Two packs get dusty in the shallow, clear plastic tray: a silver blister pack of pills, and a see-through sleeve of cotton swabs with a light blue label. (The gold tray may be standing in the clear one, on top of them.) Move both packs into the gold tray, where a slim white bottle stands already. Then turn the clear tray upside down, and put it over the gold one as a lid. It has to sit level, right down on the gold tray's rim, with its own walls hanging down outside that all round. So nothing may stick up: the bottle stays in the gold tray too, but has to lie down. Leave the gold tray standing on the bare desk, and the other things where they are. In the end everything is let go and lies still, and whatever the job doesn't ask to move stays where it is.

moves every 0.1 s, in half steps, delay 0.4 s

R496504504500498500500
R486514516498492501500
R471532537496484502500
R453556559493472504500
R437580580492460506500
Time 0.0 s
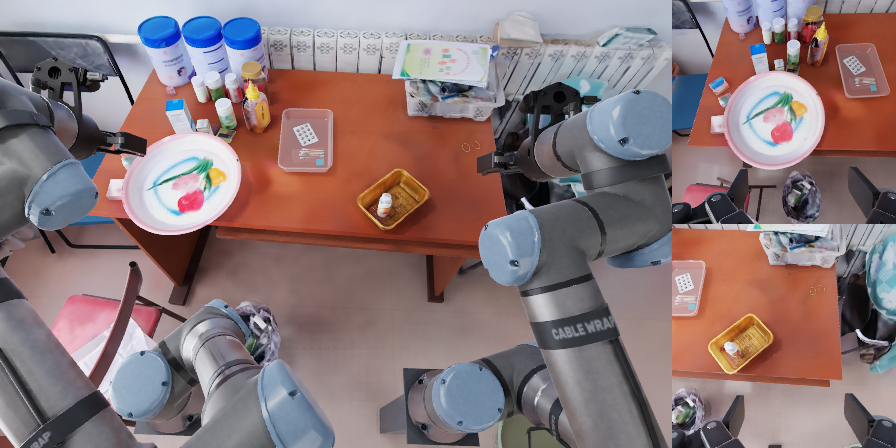C561 R584647361501588547600499499087 L404645368503587549600500495087

R424604598491450509500
R414626610492440511500
R408646617495432513500
R407664618499424516500
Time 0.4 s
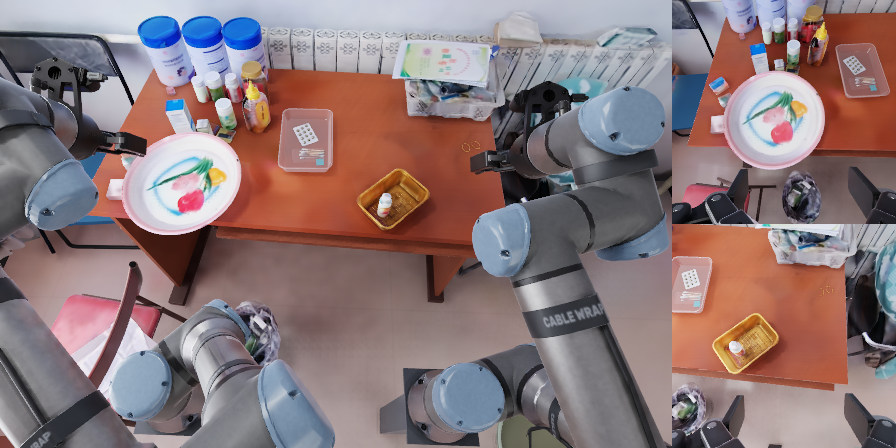C561 R580652366497589545600500507087 L404645368503587549600500495087

R409676614505420520500
R416686604511416522500
R424688589517416525500
R434688573522418527500
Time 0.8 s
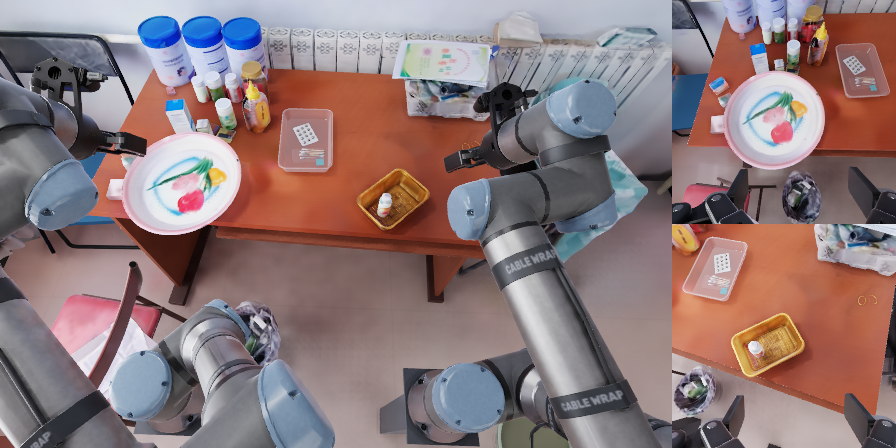C561 R569667379482590539595505532087 L404645368503587549600500495087

R443680555528422529500
R452670537530426530500
R461656520534432528500
R469638504536440527500
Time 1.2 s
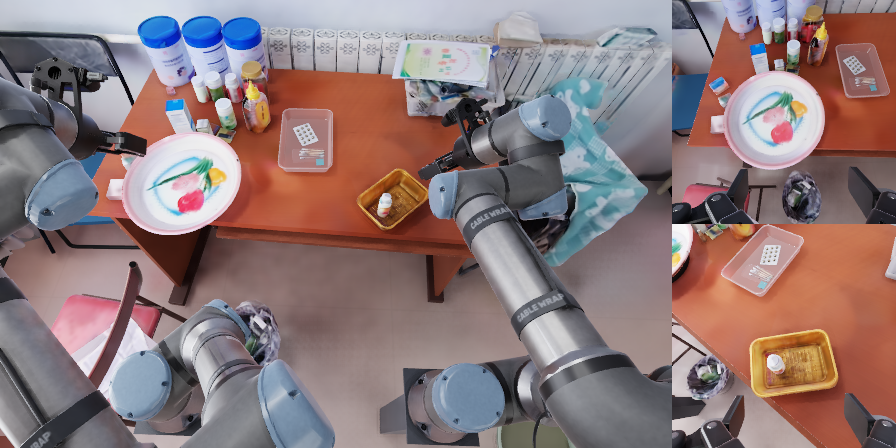C561 R559689392460586533577511563087 L404645368503587549600500495087

R477620494535448525500
R483598488531458522500
R488576486527466518500
R491554487521476514500
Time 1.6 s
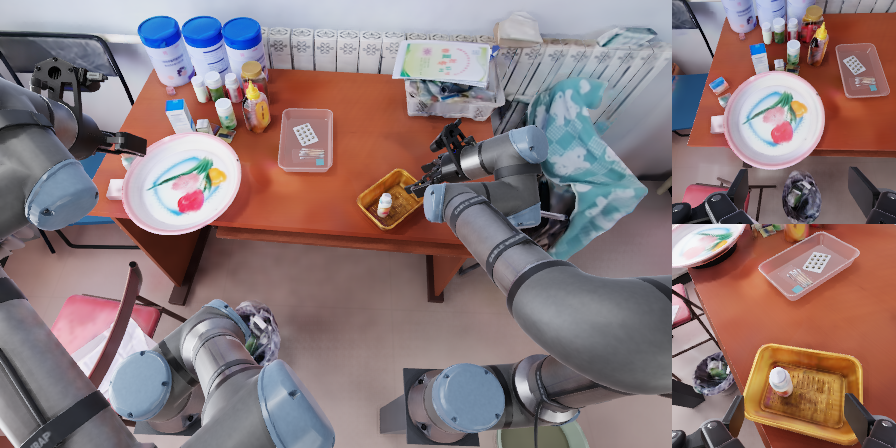C561 R553709397441576528553510584087 L404645368503587549600500495087

R496534491513484509500
R497520495507492505500
R498510496504496503500
R499506498
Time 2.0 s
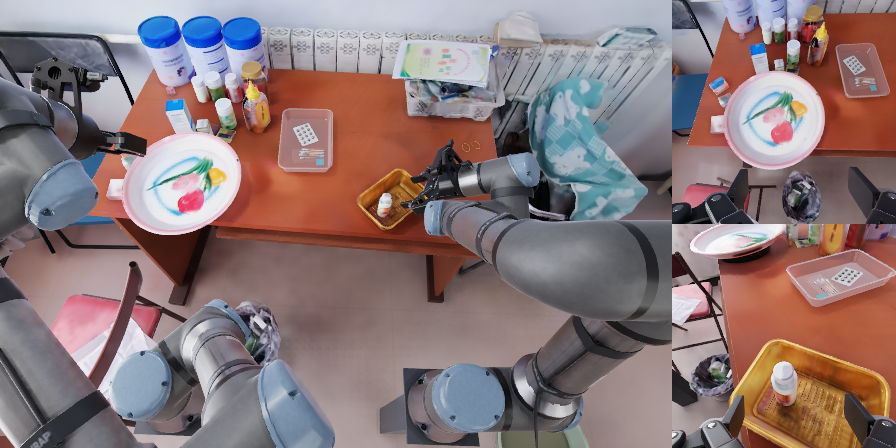C561 R551721395430567526537503593087 L404645368503587549600500495087

hold
hold
L499498503
L497496513498498496500
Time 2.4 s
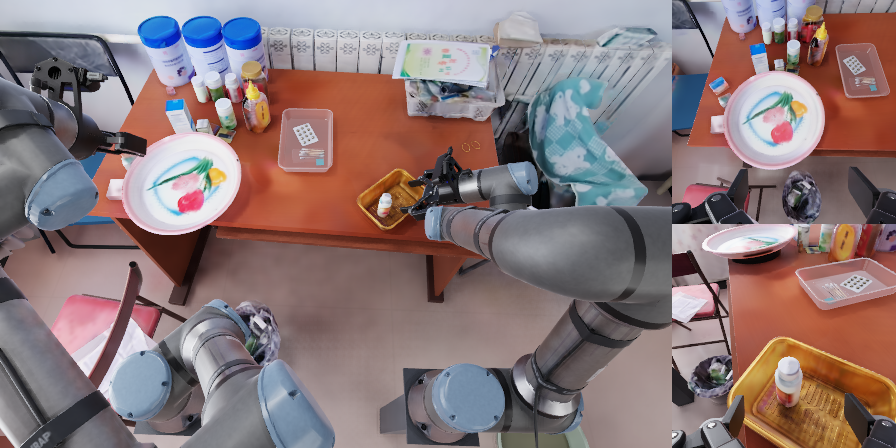C561 R550723395428564525533500594087 L404645368503587549600500495087

L493492530495496494500
L490486552491494491500
L487484578488492488500
L485486605484490486500
L489494635480486483500
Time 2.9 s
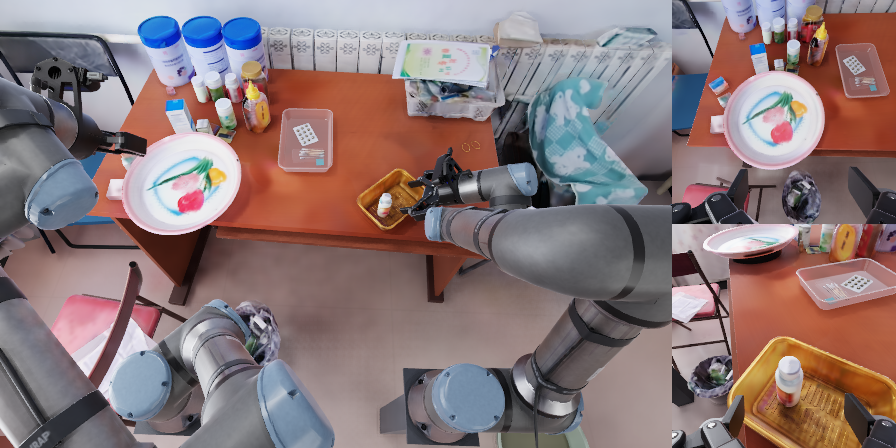C561 R550723395428564525533500594087 L404644368503587549600499495087

L496506663477484480500
L507522691473482482500
L524544716471480483500
L547570738468478485500
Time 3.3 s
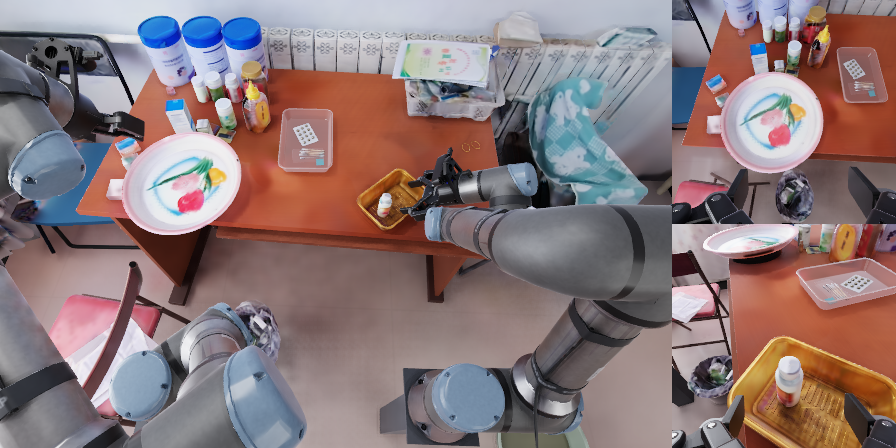C561 R550723395428564525533500594087 L402643378506590544600493499087

L542562689477484489500
L565586700475482490500
L590612708474482493500
L578596667478486495500
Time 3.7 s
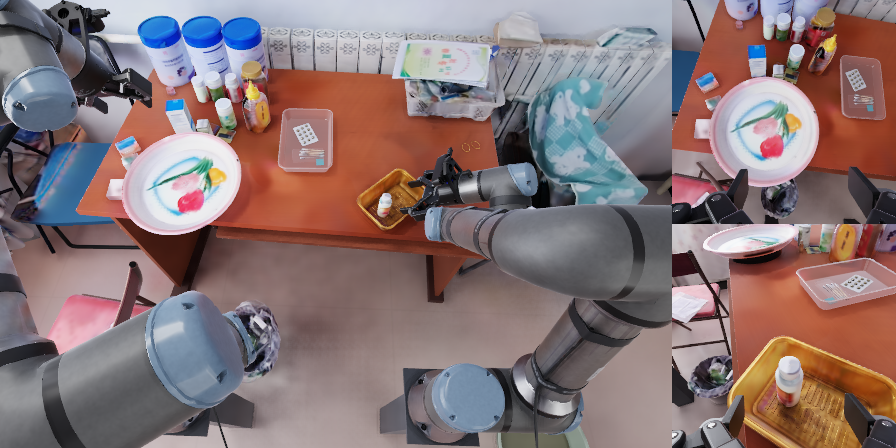C561 R550723395428564525533500594087 L403645401511593534599486508087

L606624682477484498500
L633654688476482501500
L612628650480486501500
L642658655479484504500
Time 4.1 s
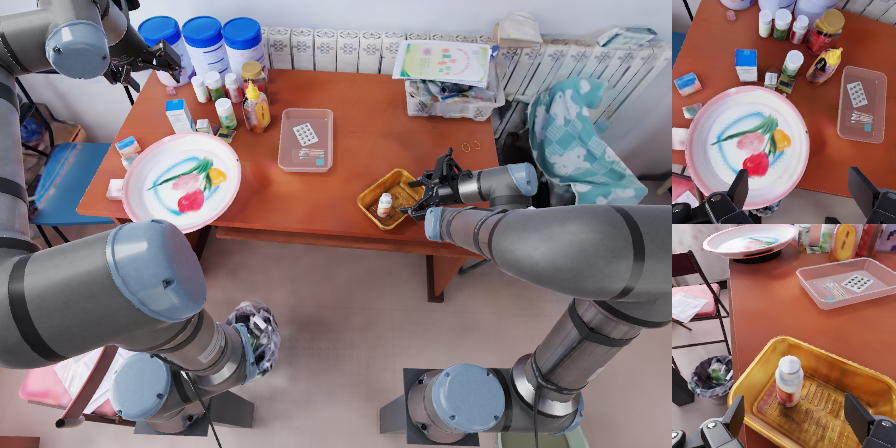C561 R550723395428564525533500594087 L411656426512596524597483517087

L667684652478482504500
L638652617482486504500
L661678614483484506500
L676694603484484508500
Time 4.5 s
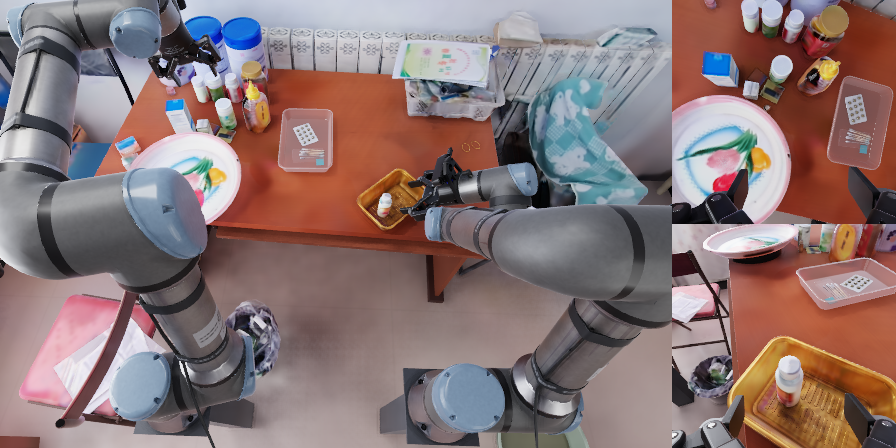C561 R550723395428564525533500594087 L424672446511598516596485525087

L643658577487488506500
L657672569487488509500
L660678557487488509500
L664684548487488511500
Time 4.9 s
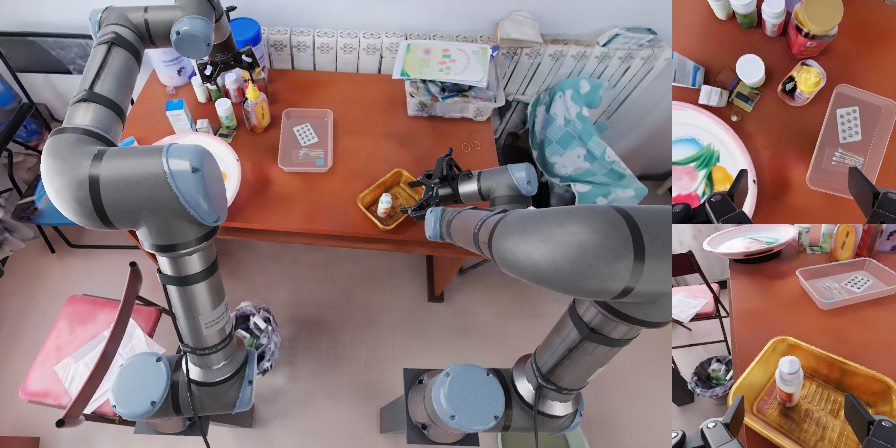C561 R550723395428564525533500594087 L443692461508599509594489532087

L658678535489488510500
L637654524491490509500
L603618514495492507500
L566578507497496504500
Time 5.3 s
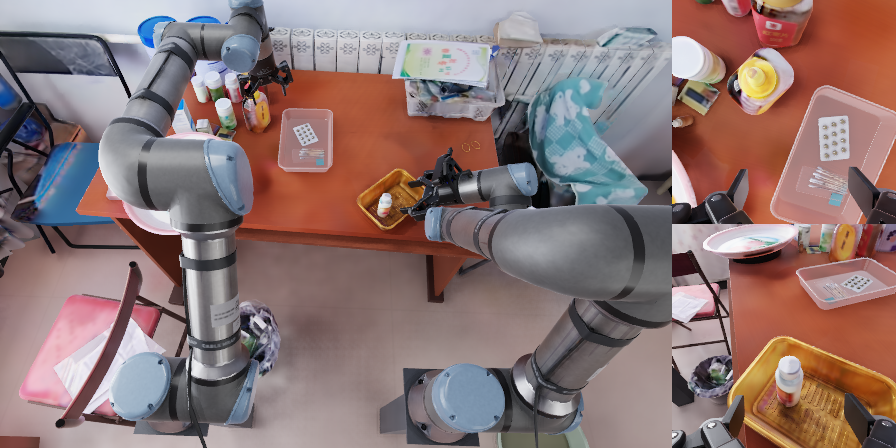C561 R550723395428564525533500594087 L462713469504600503593495537087

L538546506
L520524504
L510512502
L505506502
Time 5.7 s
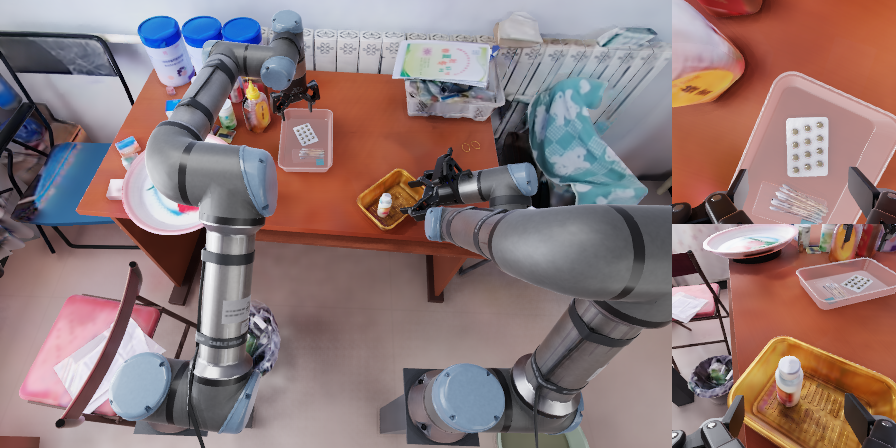C561 R550723395428564525533500594087 L477730472501600500591499541087

L503504501
hold
hold
hold
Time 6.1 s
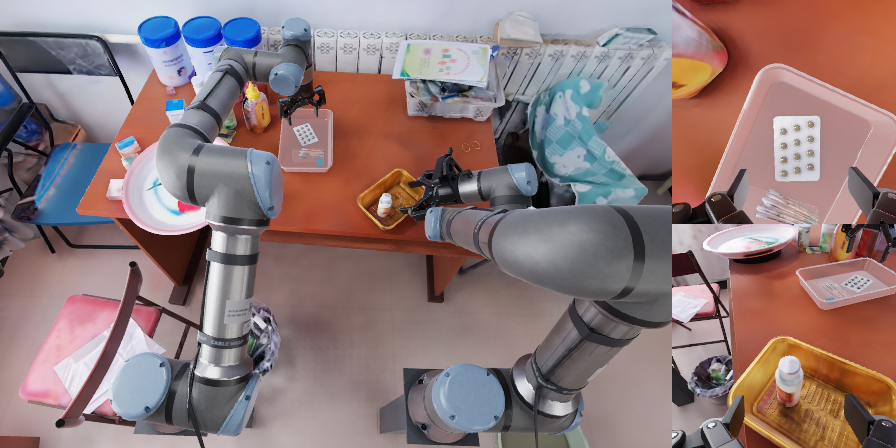C561 R550723395428564525533500594087 L479733472501600500591500541087

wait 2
R494508501503500505500 L500512500501500502491
R486516503504500513500 L503524501501500502491
R478526504507500519500 L503534501500500500491
R473534504507500523500 L504544500
R479528502505500520500 L502536499498500501495
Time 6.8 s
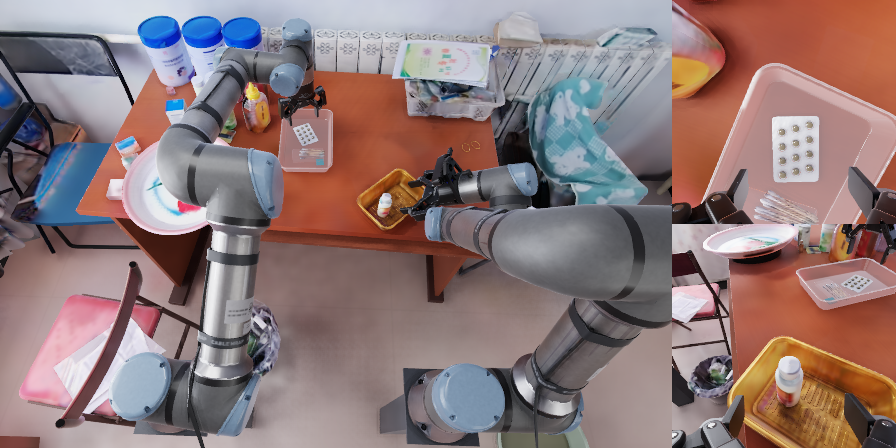C561 R550723395428564525533500594087 L480734472501600500591499541087

R477528503504500518491 L502538499
R475528503505500515491 L502540499
R473530504504500513491 L502544499
R468532507504500512490 L502546499
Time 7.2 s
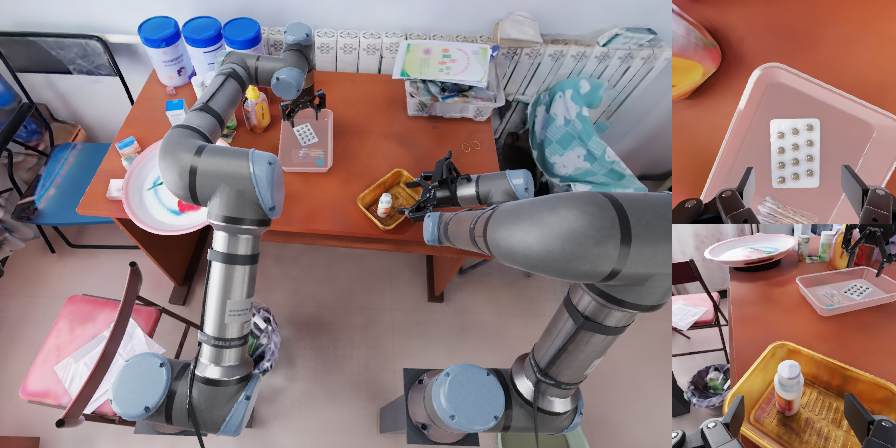C561 R548726396423557527533500594087 L480737473500600500591500541078

R466532508502500508484 L502546499
R471526505500500504487 L502536499
R470524508499500503473 L499530498
R469524509501500502474 L499526498
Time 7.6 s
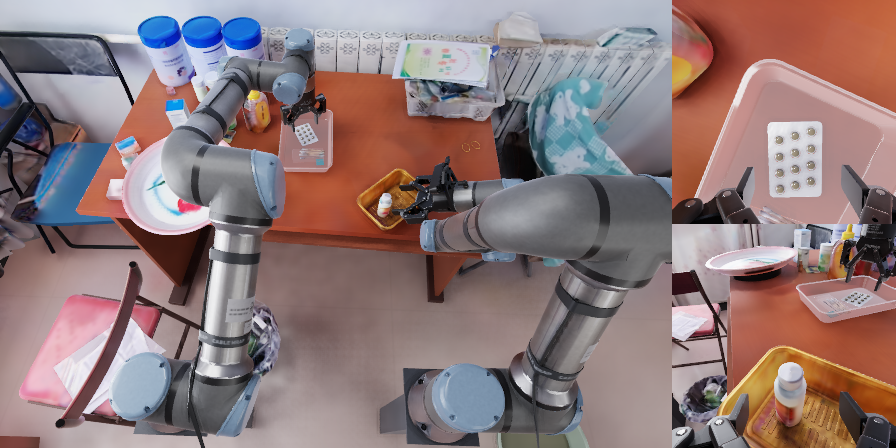C561 R545729397419552529533500594078 L480742473500600500591500541078

R477520507500500500484 L499518498
R483514506500500500487 L499514498
R490510503500500500460 L499508498500502500460
R495506503500500500460 L499506498500502500460
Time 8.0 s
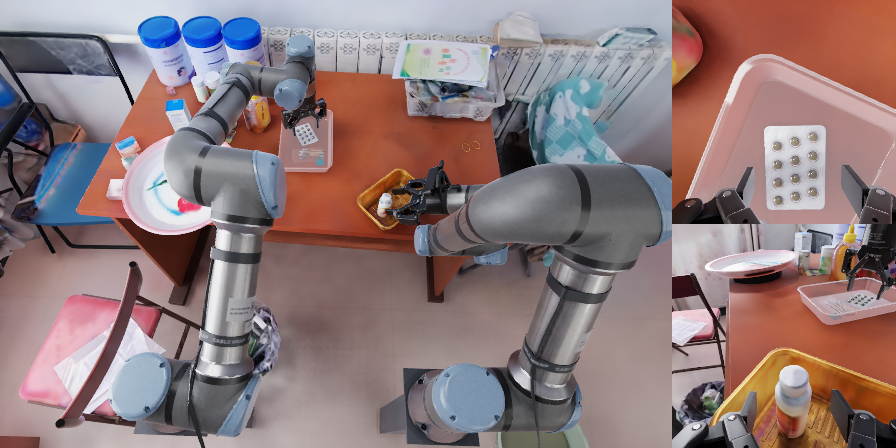C561 R541732397418550529533500594065 L480746473500600500591500541078

R498504501500500500460 L499504498500502500460
R498502501500500500460
R500502500498500501460 L499502498500500500460
R500502500498500501466 L499500498500500500460
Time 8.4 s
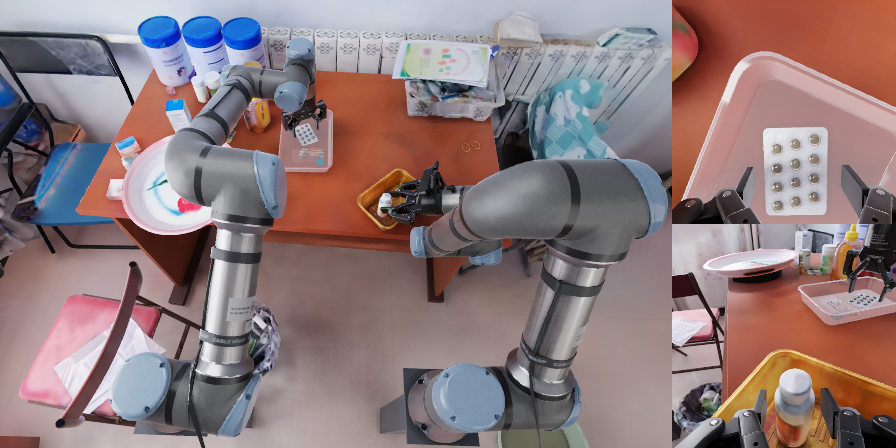C561 R539733398418550529533500594052 L480747473500600500591500541078

R500502500498500501466 L501500497499500498460
R499502498500500500466 L501500497499500498460
R501502497 L501500497497500499460
R501500497
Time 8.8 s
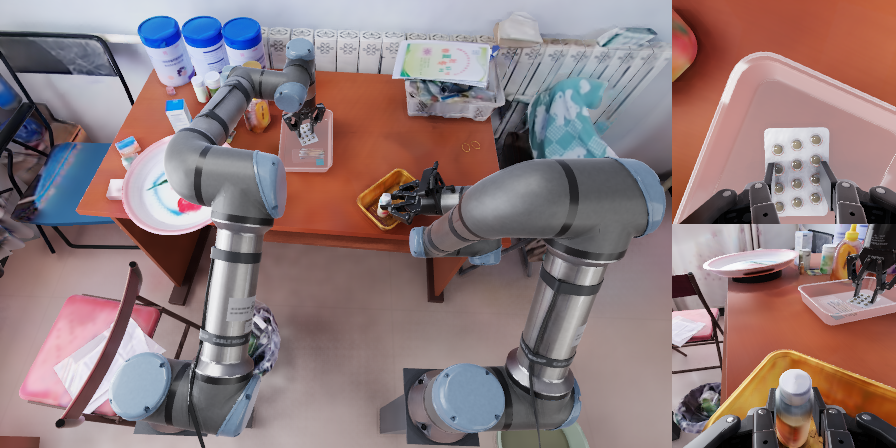C561 R539734398418550529533500594034 L480747473500600500591500541043

hold
hold
hold
R502498499 L500490500
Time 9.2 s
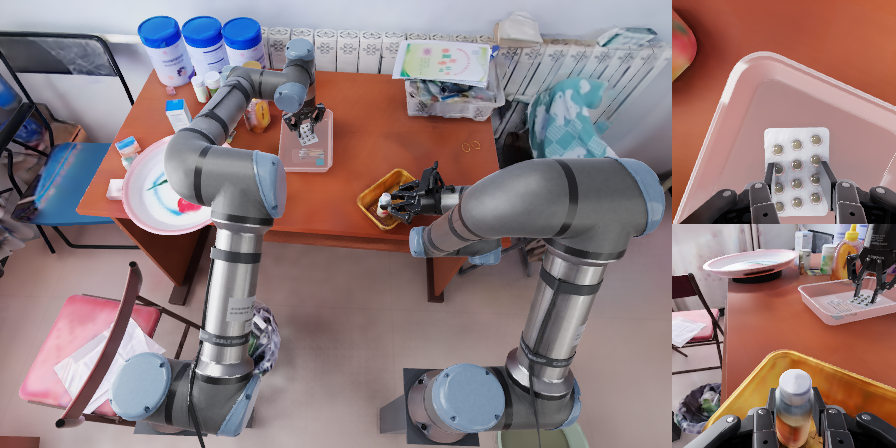C561 R539734398418550529533500594033 L480747473500600500591500541043

R502494499 L500480500
R500492500 L498472501
R500492500 L498466501
R500490500 L499462503
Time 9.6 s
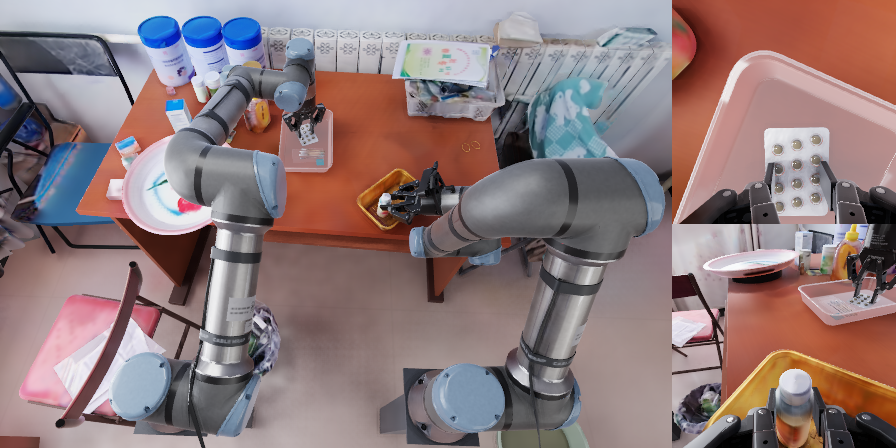C561 R539734398418550529533500594033 L480747473500600499591500541043

R500488500 L499460503
R500488500 L499462503
R500490500 L499464503
R500490500 L499466503
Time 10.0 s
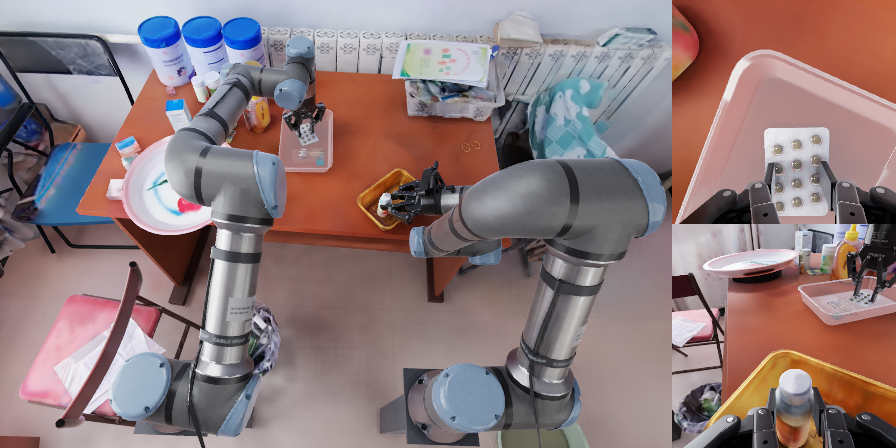C561 R539733398418550529533500594033 L480745472500600498591501541043

R500490500 L499468503
R500492500 L499472503
R500492500 L499474503
R500492500 L499476503
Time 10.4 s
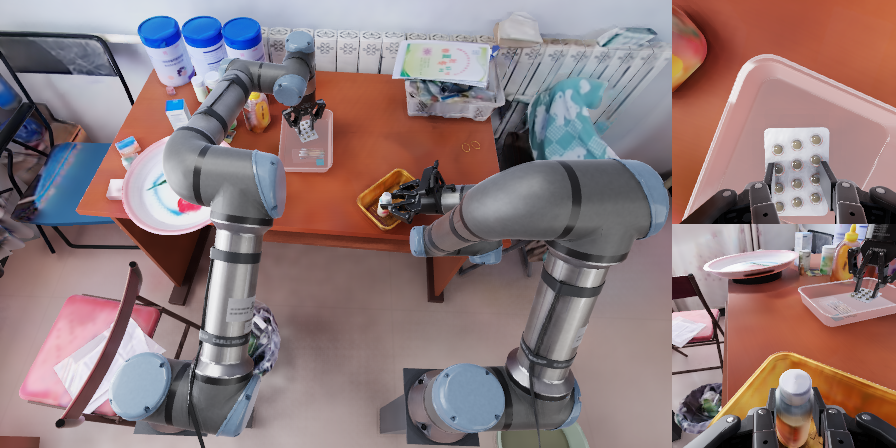C561 R539732398418550529533500594033 L480742472500600498591501541043

R500492500 L499478503
R500492500 L499478503
R500494500 L499478503
R500496500 L499480503
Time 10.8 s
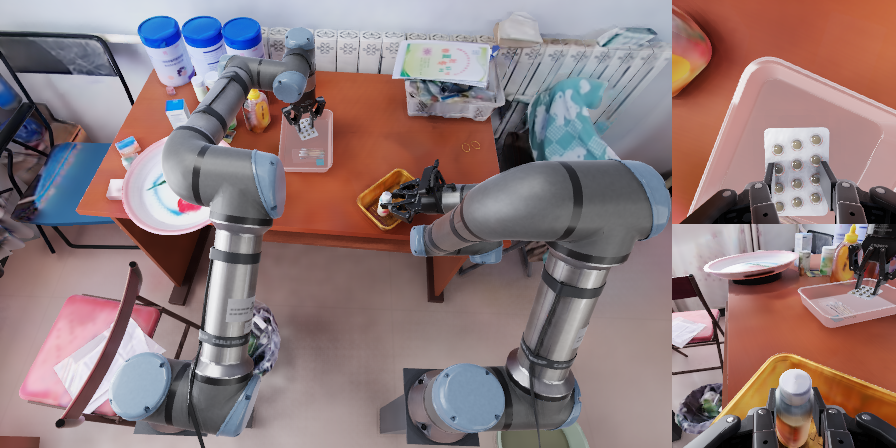C561 R539732398418550529533500594033 L480740472500600498591501541043

L499480503
L499482503
R500498500 L499482503
L499482503
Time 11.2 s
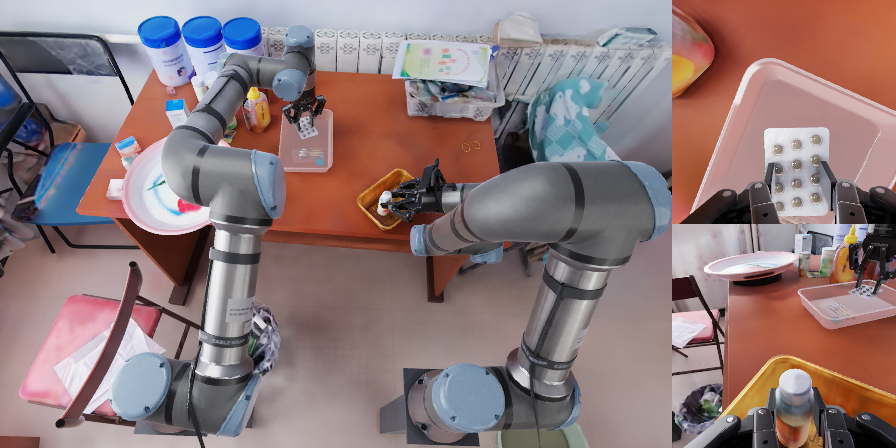C561 R539731398418550529533500594033 L480738472500600498591501541043

R500498500 L499482503
R500498500 L499482503
R500496500 L499482503
L499482503
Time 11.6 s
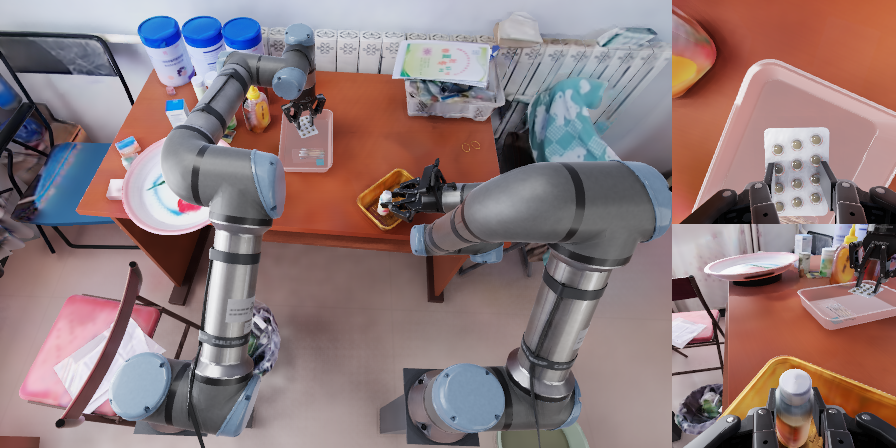C561 R539731398418550529533500594033 L480737472500600498591501541043

L499482503
L499482503
L499484503
L499486503
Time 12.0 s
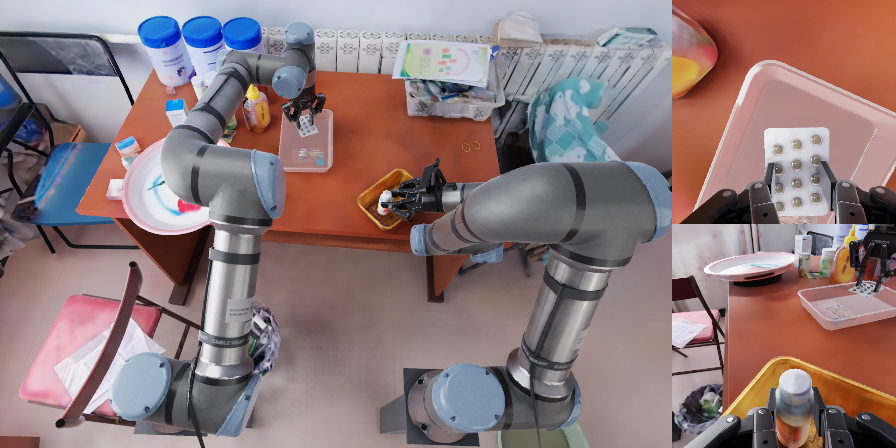C561 R539730398418550529533500594033 L480736472500600498591501541043

L499488503
L499490503
L499490503
L498492501
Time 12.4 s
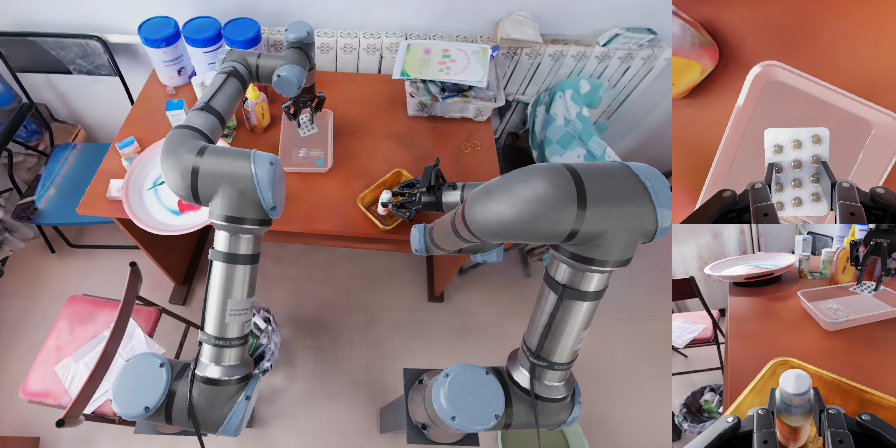C561 R539730398418550529533500594033 L480736472500600498591501541043

L498496501
hold
hold
L499504498
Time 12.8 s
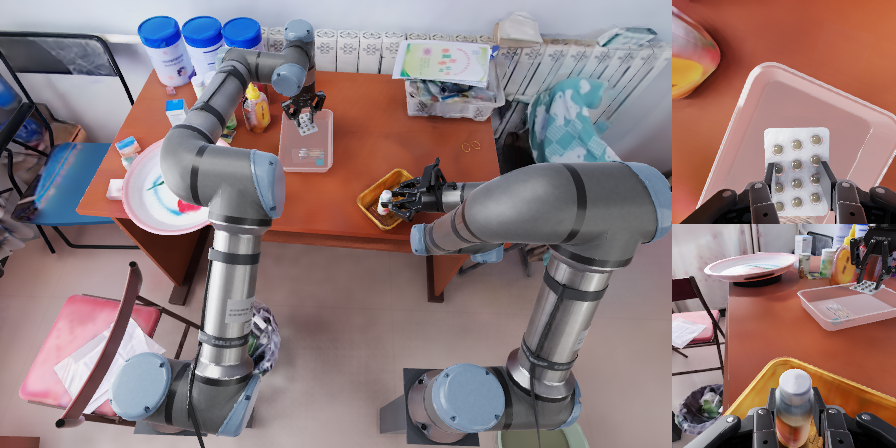C561 R539730398418550529533500594033 L480734473500600499591500541043

L501504497
L502504499
hold
hold
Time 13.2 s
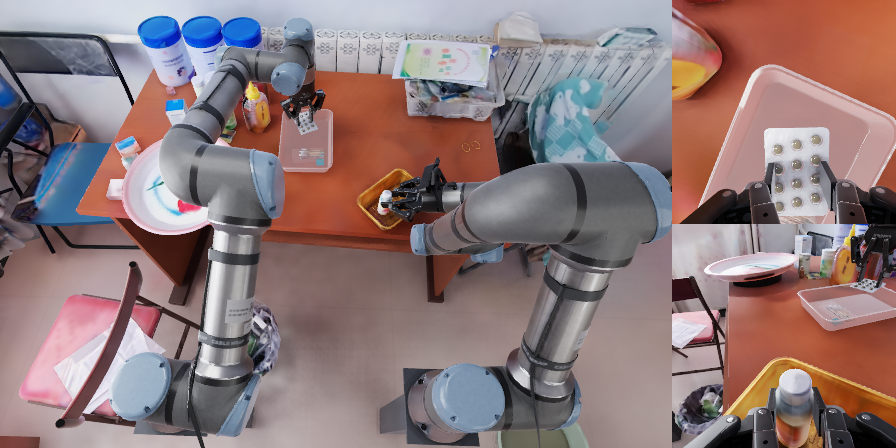C561 R539730398418550529533500594033 L480734473500600500591500541043

hold
R504502504491504487490
R509504509480508474490
R513506513472512462490
R517508516469514455490
R520506517467516452490
R521506519465516448490
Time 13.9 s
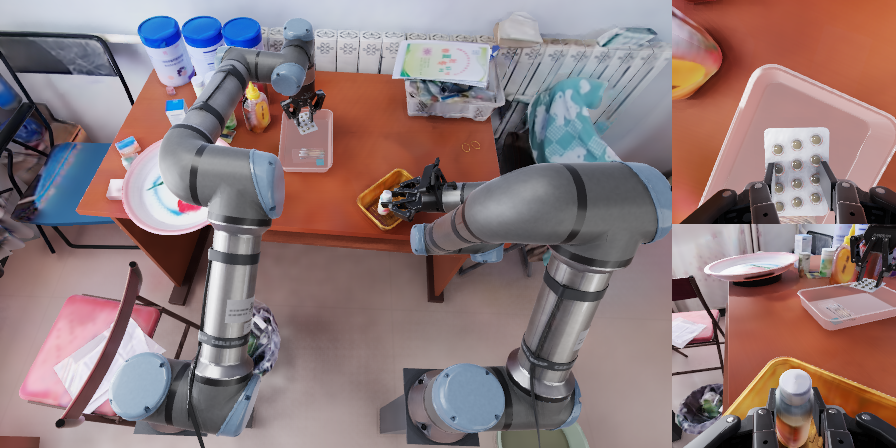C561 R539730398420552529534501594033 L480734473500600499591500541043

R522506518465516448490
R522504518464516446490
R522504518464516446490
R522504518464516446490
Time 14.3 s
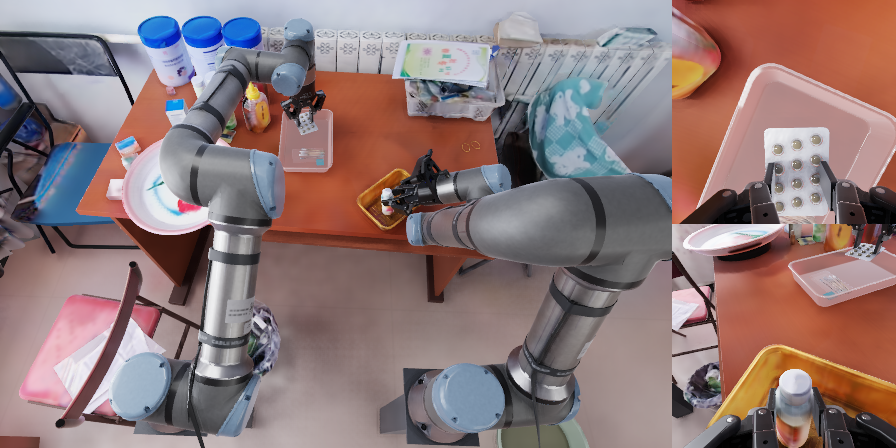C561 R541732400433570525540506591033 L480734473500600499591500541043

R522504518464516446490
R522502518465516448490
R522502518465516448490
R521502519465516448490
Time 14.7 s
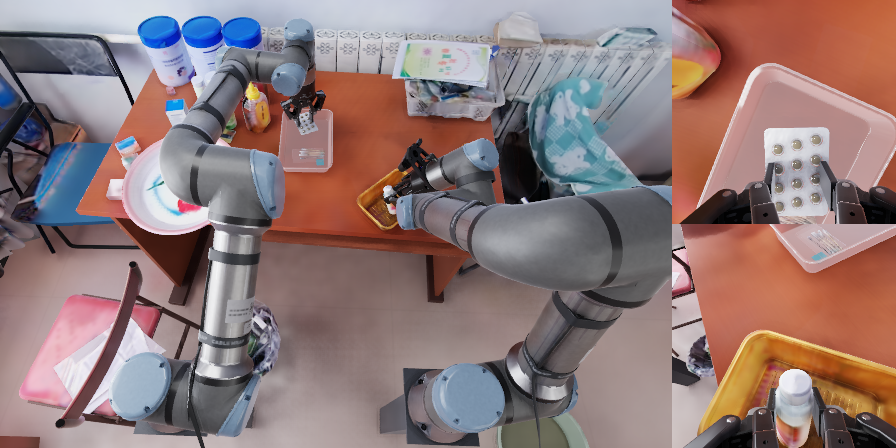C561 R544733403452586516548510587033 L480734473500600499591500541043

R521502519464516446490
R520504517464516446490
R521502516464514446490
R522502518464514446490
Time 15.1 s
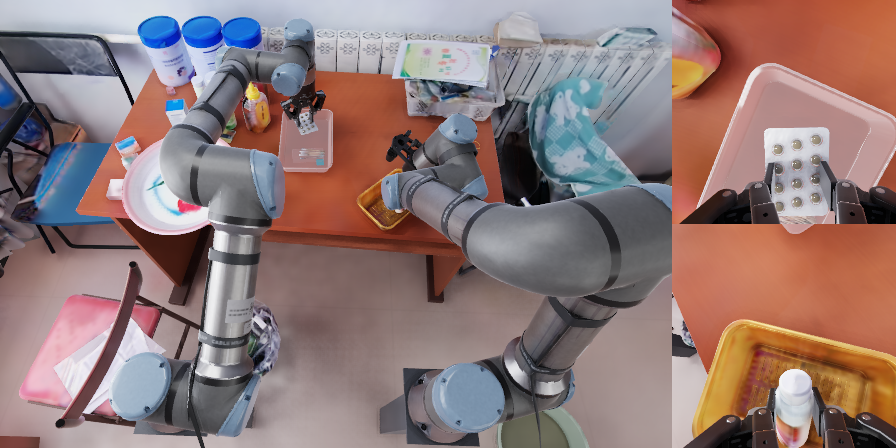C561 R546734405473596505556512582033 L480734473500600499591500541043

R522502518464514446490
R521502519464516446490
R521502519464516446490
R520504517464516446490
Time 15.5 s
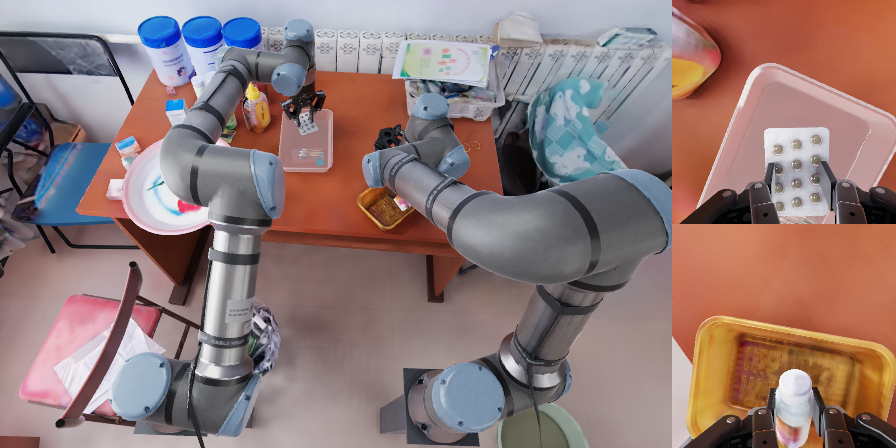C561 R549734407494599491564510576033 L480734473500600499591500541043

R520512517468514449490
R519522515470514452490
R512532512478510464490
R509538509484506477490
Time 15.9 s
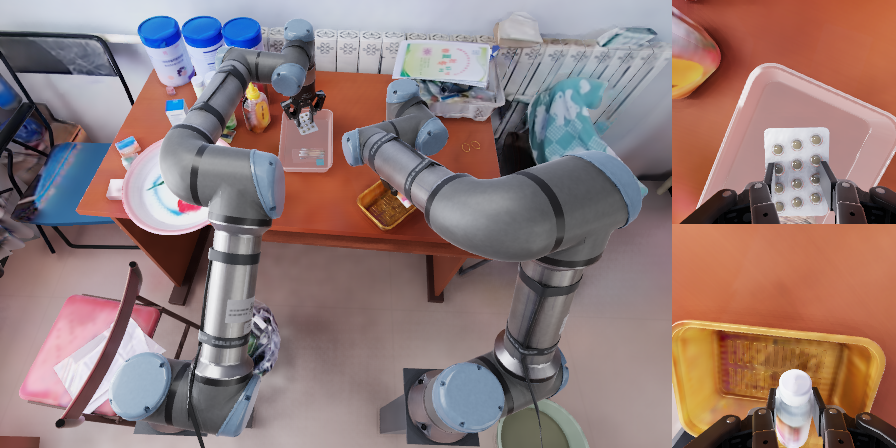C561 R551735409515596476571506570033 L480734473500600499591500541043

R505540506491504487490
R502538504496502493490
R501534502
R499528503
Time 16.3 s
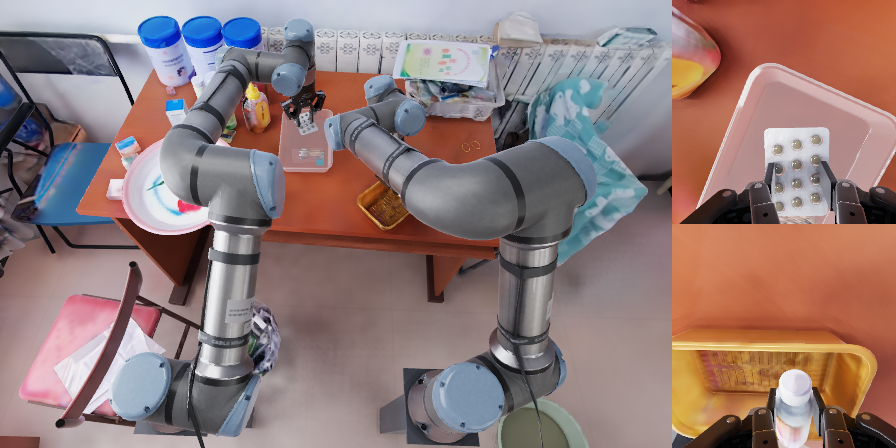C561 R553738410530588464575501566033 L480734473500600499591500541043

R500522500
R500514500
R499510498
R498506496
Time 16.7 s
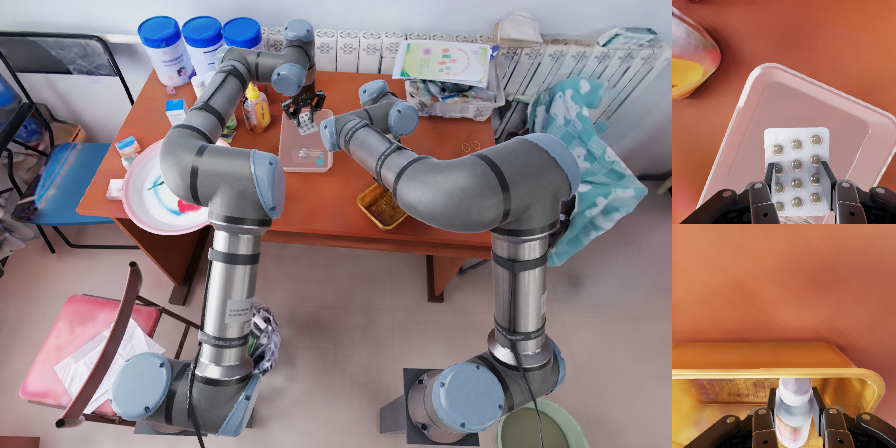C561 R554742411532587462576500565033 L480734473500600499591500541043

R496504497500500500514
R496502496500500500509
R494492501500500500509
R491482504500500500509
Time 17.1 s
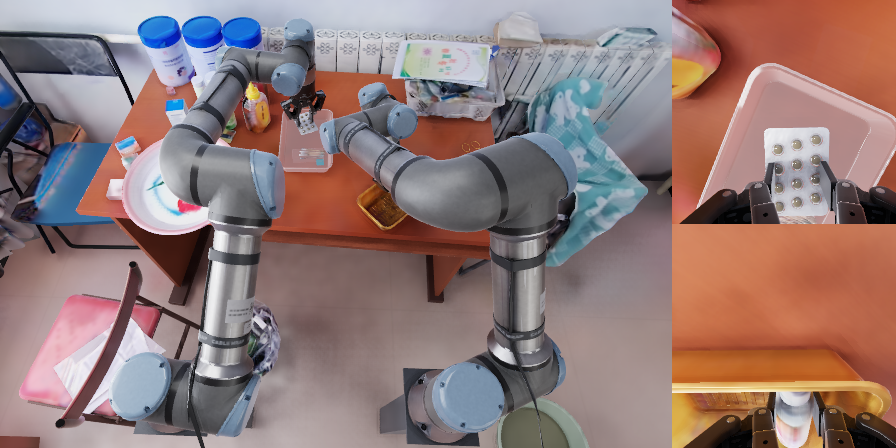C561 R554743411532587462576500565033 L480734473500600499591500541043

R489470510500500500509
R487460513
R488460512
R490456512
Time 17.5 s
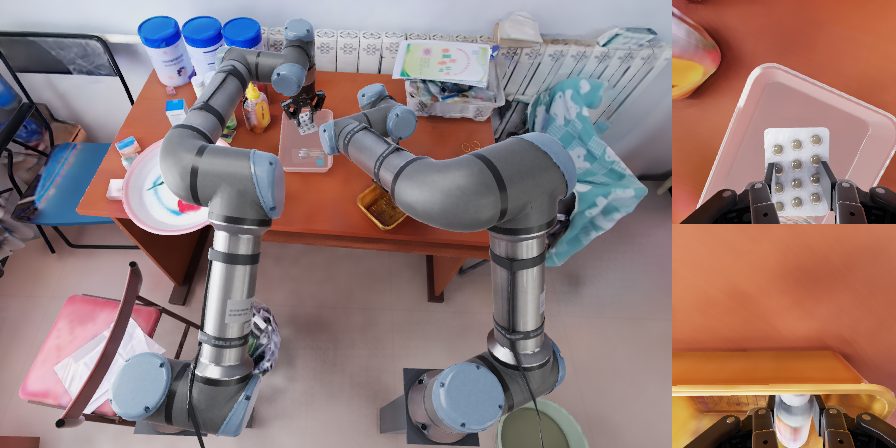C561 R553744410533587462576500565044 L480734473500600499591500541043

R492454511
R493452508
R493456508
R494454505
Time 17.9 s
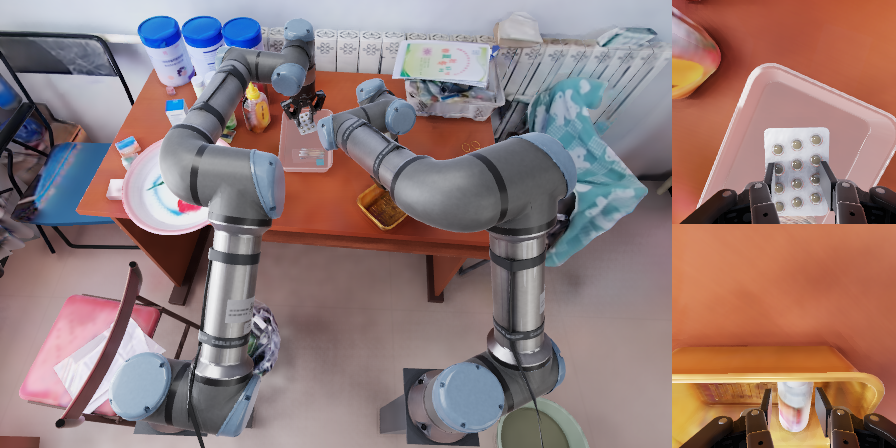C561 R552739412533587462576500565042 L480734473500600499591500541043

R494452505
R495450507
R495454507
R496466504
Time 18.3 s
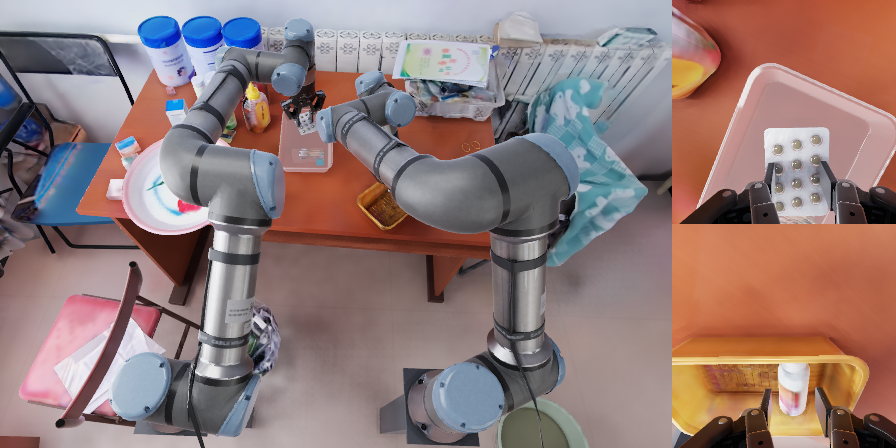C561 R551734413533587462576500565042 L480734473500600499591500541043

R497476504
R498486501
R498492501
R498494501
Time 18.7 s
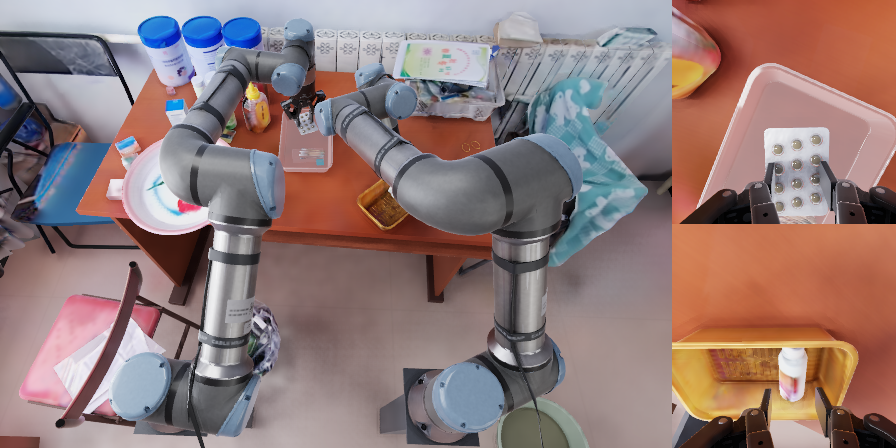C561 R551729413533587462576500565042 L480734473500600499591500541043

R498496501
R498496501
hold
hold
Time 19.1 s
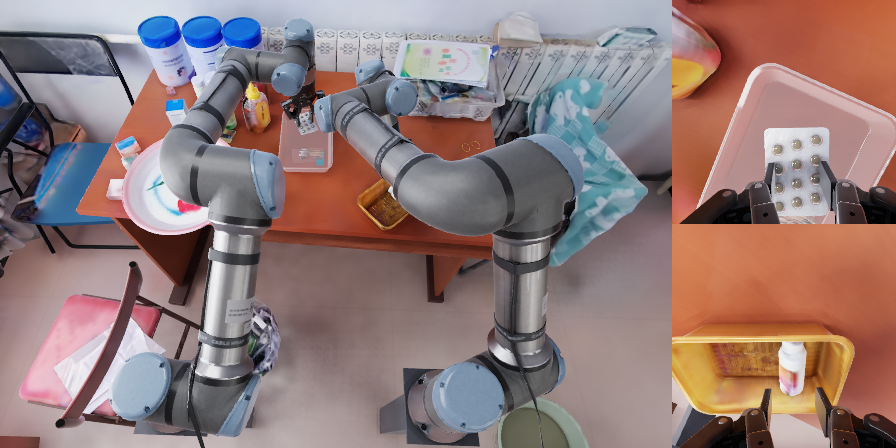C561 R551728413533587462576500565042 L480734473500600499591500541043

hold
hold
hold
R506498499499504498500
R525488497497514495500
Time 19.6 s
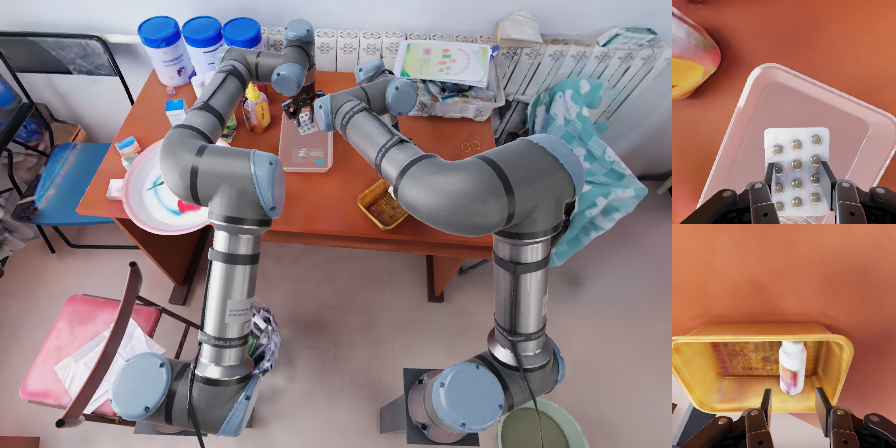C561 R550727413533587462576500565042 L480734473500600499591500541043

R555472490496530488500
R590454482493550481500
R623436473490570471500
R650418459489586463500
R672400446484600454500
R683386432483608448500
R687374418479610444500
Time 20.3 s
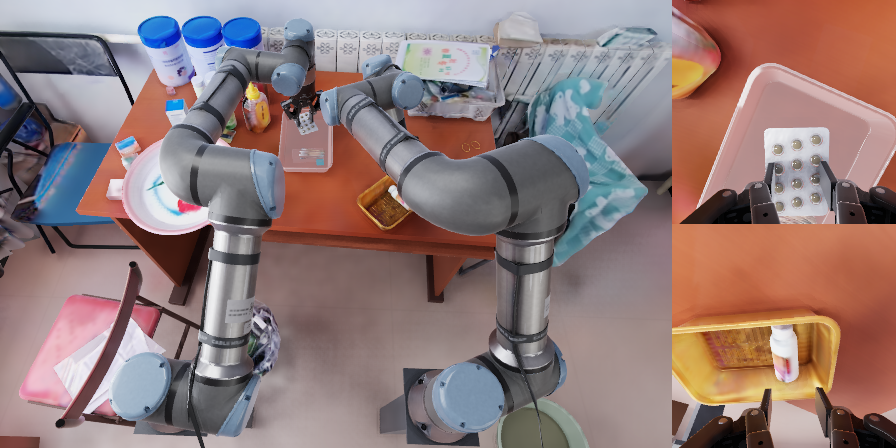C561 R557723412531584456584496554042 L480734473500600499591500541043

R685368409477610440500
R673366403475604441500
R657372402473596442500
R635384408474584448500
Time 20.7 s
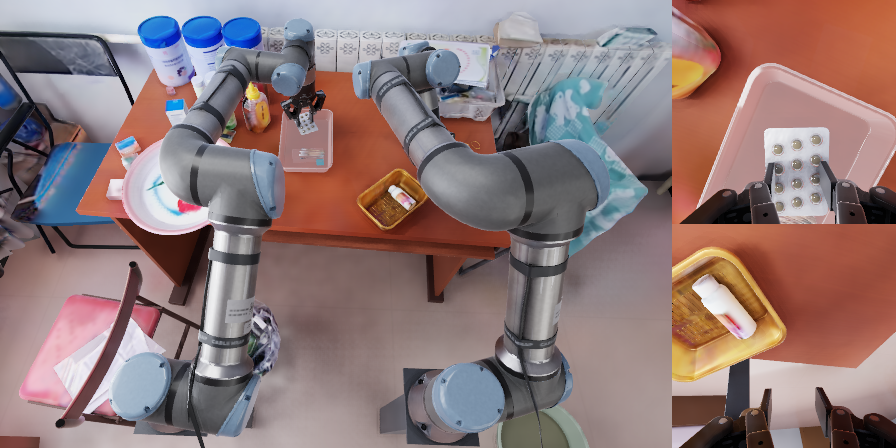C561 R578710406525576440597481515042 L480734473500600499591500541043

R608402420476568456500
R579426439481550467500
R549454460488532479500
R529474477494518487500
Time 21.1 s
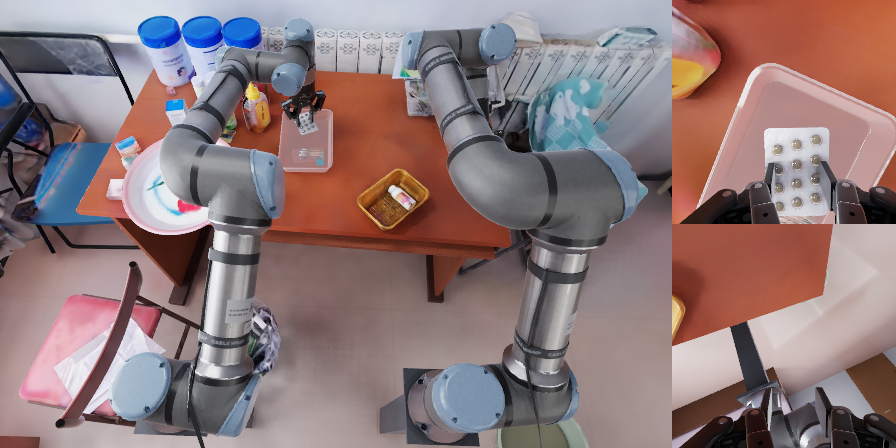C561 R598694394512564424588457478042 L480734473500600499591500541043

R514488488496510493500
R508496494498506496500
R505500497
hold
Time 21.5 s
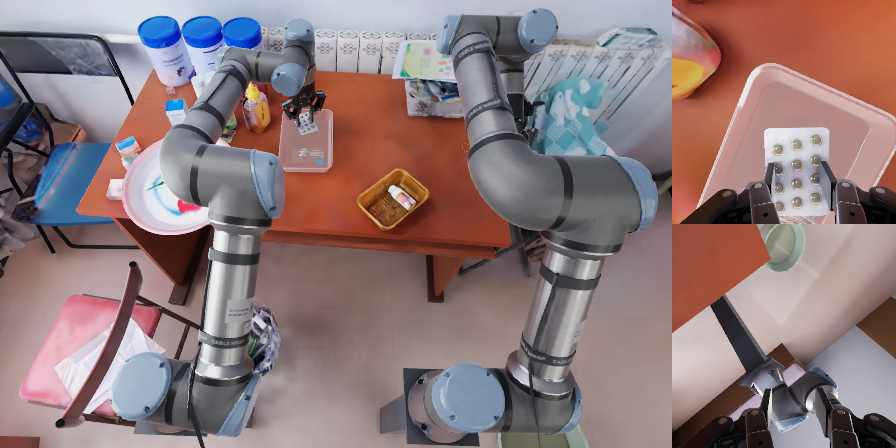C561 R607686387505558418576445465042 L480734473500600499591500541043

hold
hold
hold
L510498493502504499490
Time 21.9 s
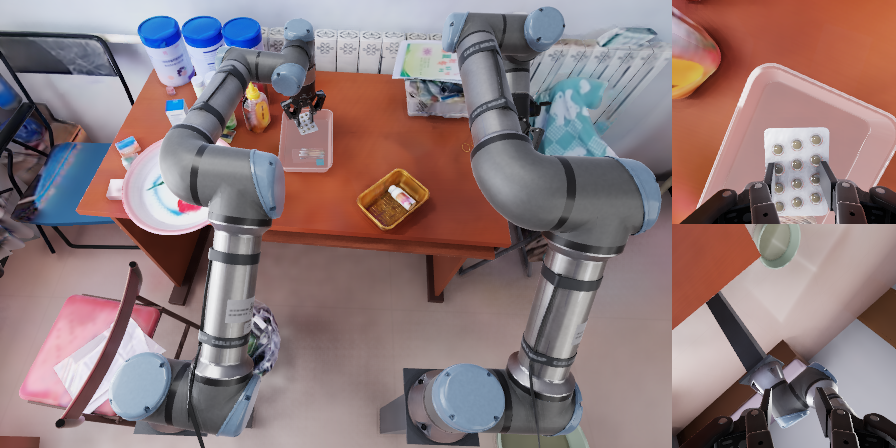C561 R608685387503557418574443464042 L480734473500600499591500541043

L542496472502518499490
L588494439502538499490
L643490396500564500490
L687488350500588500490
L657490371500574500490
L674488338500588500490
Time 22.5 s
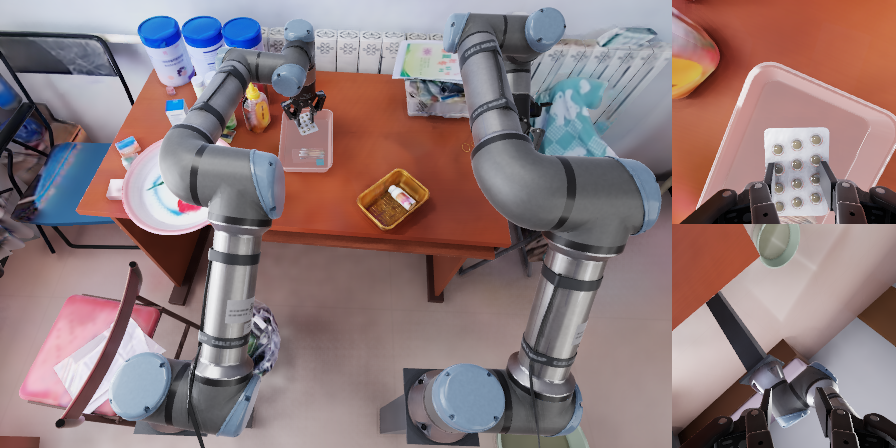C561 R608685387503557418574443464043 L483734471500600500593500537043

L684490308500598500490
L648492340500580500490
L657492308500592500490
L654494288500600500490
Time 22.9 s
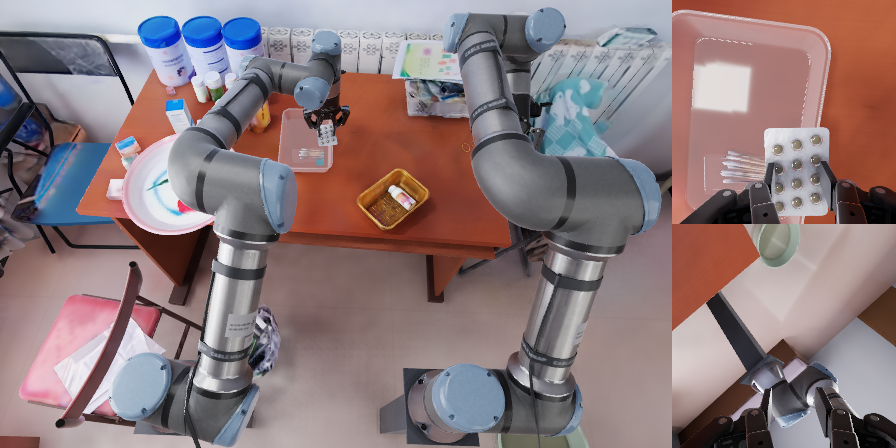C561 R608685387503557418574443464043 L502733456500600499600500506043

L620494327500580500490
L616496311500584500490
L604498313502582499490
L592498321502576499490
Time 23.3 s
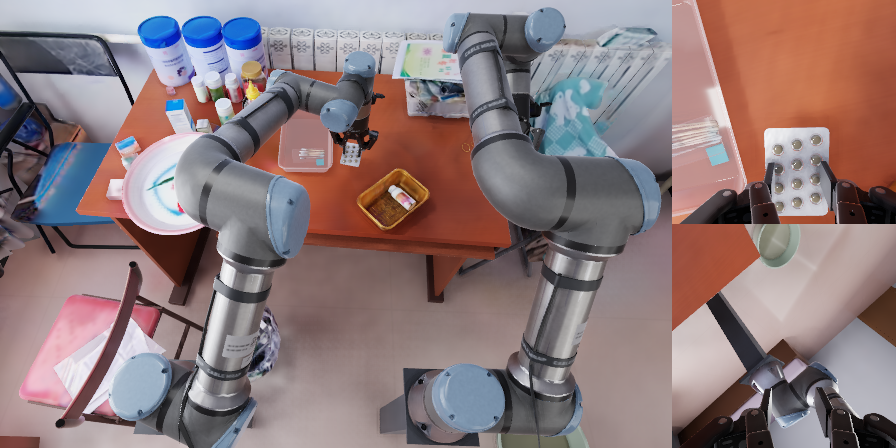C561 R608685387503557418574443464043 L522732434500600499595500469043

L571500351502562499490
L547500396500544500490
L527500437500526500490
L513500467500514500490
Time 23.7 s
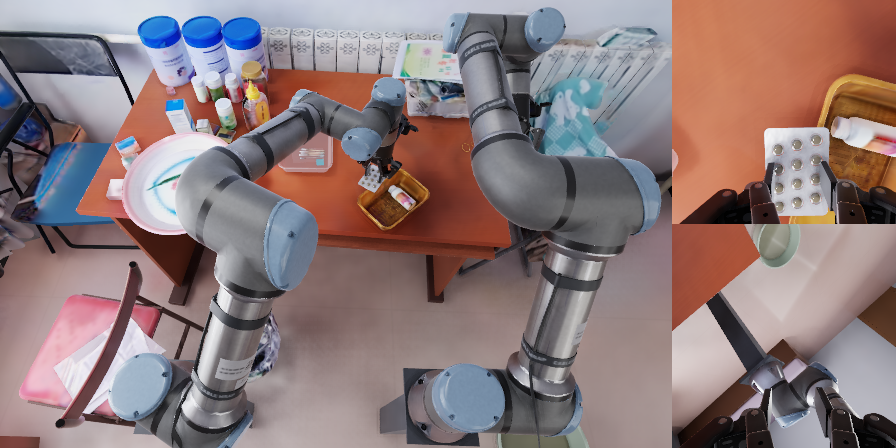C561 R608685387503557418574443464043 L536731412500600500578500438043

L507500483500506500490
L503500492
L502500495
hold
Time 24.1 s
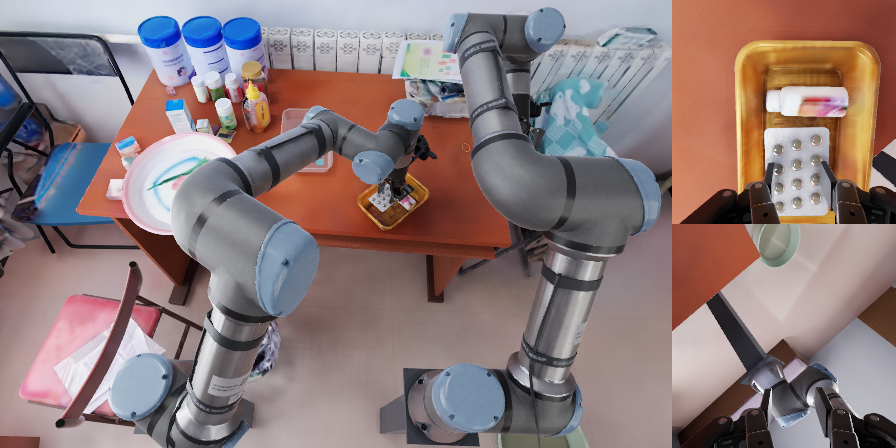C561 R608685387503557418574443464043 L541731400500600500566500425043

hold
hold
hold
hold
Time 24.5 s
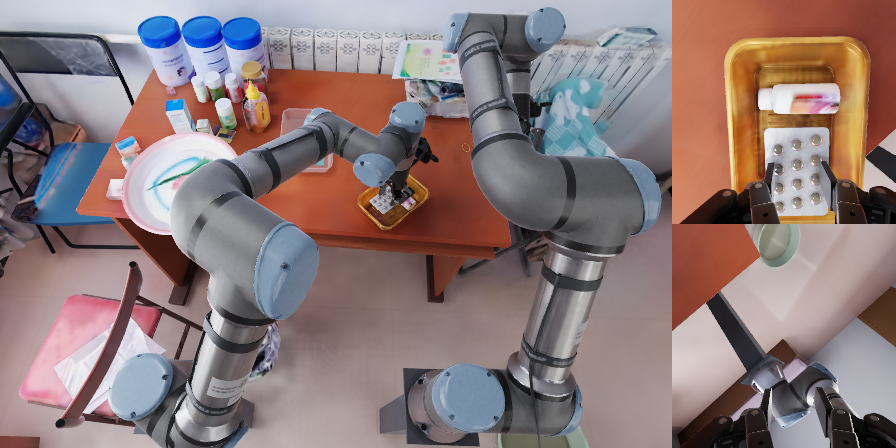C561 R608685387503557418574443464043 L542731399500600500566500424043

hold
L501512502
L501524502
L500536500
L500538500
L499542498
L499546498
L499538498
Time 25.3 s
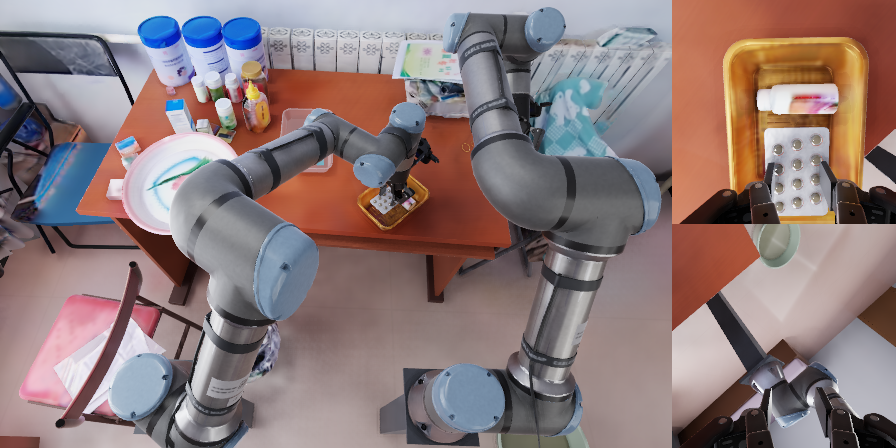C561 R608685387503557418574443464043 L542732399500600500565500424043

L500540500
L500542500
L500546500
L499548498
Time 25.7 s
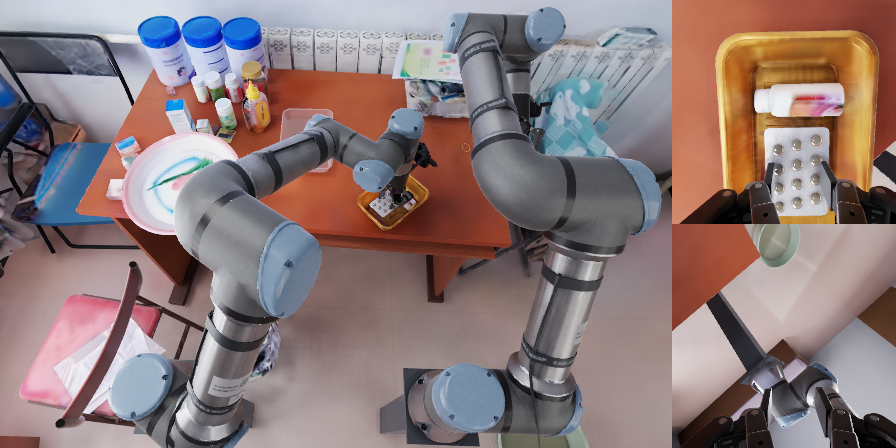C561 R608685387503557418574443464043 L542737399500600500566500424043

L499544498
L499538498
L499528498498502501515
L499520498498502501515
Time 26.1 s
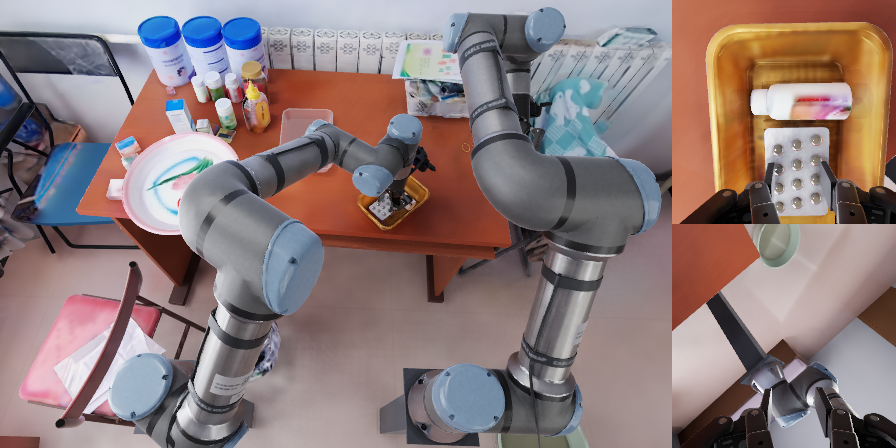C561 R608685387503557418574443464043 L542741399500600500566500424043

L499514498500502500515
L500510500500502500515
L500508500500500500515
L500506500
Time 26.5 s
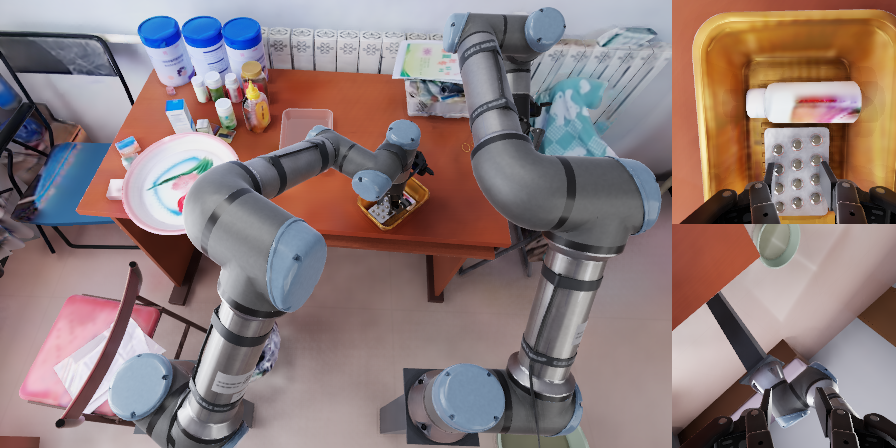C561 R608685387503557418574443464043 L542745399500600500565500424043

hold
hold
hold
hold
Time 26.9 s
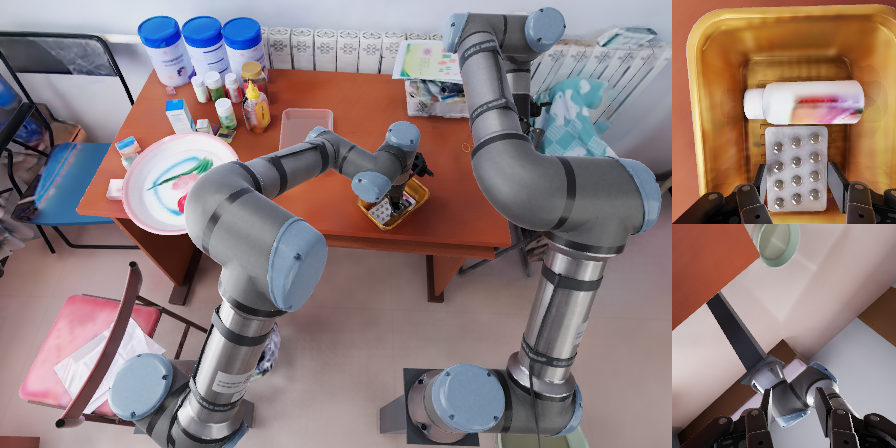C561 R608685387503557418574443464043 L542746399500600500565500424058

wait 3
L500486500
L500474500
L500462500
L501458502
L501454502
L501452502
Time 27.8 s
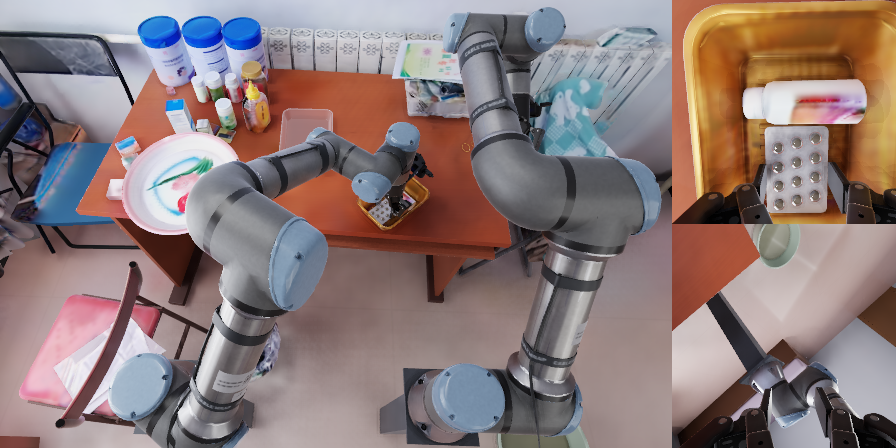C561 R608685387503557418574443464043 L542746399500600499565500424058

L501450502
L501456502
L501454502500500500514
L501452502500500500514
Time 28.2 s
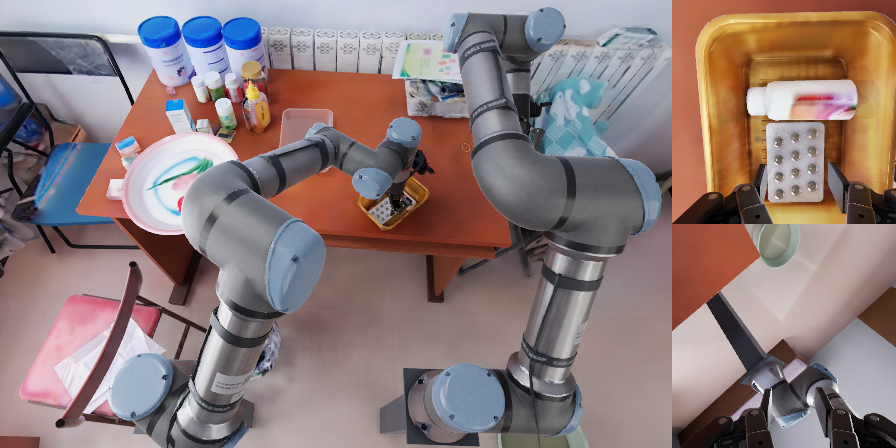C561 R608685387503557418574443464043 L542742399500600499565500424058

L501450502500500500514
L501454502500500500514
L501466502502500499508
L501476502
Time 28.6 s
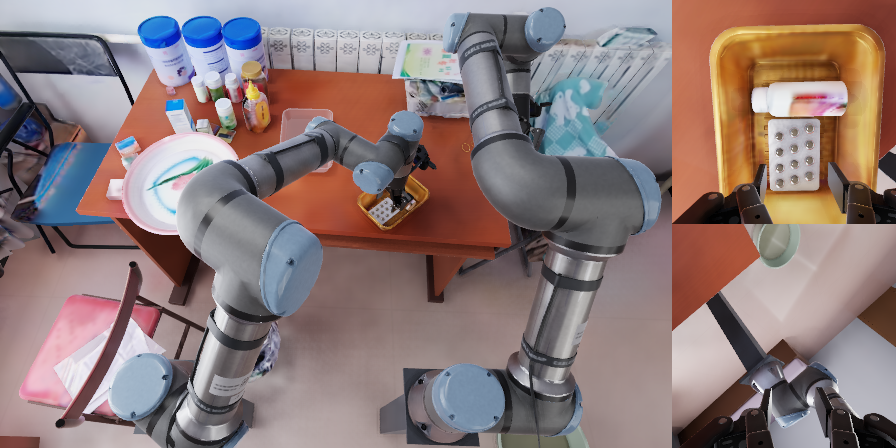C561 R608685387503557418574443464043 L542737399500600499565500424058

L501484502
L501490502
L500492500
L500494500
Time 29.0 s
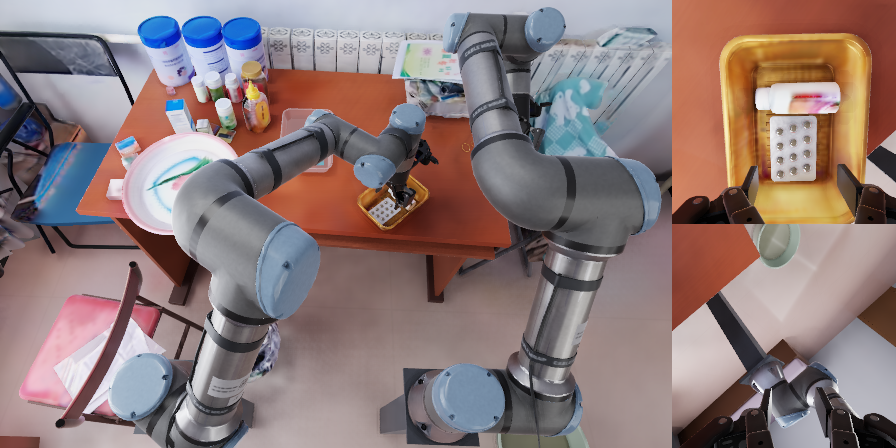C561 R608685387503557418574443464043 L542732399500600499565500424072

hold
hold
hold
hold
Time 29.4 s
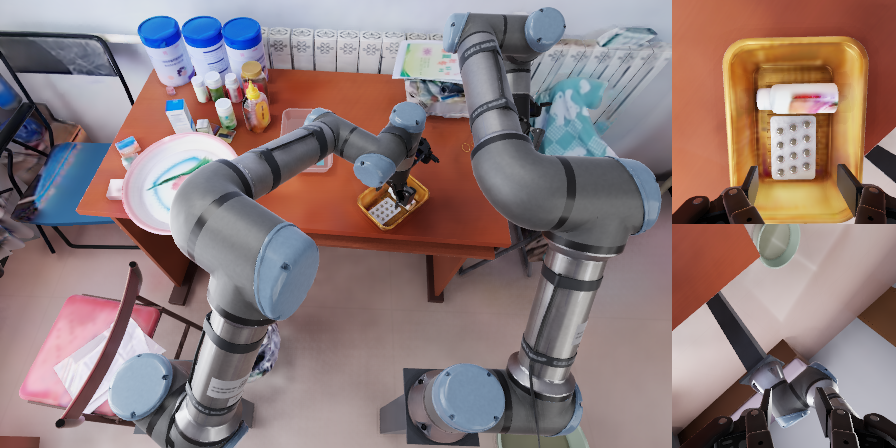C561 R608685387503557418574443464043 L542731399500600500565500424072

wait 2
L496502506498502501500
L484504521500506500500
L465504546500514500500
L442506576500522500500
L416508602500530500500
L392508625500538500500
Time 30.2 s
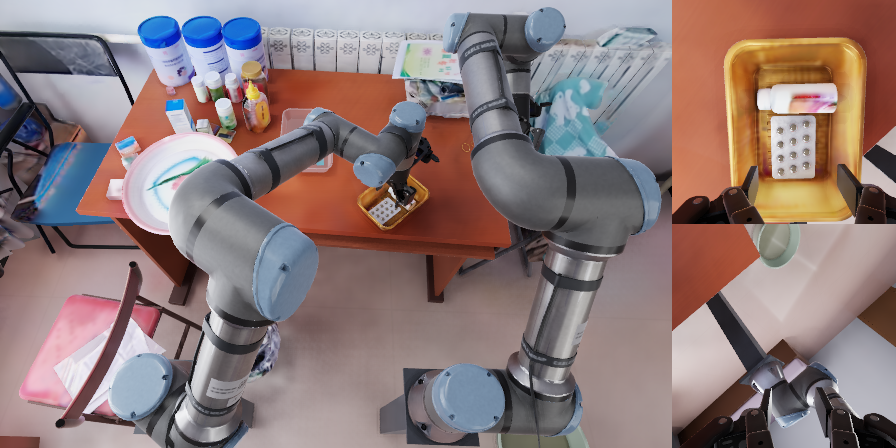C561 R608685387503557418574443464043 L542731399500600500565500424072

L367510642498544501500
L348510653498548501500
L330510658498552501500
L321512656500552500500
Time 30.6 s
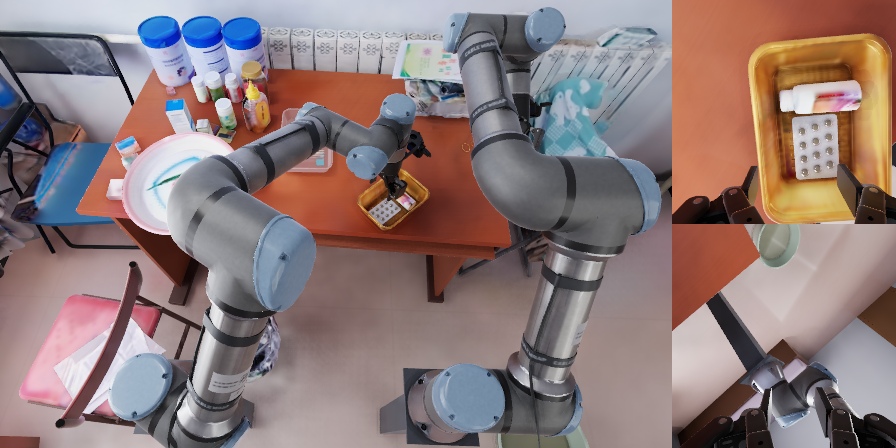C561 R608685387503557418574443464043 L534731408500600500557500418072

L315512650500552500500
L316512638500550500500
L326510622500548500500
L341510603500542500500
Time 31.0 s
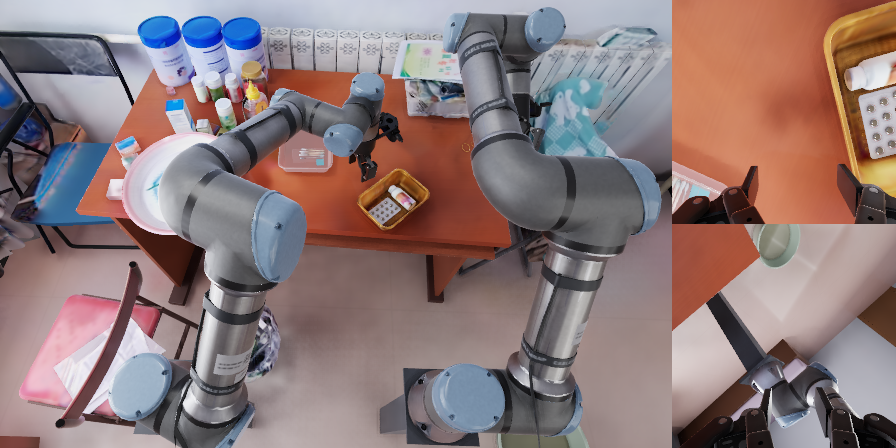C561 R608685387503557418574443464043 L516732426500600500539500408072

L366508582500534500500
L400508559500526500500
L434506537498516501500
L461506521498510501500
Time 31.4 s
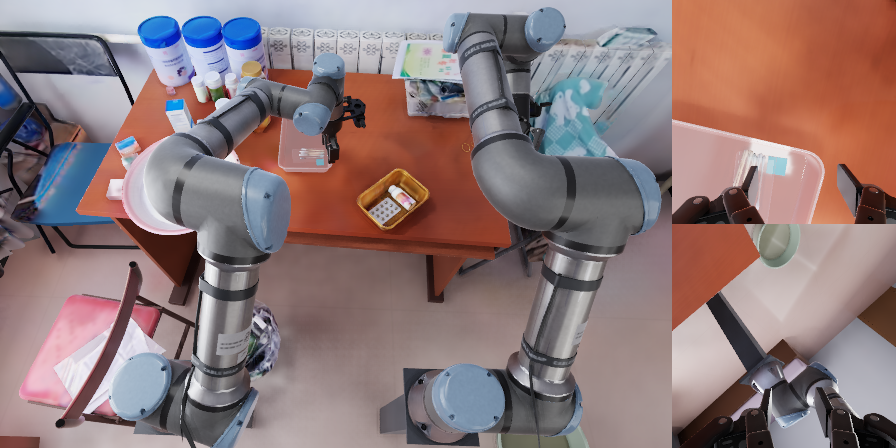C561 R608685387503557418574443464043 L495733443500600500519500402072

L479504512
L487504506
L493504504
L495502503
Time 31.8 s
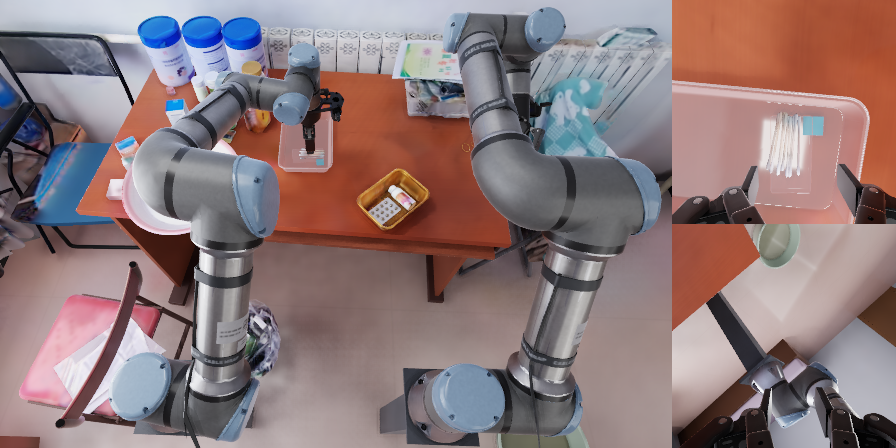C561 R608685387503557418574443464043 L484733449500600500509500400072

L496502502
hold
hold
hold
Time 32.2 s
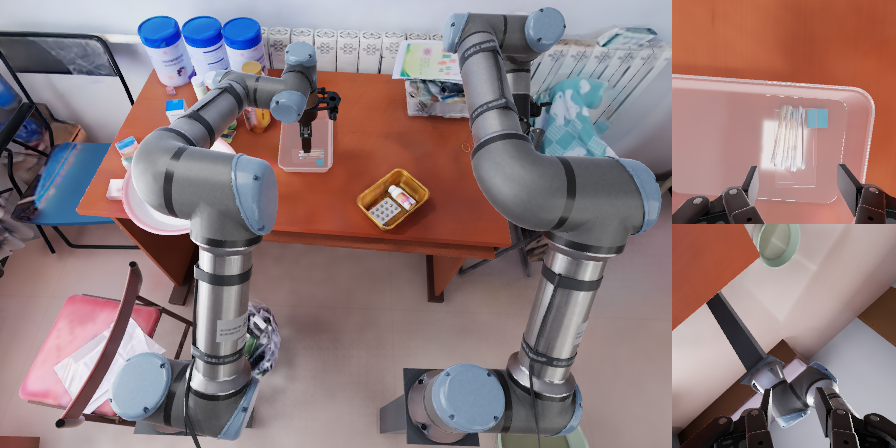C561 R608685387503557418574443464043 L482734450500600500508500400072

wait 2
L504512498500498500500
L505524497500496500500
L507536496500494500500
L508542494500494500500
L508546494
L508548494500494500500
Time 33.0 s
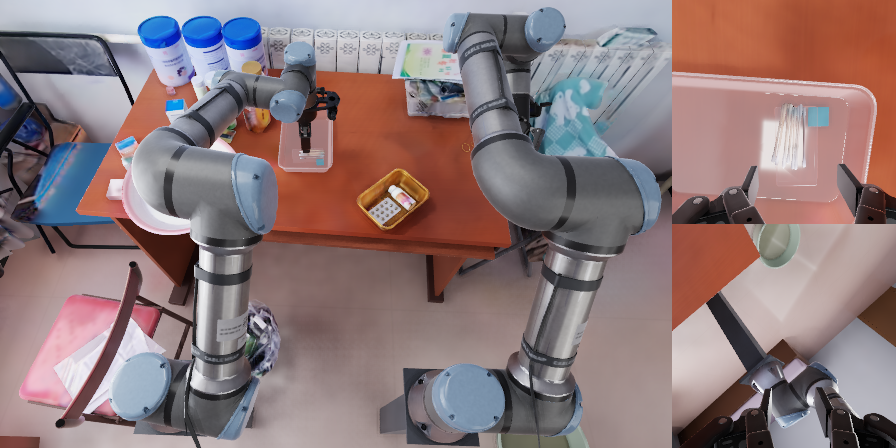C561 R608685387503557418574443464043 L482734450500600500508500400072

L506546495
L504544496
L504544496
L503538496
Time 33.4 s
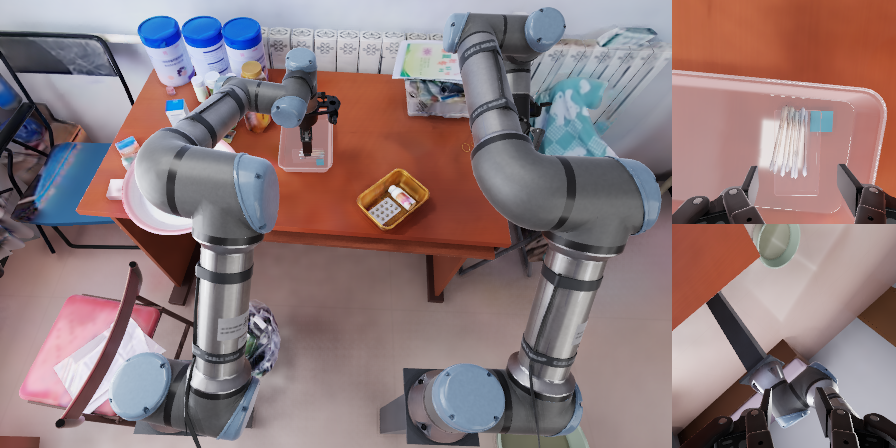C561 R608685387503557418574443464043 L483739450500600500511500401072

L503534496
L504524498
L502516499
L502508499500500500460
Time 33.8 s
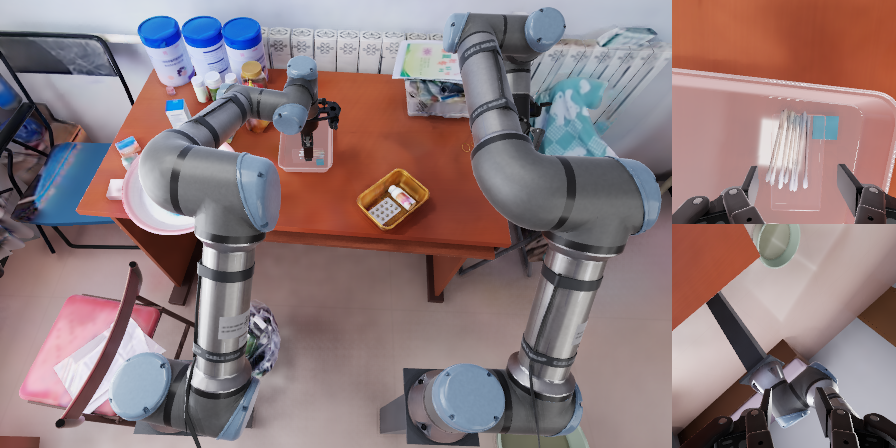C561 R608685387503557418574443464043 L483744449500600500512500401072

L502504499500500500460
L501504497500500500460
L501502497
L501502497500500500460
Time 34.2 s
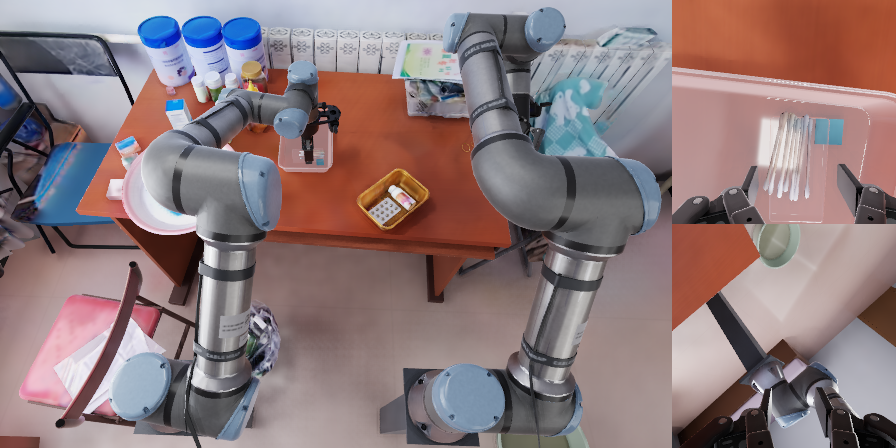C561 R608685387503557418574443464043 L483747449500600500512500401072

L501502497500500500460
L501500497500500500460
L502500499500500500460
L503498501500500500460
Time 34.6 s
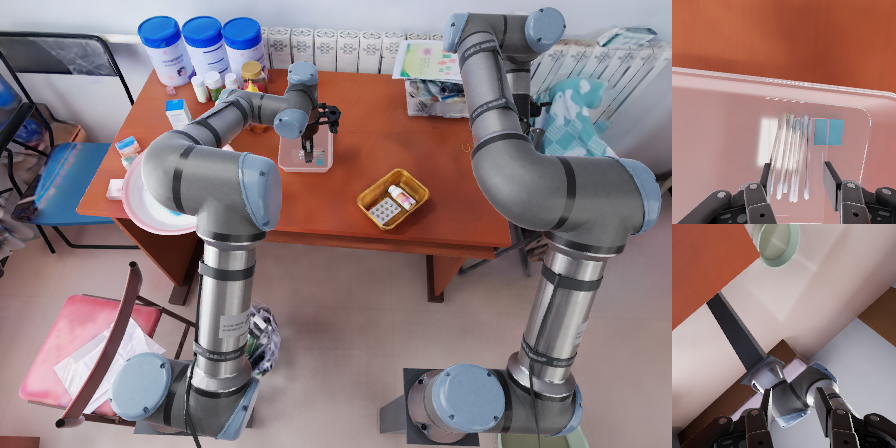C561 R608685387503557418574443464043 L483747449500600500512500401045

hold
hold
hold
hold
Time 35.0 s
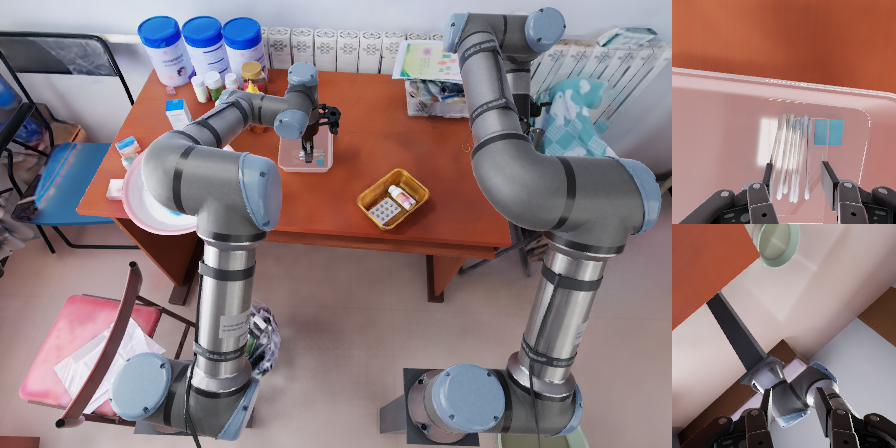C561 R608685387503557418574443464043 L484747449500600499512500401046

L498488501
L498476501
L498466501
L498464501
L498458501
L498456501
L498452501
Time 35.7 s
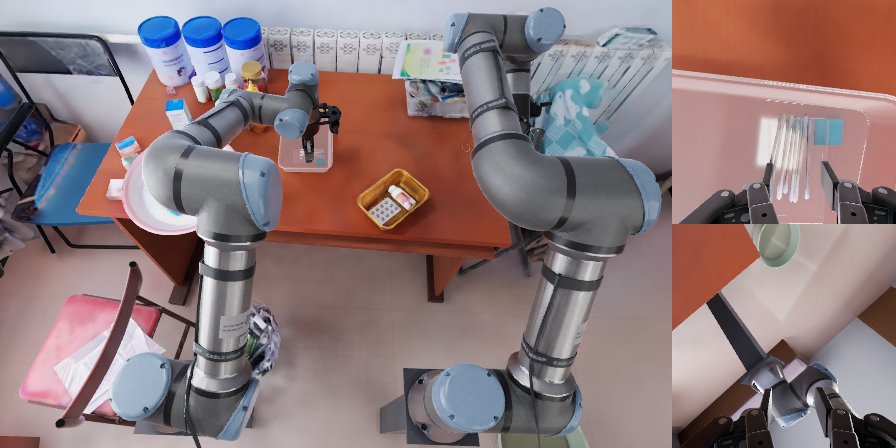C561 R608685387503557418574443464043 L484746449500600499512499401045

L498458501
L498456501
L498454501
L498452501
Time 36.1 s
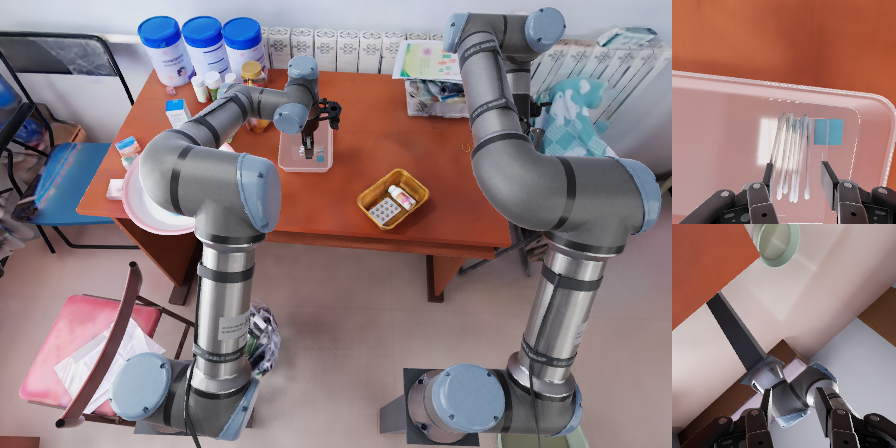C561 R608685387503557418574443464043 L484741449500600499512499401045

L498458501
L498468501
L498480501
L498488501
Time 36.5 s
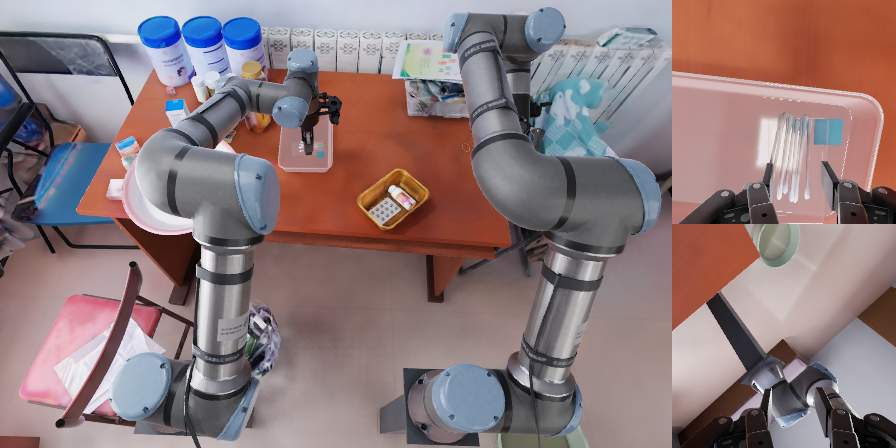C561 R608685387503557418574443464043 L484736449500600499512499401045

L498492501
L498494501
hold
hold
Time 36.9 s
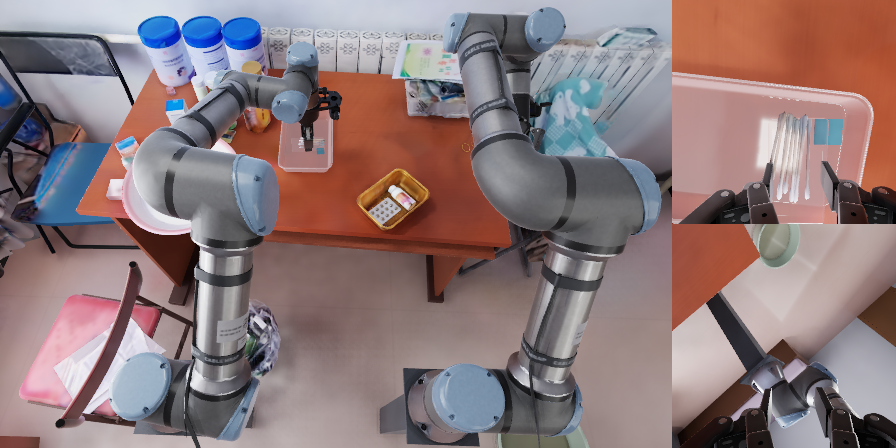C561 R608685387503557418574443464043 L484733449500600499512499401045

hold
hold
hold
L509502496
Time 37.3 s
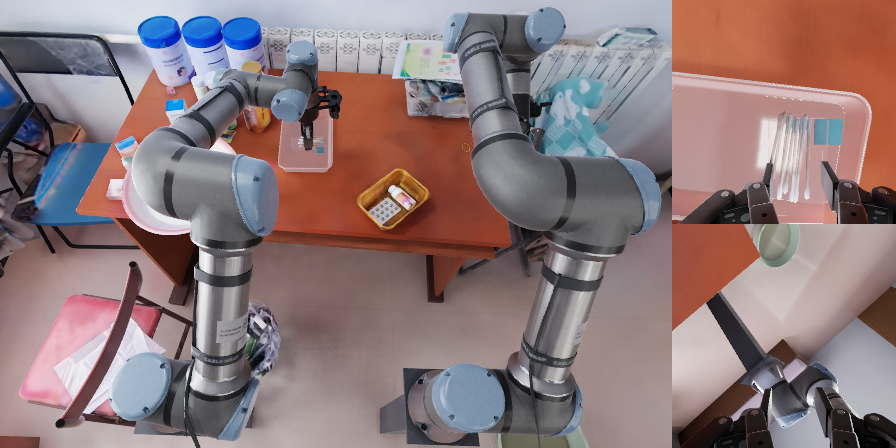C561 R608685387503557418574443464043 L483732449500600500512500401045

L528502484500494500490
L559502466500486500490
L595500444500478500490
L627498419500468500490
L656498396500460500490
L675498375500454500490
L686498357500450500490
L689498342500448500490
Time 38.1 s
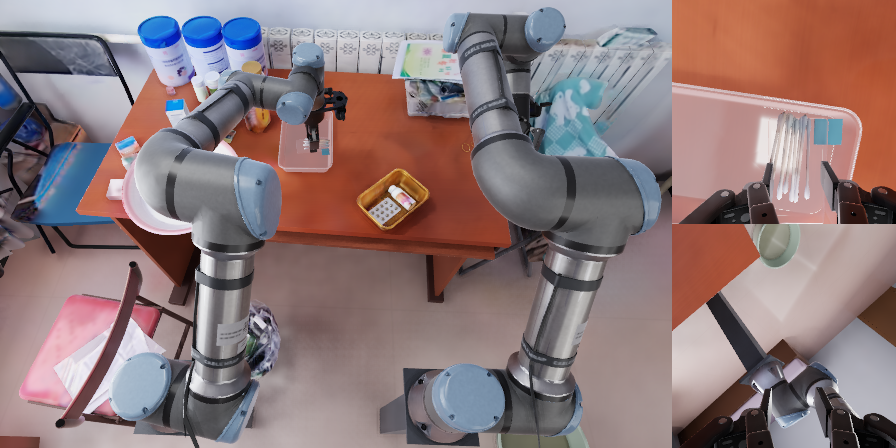C561 R608685387503557418574443464043 L491732445500600500519500402045

L685496333500448500490
L673496332500448500490
L656498338500452500490
L634498351500456500490
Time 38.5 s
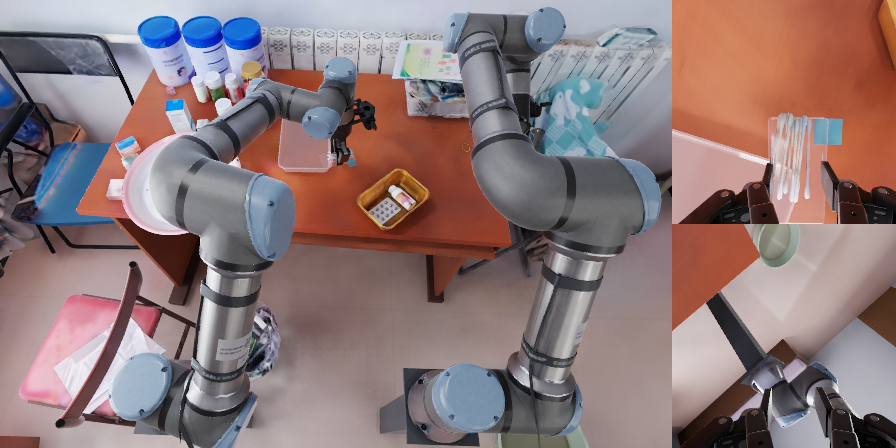C561 R608685387503557418574443464043 L512732430500600500537500407045

L607500373500464500490
L577500404500474500490
L549500436500484500490
L528500462500490500490
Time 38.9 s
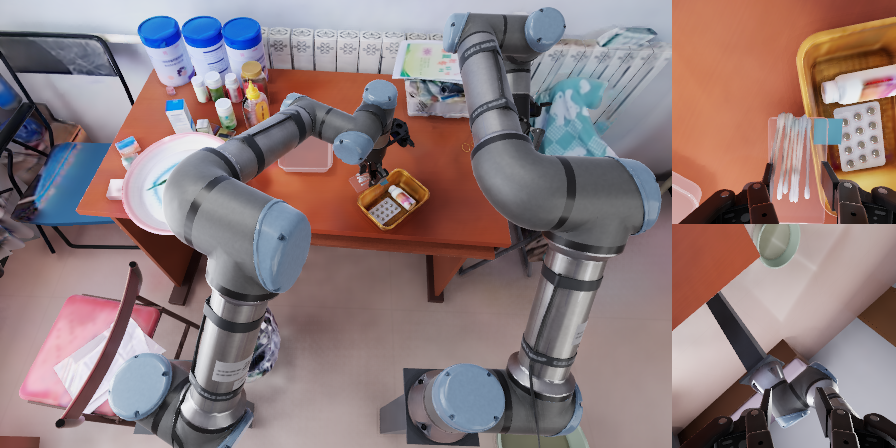C561 R608685387503557418574443464043 L532731411500600500556500417045

L514500479
L508502489
L505502493
L504502496
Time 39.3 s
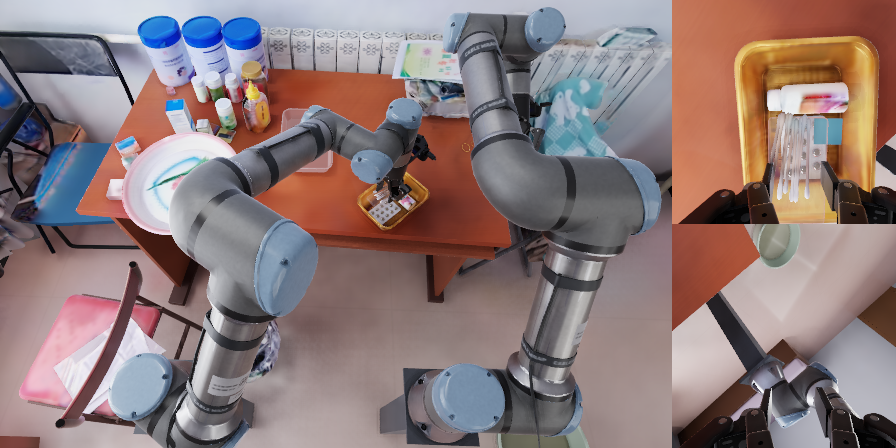C561 R608685387503557418574443464043 L541731400500600500564500423045

L503502496
hold
hold
hold
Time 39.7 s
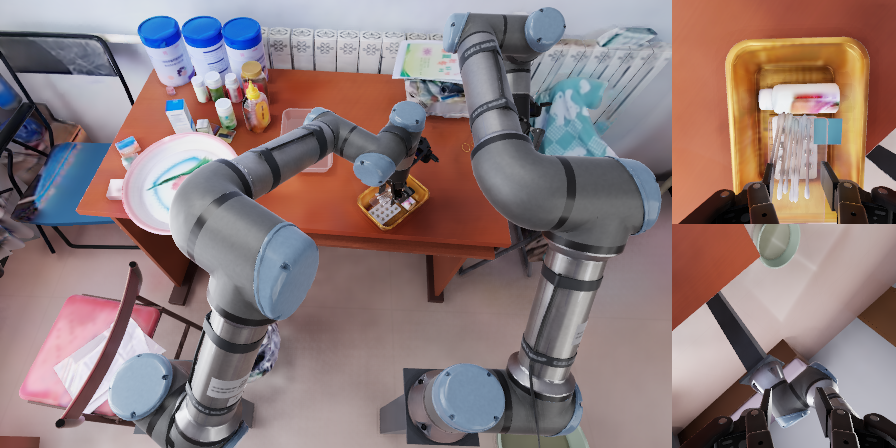C561 R608685387503557418574443464043 L542731399500600500565500424045

hold
L498512501
L498524501
L498536501
L498534501
L498538501
L498540501
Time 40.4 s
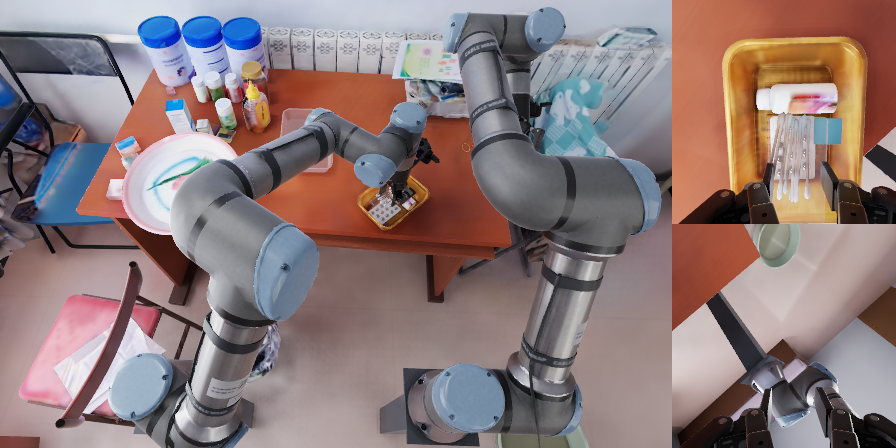C561 R608685387503557418574443464043 L542731399500600500565500424045

L500542500
L500546500
L500544500
L498544501
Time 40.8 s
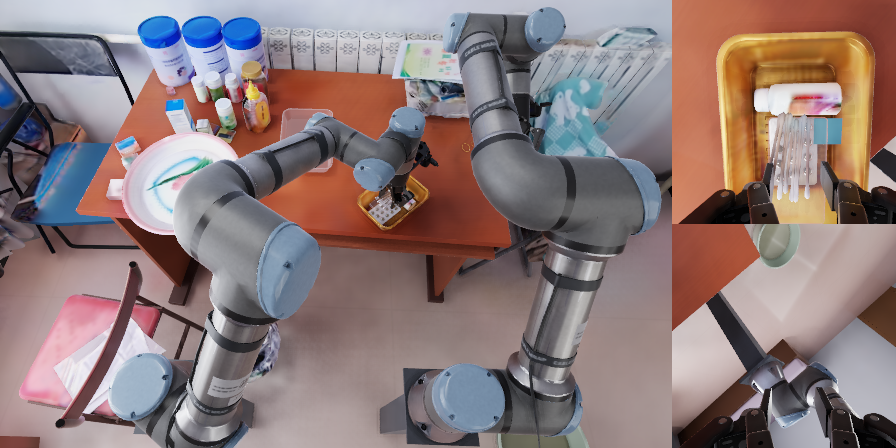C561 R608685387503557418574443464043 L542736399500600500565500424045

L498538501
L498532501
L498524501500500500514
L498516501500500500512
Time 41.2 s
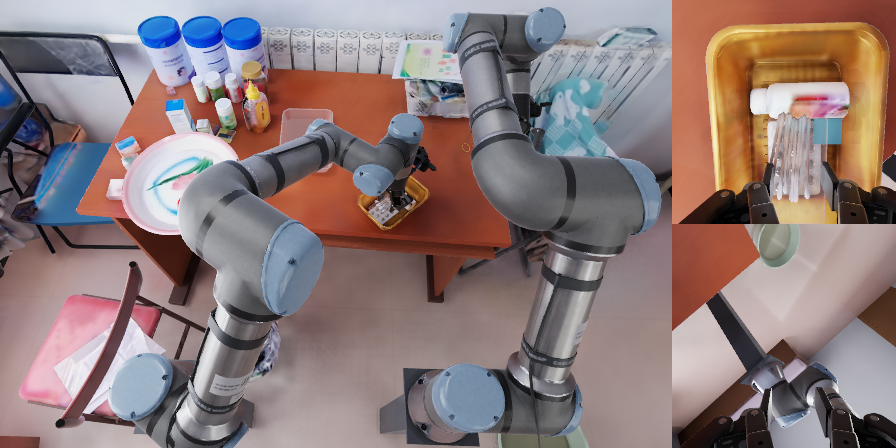C561 R608685387503557418574443464043 L542740399500600500565500424045

L498510501500500500512
L498506501500500500512
L498504501500500500512
hold
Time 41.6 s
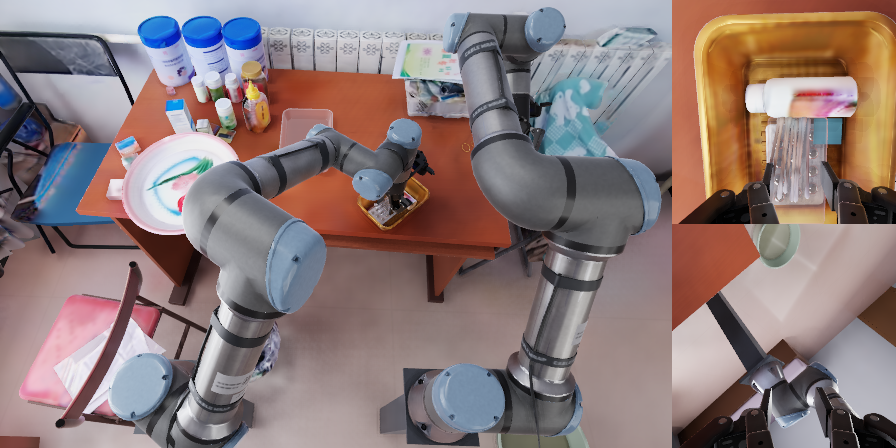C561 R608685387503557418574443464043 L542744399500600500565500424045

hold
hold
hold
hold
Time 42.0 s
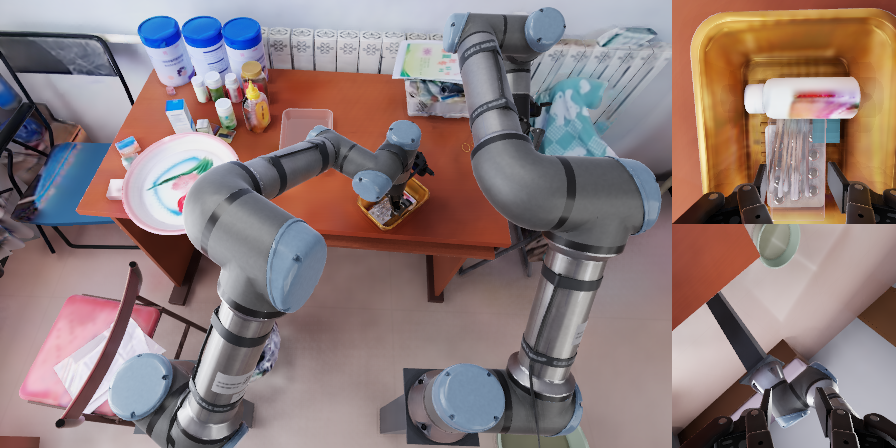C561 R608685387503557418574443464043 L542744399500600500565500424057

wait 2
L502488499
L502476499
L502464499
L503464501
L503458501
L503454501
L503450501
L503458501
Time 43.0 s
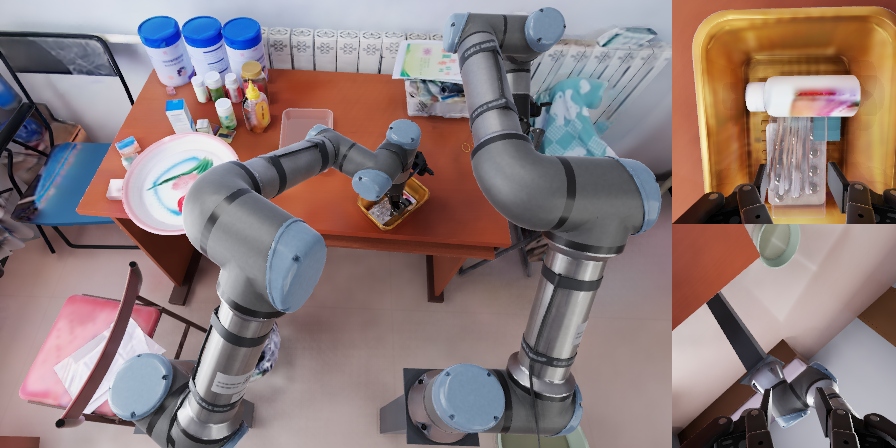C561 R608685387503557418574443464043 L542743399500600500565500424057

L503456501500500500515
L503454501500500500515
L503450501500500500515
L503458501500500500515
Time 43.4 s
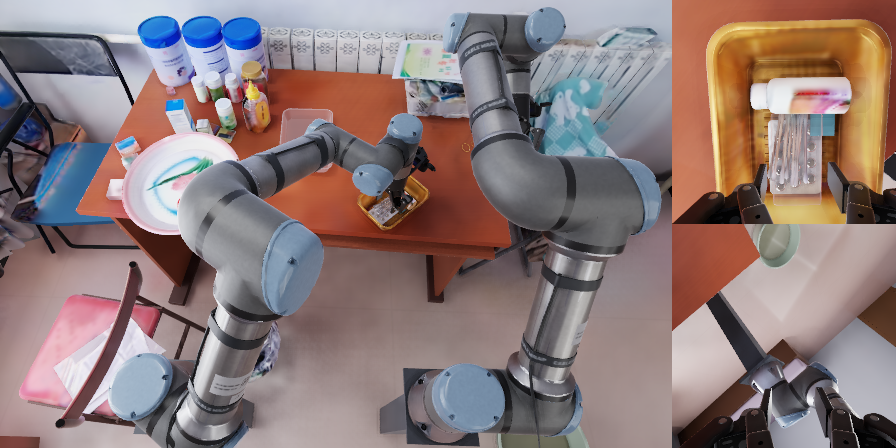C561 R608685387503557418574443464043 L542738399500600500565500424057

L503468501500500500508
L503478501
L502486499
L502490499
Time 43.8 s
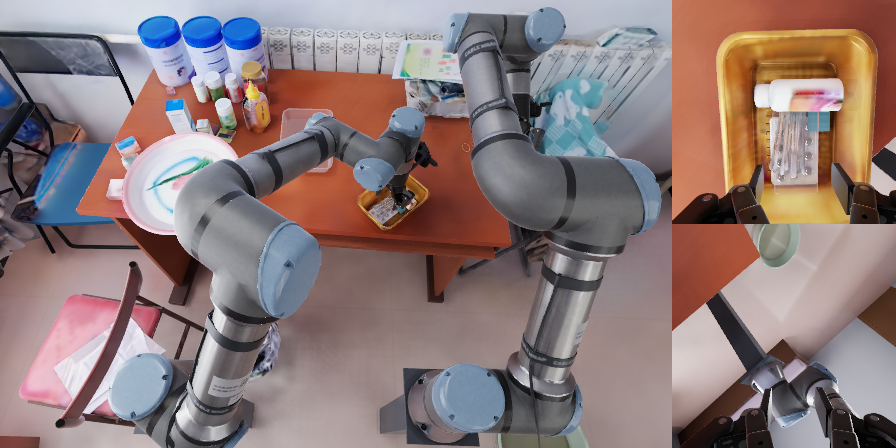C561 R608685387503557418574443464043 L542734399499600499565500424072

L502492499
L503492501
L503494501
hold
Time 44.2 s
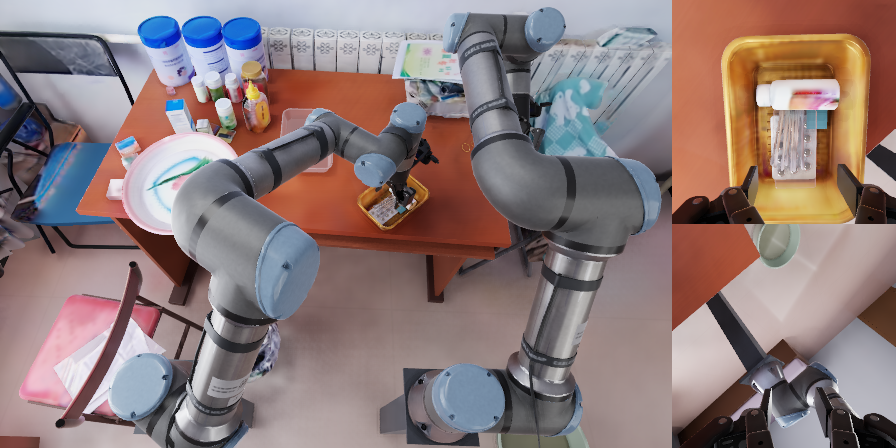C561 R608685387503557418574443464043 L542732399499600499565500424072

hold
hold
hold
hold
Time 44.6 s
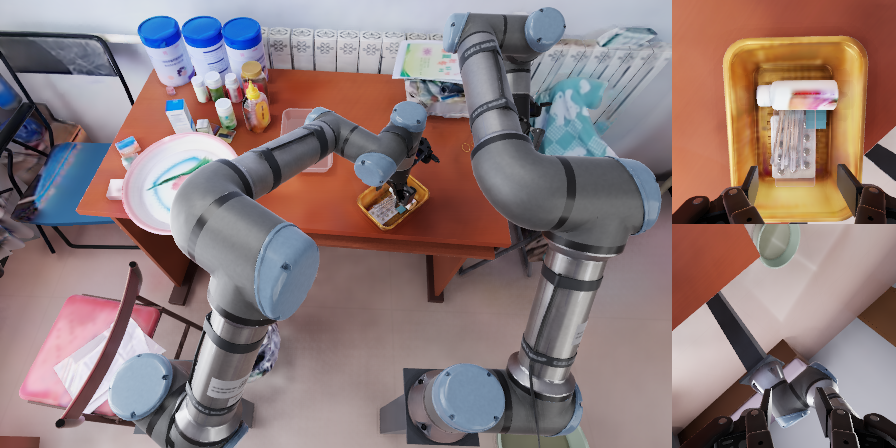C561 R608685387503557418574443464043 L542731399500600499565500424072

L496502511500496500500
L488502539502488504500
L476500583502474508500
L459502634504458513500
L439502678505442520500
L415504712508428525500
L393504729510420529500
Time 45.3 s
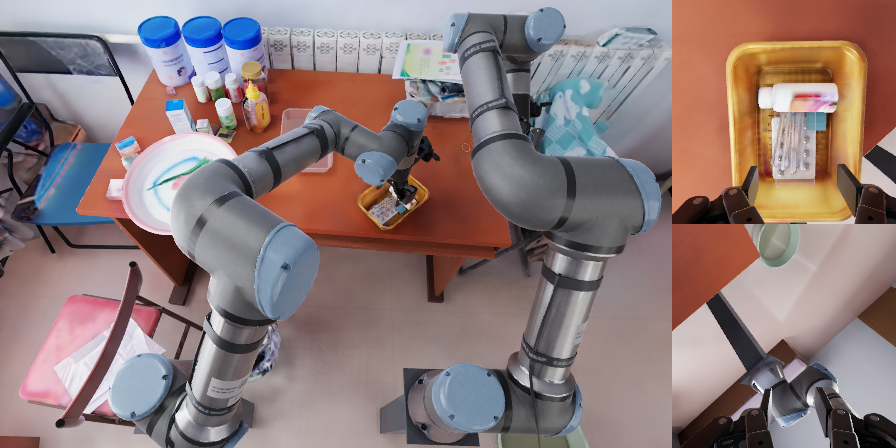C561 R608685387503557418574443464043 L542730401499600500567501426072

L408506679509436522500
L394508678509434522500
L383510670512432523500
L369512668512430523500
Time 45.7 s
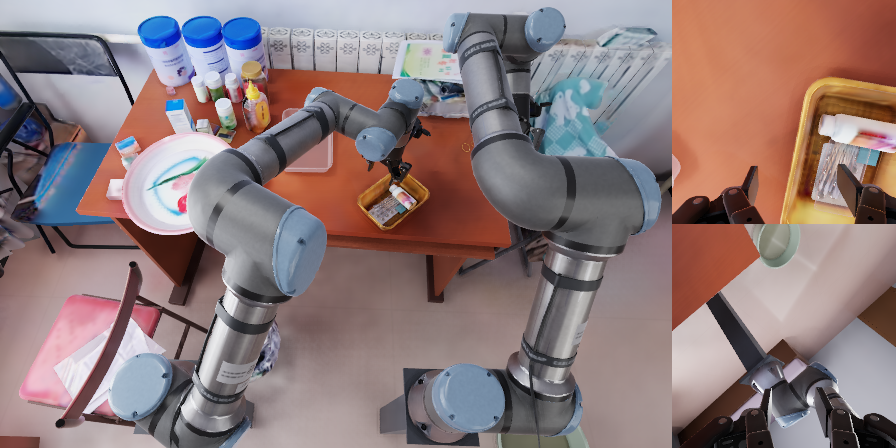C561 R608685387503557418574443464043 L534730423491600502583509445072

L363512657512432523500
L374512629511440522500
L399512594508454516500
L432510561505470511500
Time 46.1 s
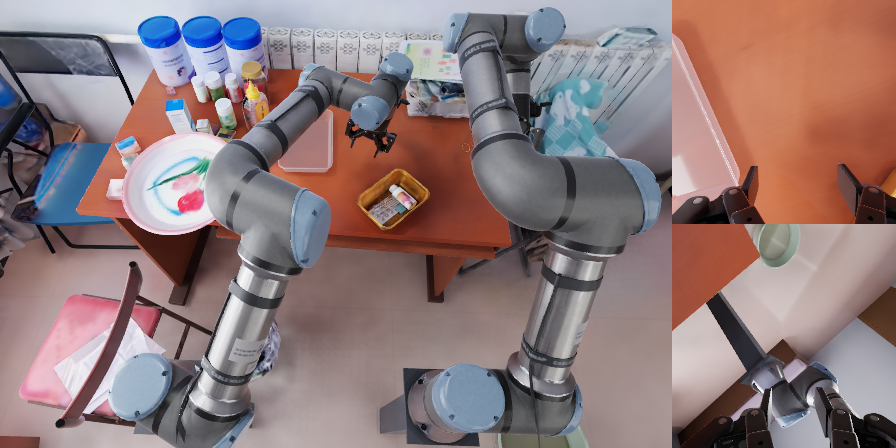C561 R608685387503557418574443464043 L522730445481598502594519471072

L457508535504482507500
L476508519502490504500
L487508509
L491506504
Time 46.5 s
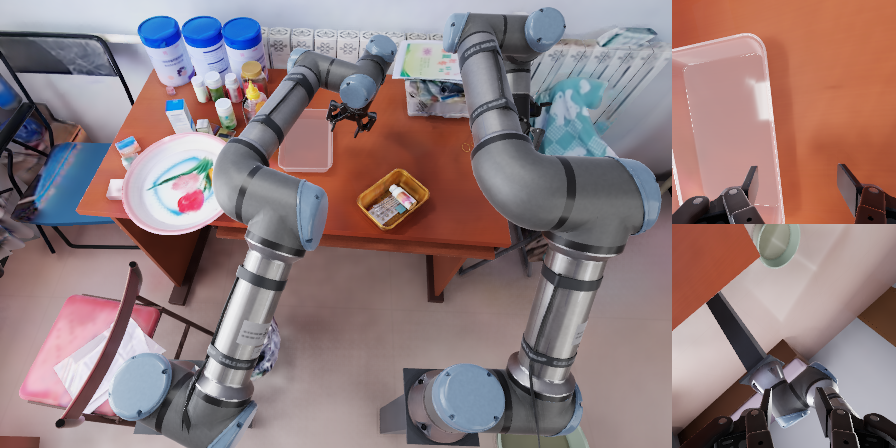C561 R608685387503557418574443464043 L508731460473596501596527495072

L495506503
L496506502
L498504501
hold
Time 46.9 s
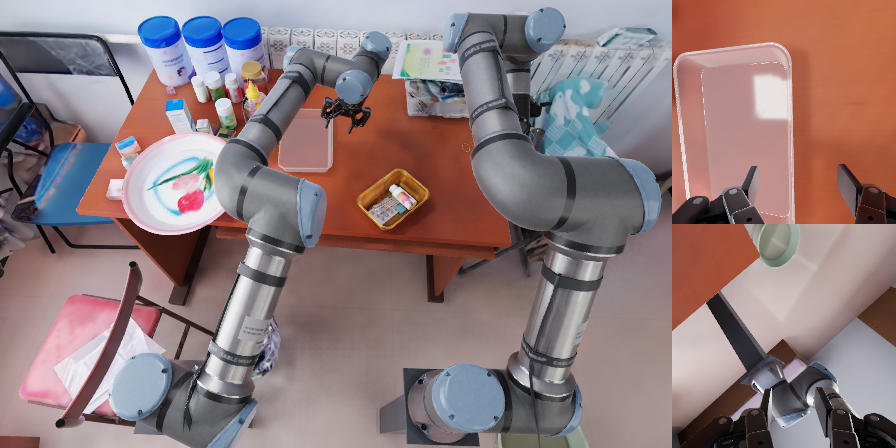C561 R608685387503557418574443464043 L506731462471596501596529499072

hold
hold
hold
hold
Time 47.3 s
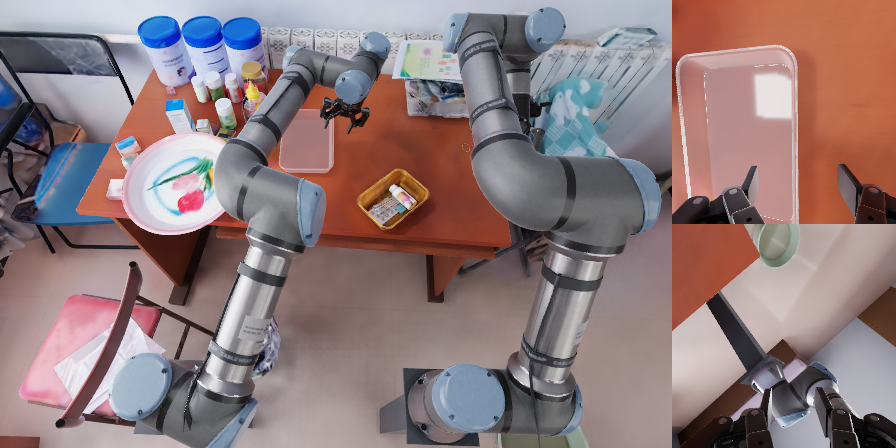C561 R608685387503557418574443464043 L505731462471596500596529499072

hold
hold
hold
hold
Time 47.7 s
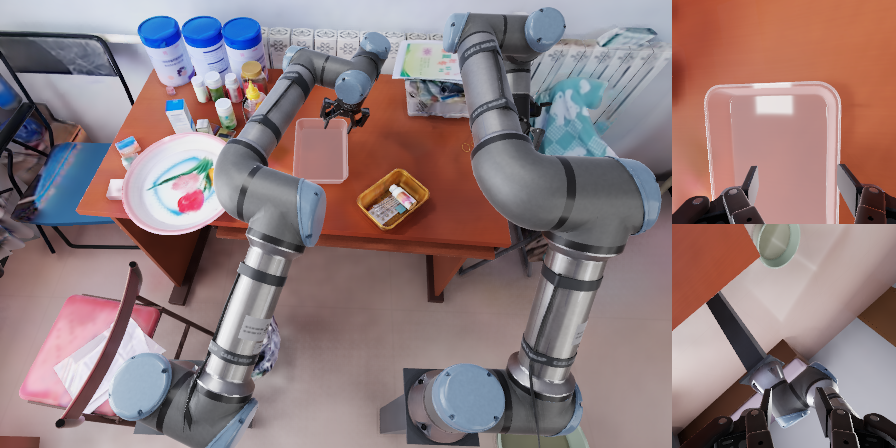C561 R608685387503557418574443464043 L505732462471596500596529499072

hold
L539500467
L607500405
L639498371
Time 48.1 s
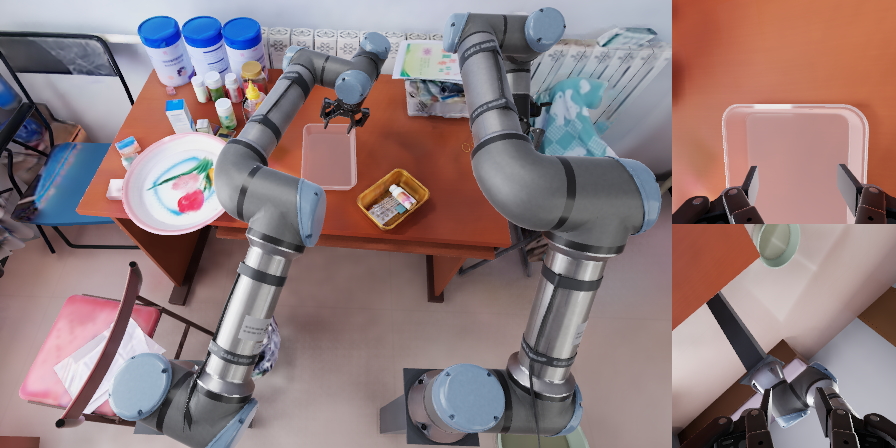C561 R608685387503557418574443464043 L505732462471596500596529499072

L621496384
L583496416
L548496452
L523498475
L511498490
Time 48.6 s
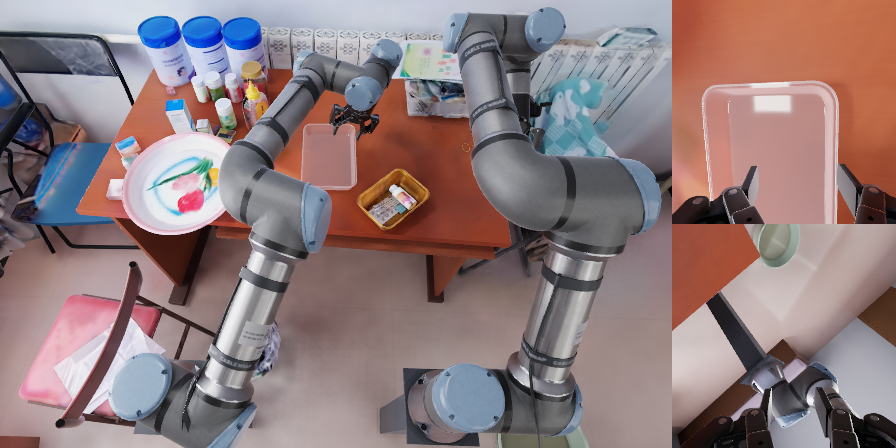C561 R608685387503557418574443464043 L517732452471596500596529499072

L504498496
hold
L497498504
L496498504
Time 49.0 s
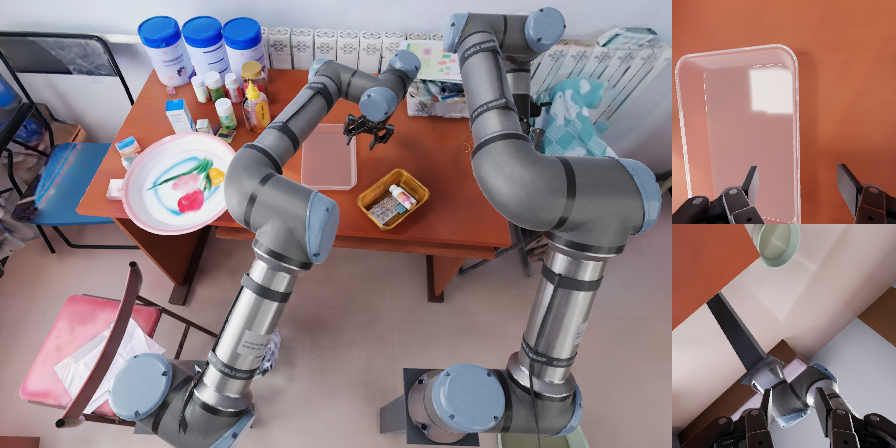C561 R608685387503557418574443464043 L523732446471596500596529499072

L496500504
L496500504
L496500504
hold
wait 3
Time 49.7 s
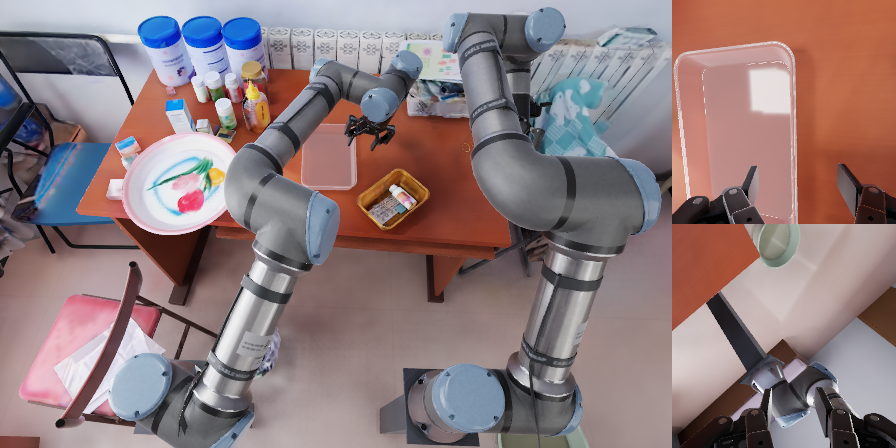C561 R608685387503557418574443464043 L523731446471596500596529499072

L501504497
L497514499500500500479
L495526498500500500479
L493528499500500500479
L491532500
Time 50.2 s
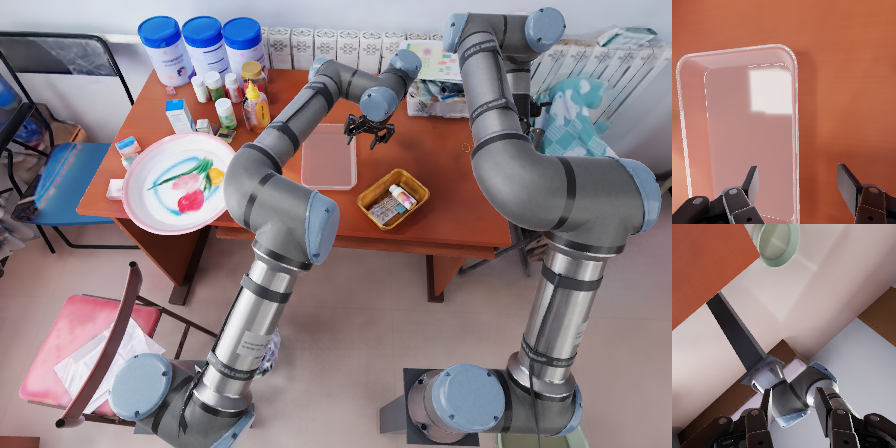C561 R608685387503557418574443464043 L522731446471596500596529499072

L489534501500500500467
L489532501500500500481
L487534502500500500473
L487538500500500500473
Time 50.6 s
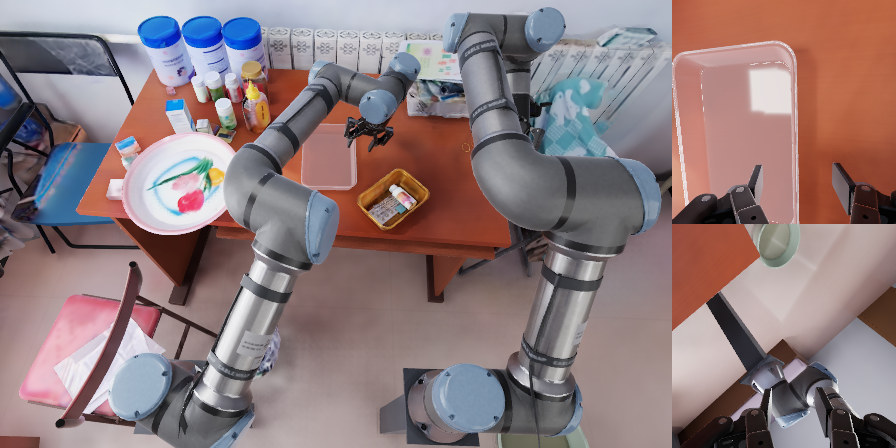C561 R608685387503557418574443464043 L522734446471596500596529499051

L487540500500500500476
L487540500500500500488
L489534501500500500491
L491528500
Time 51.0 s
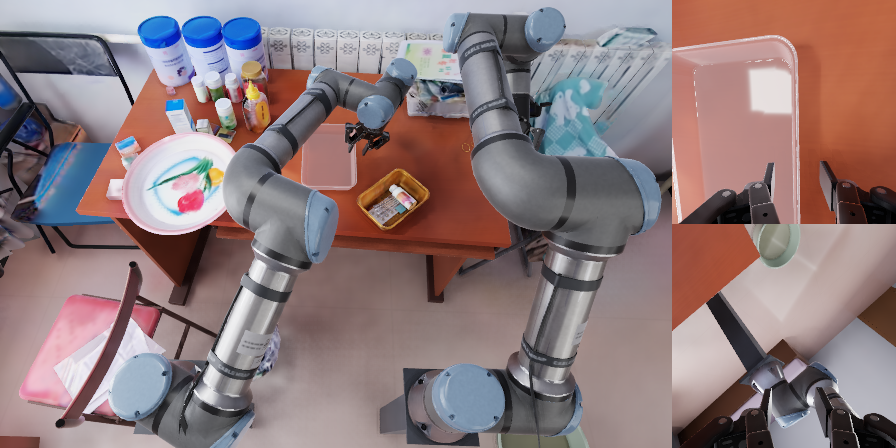C561 R608685387503557418574443464043 L521738446471596500596529499031

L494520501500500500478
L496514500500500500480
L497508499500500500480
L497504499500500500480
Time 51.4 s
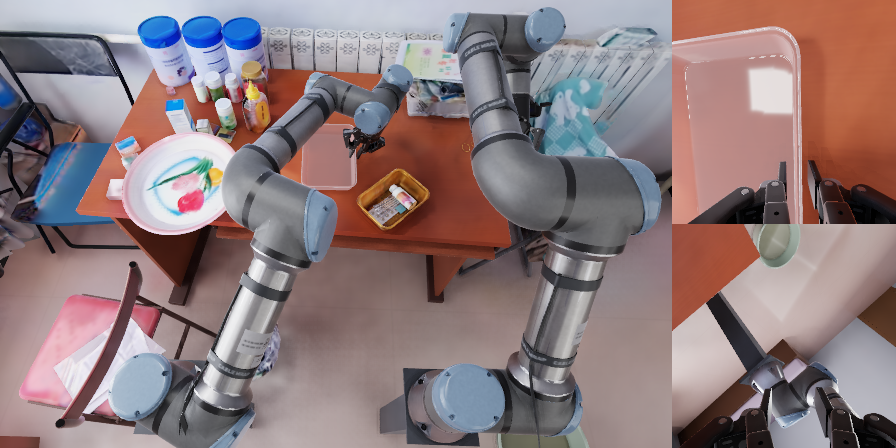C561 R608685387503557418574443464043 L519743446471596500596529499020

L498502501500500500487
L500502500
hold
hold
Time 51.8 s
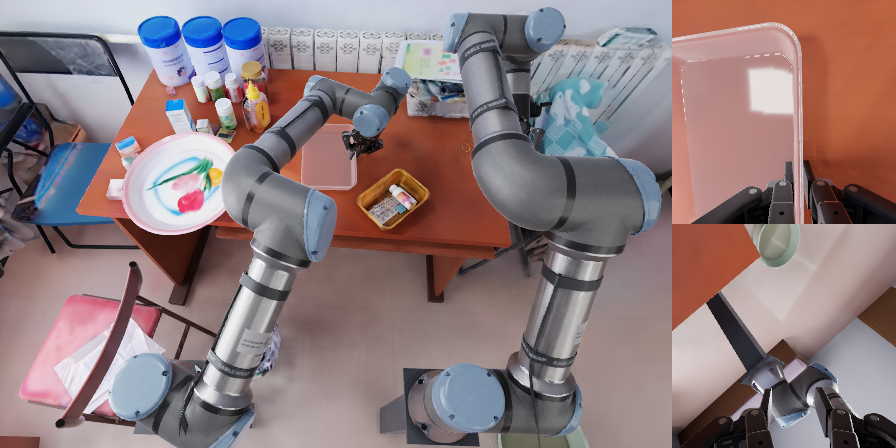C561 R608685387503557418574443464043 L519744446471596500596529499003

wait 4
L500490500
L500480500
L500468500
L500458500
L501448502
L501454502
L501452502
L501452502
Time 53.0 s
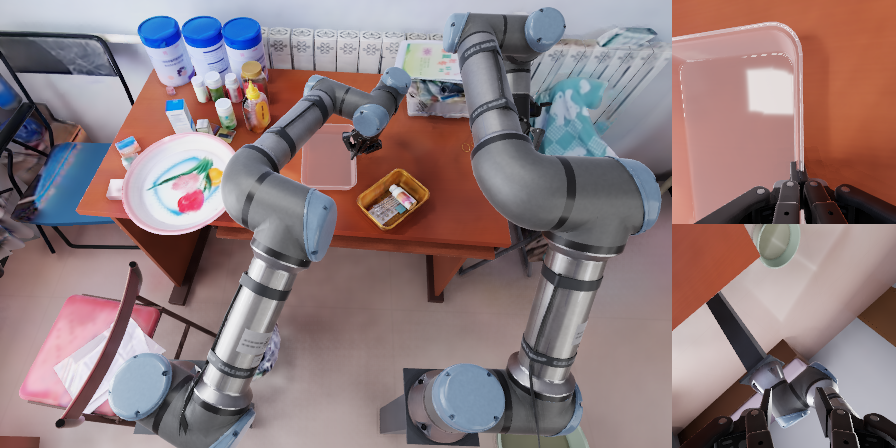C561 R608685387503557418574443464043 L518743446471596499596529499003

L501448502
L501452502
L501450502
L501448502
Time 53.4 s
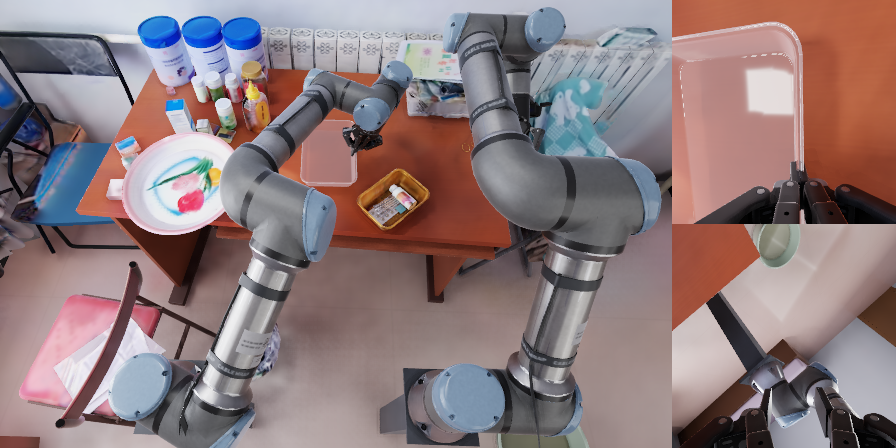C561 R608685387503557418574443464043 L518738446471596499596529499003

L501446502
L501450502
L501460502
L500472500
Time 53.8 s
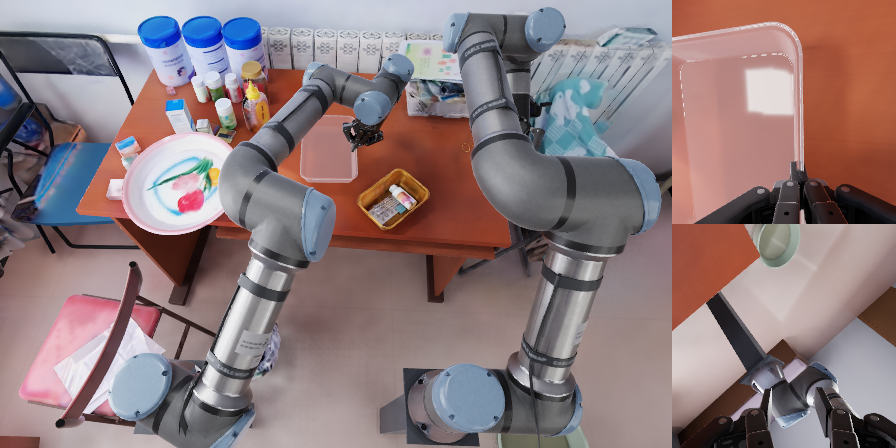C561 R608685387503557418574443464043 L518733446471596499596529499003

L500480500
L502486499
L503488501
L503490501
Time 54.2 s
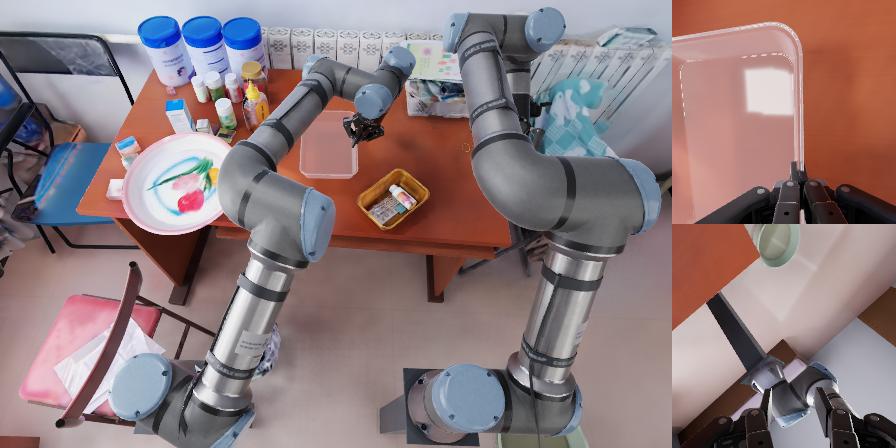C561 R608685387503557418574443464043 L518729446471596499596529499003

L503492501
L503494501
L500496500
hold
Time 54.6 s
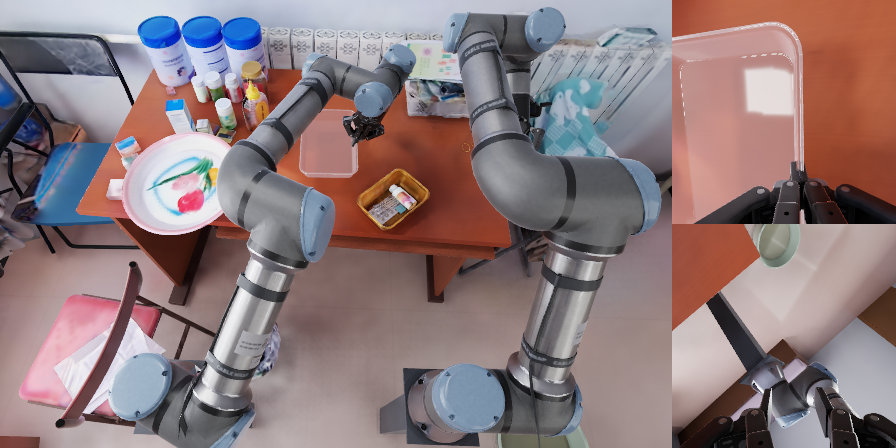C561 R608685387503557418574443464043 L518728446471596499596529499003

hold
hold
hold
L500504500
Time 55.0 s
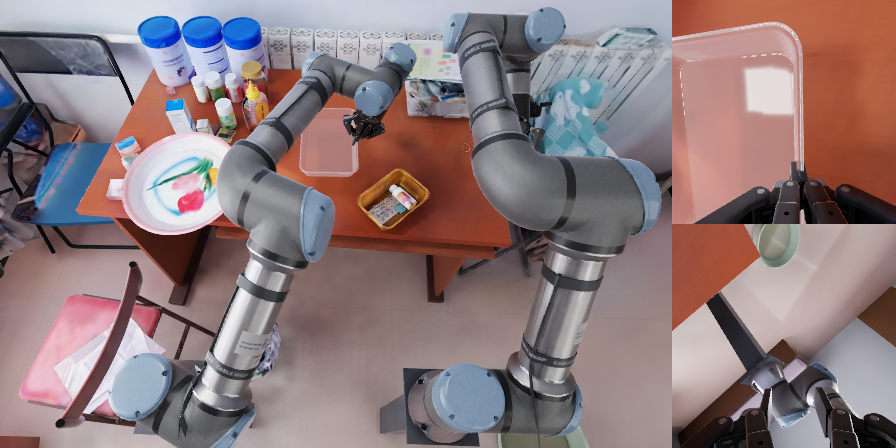C561 R608685387503557418574443464043 L518727446471596500596529499003

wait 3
L502502499
L503504501502504499497
L507506501503510496497
L510510502504518494497
L514508502505526491497
L519508502505534488497
L521508501507542488497
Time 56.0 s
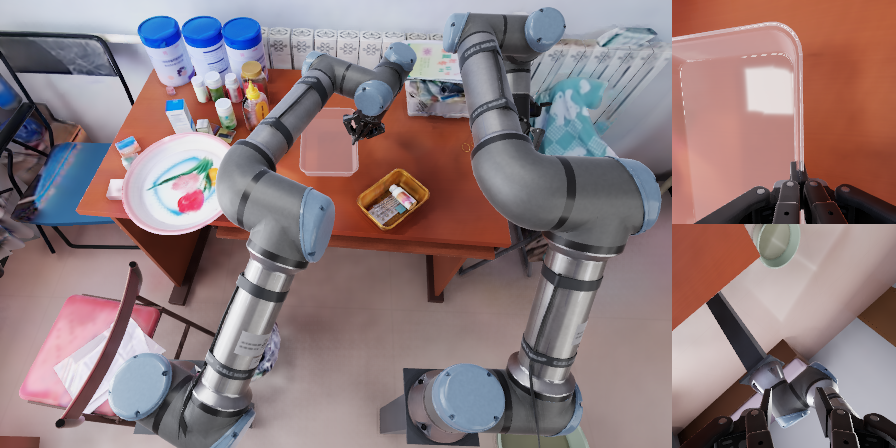C561 R608685387503557418574443464043 L519727446471596500596529498003

L523510497509548487497
L523510493511556486497
L524508486515562486497
L523506480517568485497
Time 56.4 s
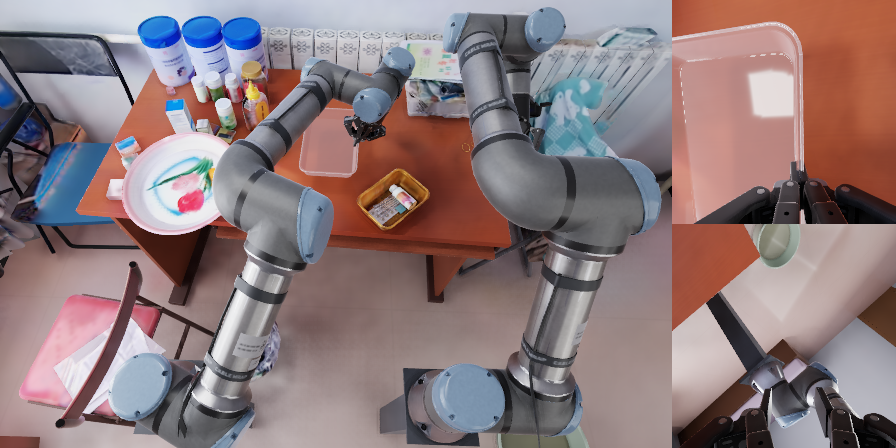C561 R608685387503557418574443464043 L520729446475597505596525488003

L522504471521574488497
L519500462523578488497
L514496453527582491497
L509492442530584494497
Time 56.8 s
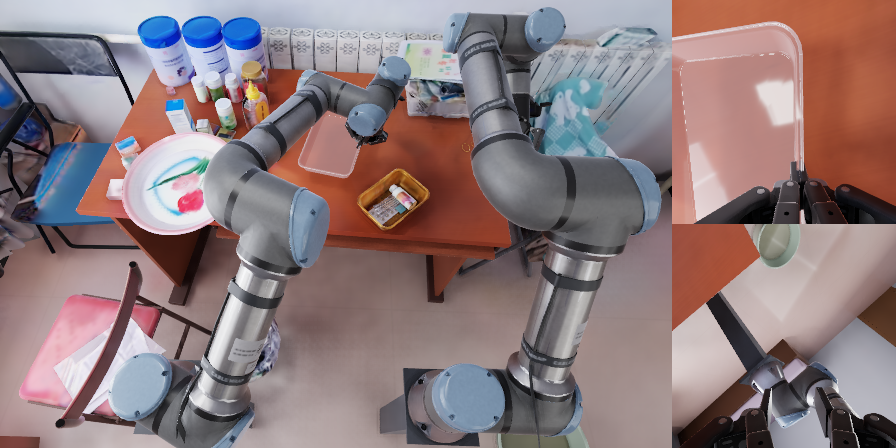C561 R608685387503557418574443464043 L523731446484598515592521466003

L505488428534586497497
L499482418538586499497
L493476405541586502497
L488470394546586506497
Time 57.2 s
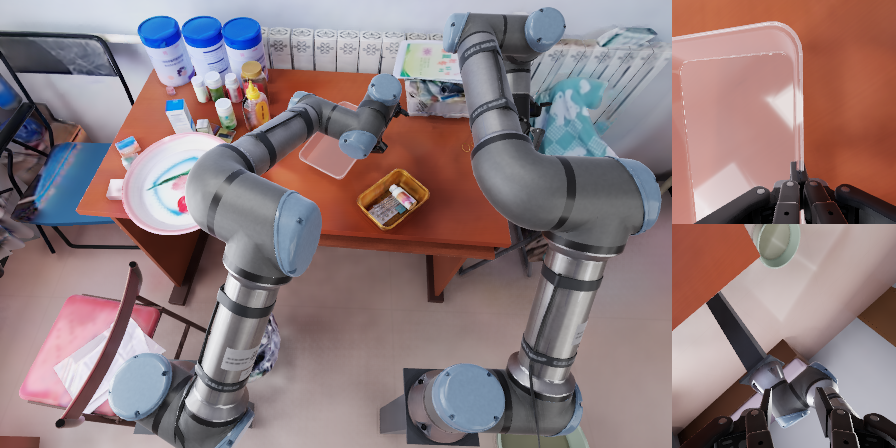C561 R608685387503557418574443464043 L526732441495596528577521440003

L482464386547584510497
L477460377549582514497
L472456371550578515497
L467452365551574517497
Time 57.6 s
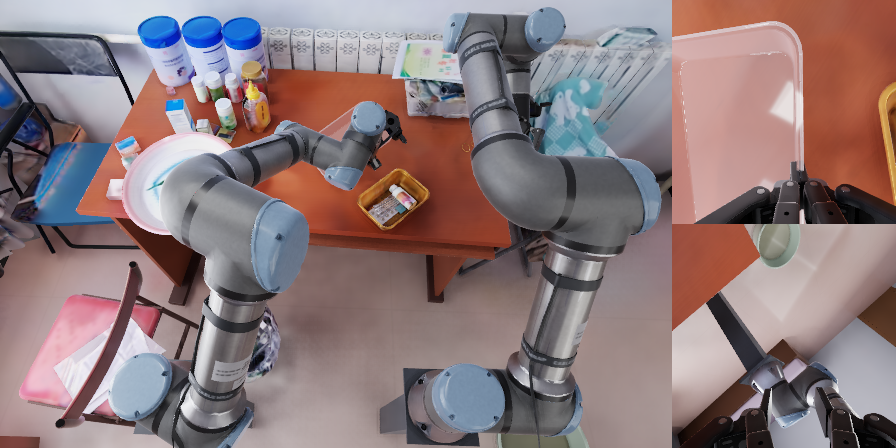C561 R608685387503557418574443464043 L526730431509590542552532421003

L465450361552570519497
L462448360552566519497
L460448361552560519497
L458450367550554520497
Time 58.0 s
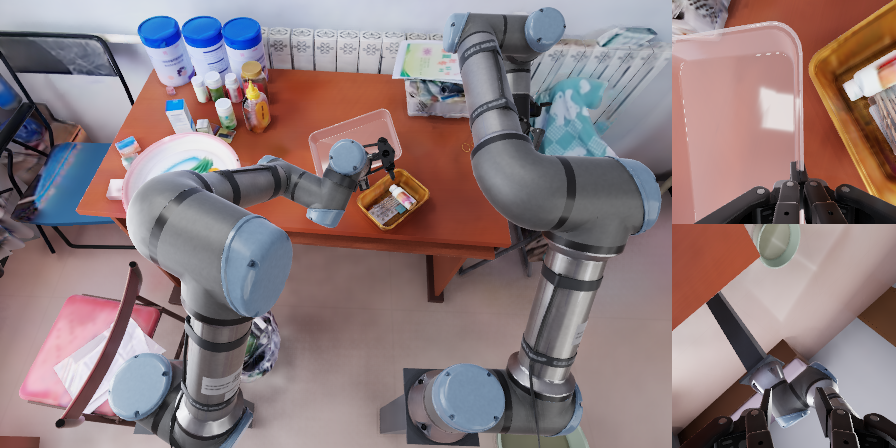C561 R608685387503557418574443464043 L523725417521581555521551417003

L459452373546548520497
L462454383543542519497
L466458394538536517497
L469464410531530514497
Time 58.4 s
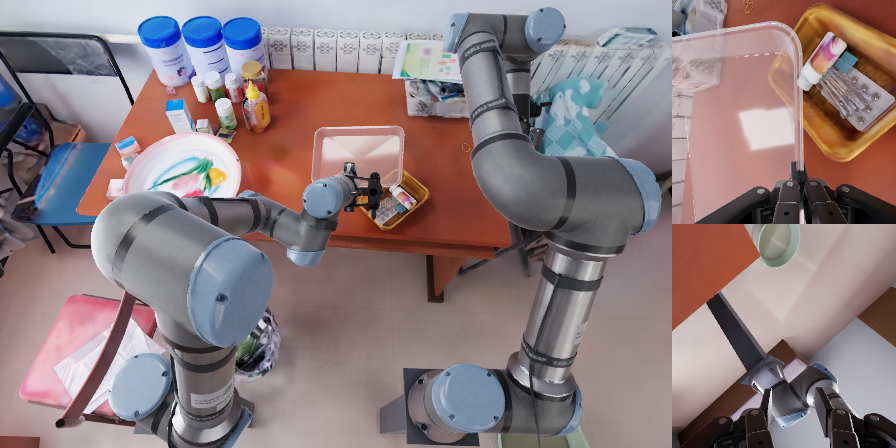C561 R608685387503557418574443464043 L518720400531570564495568427003

L475470427526524512497
L481478447518516509497
L488486468512510505497
L493490481506506504497
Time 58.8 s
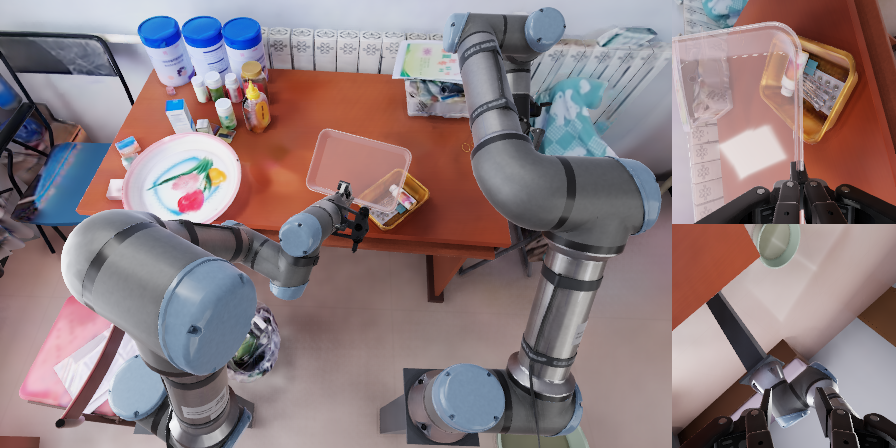C561 R608685387503557418574443464043 L514715386537561570478579442003

L496494491
L498496496
hold
hold
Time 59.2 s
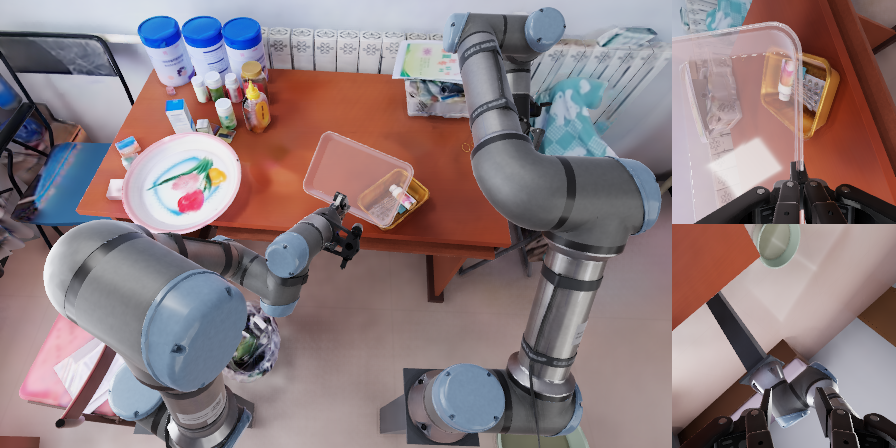C561 R608685387503557418574443464043 L512712380540558571472582450003

R496500502
R486500507501506497500
R467502514503512492500
R445502525505522484500
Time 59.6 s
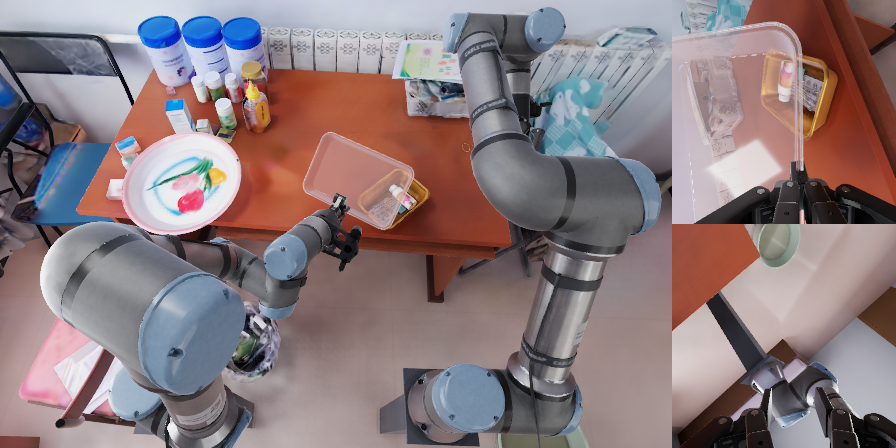C561 R608685387503557418574443464043 L512712380541557571471582450003

R421504535506530477500
R401506543508540471500
R380506551508548467500
R363504557506556463500
R348502562505562460500
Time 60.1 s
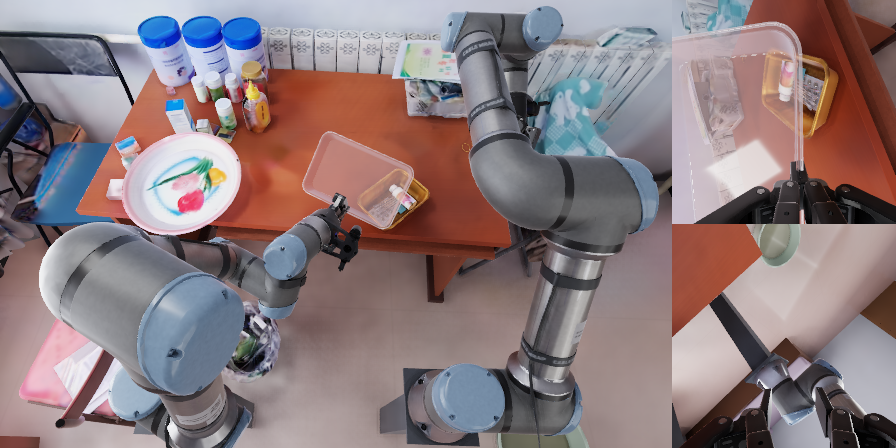C561 R604685388501558419569441459043 L511712380540557571471582451003

R335500564502566459500
R324496565499568458500
R320492565497570459500
R316490562494570461500
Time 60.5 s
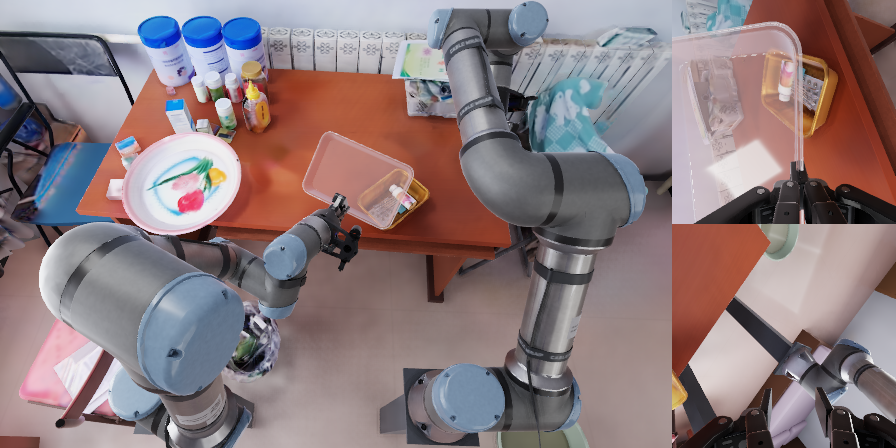C561 R589686394493561421550434444043 L511712380540557571471582450003

R317486559492570462500
R322484555489568465500
R331482550486564467500
R343480544486558471500
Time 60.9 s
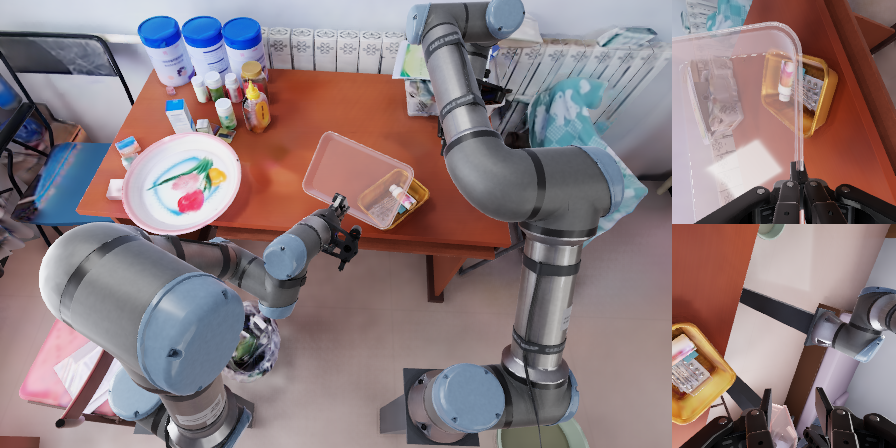C561 R569685402482563425520428434043 L511712380540557571471582450003

R360480538483552475500
R379480531486544480500
R401484525488536484500
R428488518490526489500
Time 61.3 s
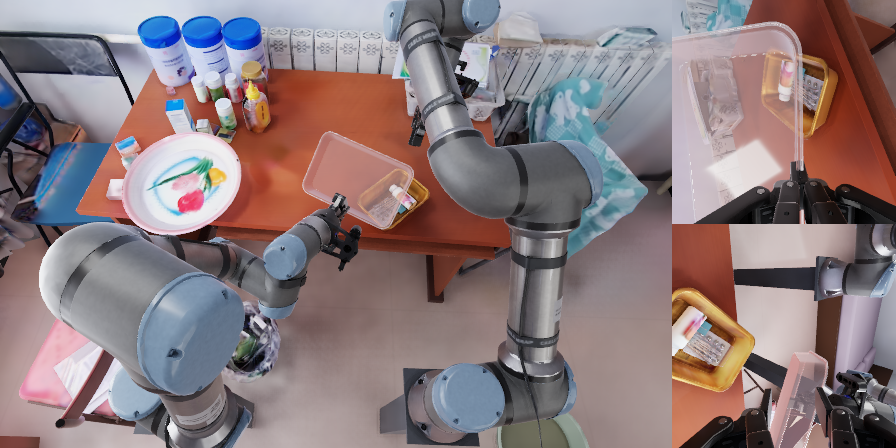C561 R548683409470564429490424436043 L511712380540557571471582450003

R453492512494518492500
R472496507496510496500
R486498503
R492500502
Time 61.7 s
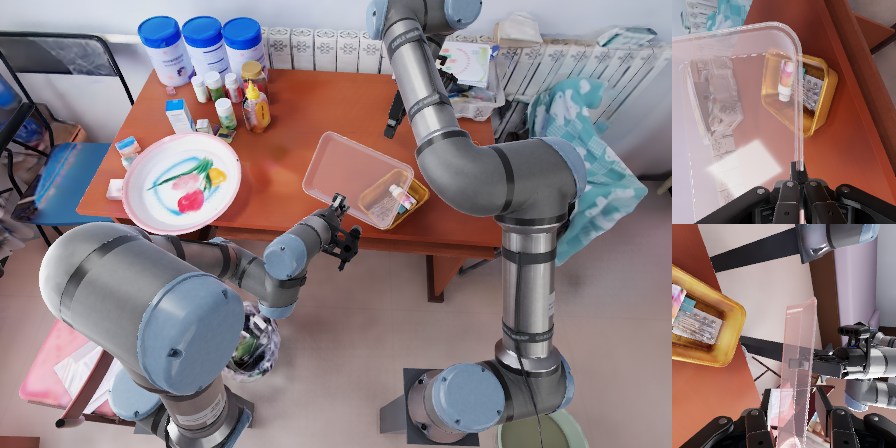C561 R534681412463562431473422444043 L511712380540557571471582450003

R496500502
hold
hold
hold
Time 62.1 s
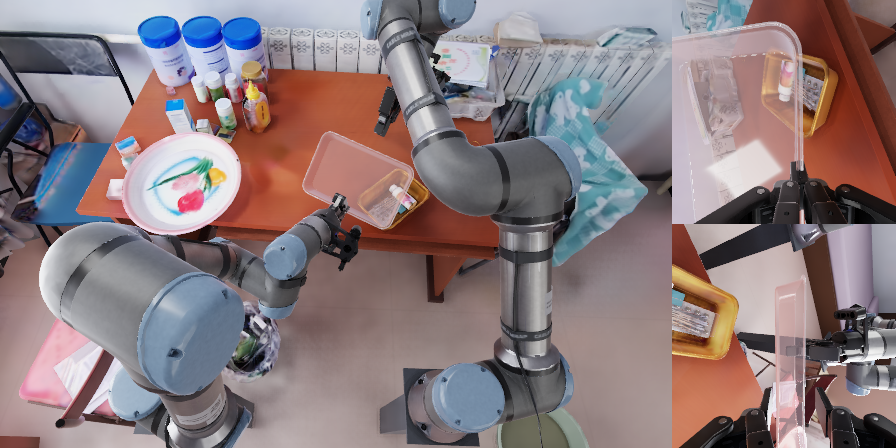C561 R531680413461562431469421446043 L511712380540557571471582450003

hold
hold
R496508491500500500511
R490516485500500500511
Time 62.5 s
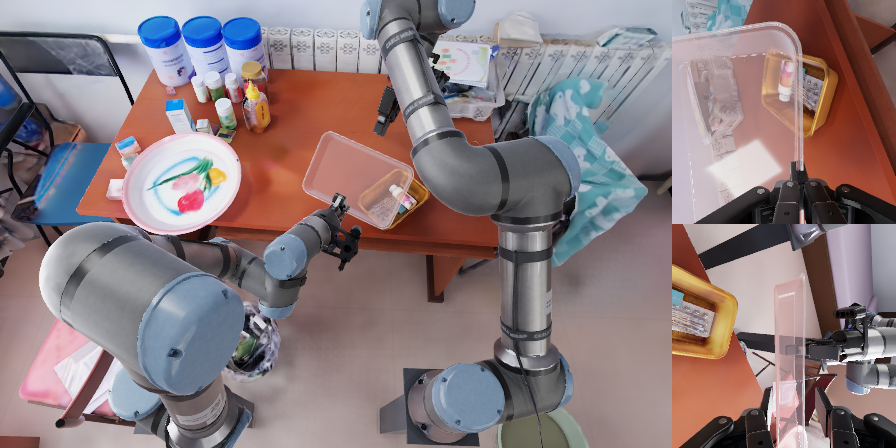C561 R530680413461562431469421447043 L511712380540557571471582450003

R487522478500500500511
R484522477500500500511
R486522476500500500507
R486520476
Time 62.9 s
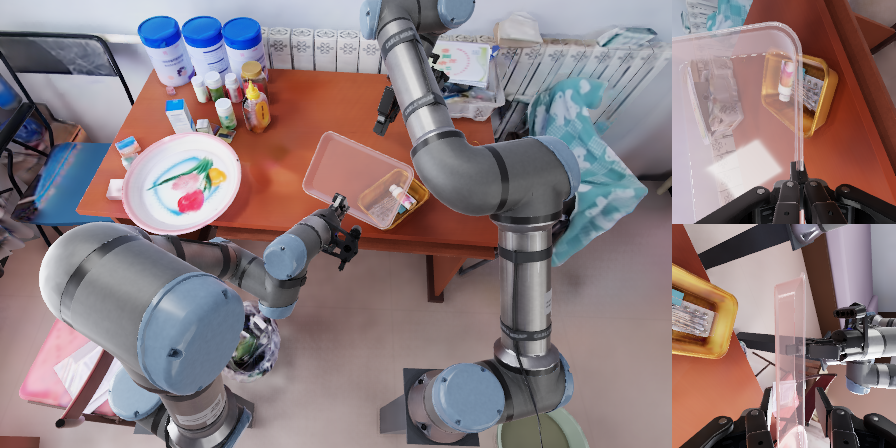C561 R530681413461561431469421447043 L511712380540557571471582450003

R487520478
R488518479
R491512482
R492512484
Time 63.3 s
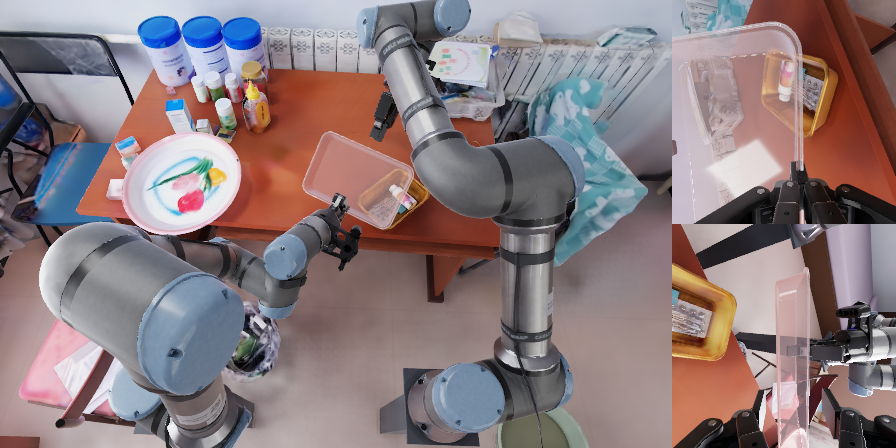C561 R528684410461561431469421447054 L511712380540557571471582450003

R493510486
R493510486
R493510486
R494508487
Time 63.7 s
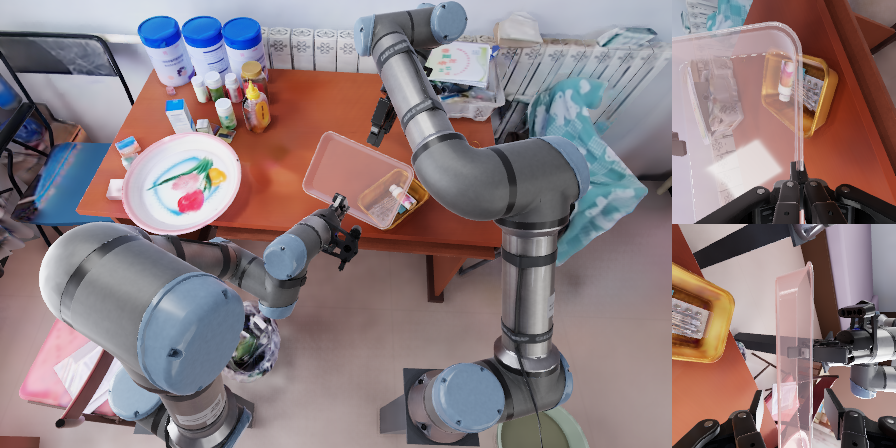C561 R527686408461561431469421447058 L511712380540557571471582450003

R495506489
R497504490
R497504490
R497504490
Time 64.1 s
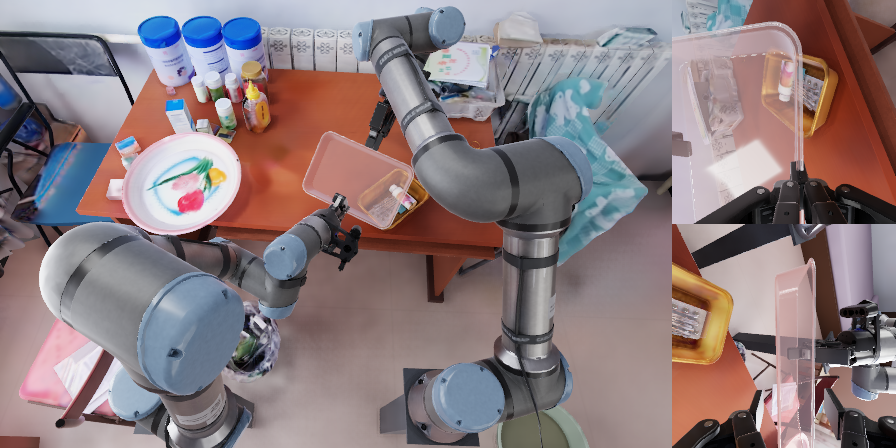C561 R526688406461561431469421447058 L511712380540557571471582450003

R496504491
R496504491
R496504493
R496504493
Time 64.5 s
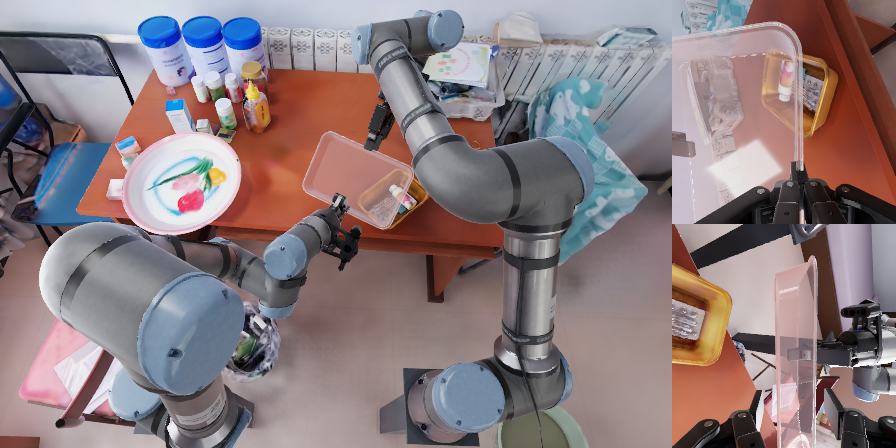C561 R525689405461561431469421447058 L511712380540557571471582450003

R498504492
R498502492
R499502494
R499502494
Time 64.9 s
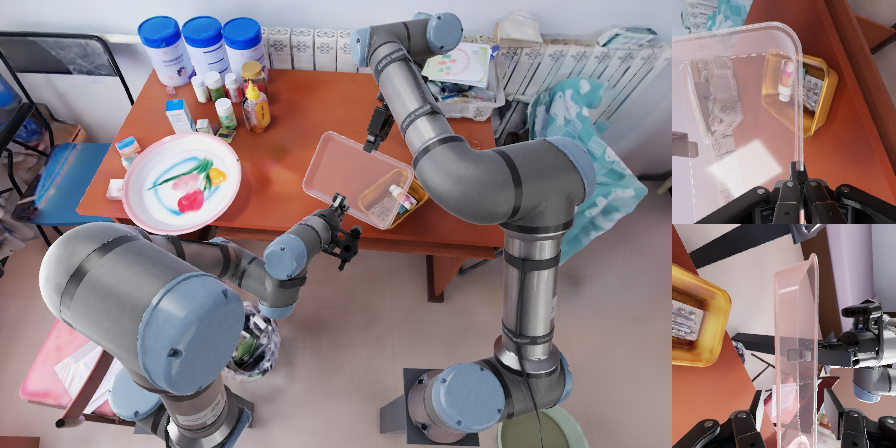C561 R525689405461561431469421447058 L511712380540557571471582450003

R497502495
R496502493
R496502493
R496502493
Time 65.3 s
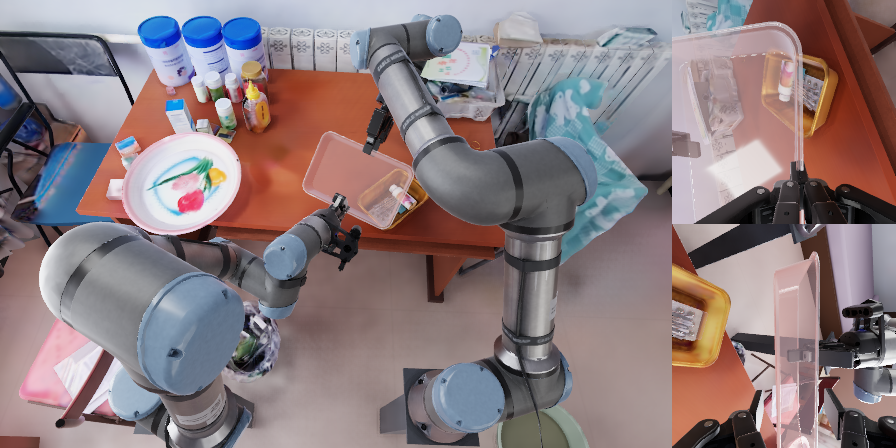C561 R525690404461561431469421447058 L511712380540557571471582450003

R499502494
R500502496502500499460
R500500496502500499460
R501500497502500499460
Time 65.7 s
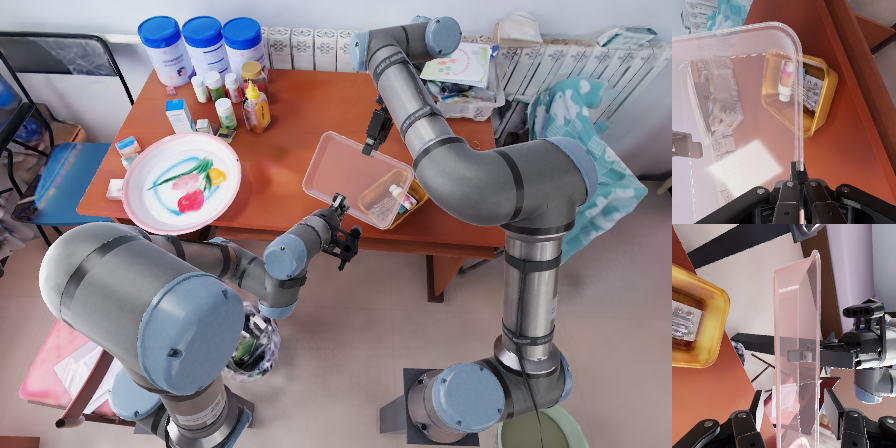C561 R524690403461561431469421447058 L511712380540557571471582450003

hold
R501498497500500500460
R502498499500500500467
R502498499500500500467
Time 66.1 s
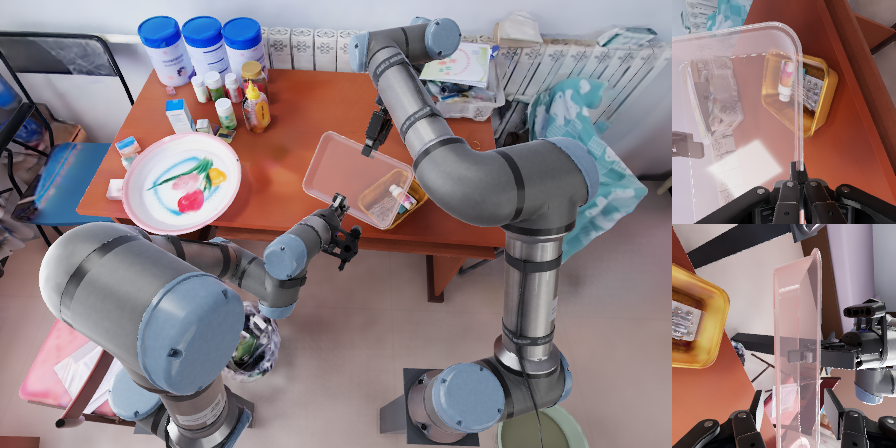C561 R524691403461562431469421447046 L511712380540557571471582450003

R500500500500500500467
hold
hold
hold
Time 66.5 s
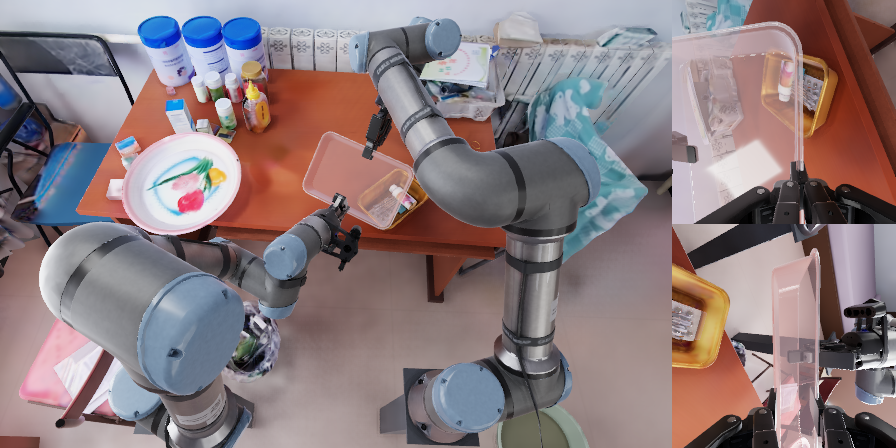C561 R524691403461562432469422446033 L511712380540557571471582450003

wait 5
L500500500500500500523
L500500500500500500523
L500500500500500500523
L500500500500500500523
L500500500500500500518
hold
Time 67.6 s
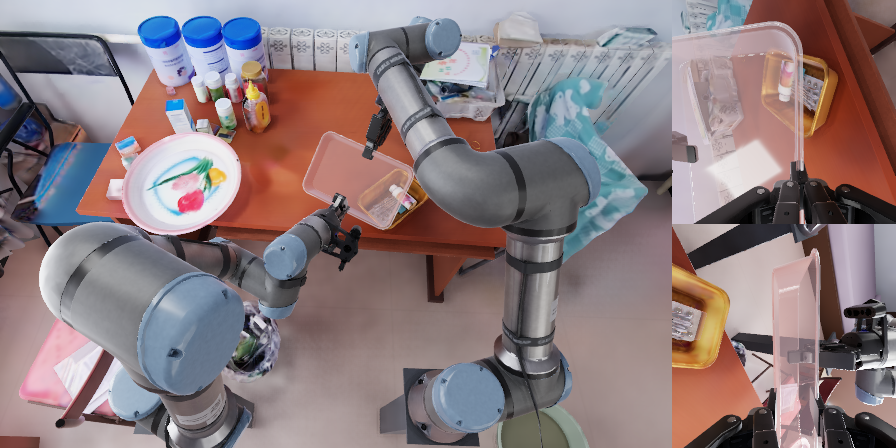C561 R524691403461562432469422446033 L511712380540557571471582450003

hold
hold
hold
hold
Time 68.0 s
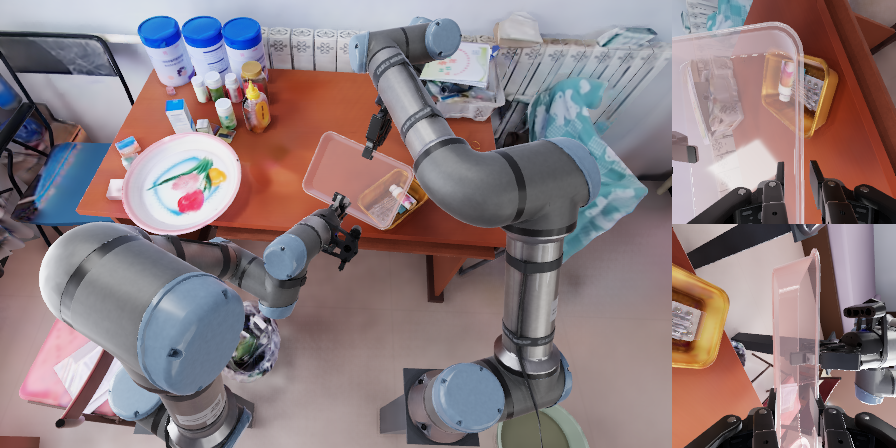C561 R524691403461562432469421446033 L511712380540557571471582450026

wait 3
L496494491
L491488482
L485480474
L482478469
R508496498514496502490 L481476467500500500515
R515494495529490504490 L481476467500500500515
R525492492543486506490 L483478470500500500524
R529492490554482505490 L485482474500500500524
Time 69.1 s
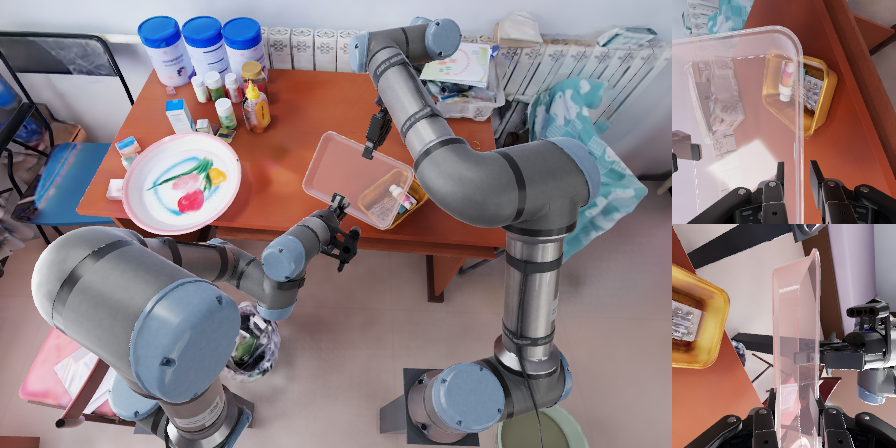C561 R524691403461562432469422446033 L510710378541557571471582451026

R530492489558482505490 L488488481500500500517
R532492488561480506490 L494492487500500500509
R533490490561480506490 L496496493500500500505
R533490490561480506490
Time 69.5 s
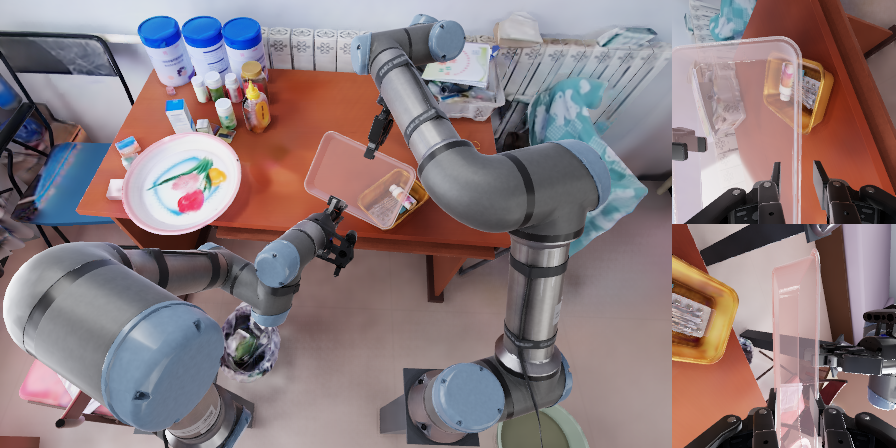C561 R526690403463570438473428436033 L508707374541557571471582451041

R533490490561480506490
R531490491561480506490
R531490491562480507490
R531488491563480507490
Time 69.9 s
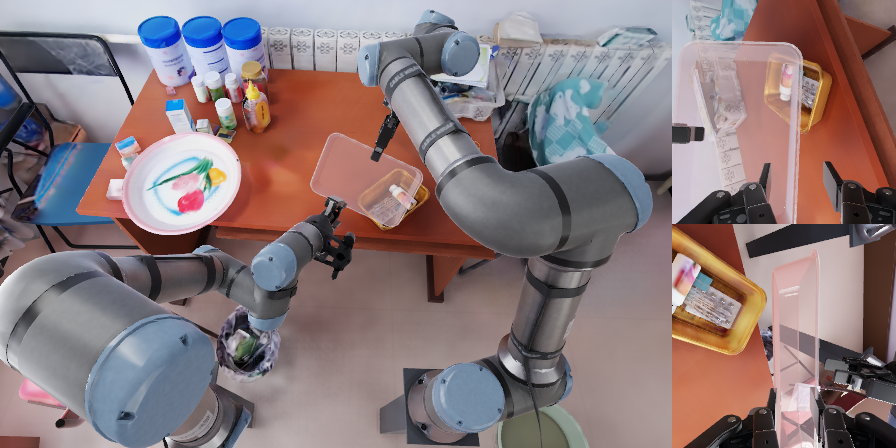C561 R530689401466582455480447418033 L507706373541557572471582451050

R533488490563480507490
R533488490563480505490
R532490488563480505490
R532492488561480506490
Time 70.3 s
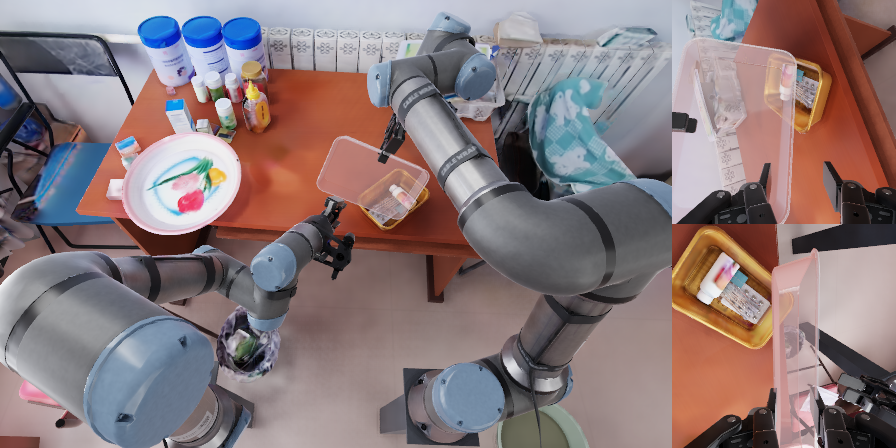C561 R534688401466591475489469406033 L507706373541557571471582451050

R530494489561480506490
R530498489561480506490
R533502490561480506490
R533508490563480505490
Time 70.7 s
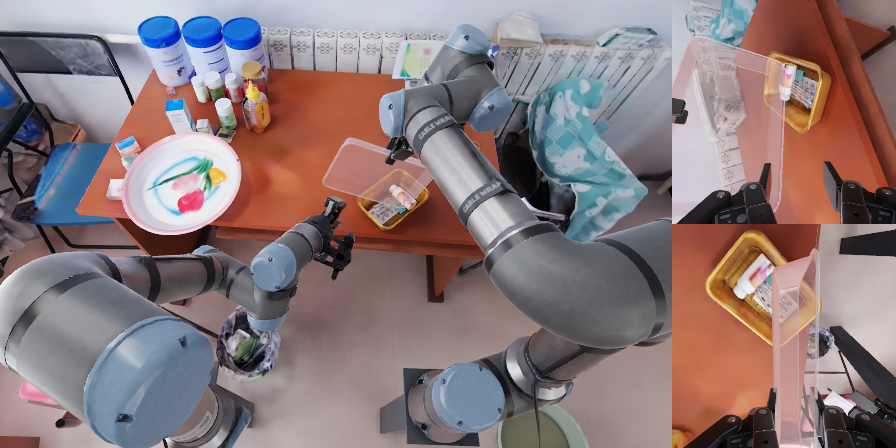C561 R537687400465594496497495400033 L507706373541557571471582451050

R533516490563480505490 L500500500500500500508
R533522490563480505490 L500500500500500500508
R527520491546486504490 L500500500500500500508
R524524490545486505490 L500500500500500500513
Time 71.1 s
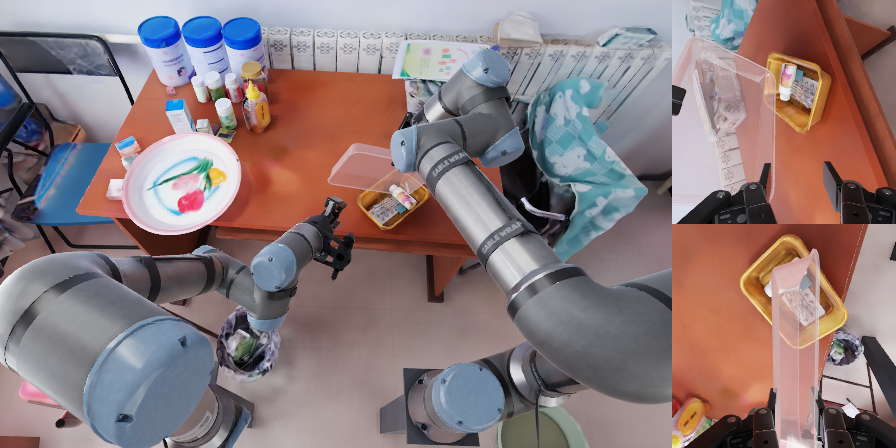C561 R541687399462591517506521402033 L507706372541557571471582451050

R524526490543486506490 L500500500500500500510
R520526490538488504490 L500500500500500500505
R520530490539488503490 L500500500500500500510
R522532489539486503490 L500500500500500500508
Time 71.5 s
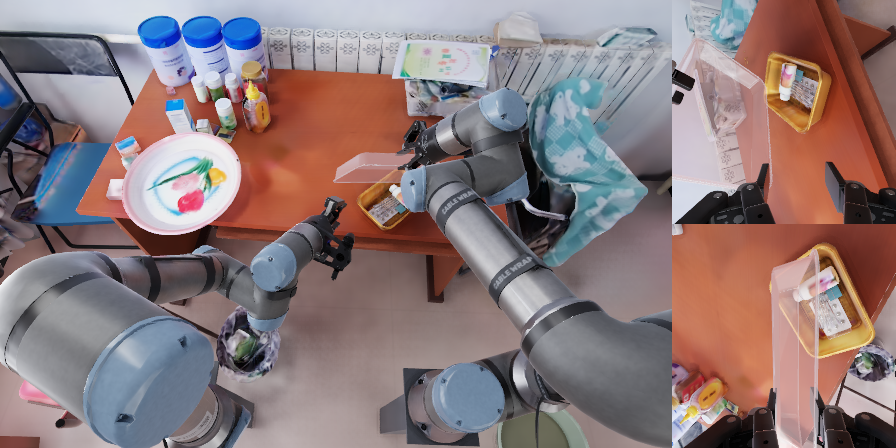C561 R544689398459584535512543411033 L507706372541557571471582451058

R520534490539488503490 L500500500500500500505
R521538492538486504490 L500500500500500500510
R521540492538488504490 L500500500500500500508
R520542490538488506490 L500500500500500500505
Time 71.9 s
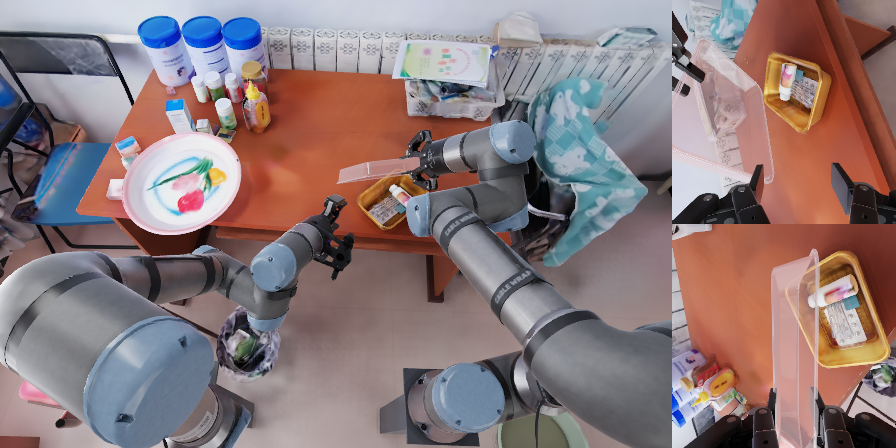C561 R547692397455577546516558420033 L507706372541557571471582451063

R516534492530490503490 L500500500500500500505
R515534490530490503490 L500500500500500500508
R515536490530490503490
R518538491530490503490
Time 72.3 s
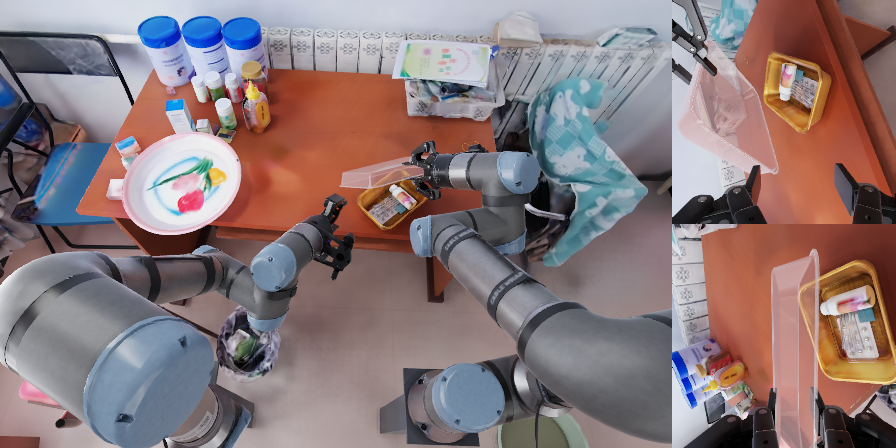C561 R549696397451568555519570431033 L507706372541557571471582451070

R516536492529490504490
R516536492526490503490 L500500500500500500507
R513534491526492503490
R512534492523492502490
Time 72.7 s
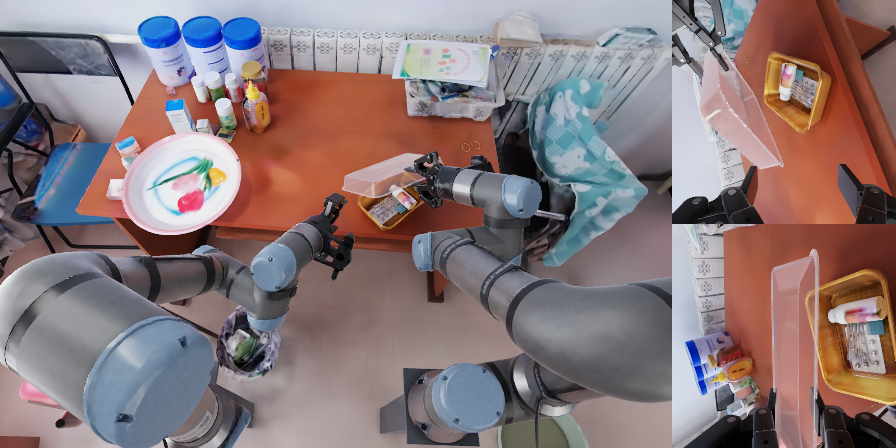C561 R551701396448559562520579442033 L507706372541557571471582451075

R512532492521494501490
R510528493519494502490
R510526493516494501490
R508522494514496502490
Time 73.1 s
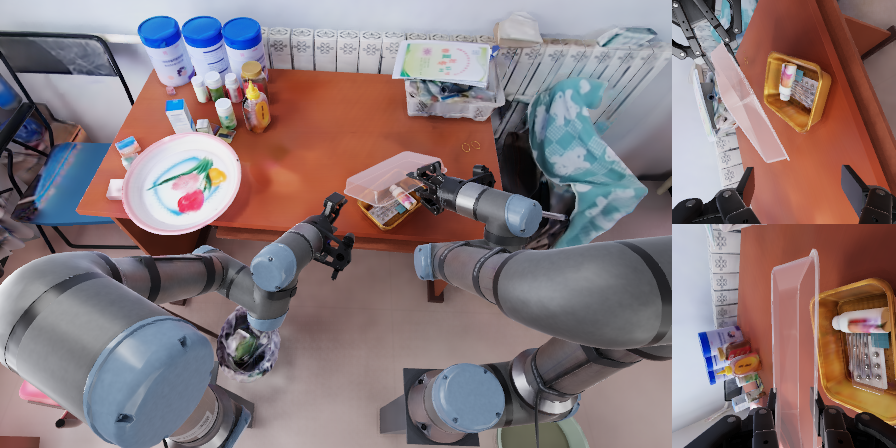C561 R553705396445551566521585452033 L507706372541557571471582451079

R506520495512496501490 L500500500500500500505
R506518495512496501490 L500500500500500500505
R504518496510496502490 L500500500500500500505
R504516496510496502490 L500500500500500500505
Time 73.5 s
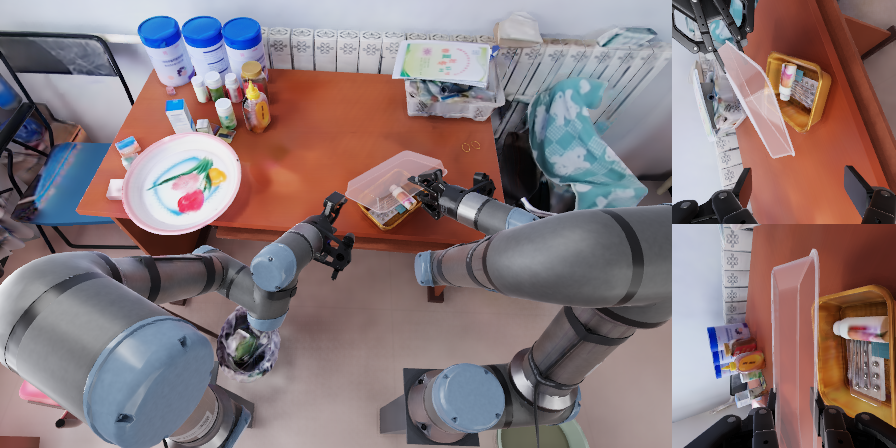C561 R554708395443545568522589459033 L507706372541557571471582451082

R504516496509496500490
R505514497509498500490
R505512497507498501490
R505510497507498501490
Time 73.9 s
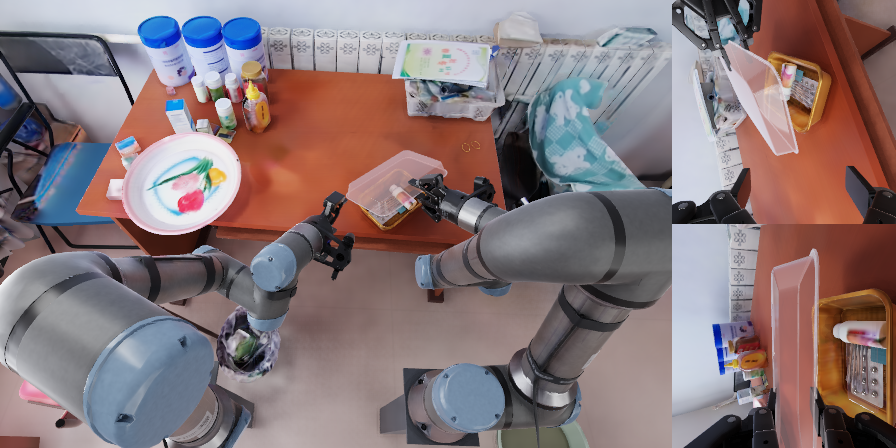C561 R555710395441542569522591464033 L507706372541557571471582451087

R504510498505498502490
R504508498
R504508498504498500490
R504508498504498500490
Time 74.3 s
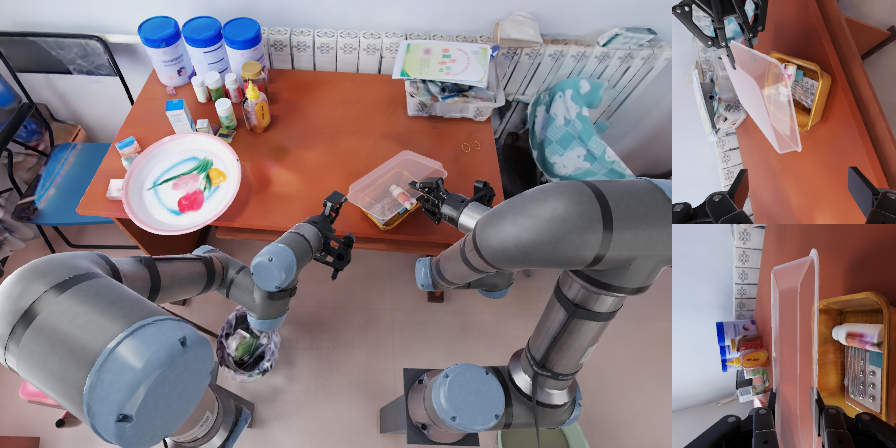C561 R555712395441539570522592467033 L507706372541557571471582451087

R504508498506498499490
R502508499506498499490
R502508499505498502490
R501508497505498502490
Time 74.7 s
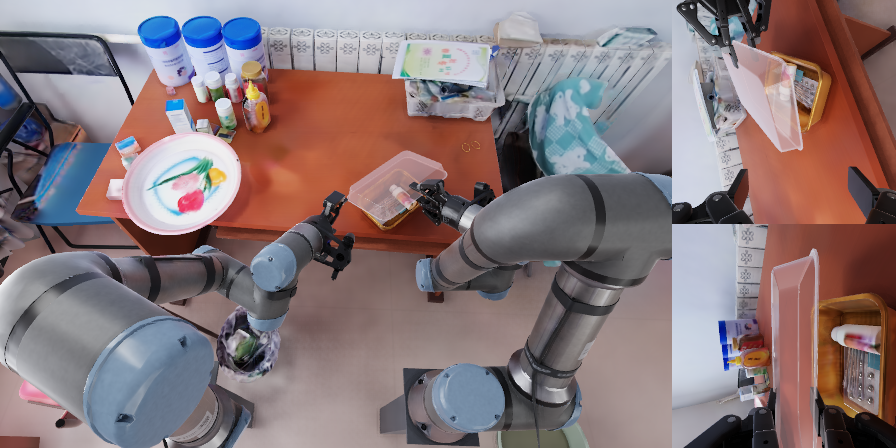C561 R555713395440538571522593469033 L507706372541557571471582451087

R503508496
R503506496504498500490
R504506498
R502504499
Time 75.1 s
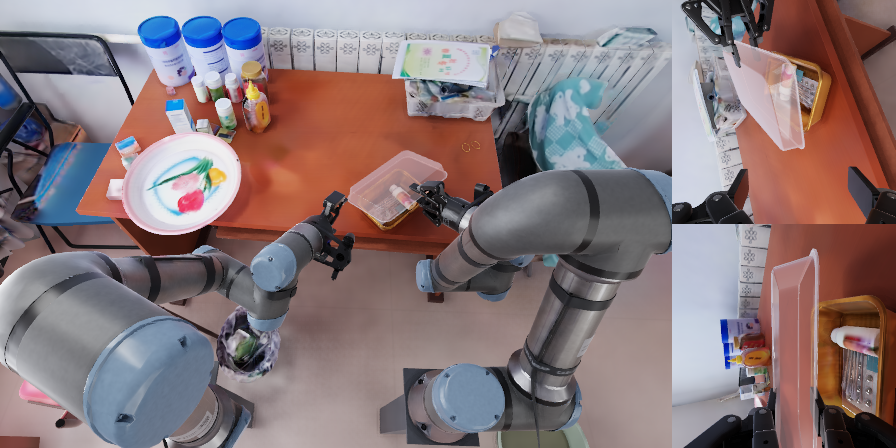C561 R556713395439536571522593472033 L507706372541557571471582451087

hold
hold
hold
hold
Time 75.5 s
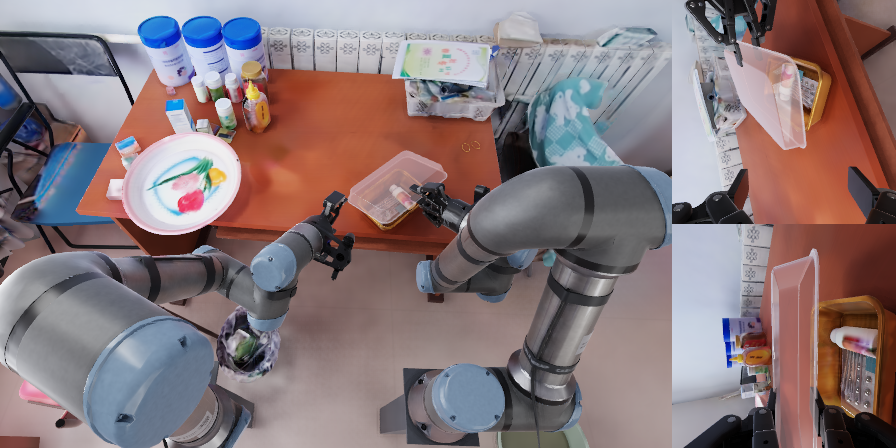C561 R556714394439535571522594473033 L507706372541557571471582451087

hold
R498512501
R496522502
R495534503501500502490
R495540503
R496544502
R497544499
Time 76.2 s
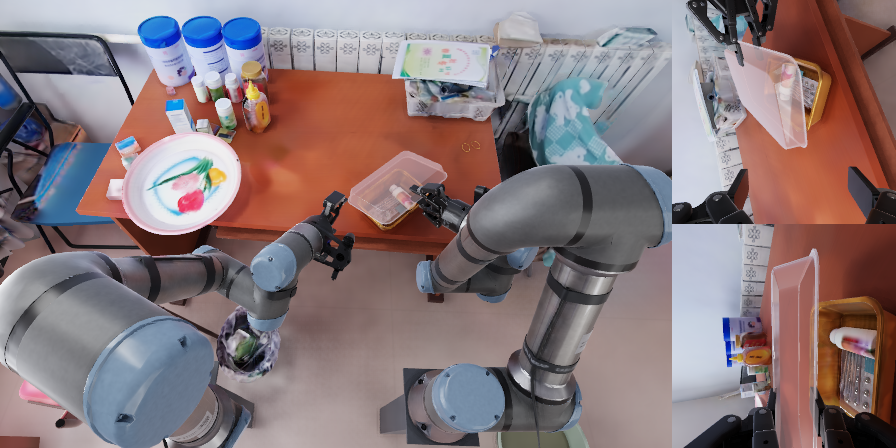C561 R556715394439535571523594474033 L507706372541557571471582451087

R499544498
R501540497
R504536494
R505530493
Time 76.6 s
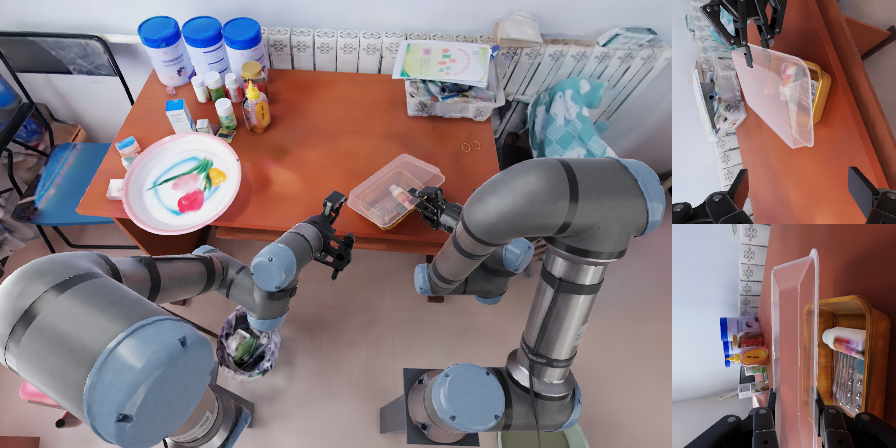C561 R556720395439534571522594474033 L507706372541557571471582451087

R508526489
R507518492500500500514
R504512494500500500510
R503508496500500500510
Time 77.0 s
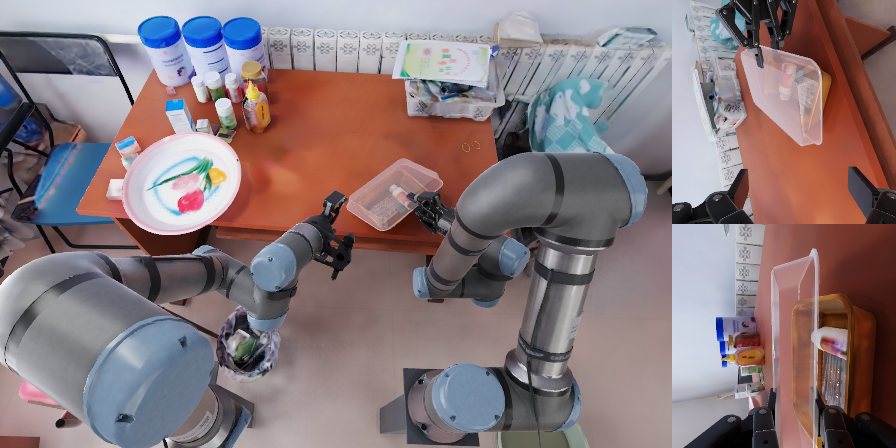C561 R556725394438534571522594474033 L507706372541557571471582451087

R501504497500500500510
R502502499500500500509
hold
hold
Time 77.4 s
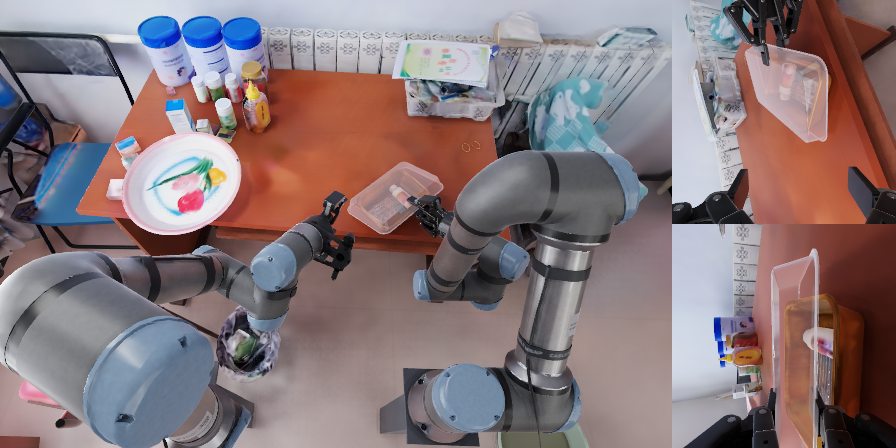C561 R556727393438534571522594474033 L507706372541557571471582451087

hold
hold
hold
hold
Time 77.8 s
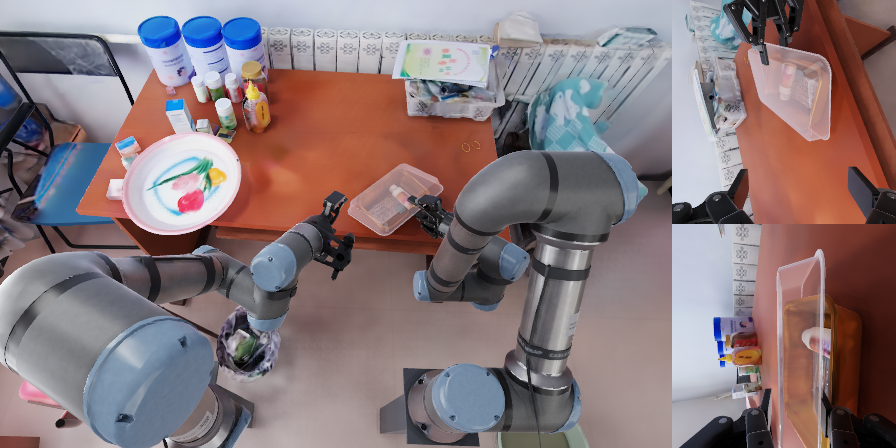C561 R557727393438534571522594474042 L507706372541557571471582451087

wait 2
R503504496496500496509
R508506494491500491509
R507518496488500490510
R505526497488500488510
R501534502488500488505
R497538504488500490500
R496538502489500492500
R496536502489500492500
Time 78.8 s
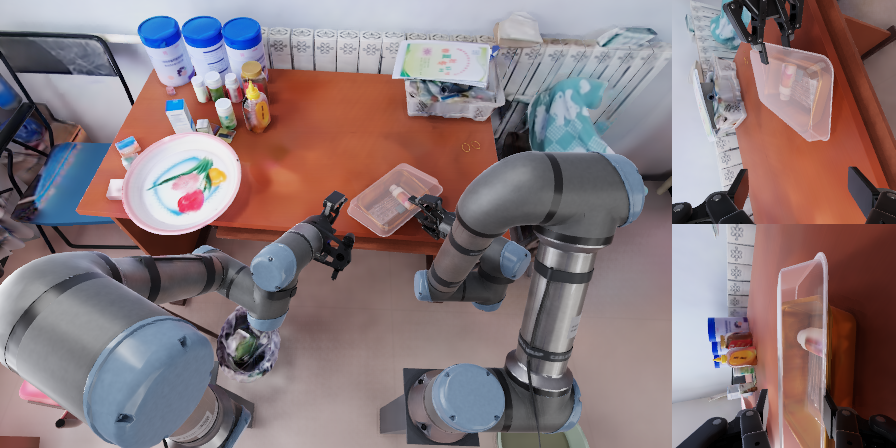C561 R558728393440538570525592471052 L507706372541557571471582451087

R496534502492500493500
R496534502492500493500
R496534502492500493500
R496532502492500493500
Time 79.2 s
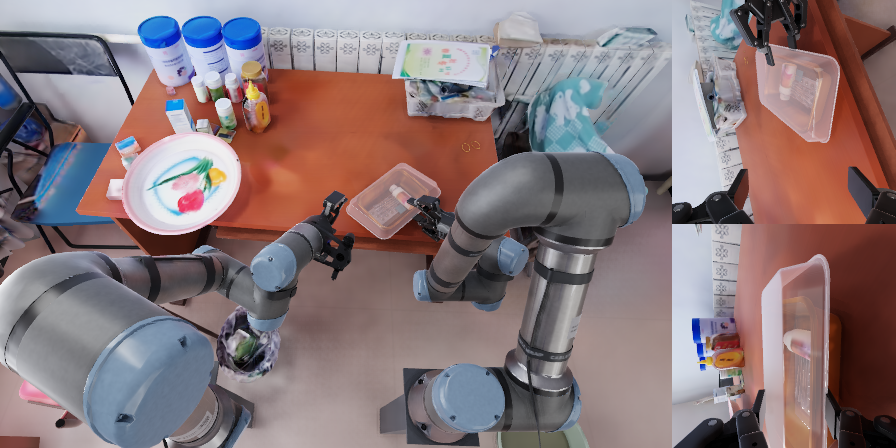C561 R557733393441544568528590467054 L507706372541557571471582451087

R503520496493500495500
R510506488496500496500
R515494481
R521484474
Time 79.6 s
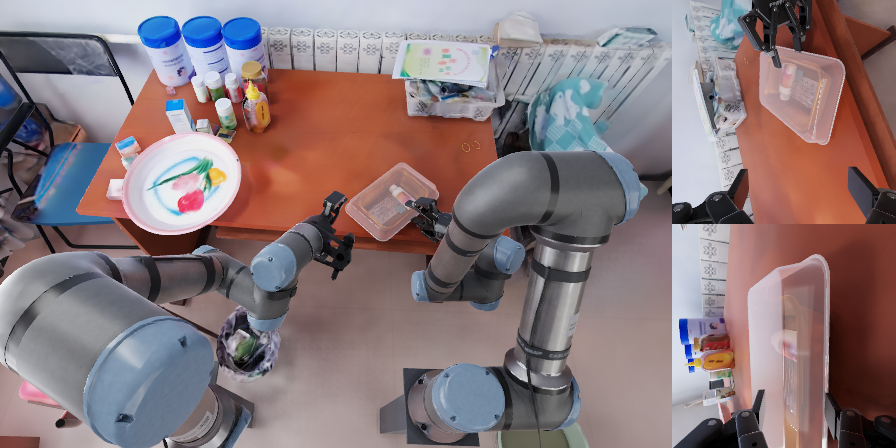C561 R557737393443548567531588464054 L507706372541557571471582451087

R522478473500500500505
R523472471500500500505
R521472474500500500505
R519468475500500500519
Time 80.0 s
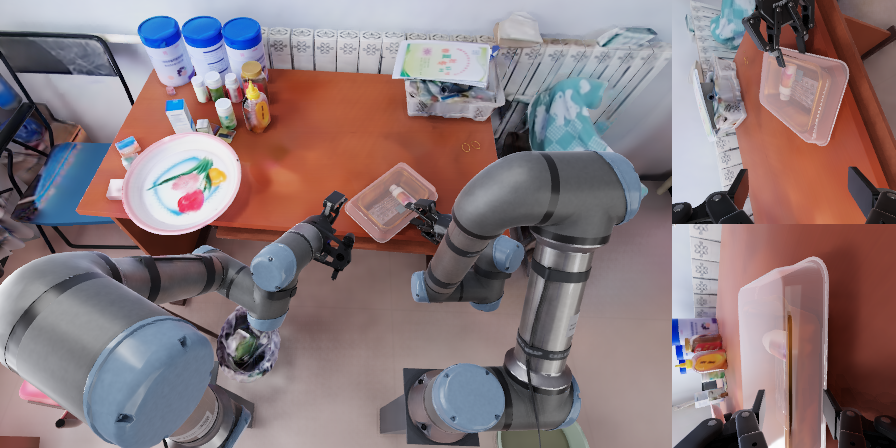C561 R558737392444550566533587462054 L507706372541557571471582451087

R520466477500500500515
R518464478500500500514
R515468481500500500514
R515466481500500500518
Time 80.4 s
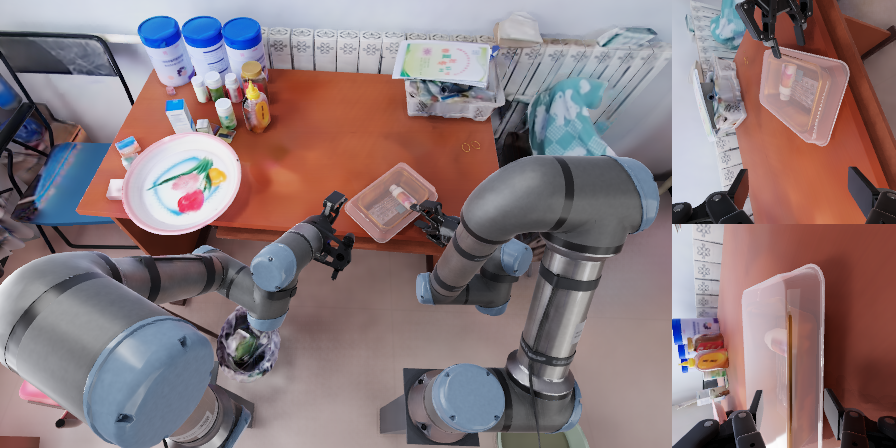C561 R561734389444550566533587462059 L507706372541557571471582451087

R515464481500500500514
R517462480500500500514
R515466481500500500514
R511474486
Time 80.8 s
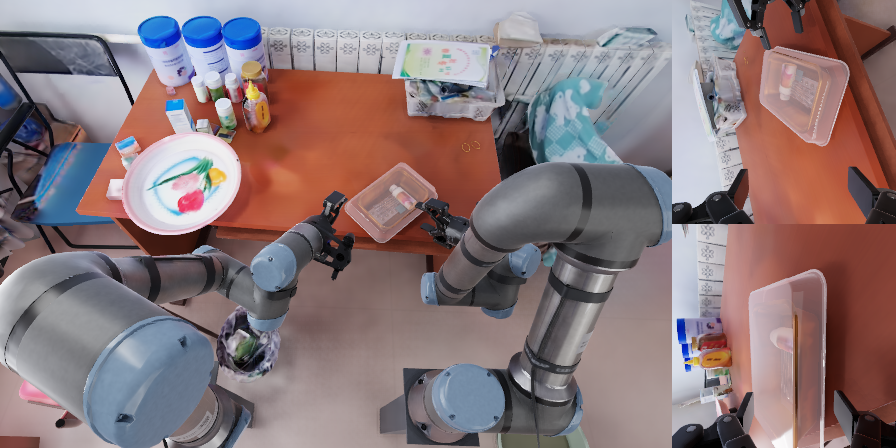C561 R563730387444550566533587462073 L507706372541557571471582451087

R506484490
R504492494
R501496497
hold
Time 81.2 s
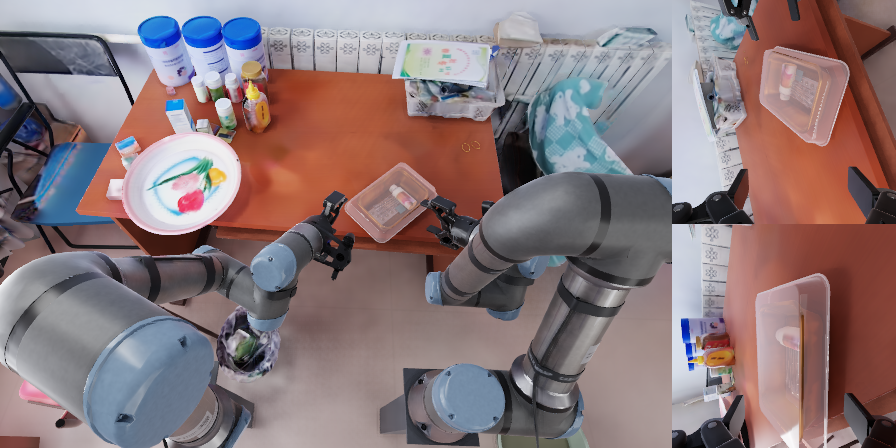C561 R565726384444550566533587462087 L507706372541557571471582451087

hold
hold
hold
hold
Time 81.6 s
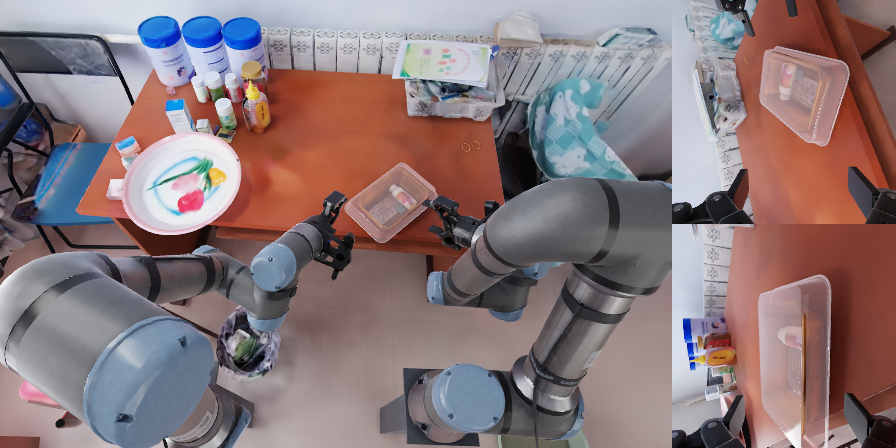C561 R565725384444550566533587462087 L507706372541557571471582451087

hold
hold
hold
hold
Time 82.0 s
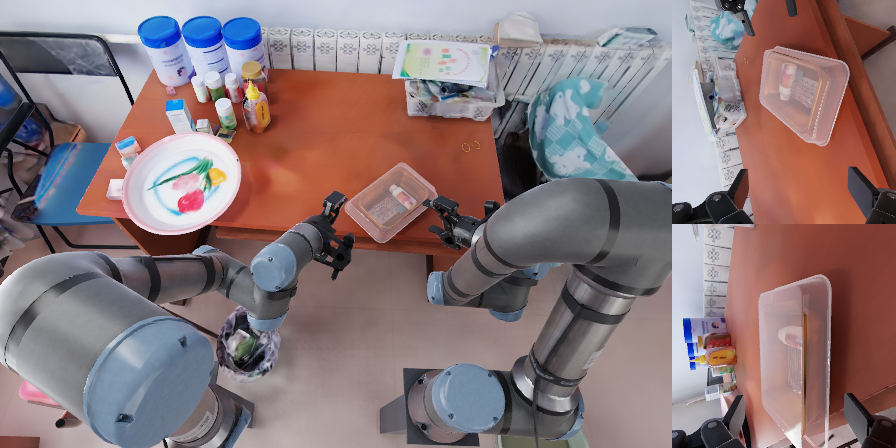C561 R565725384444550566533587462087 L507706372541557571471582451087

hold
hold
hold
hold
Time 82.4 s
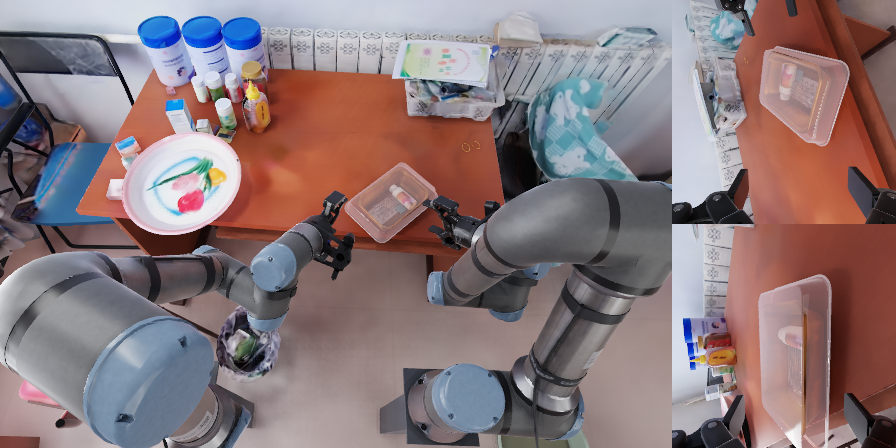C561 R565725384444550566533587462087 L507706372541557571471582451087

done
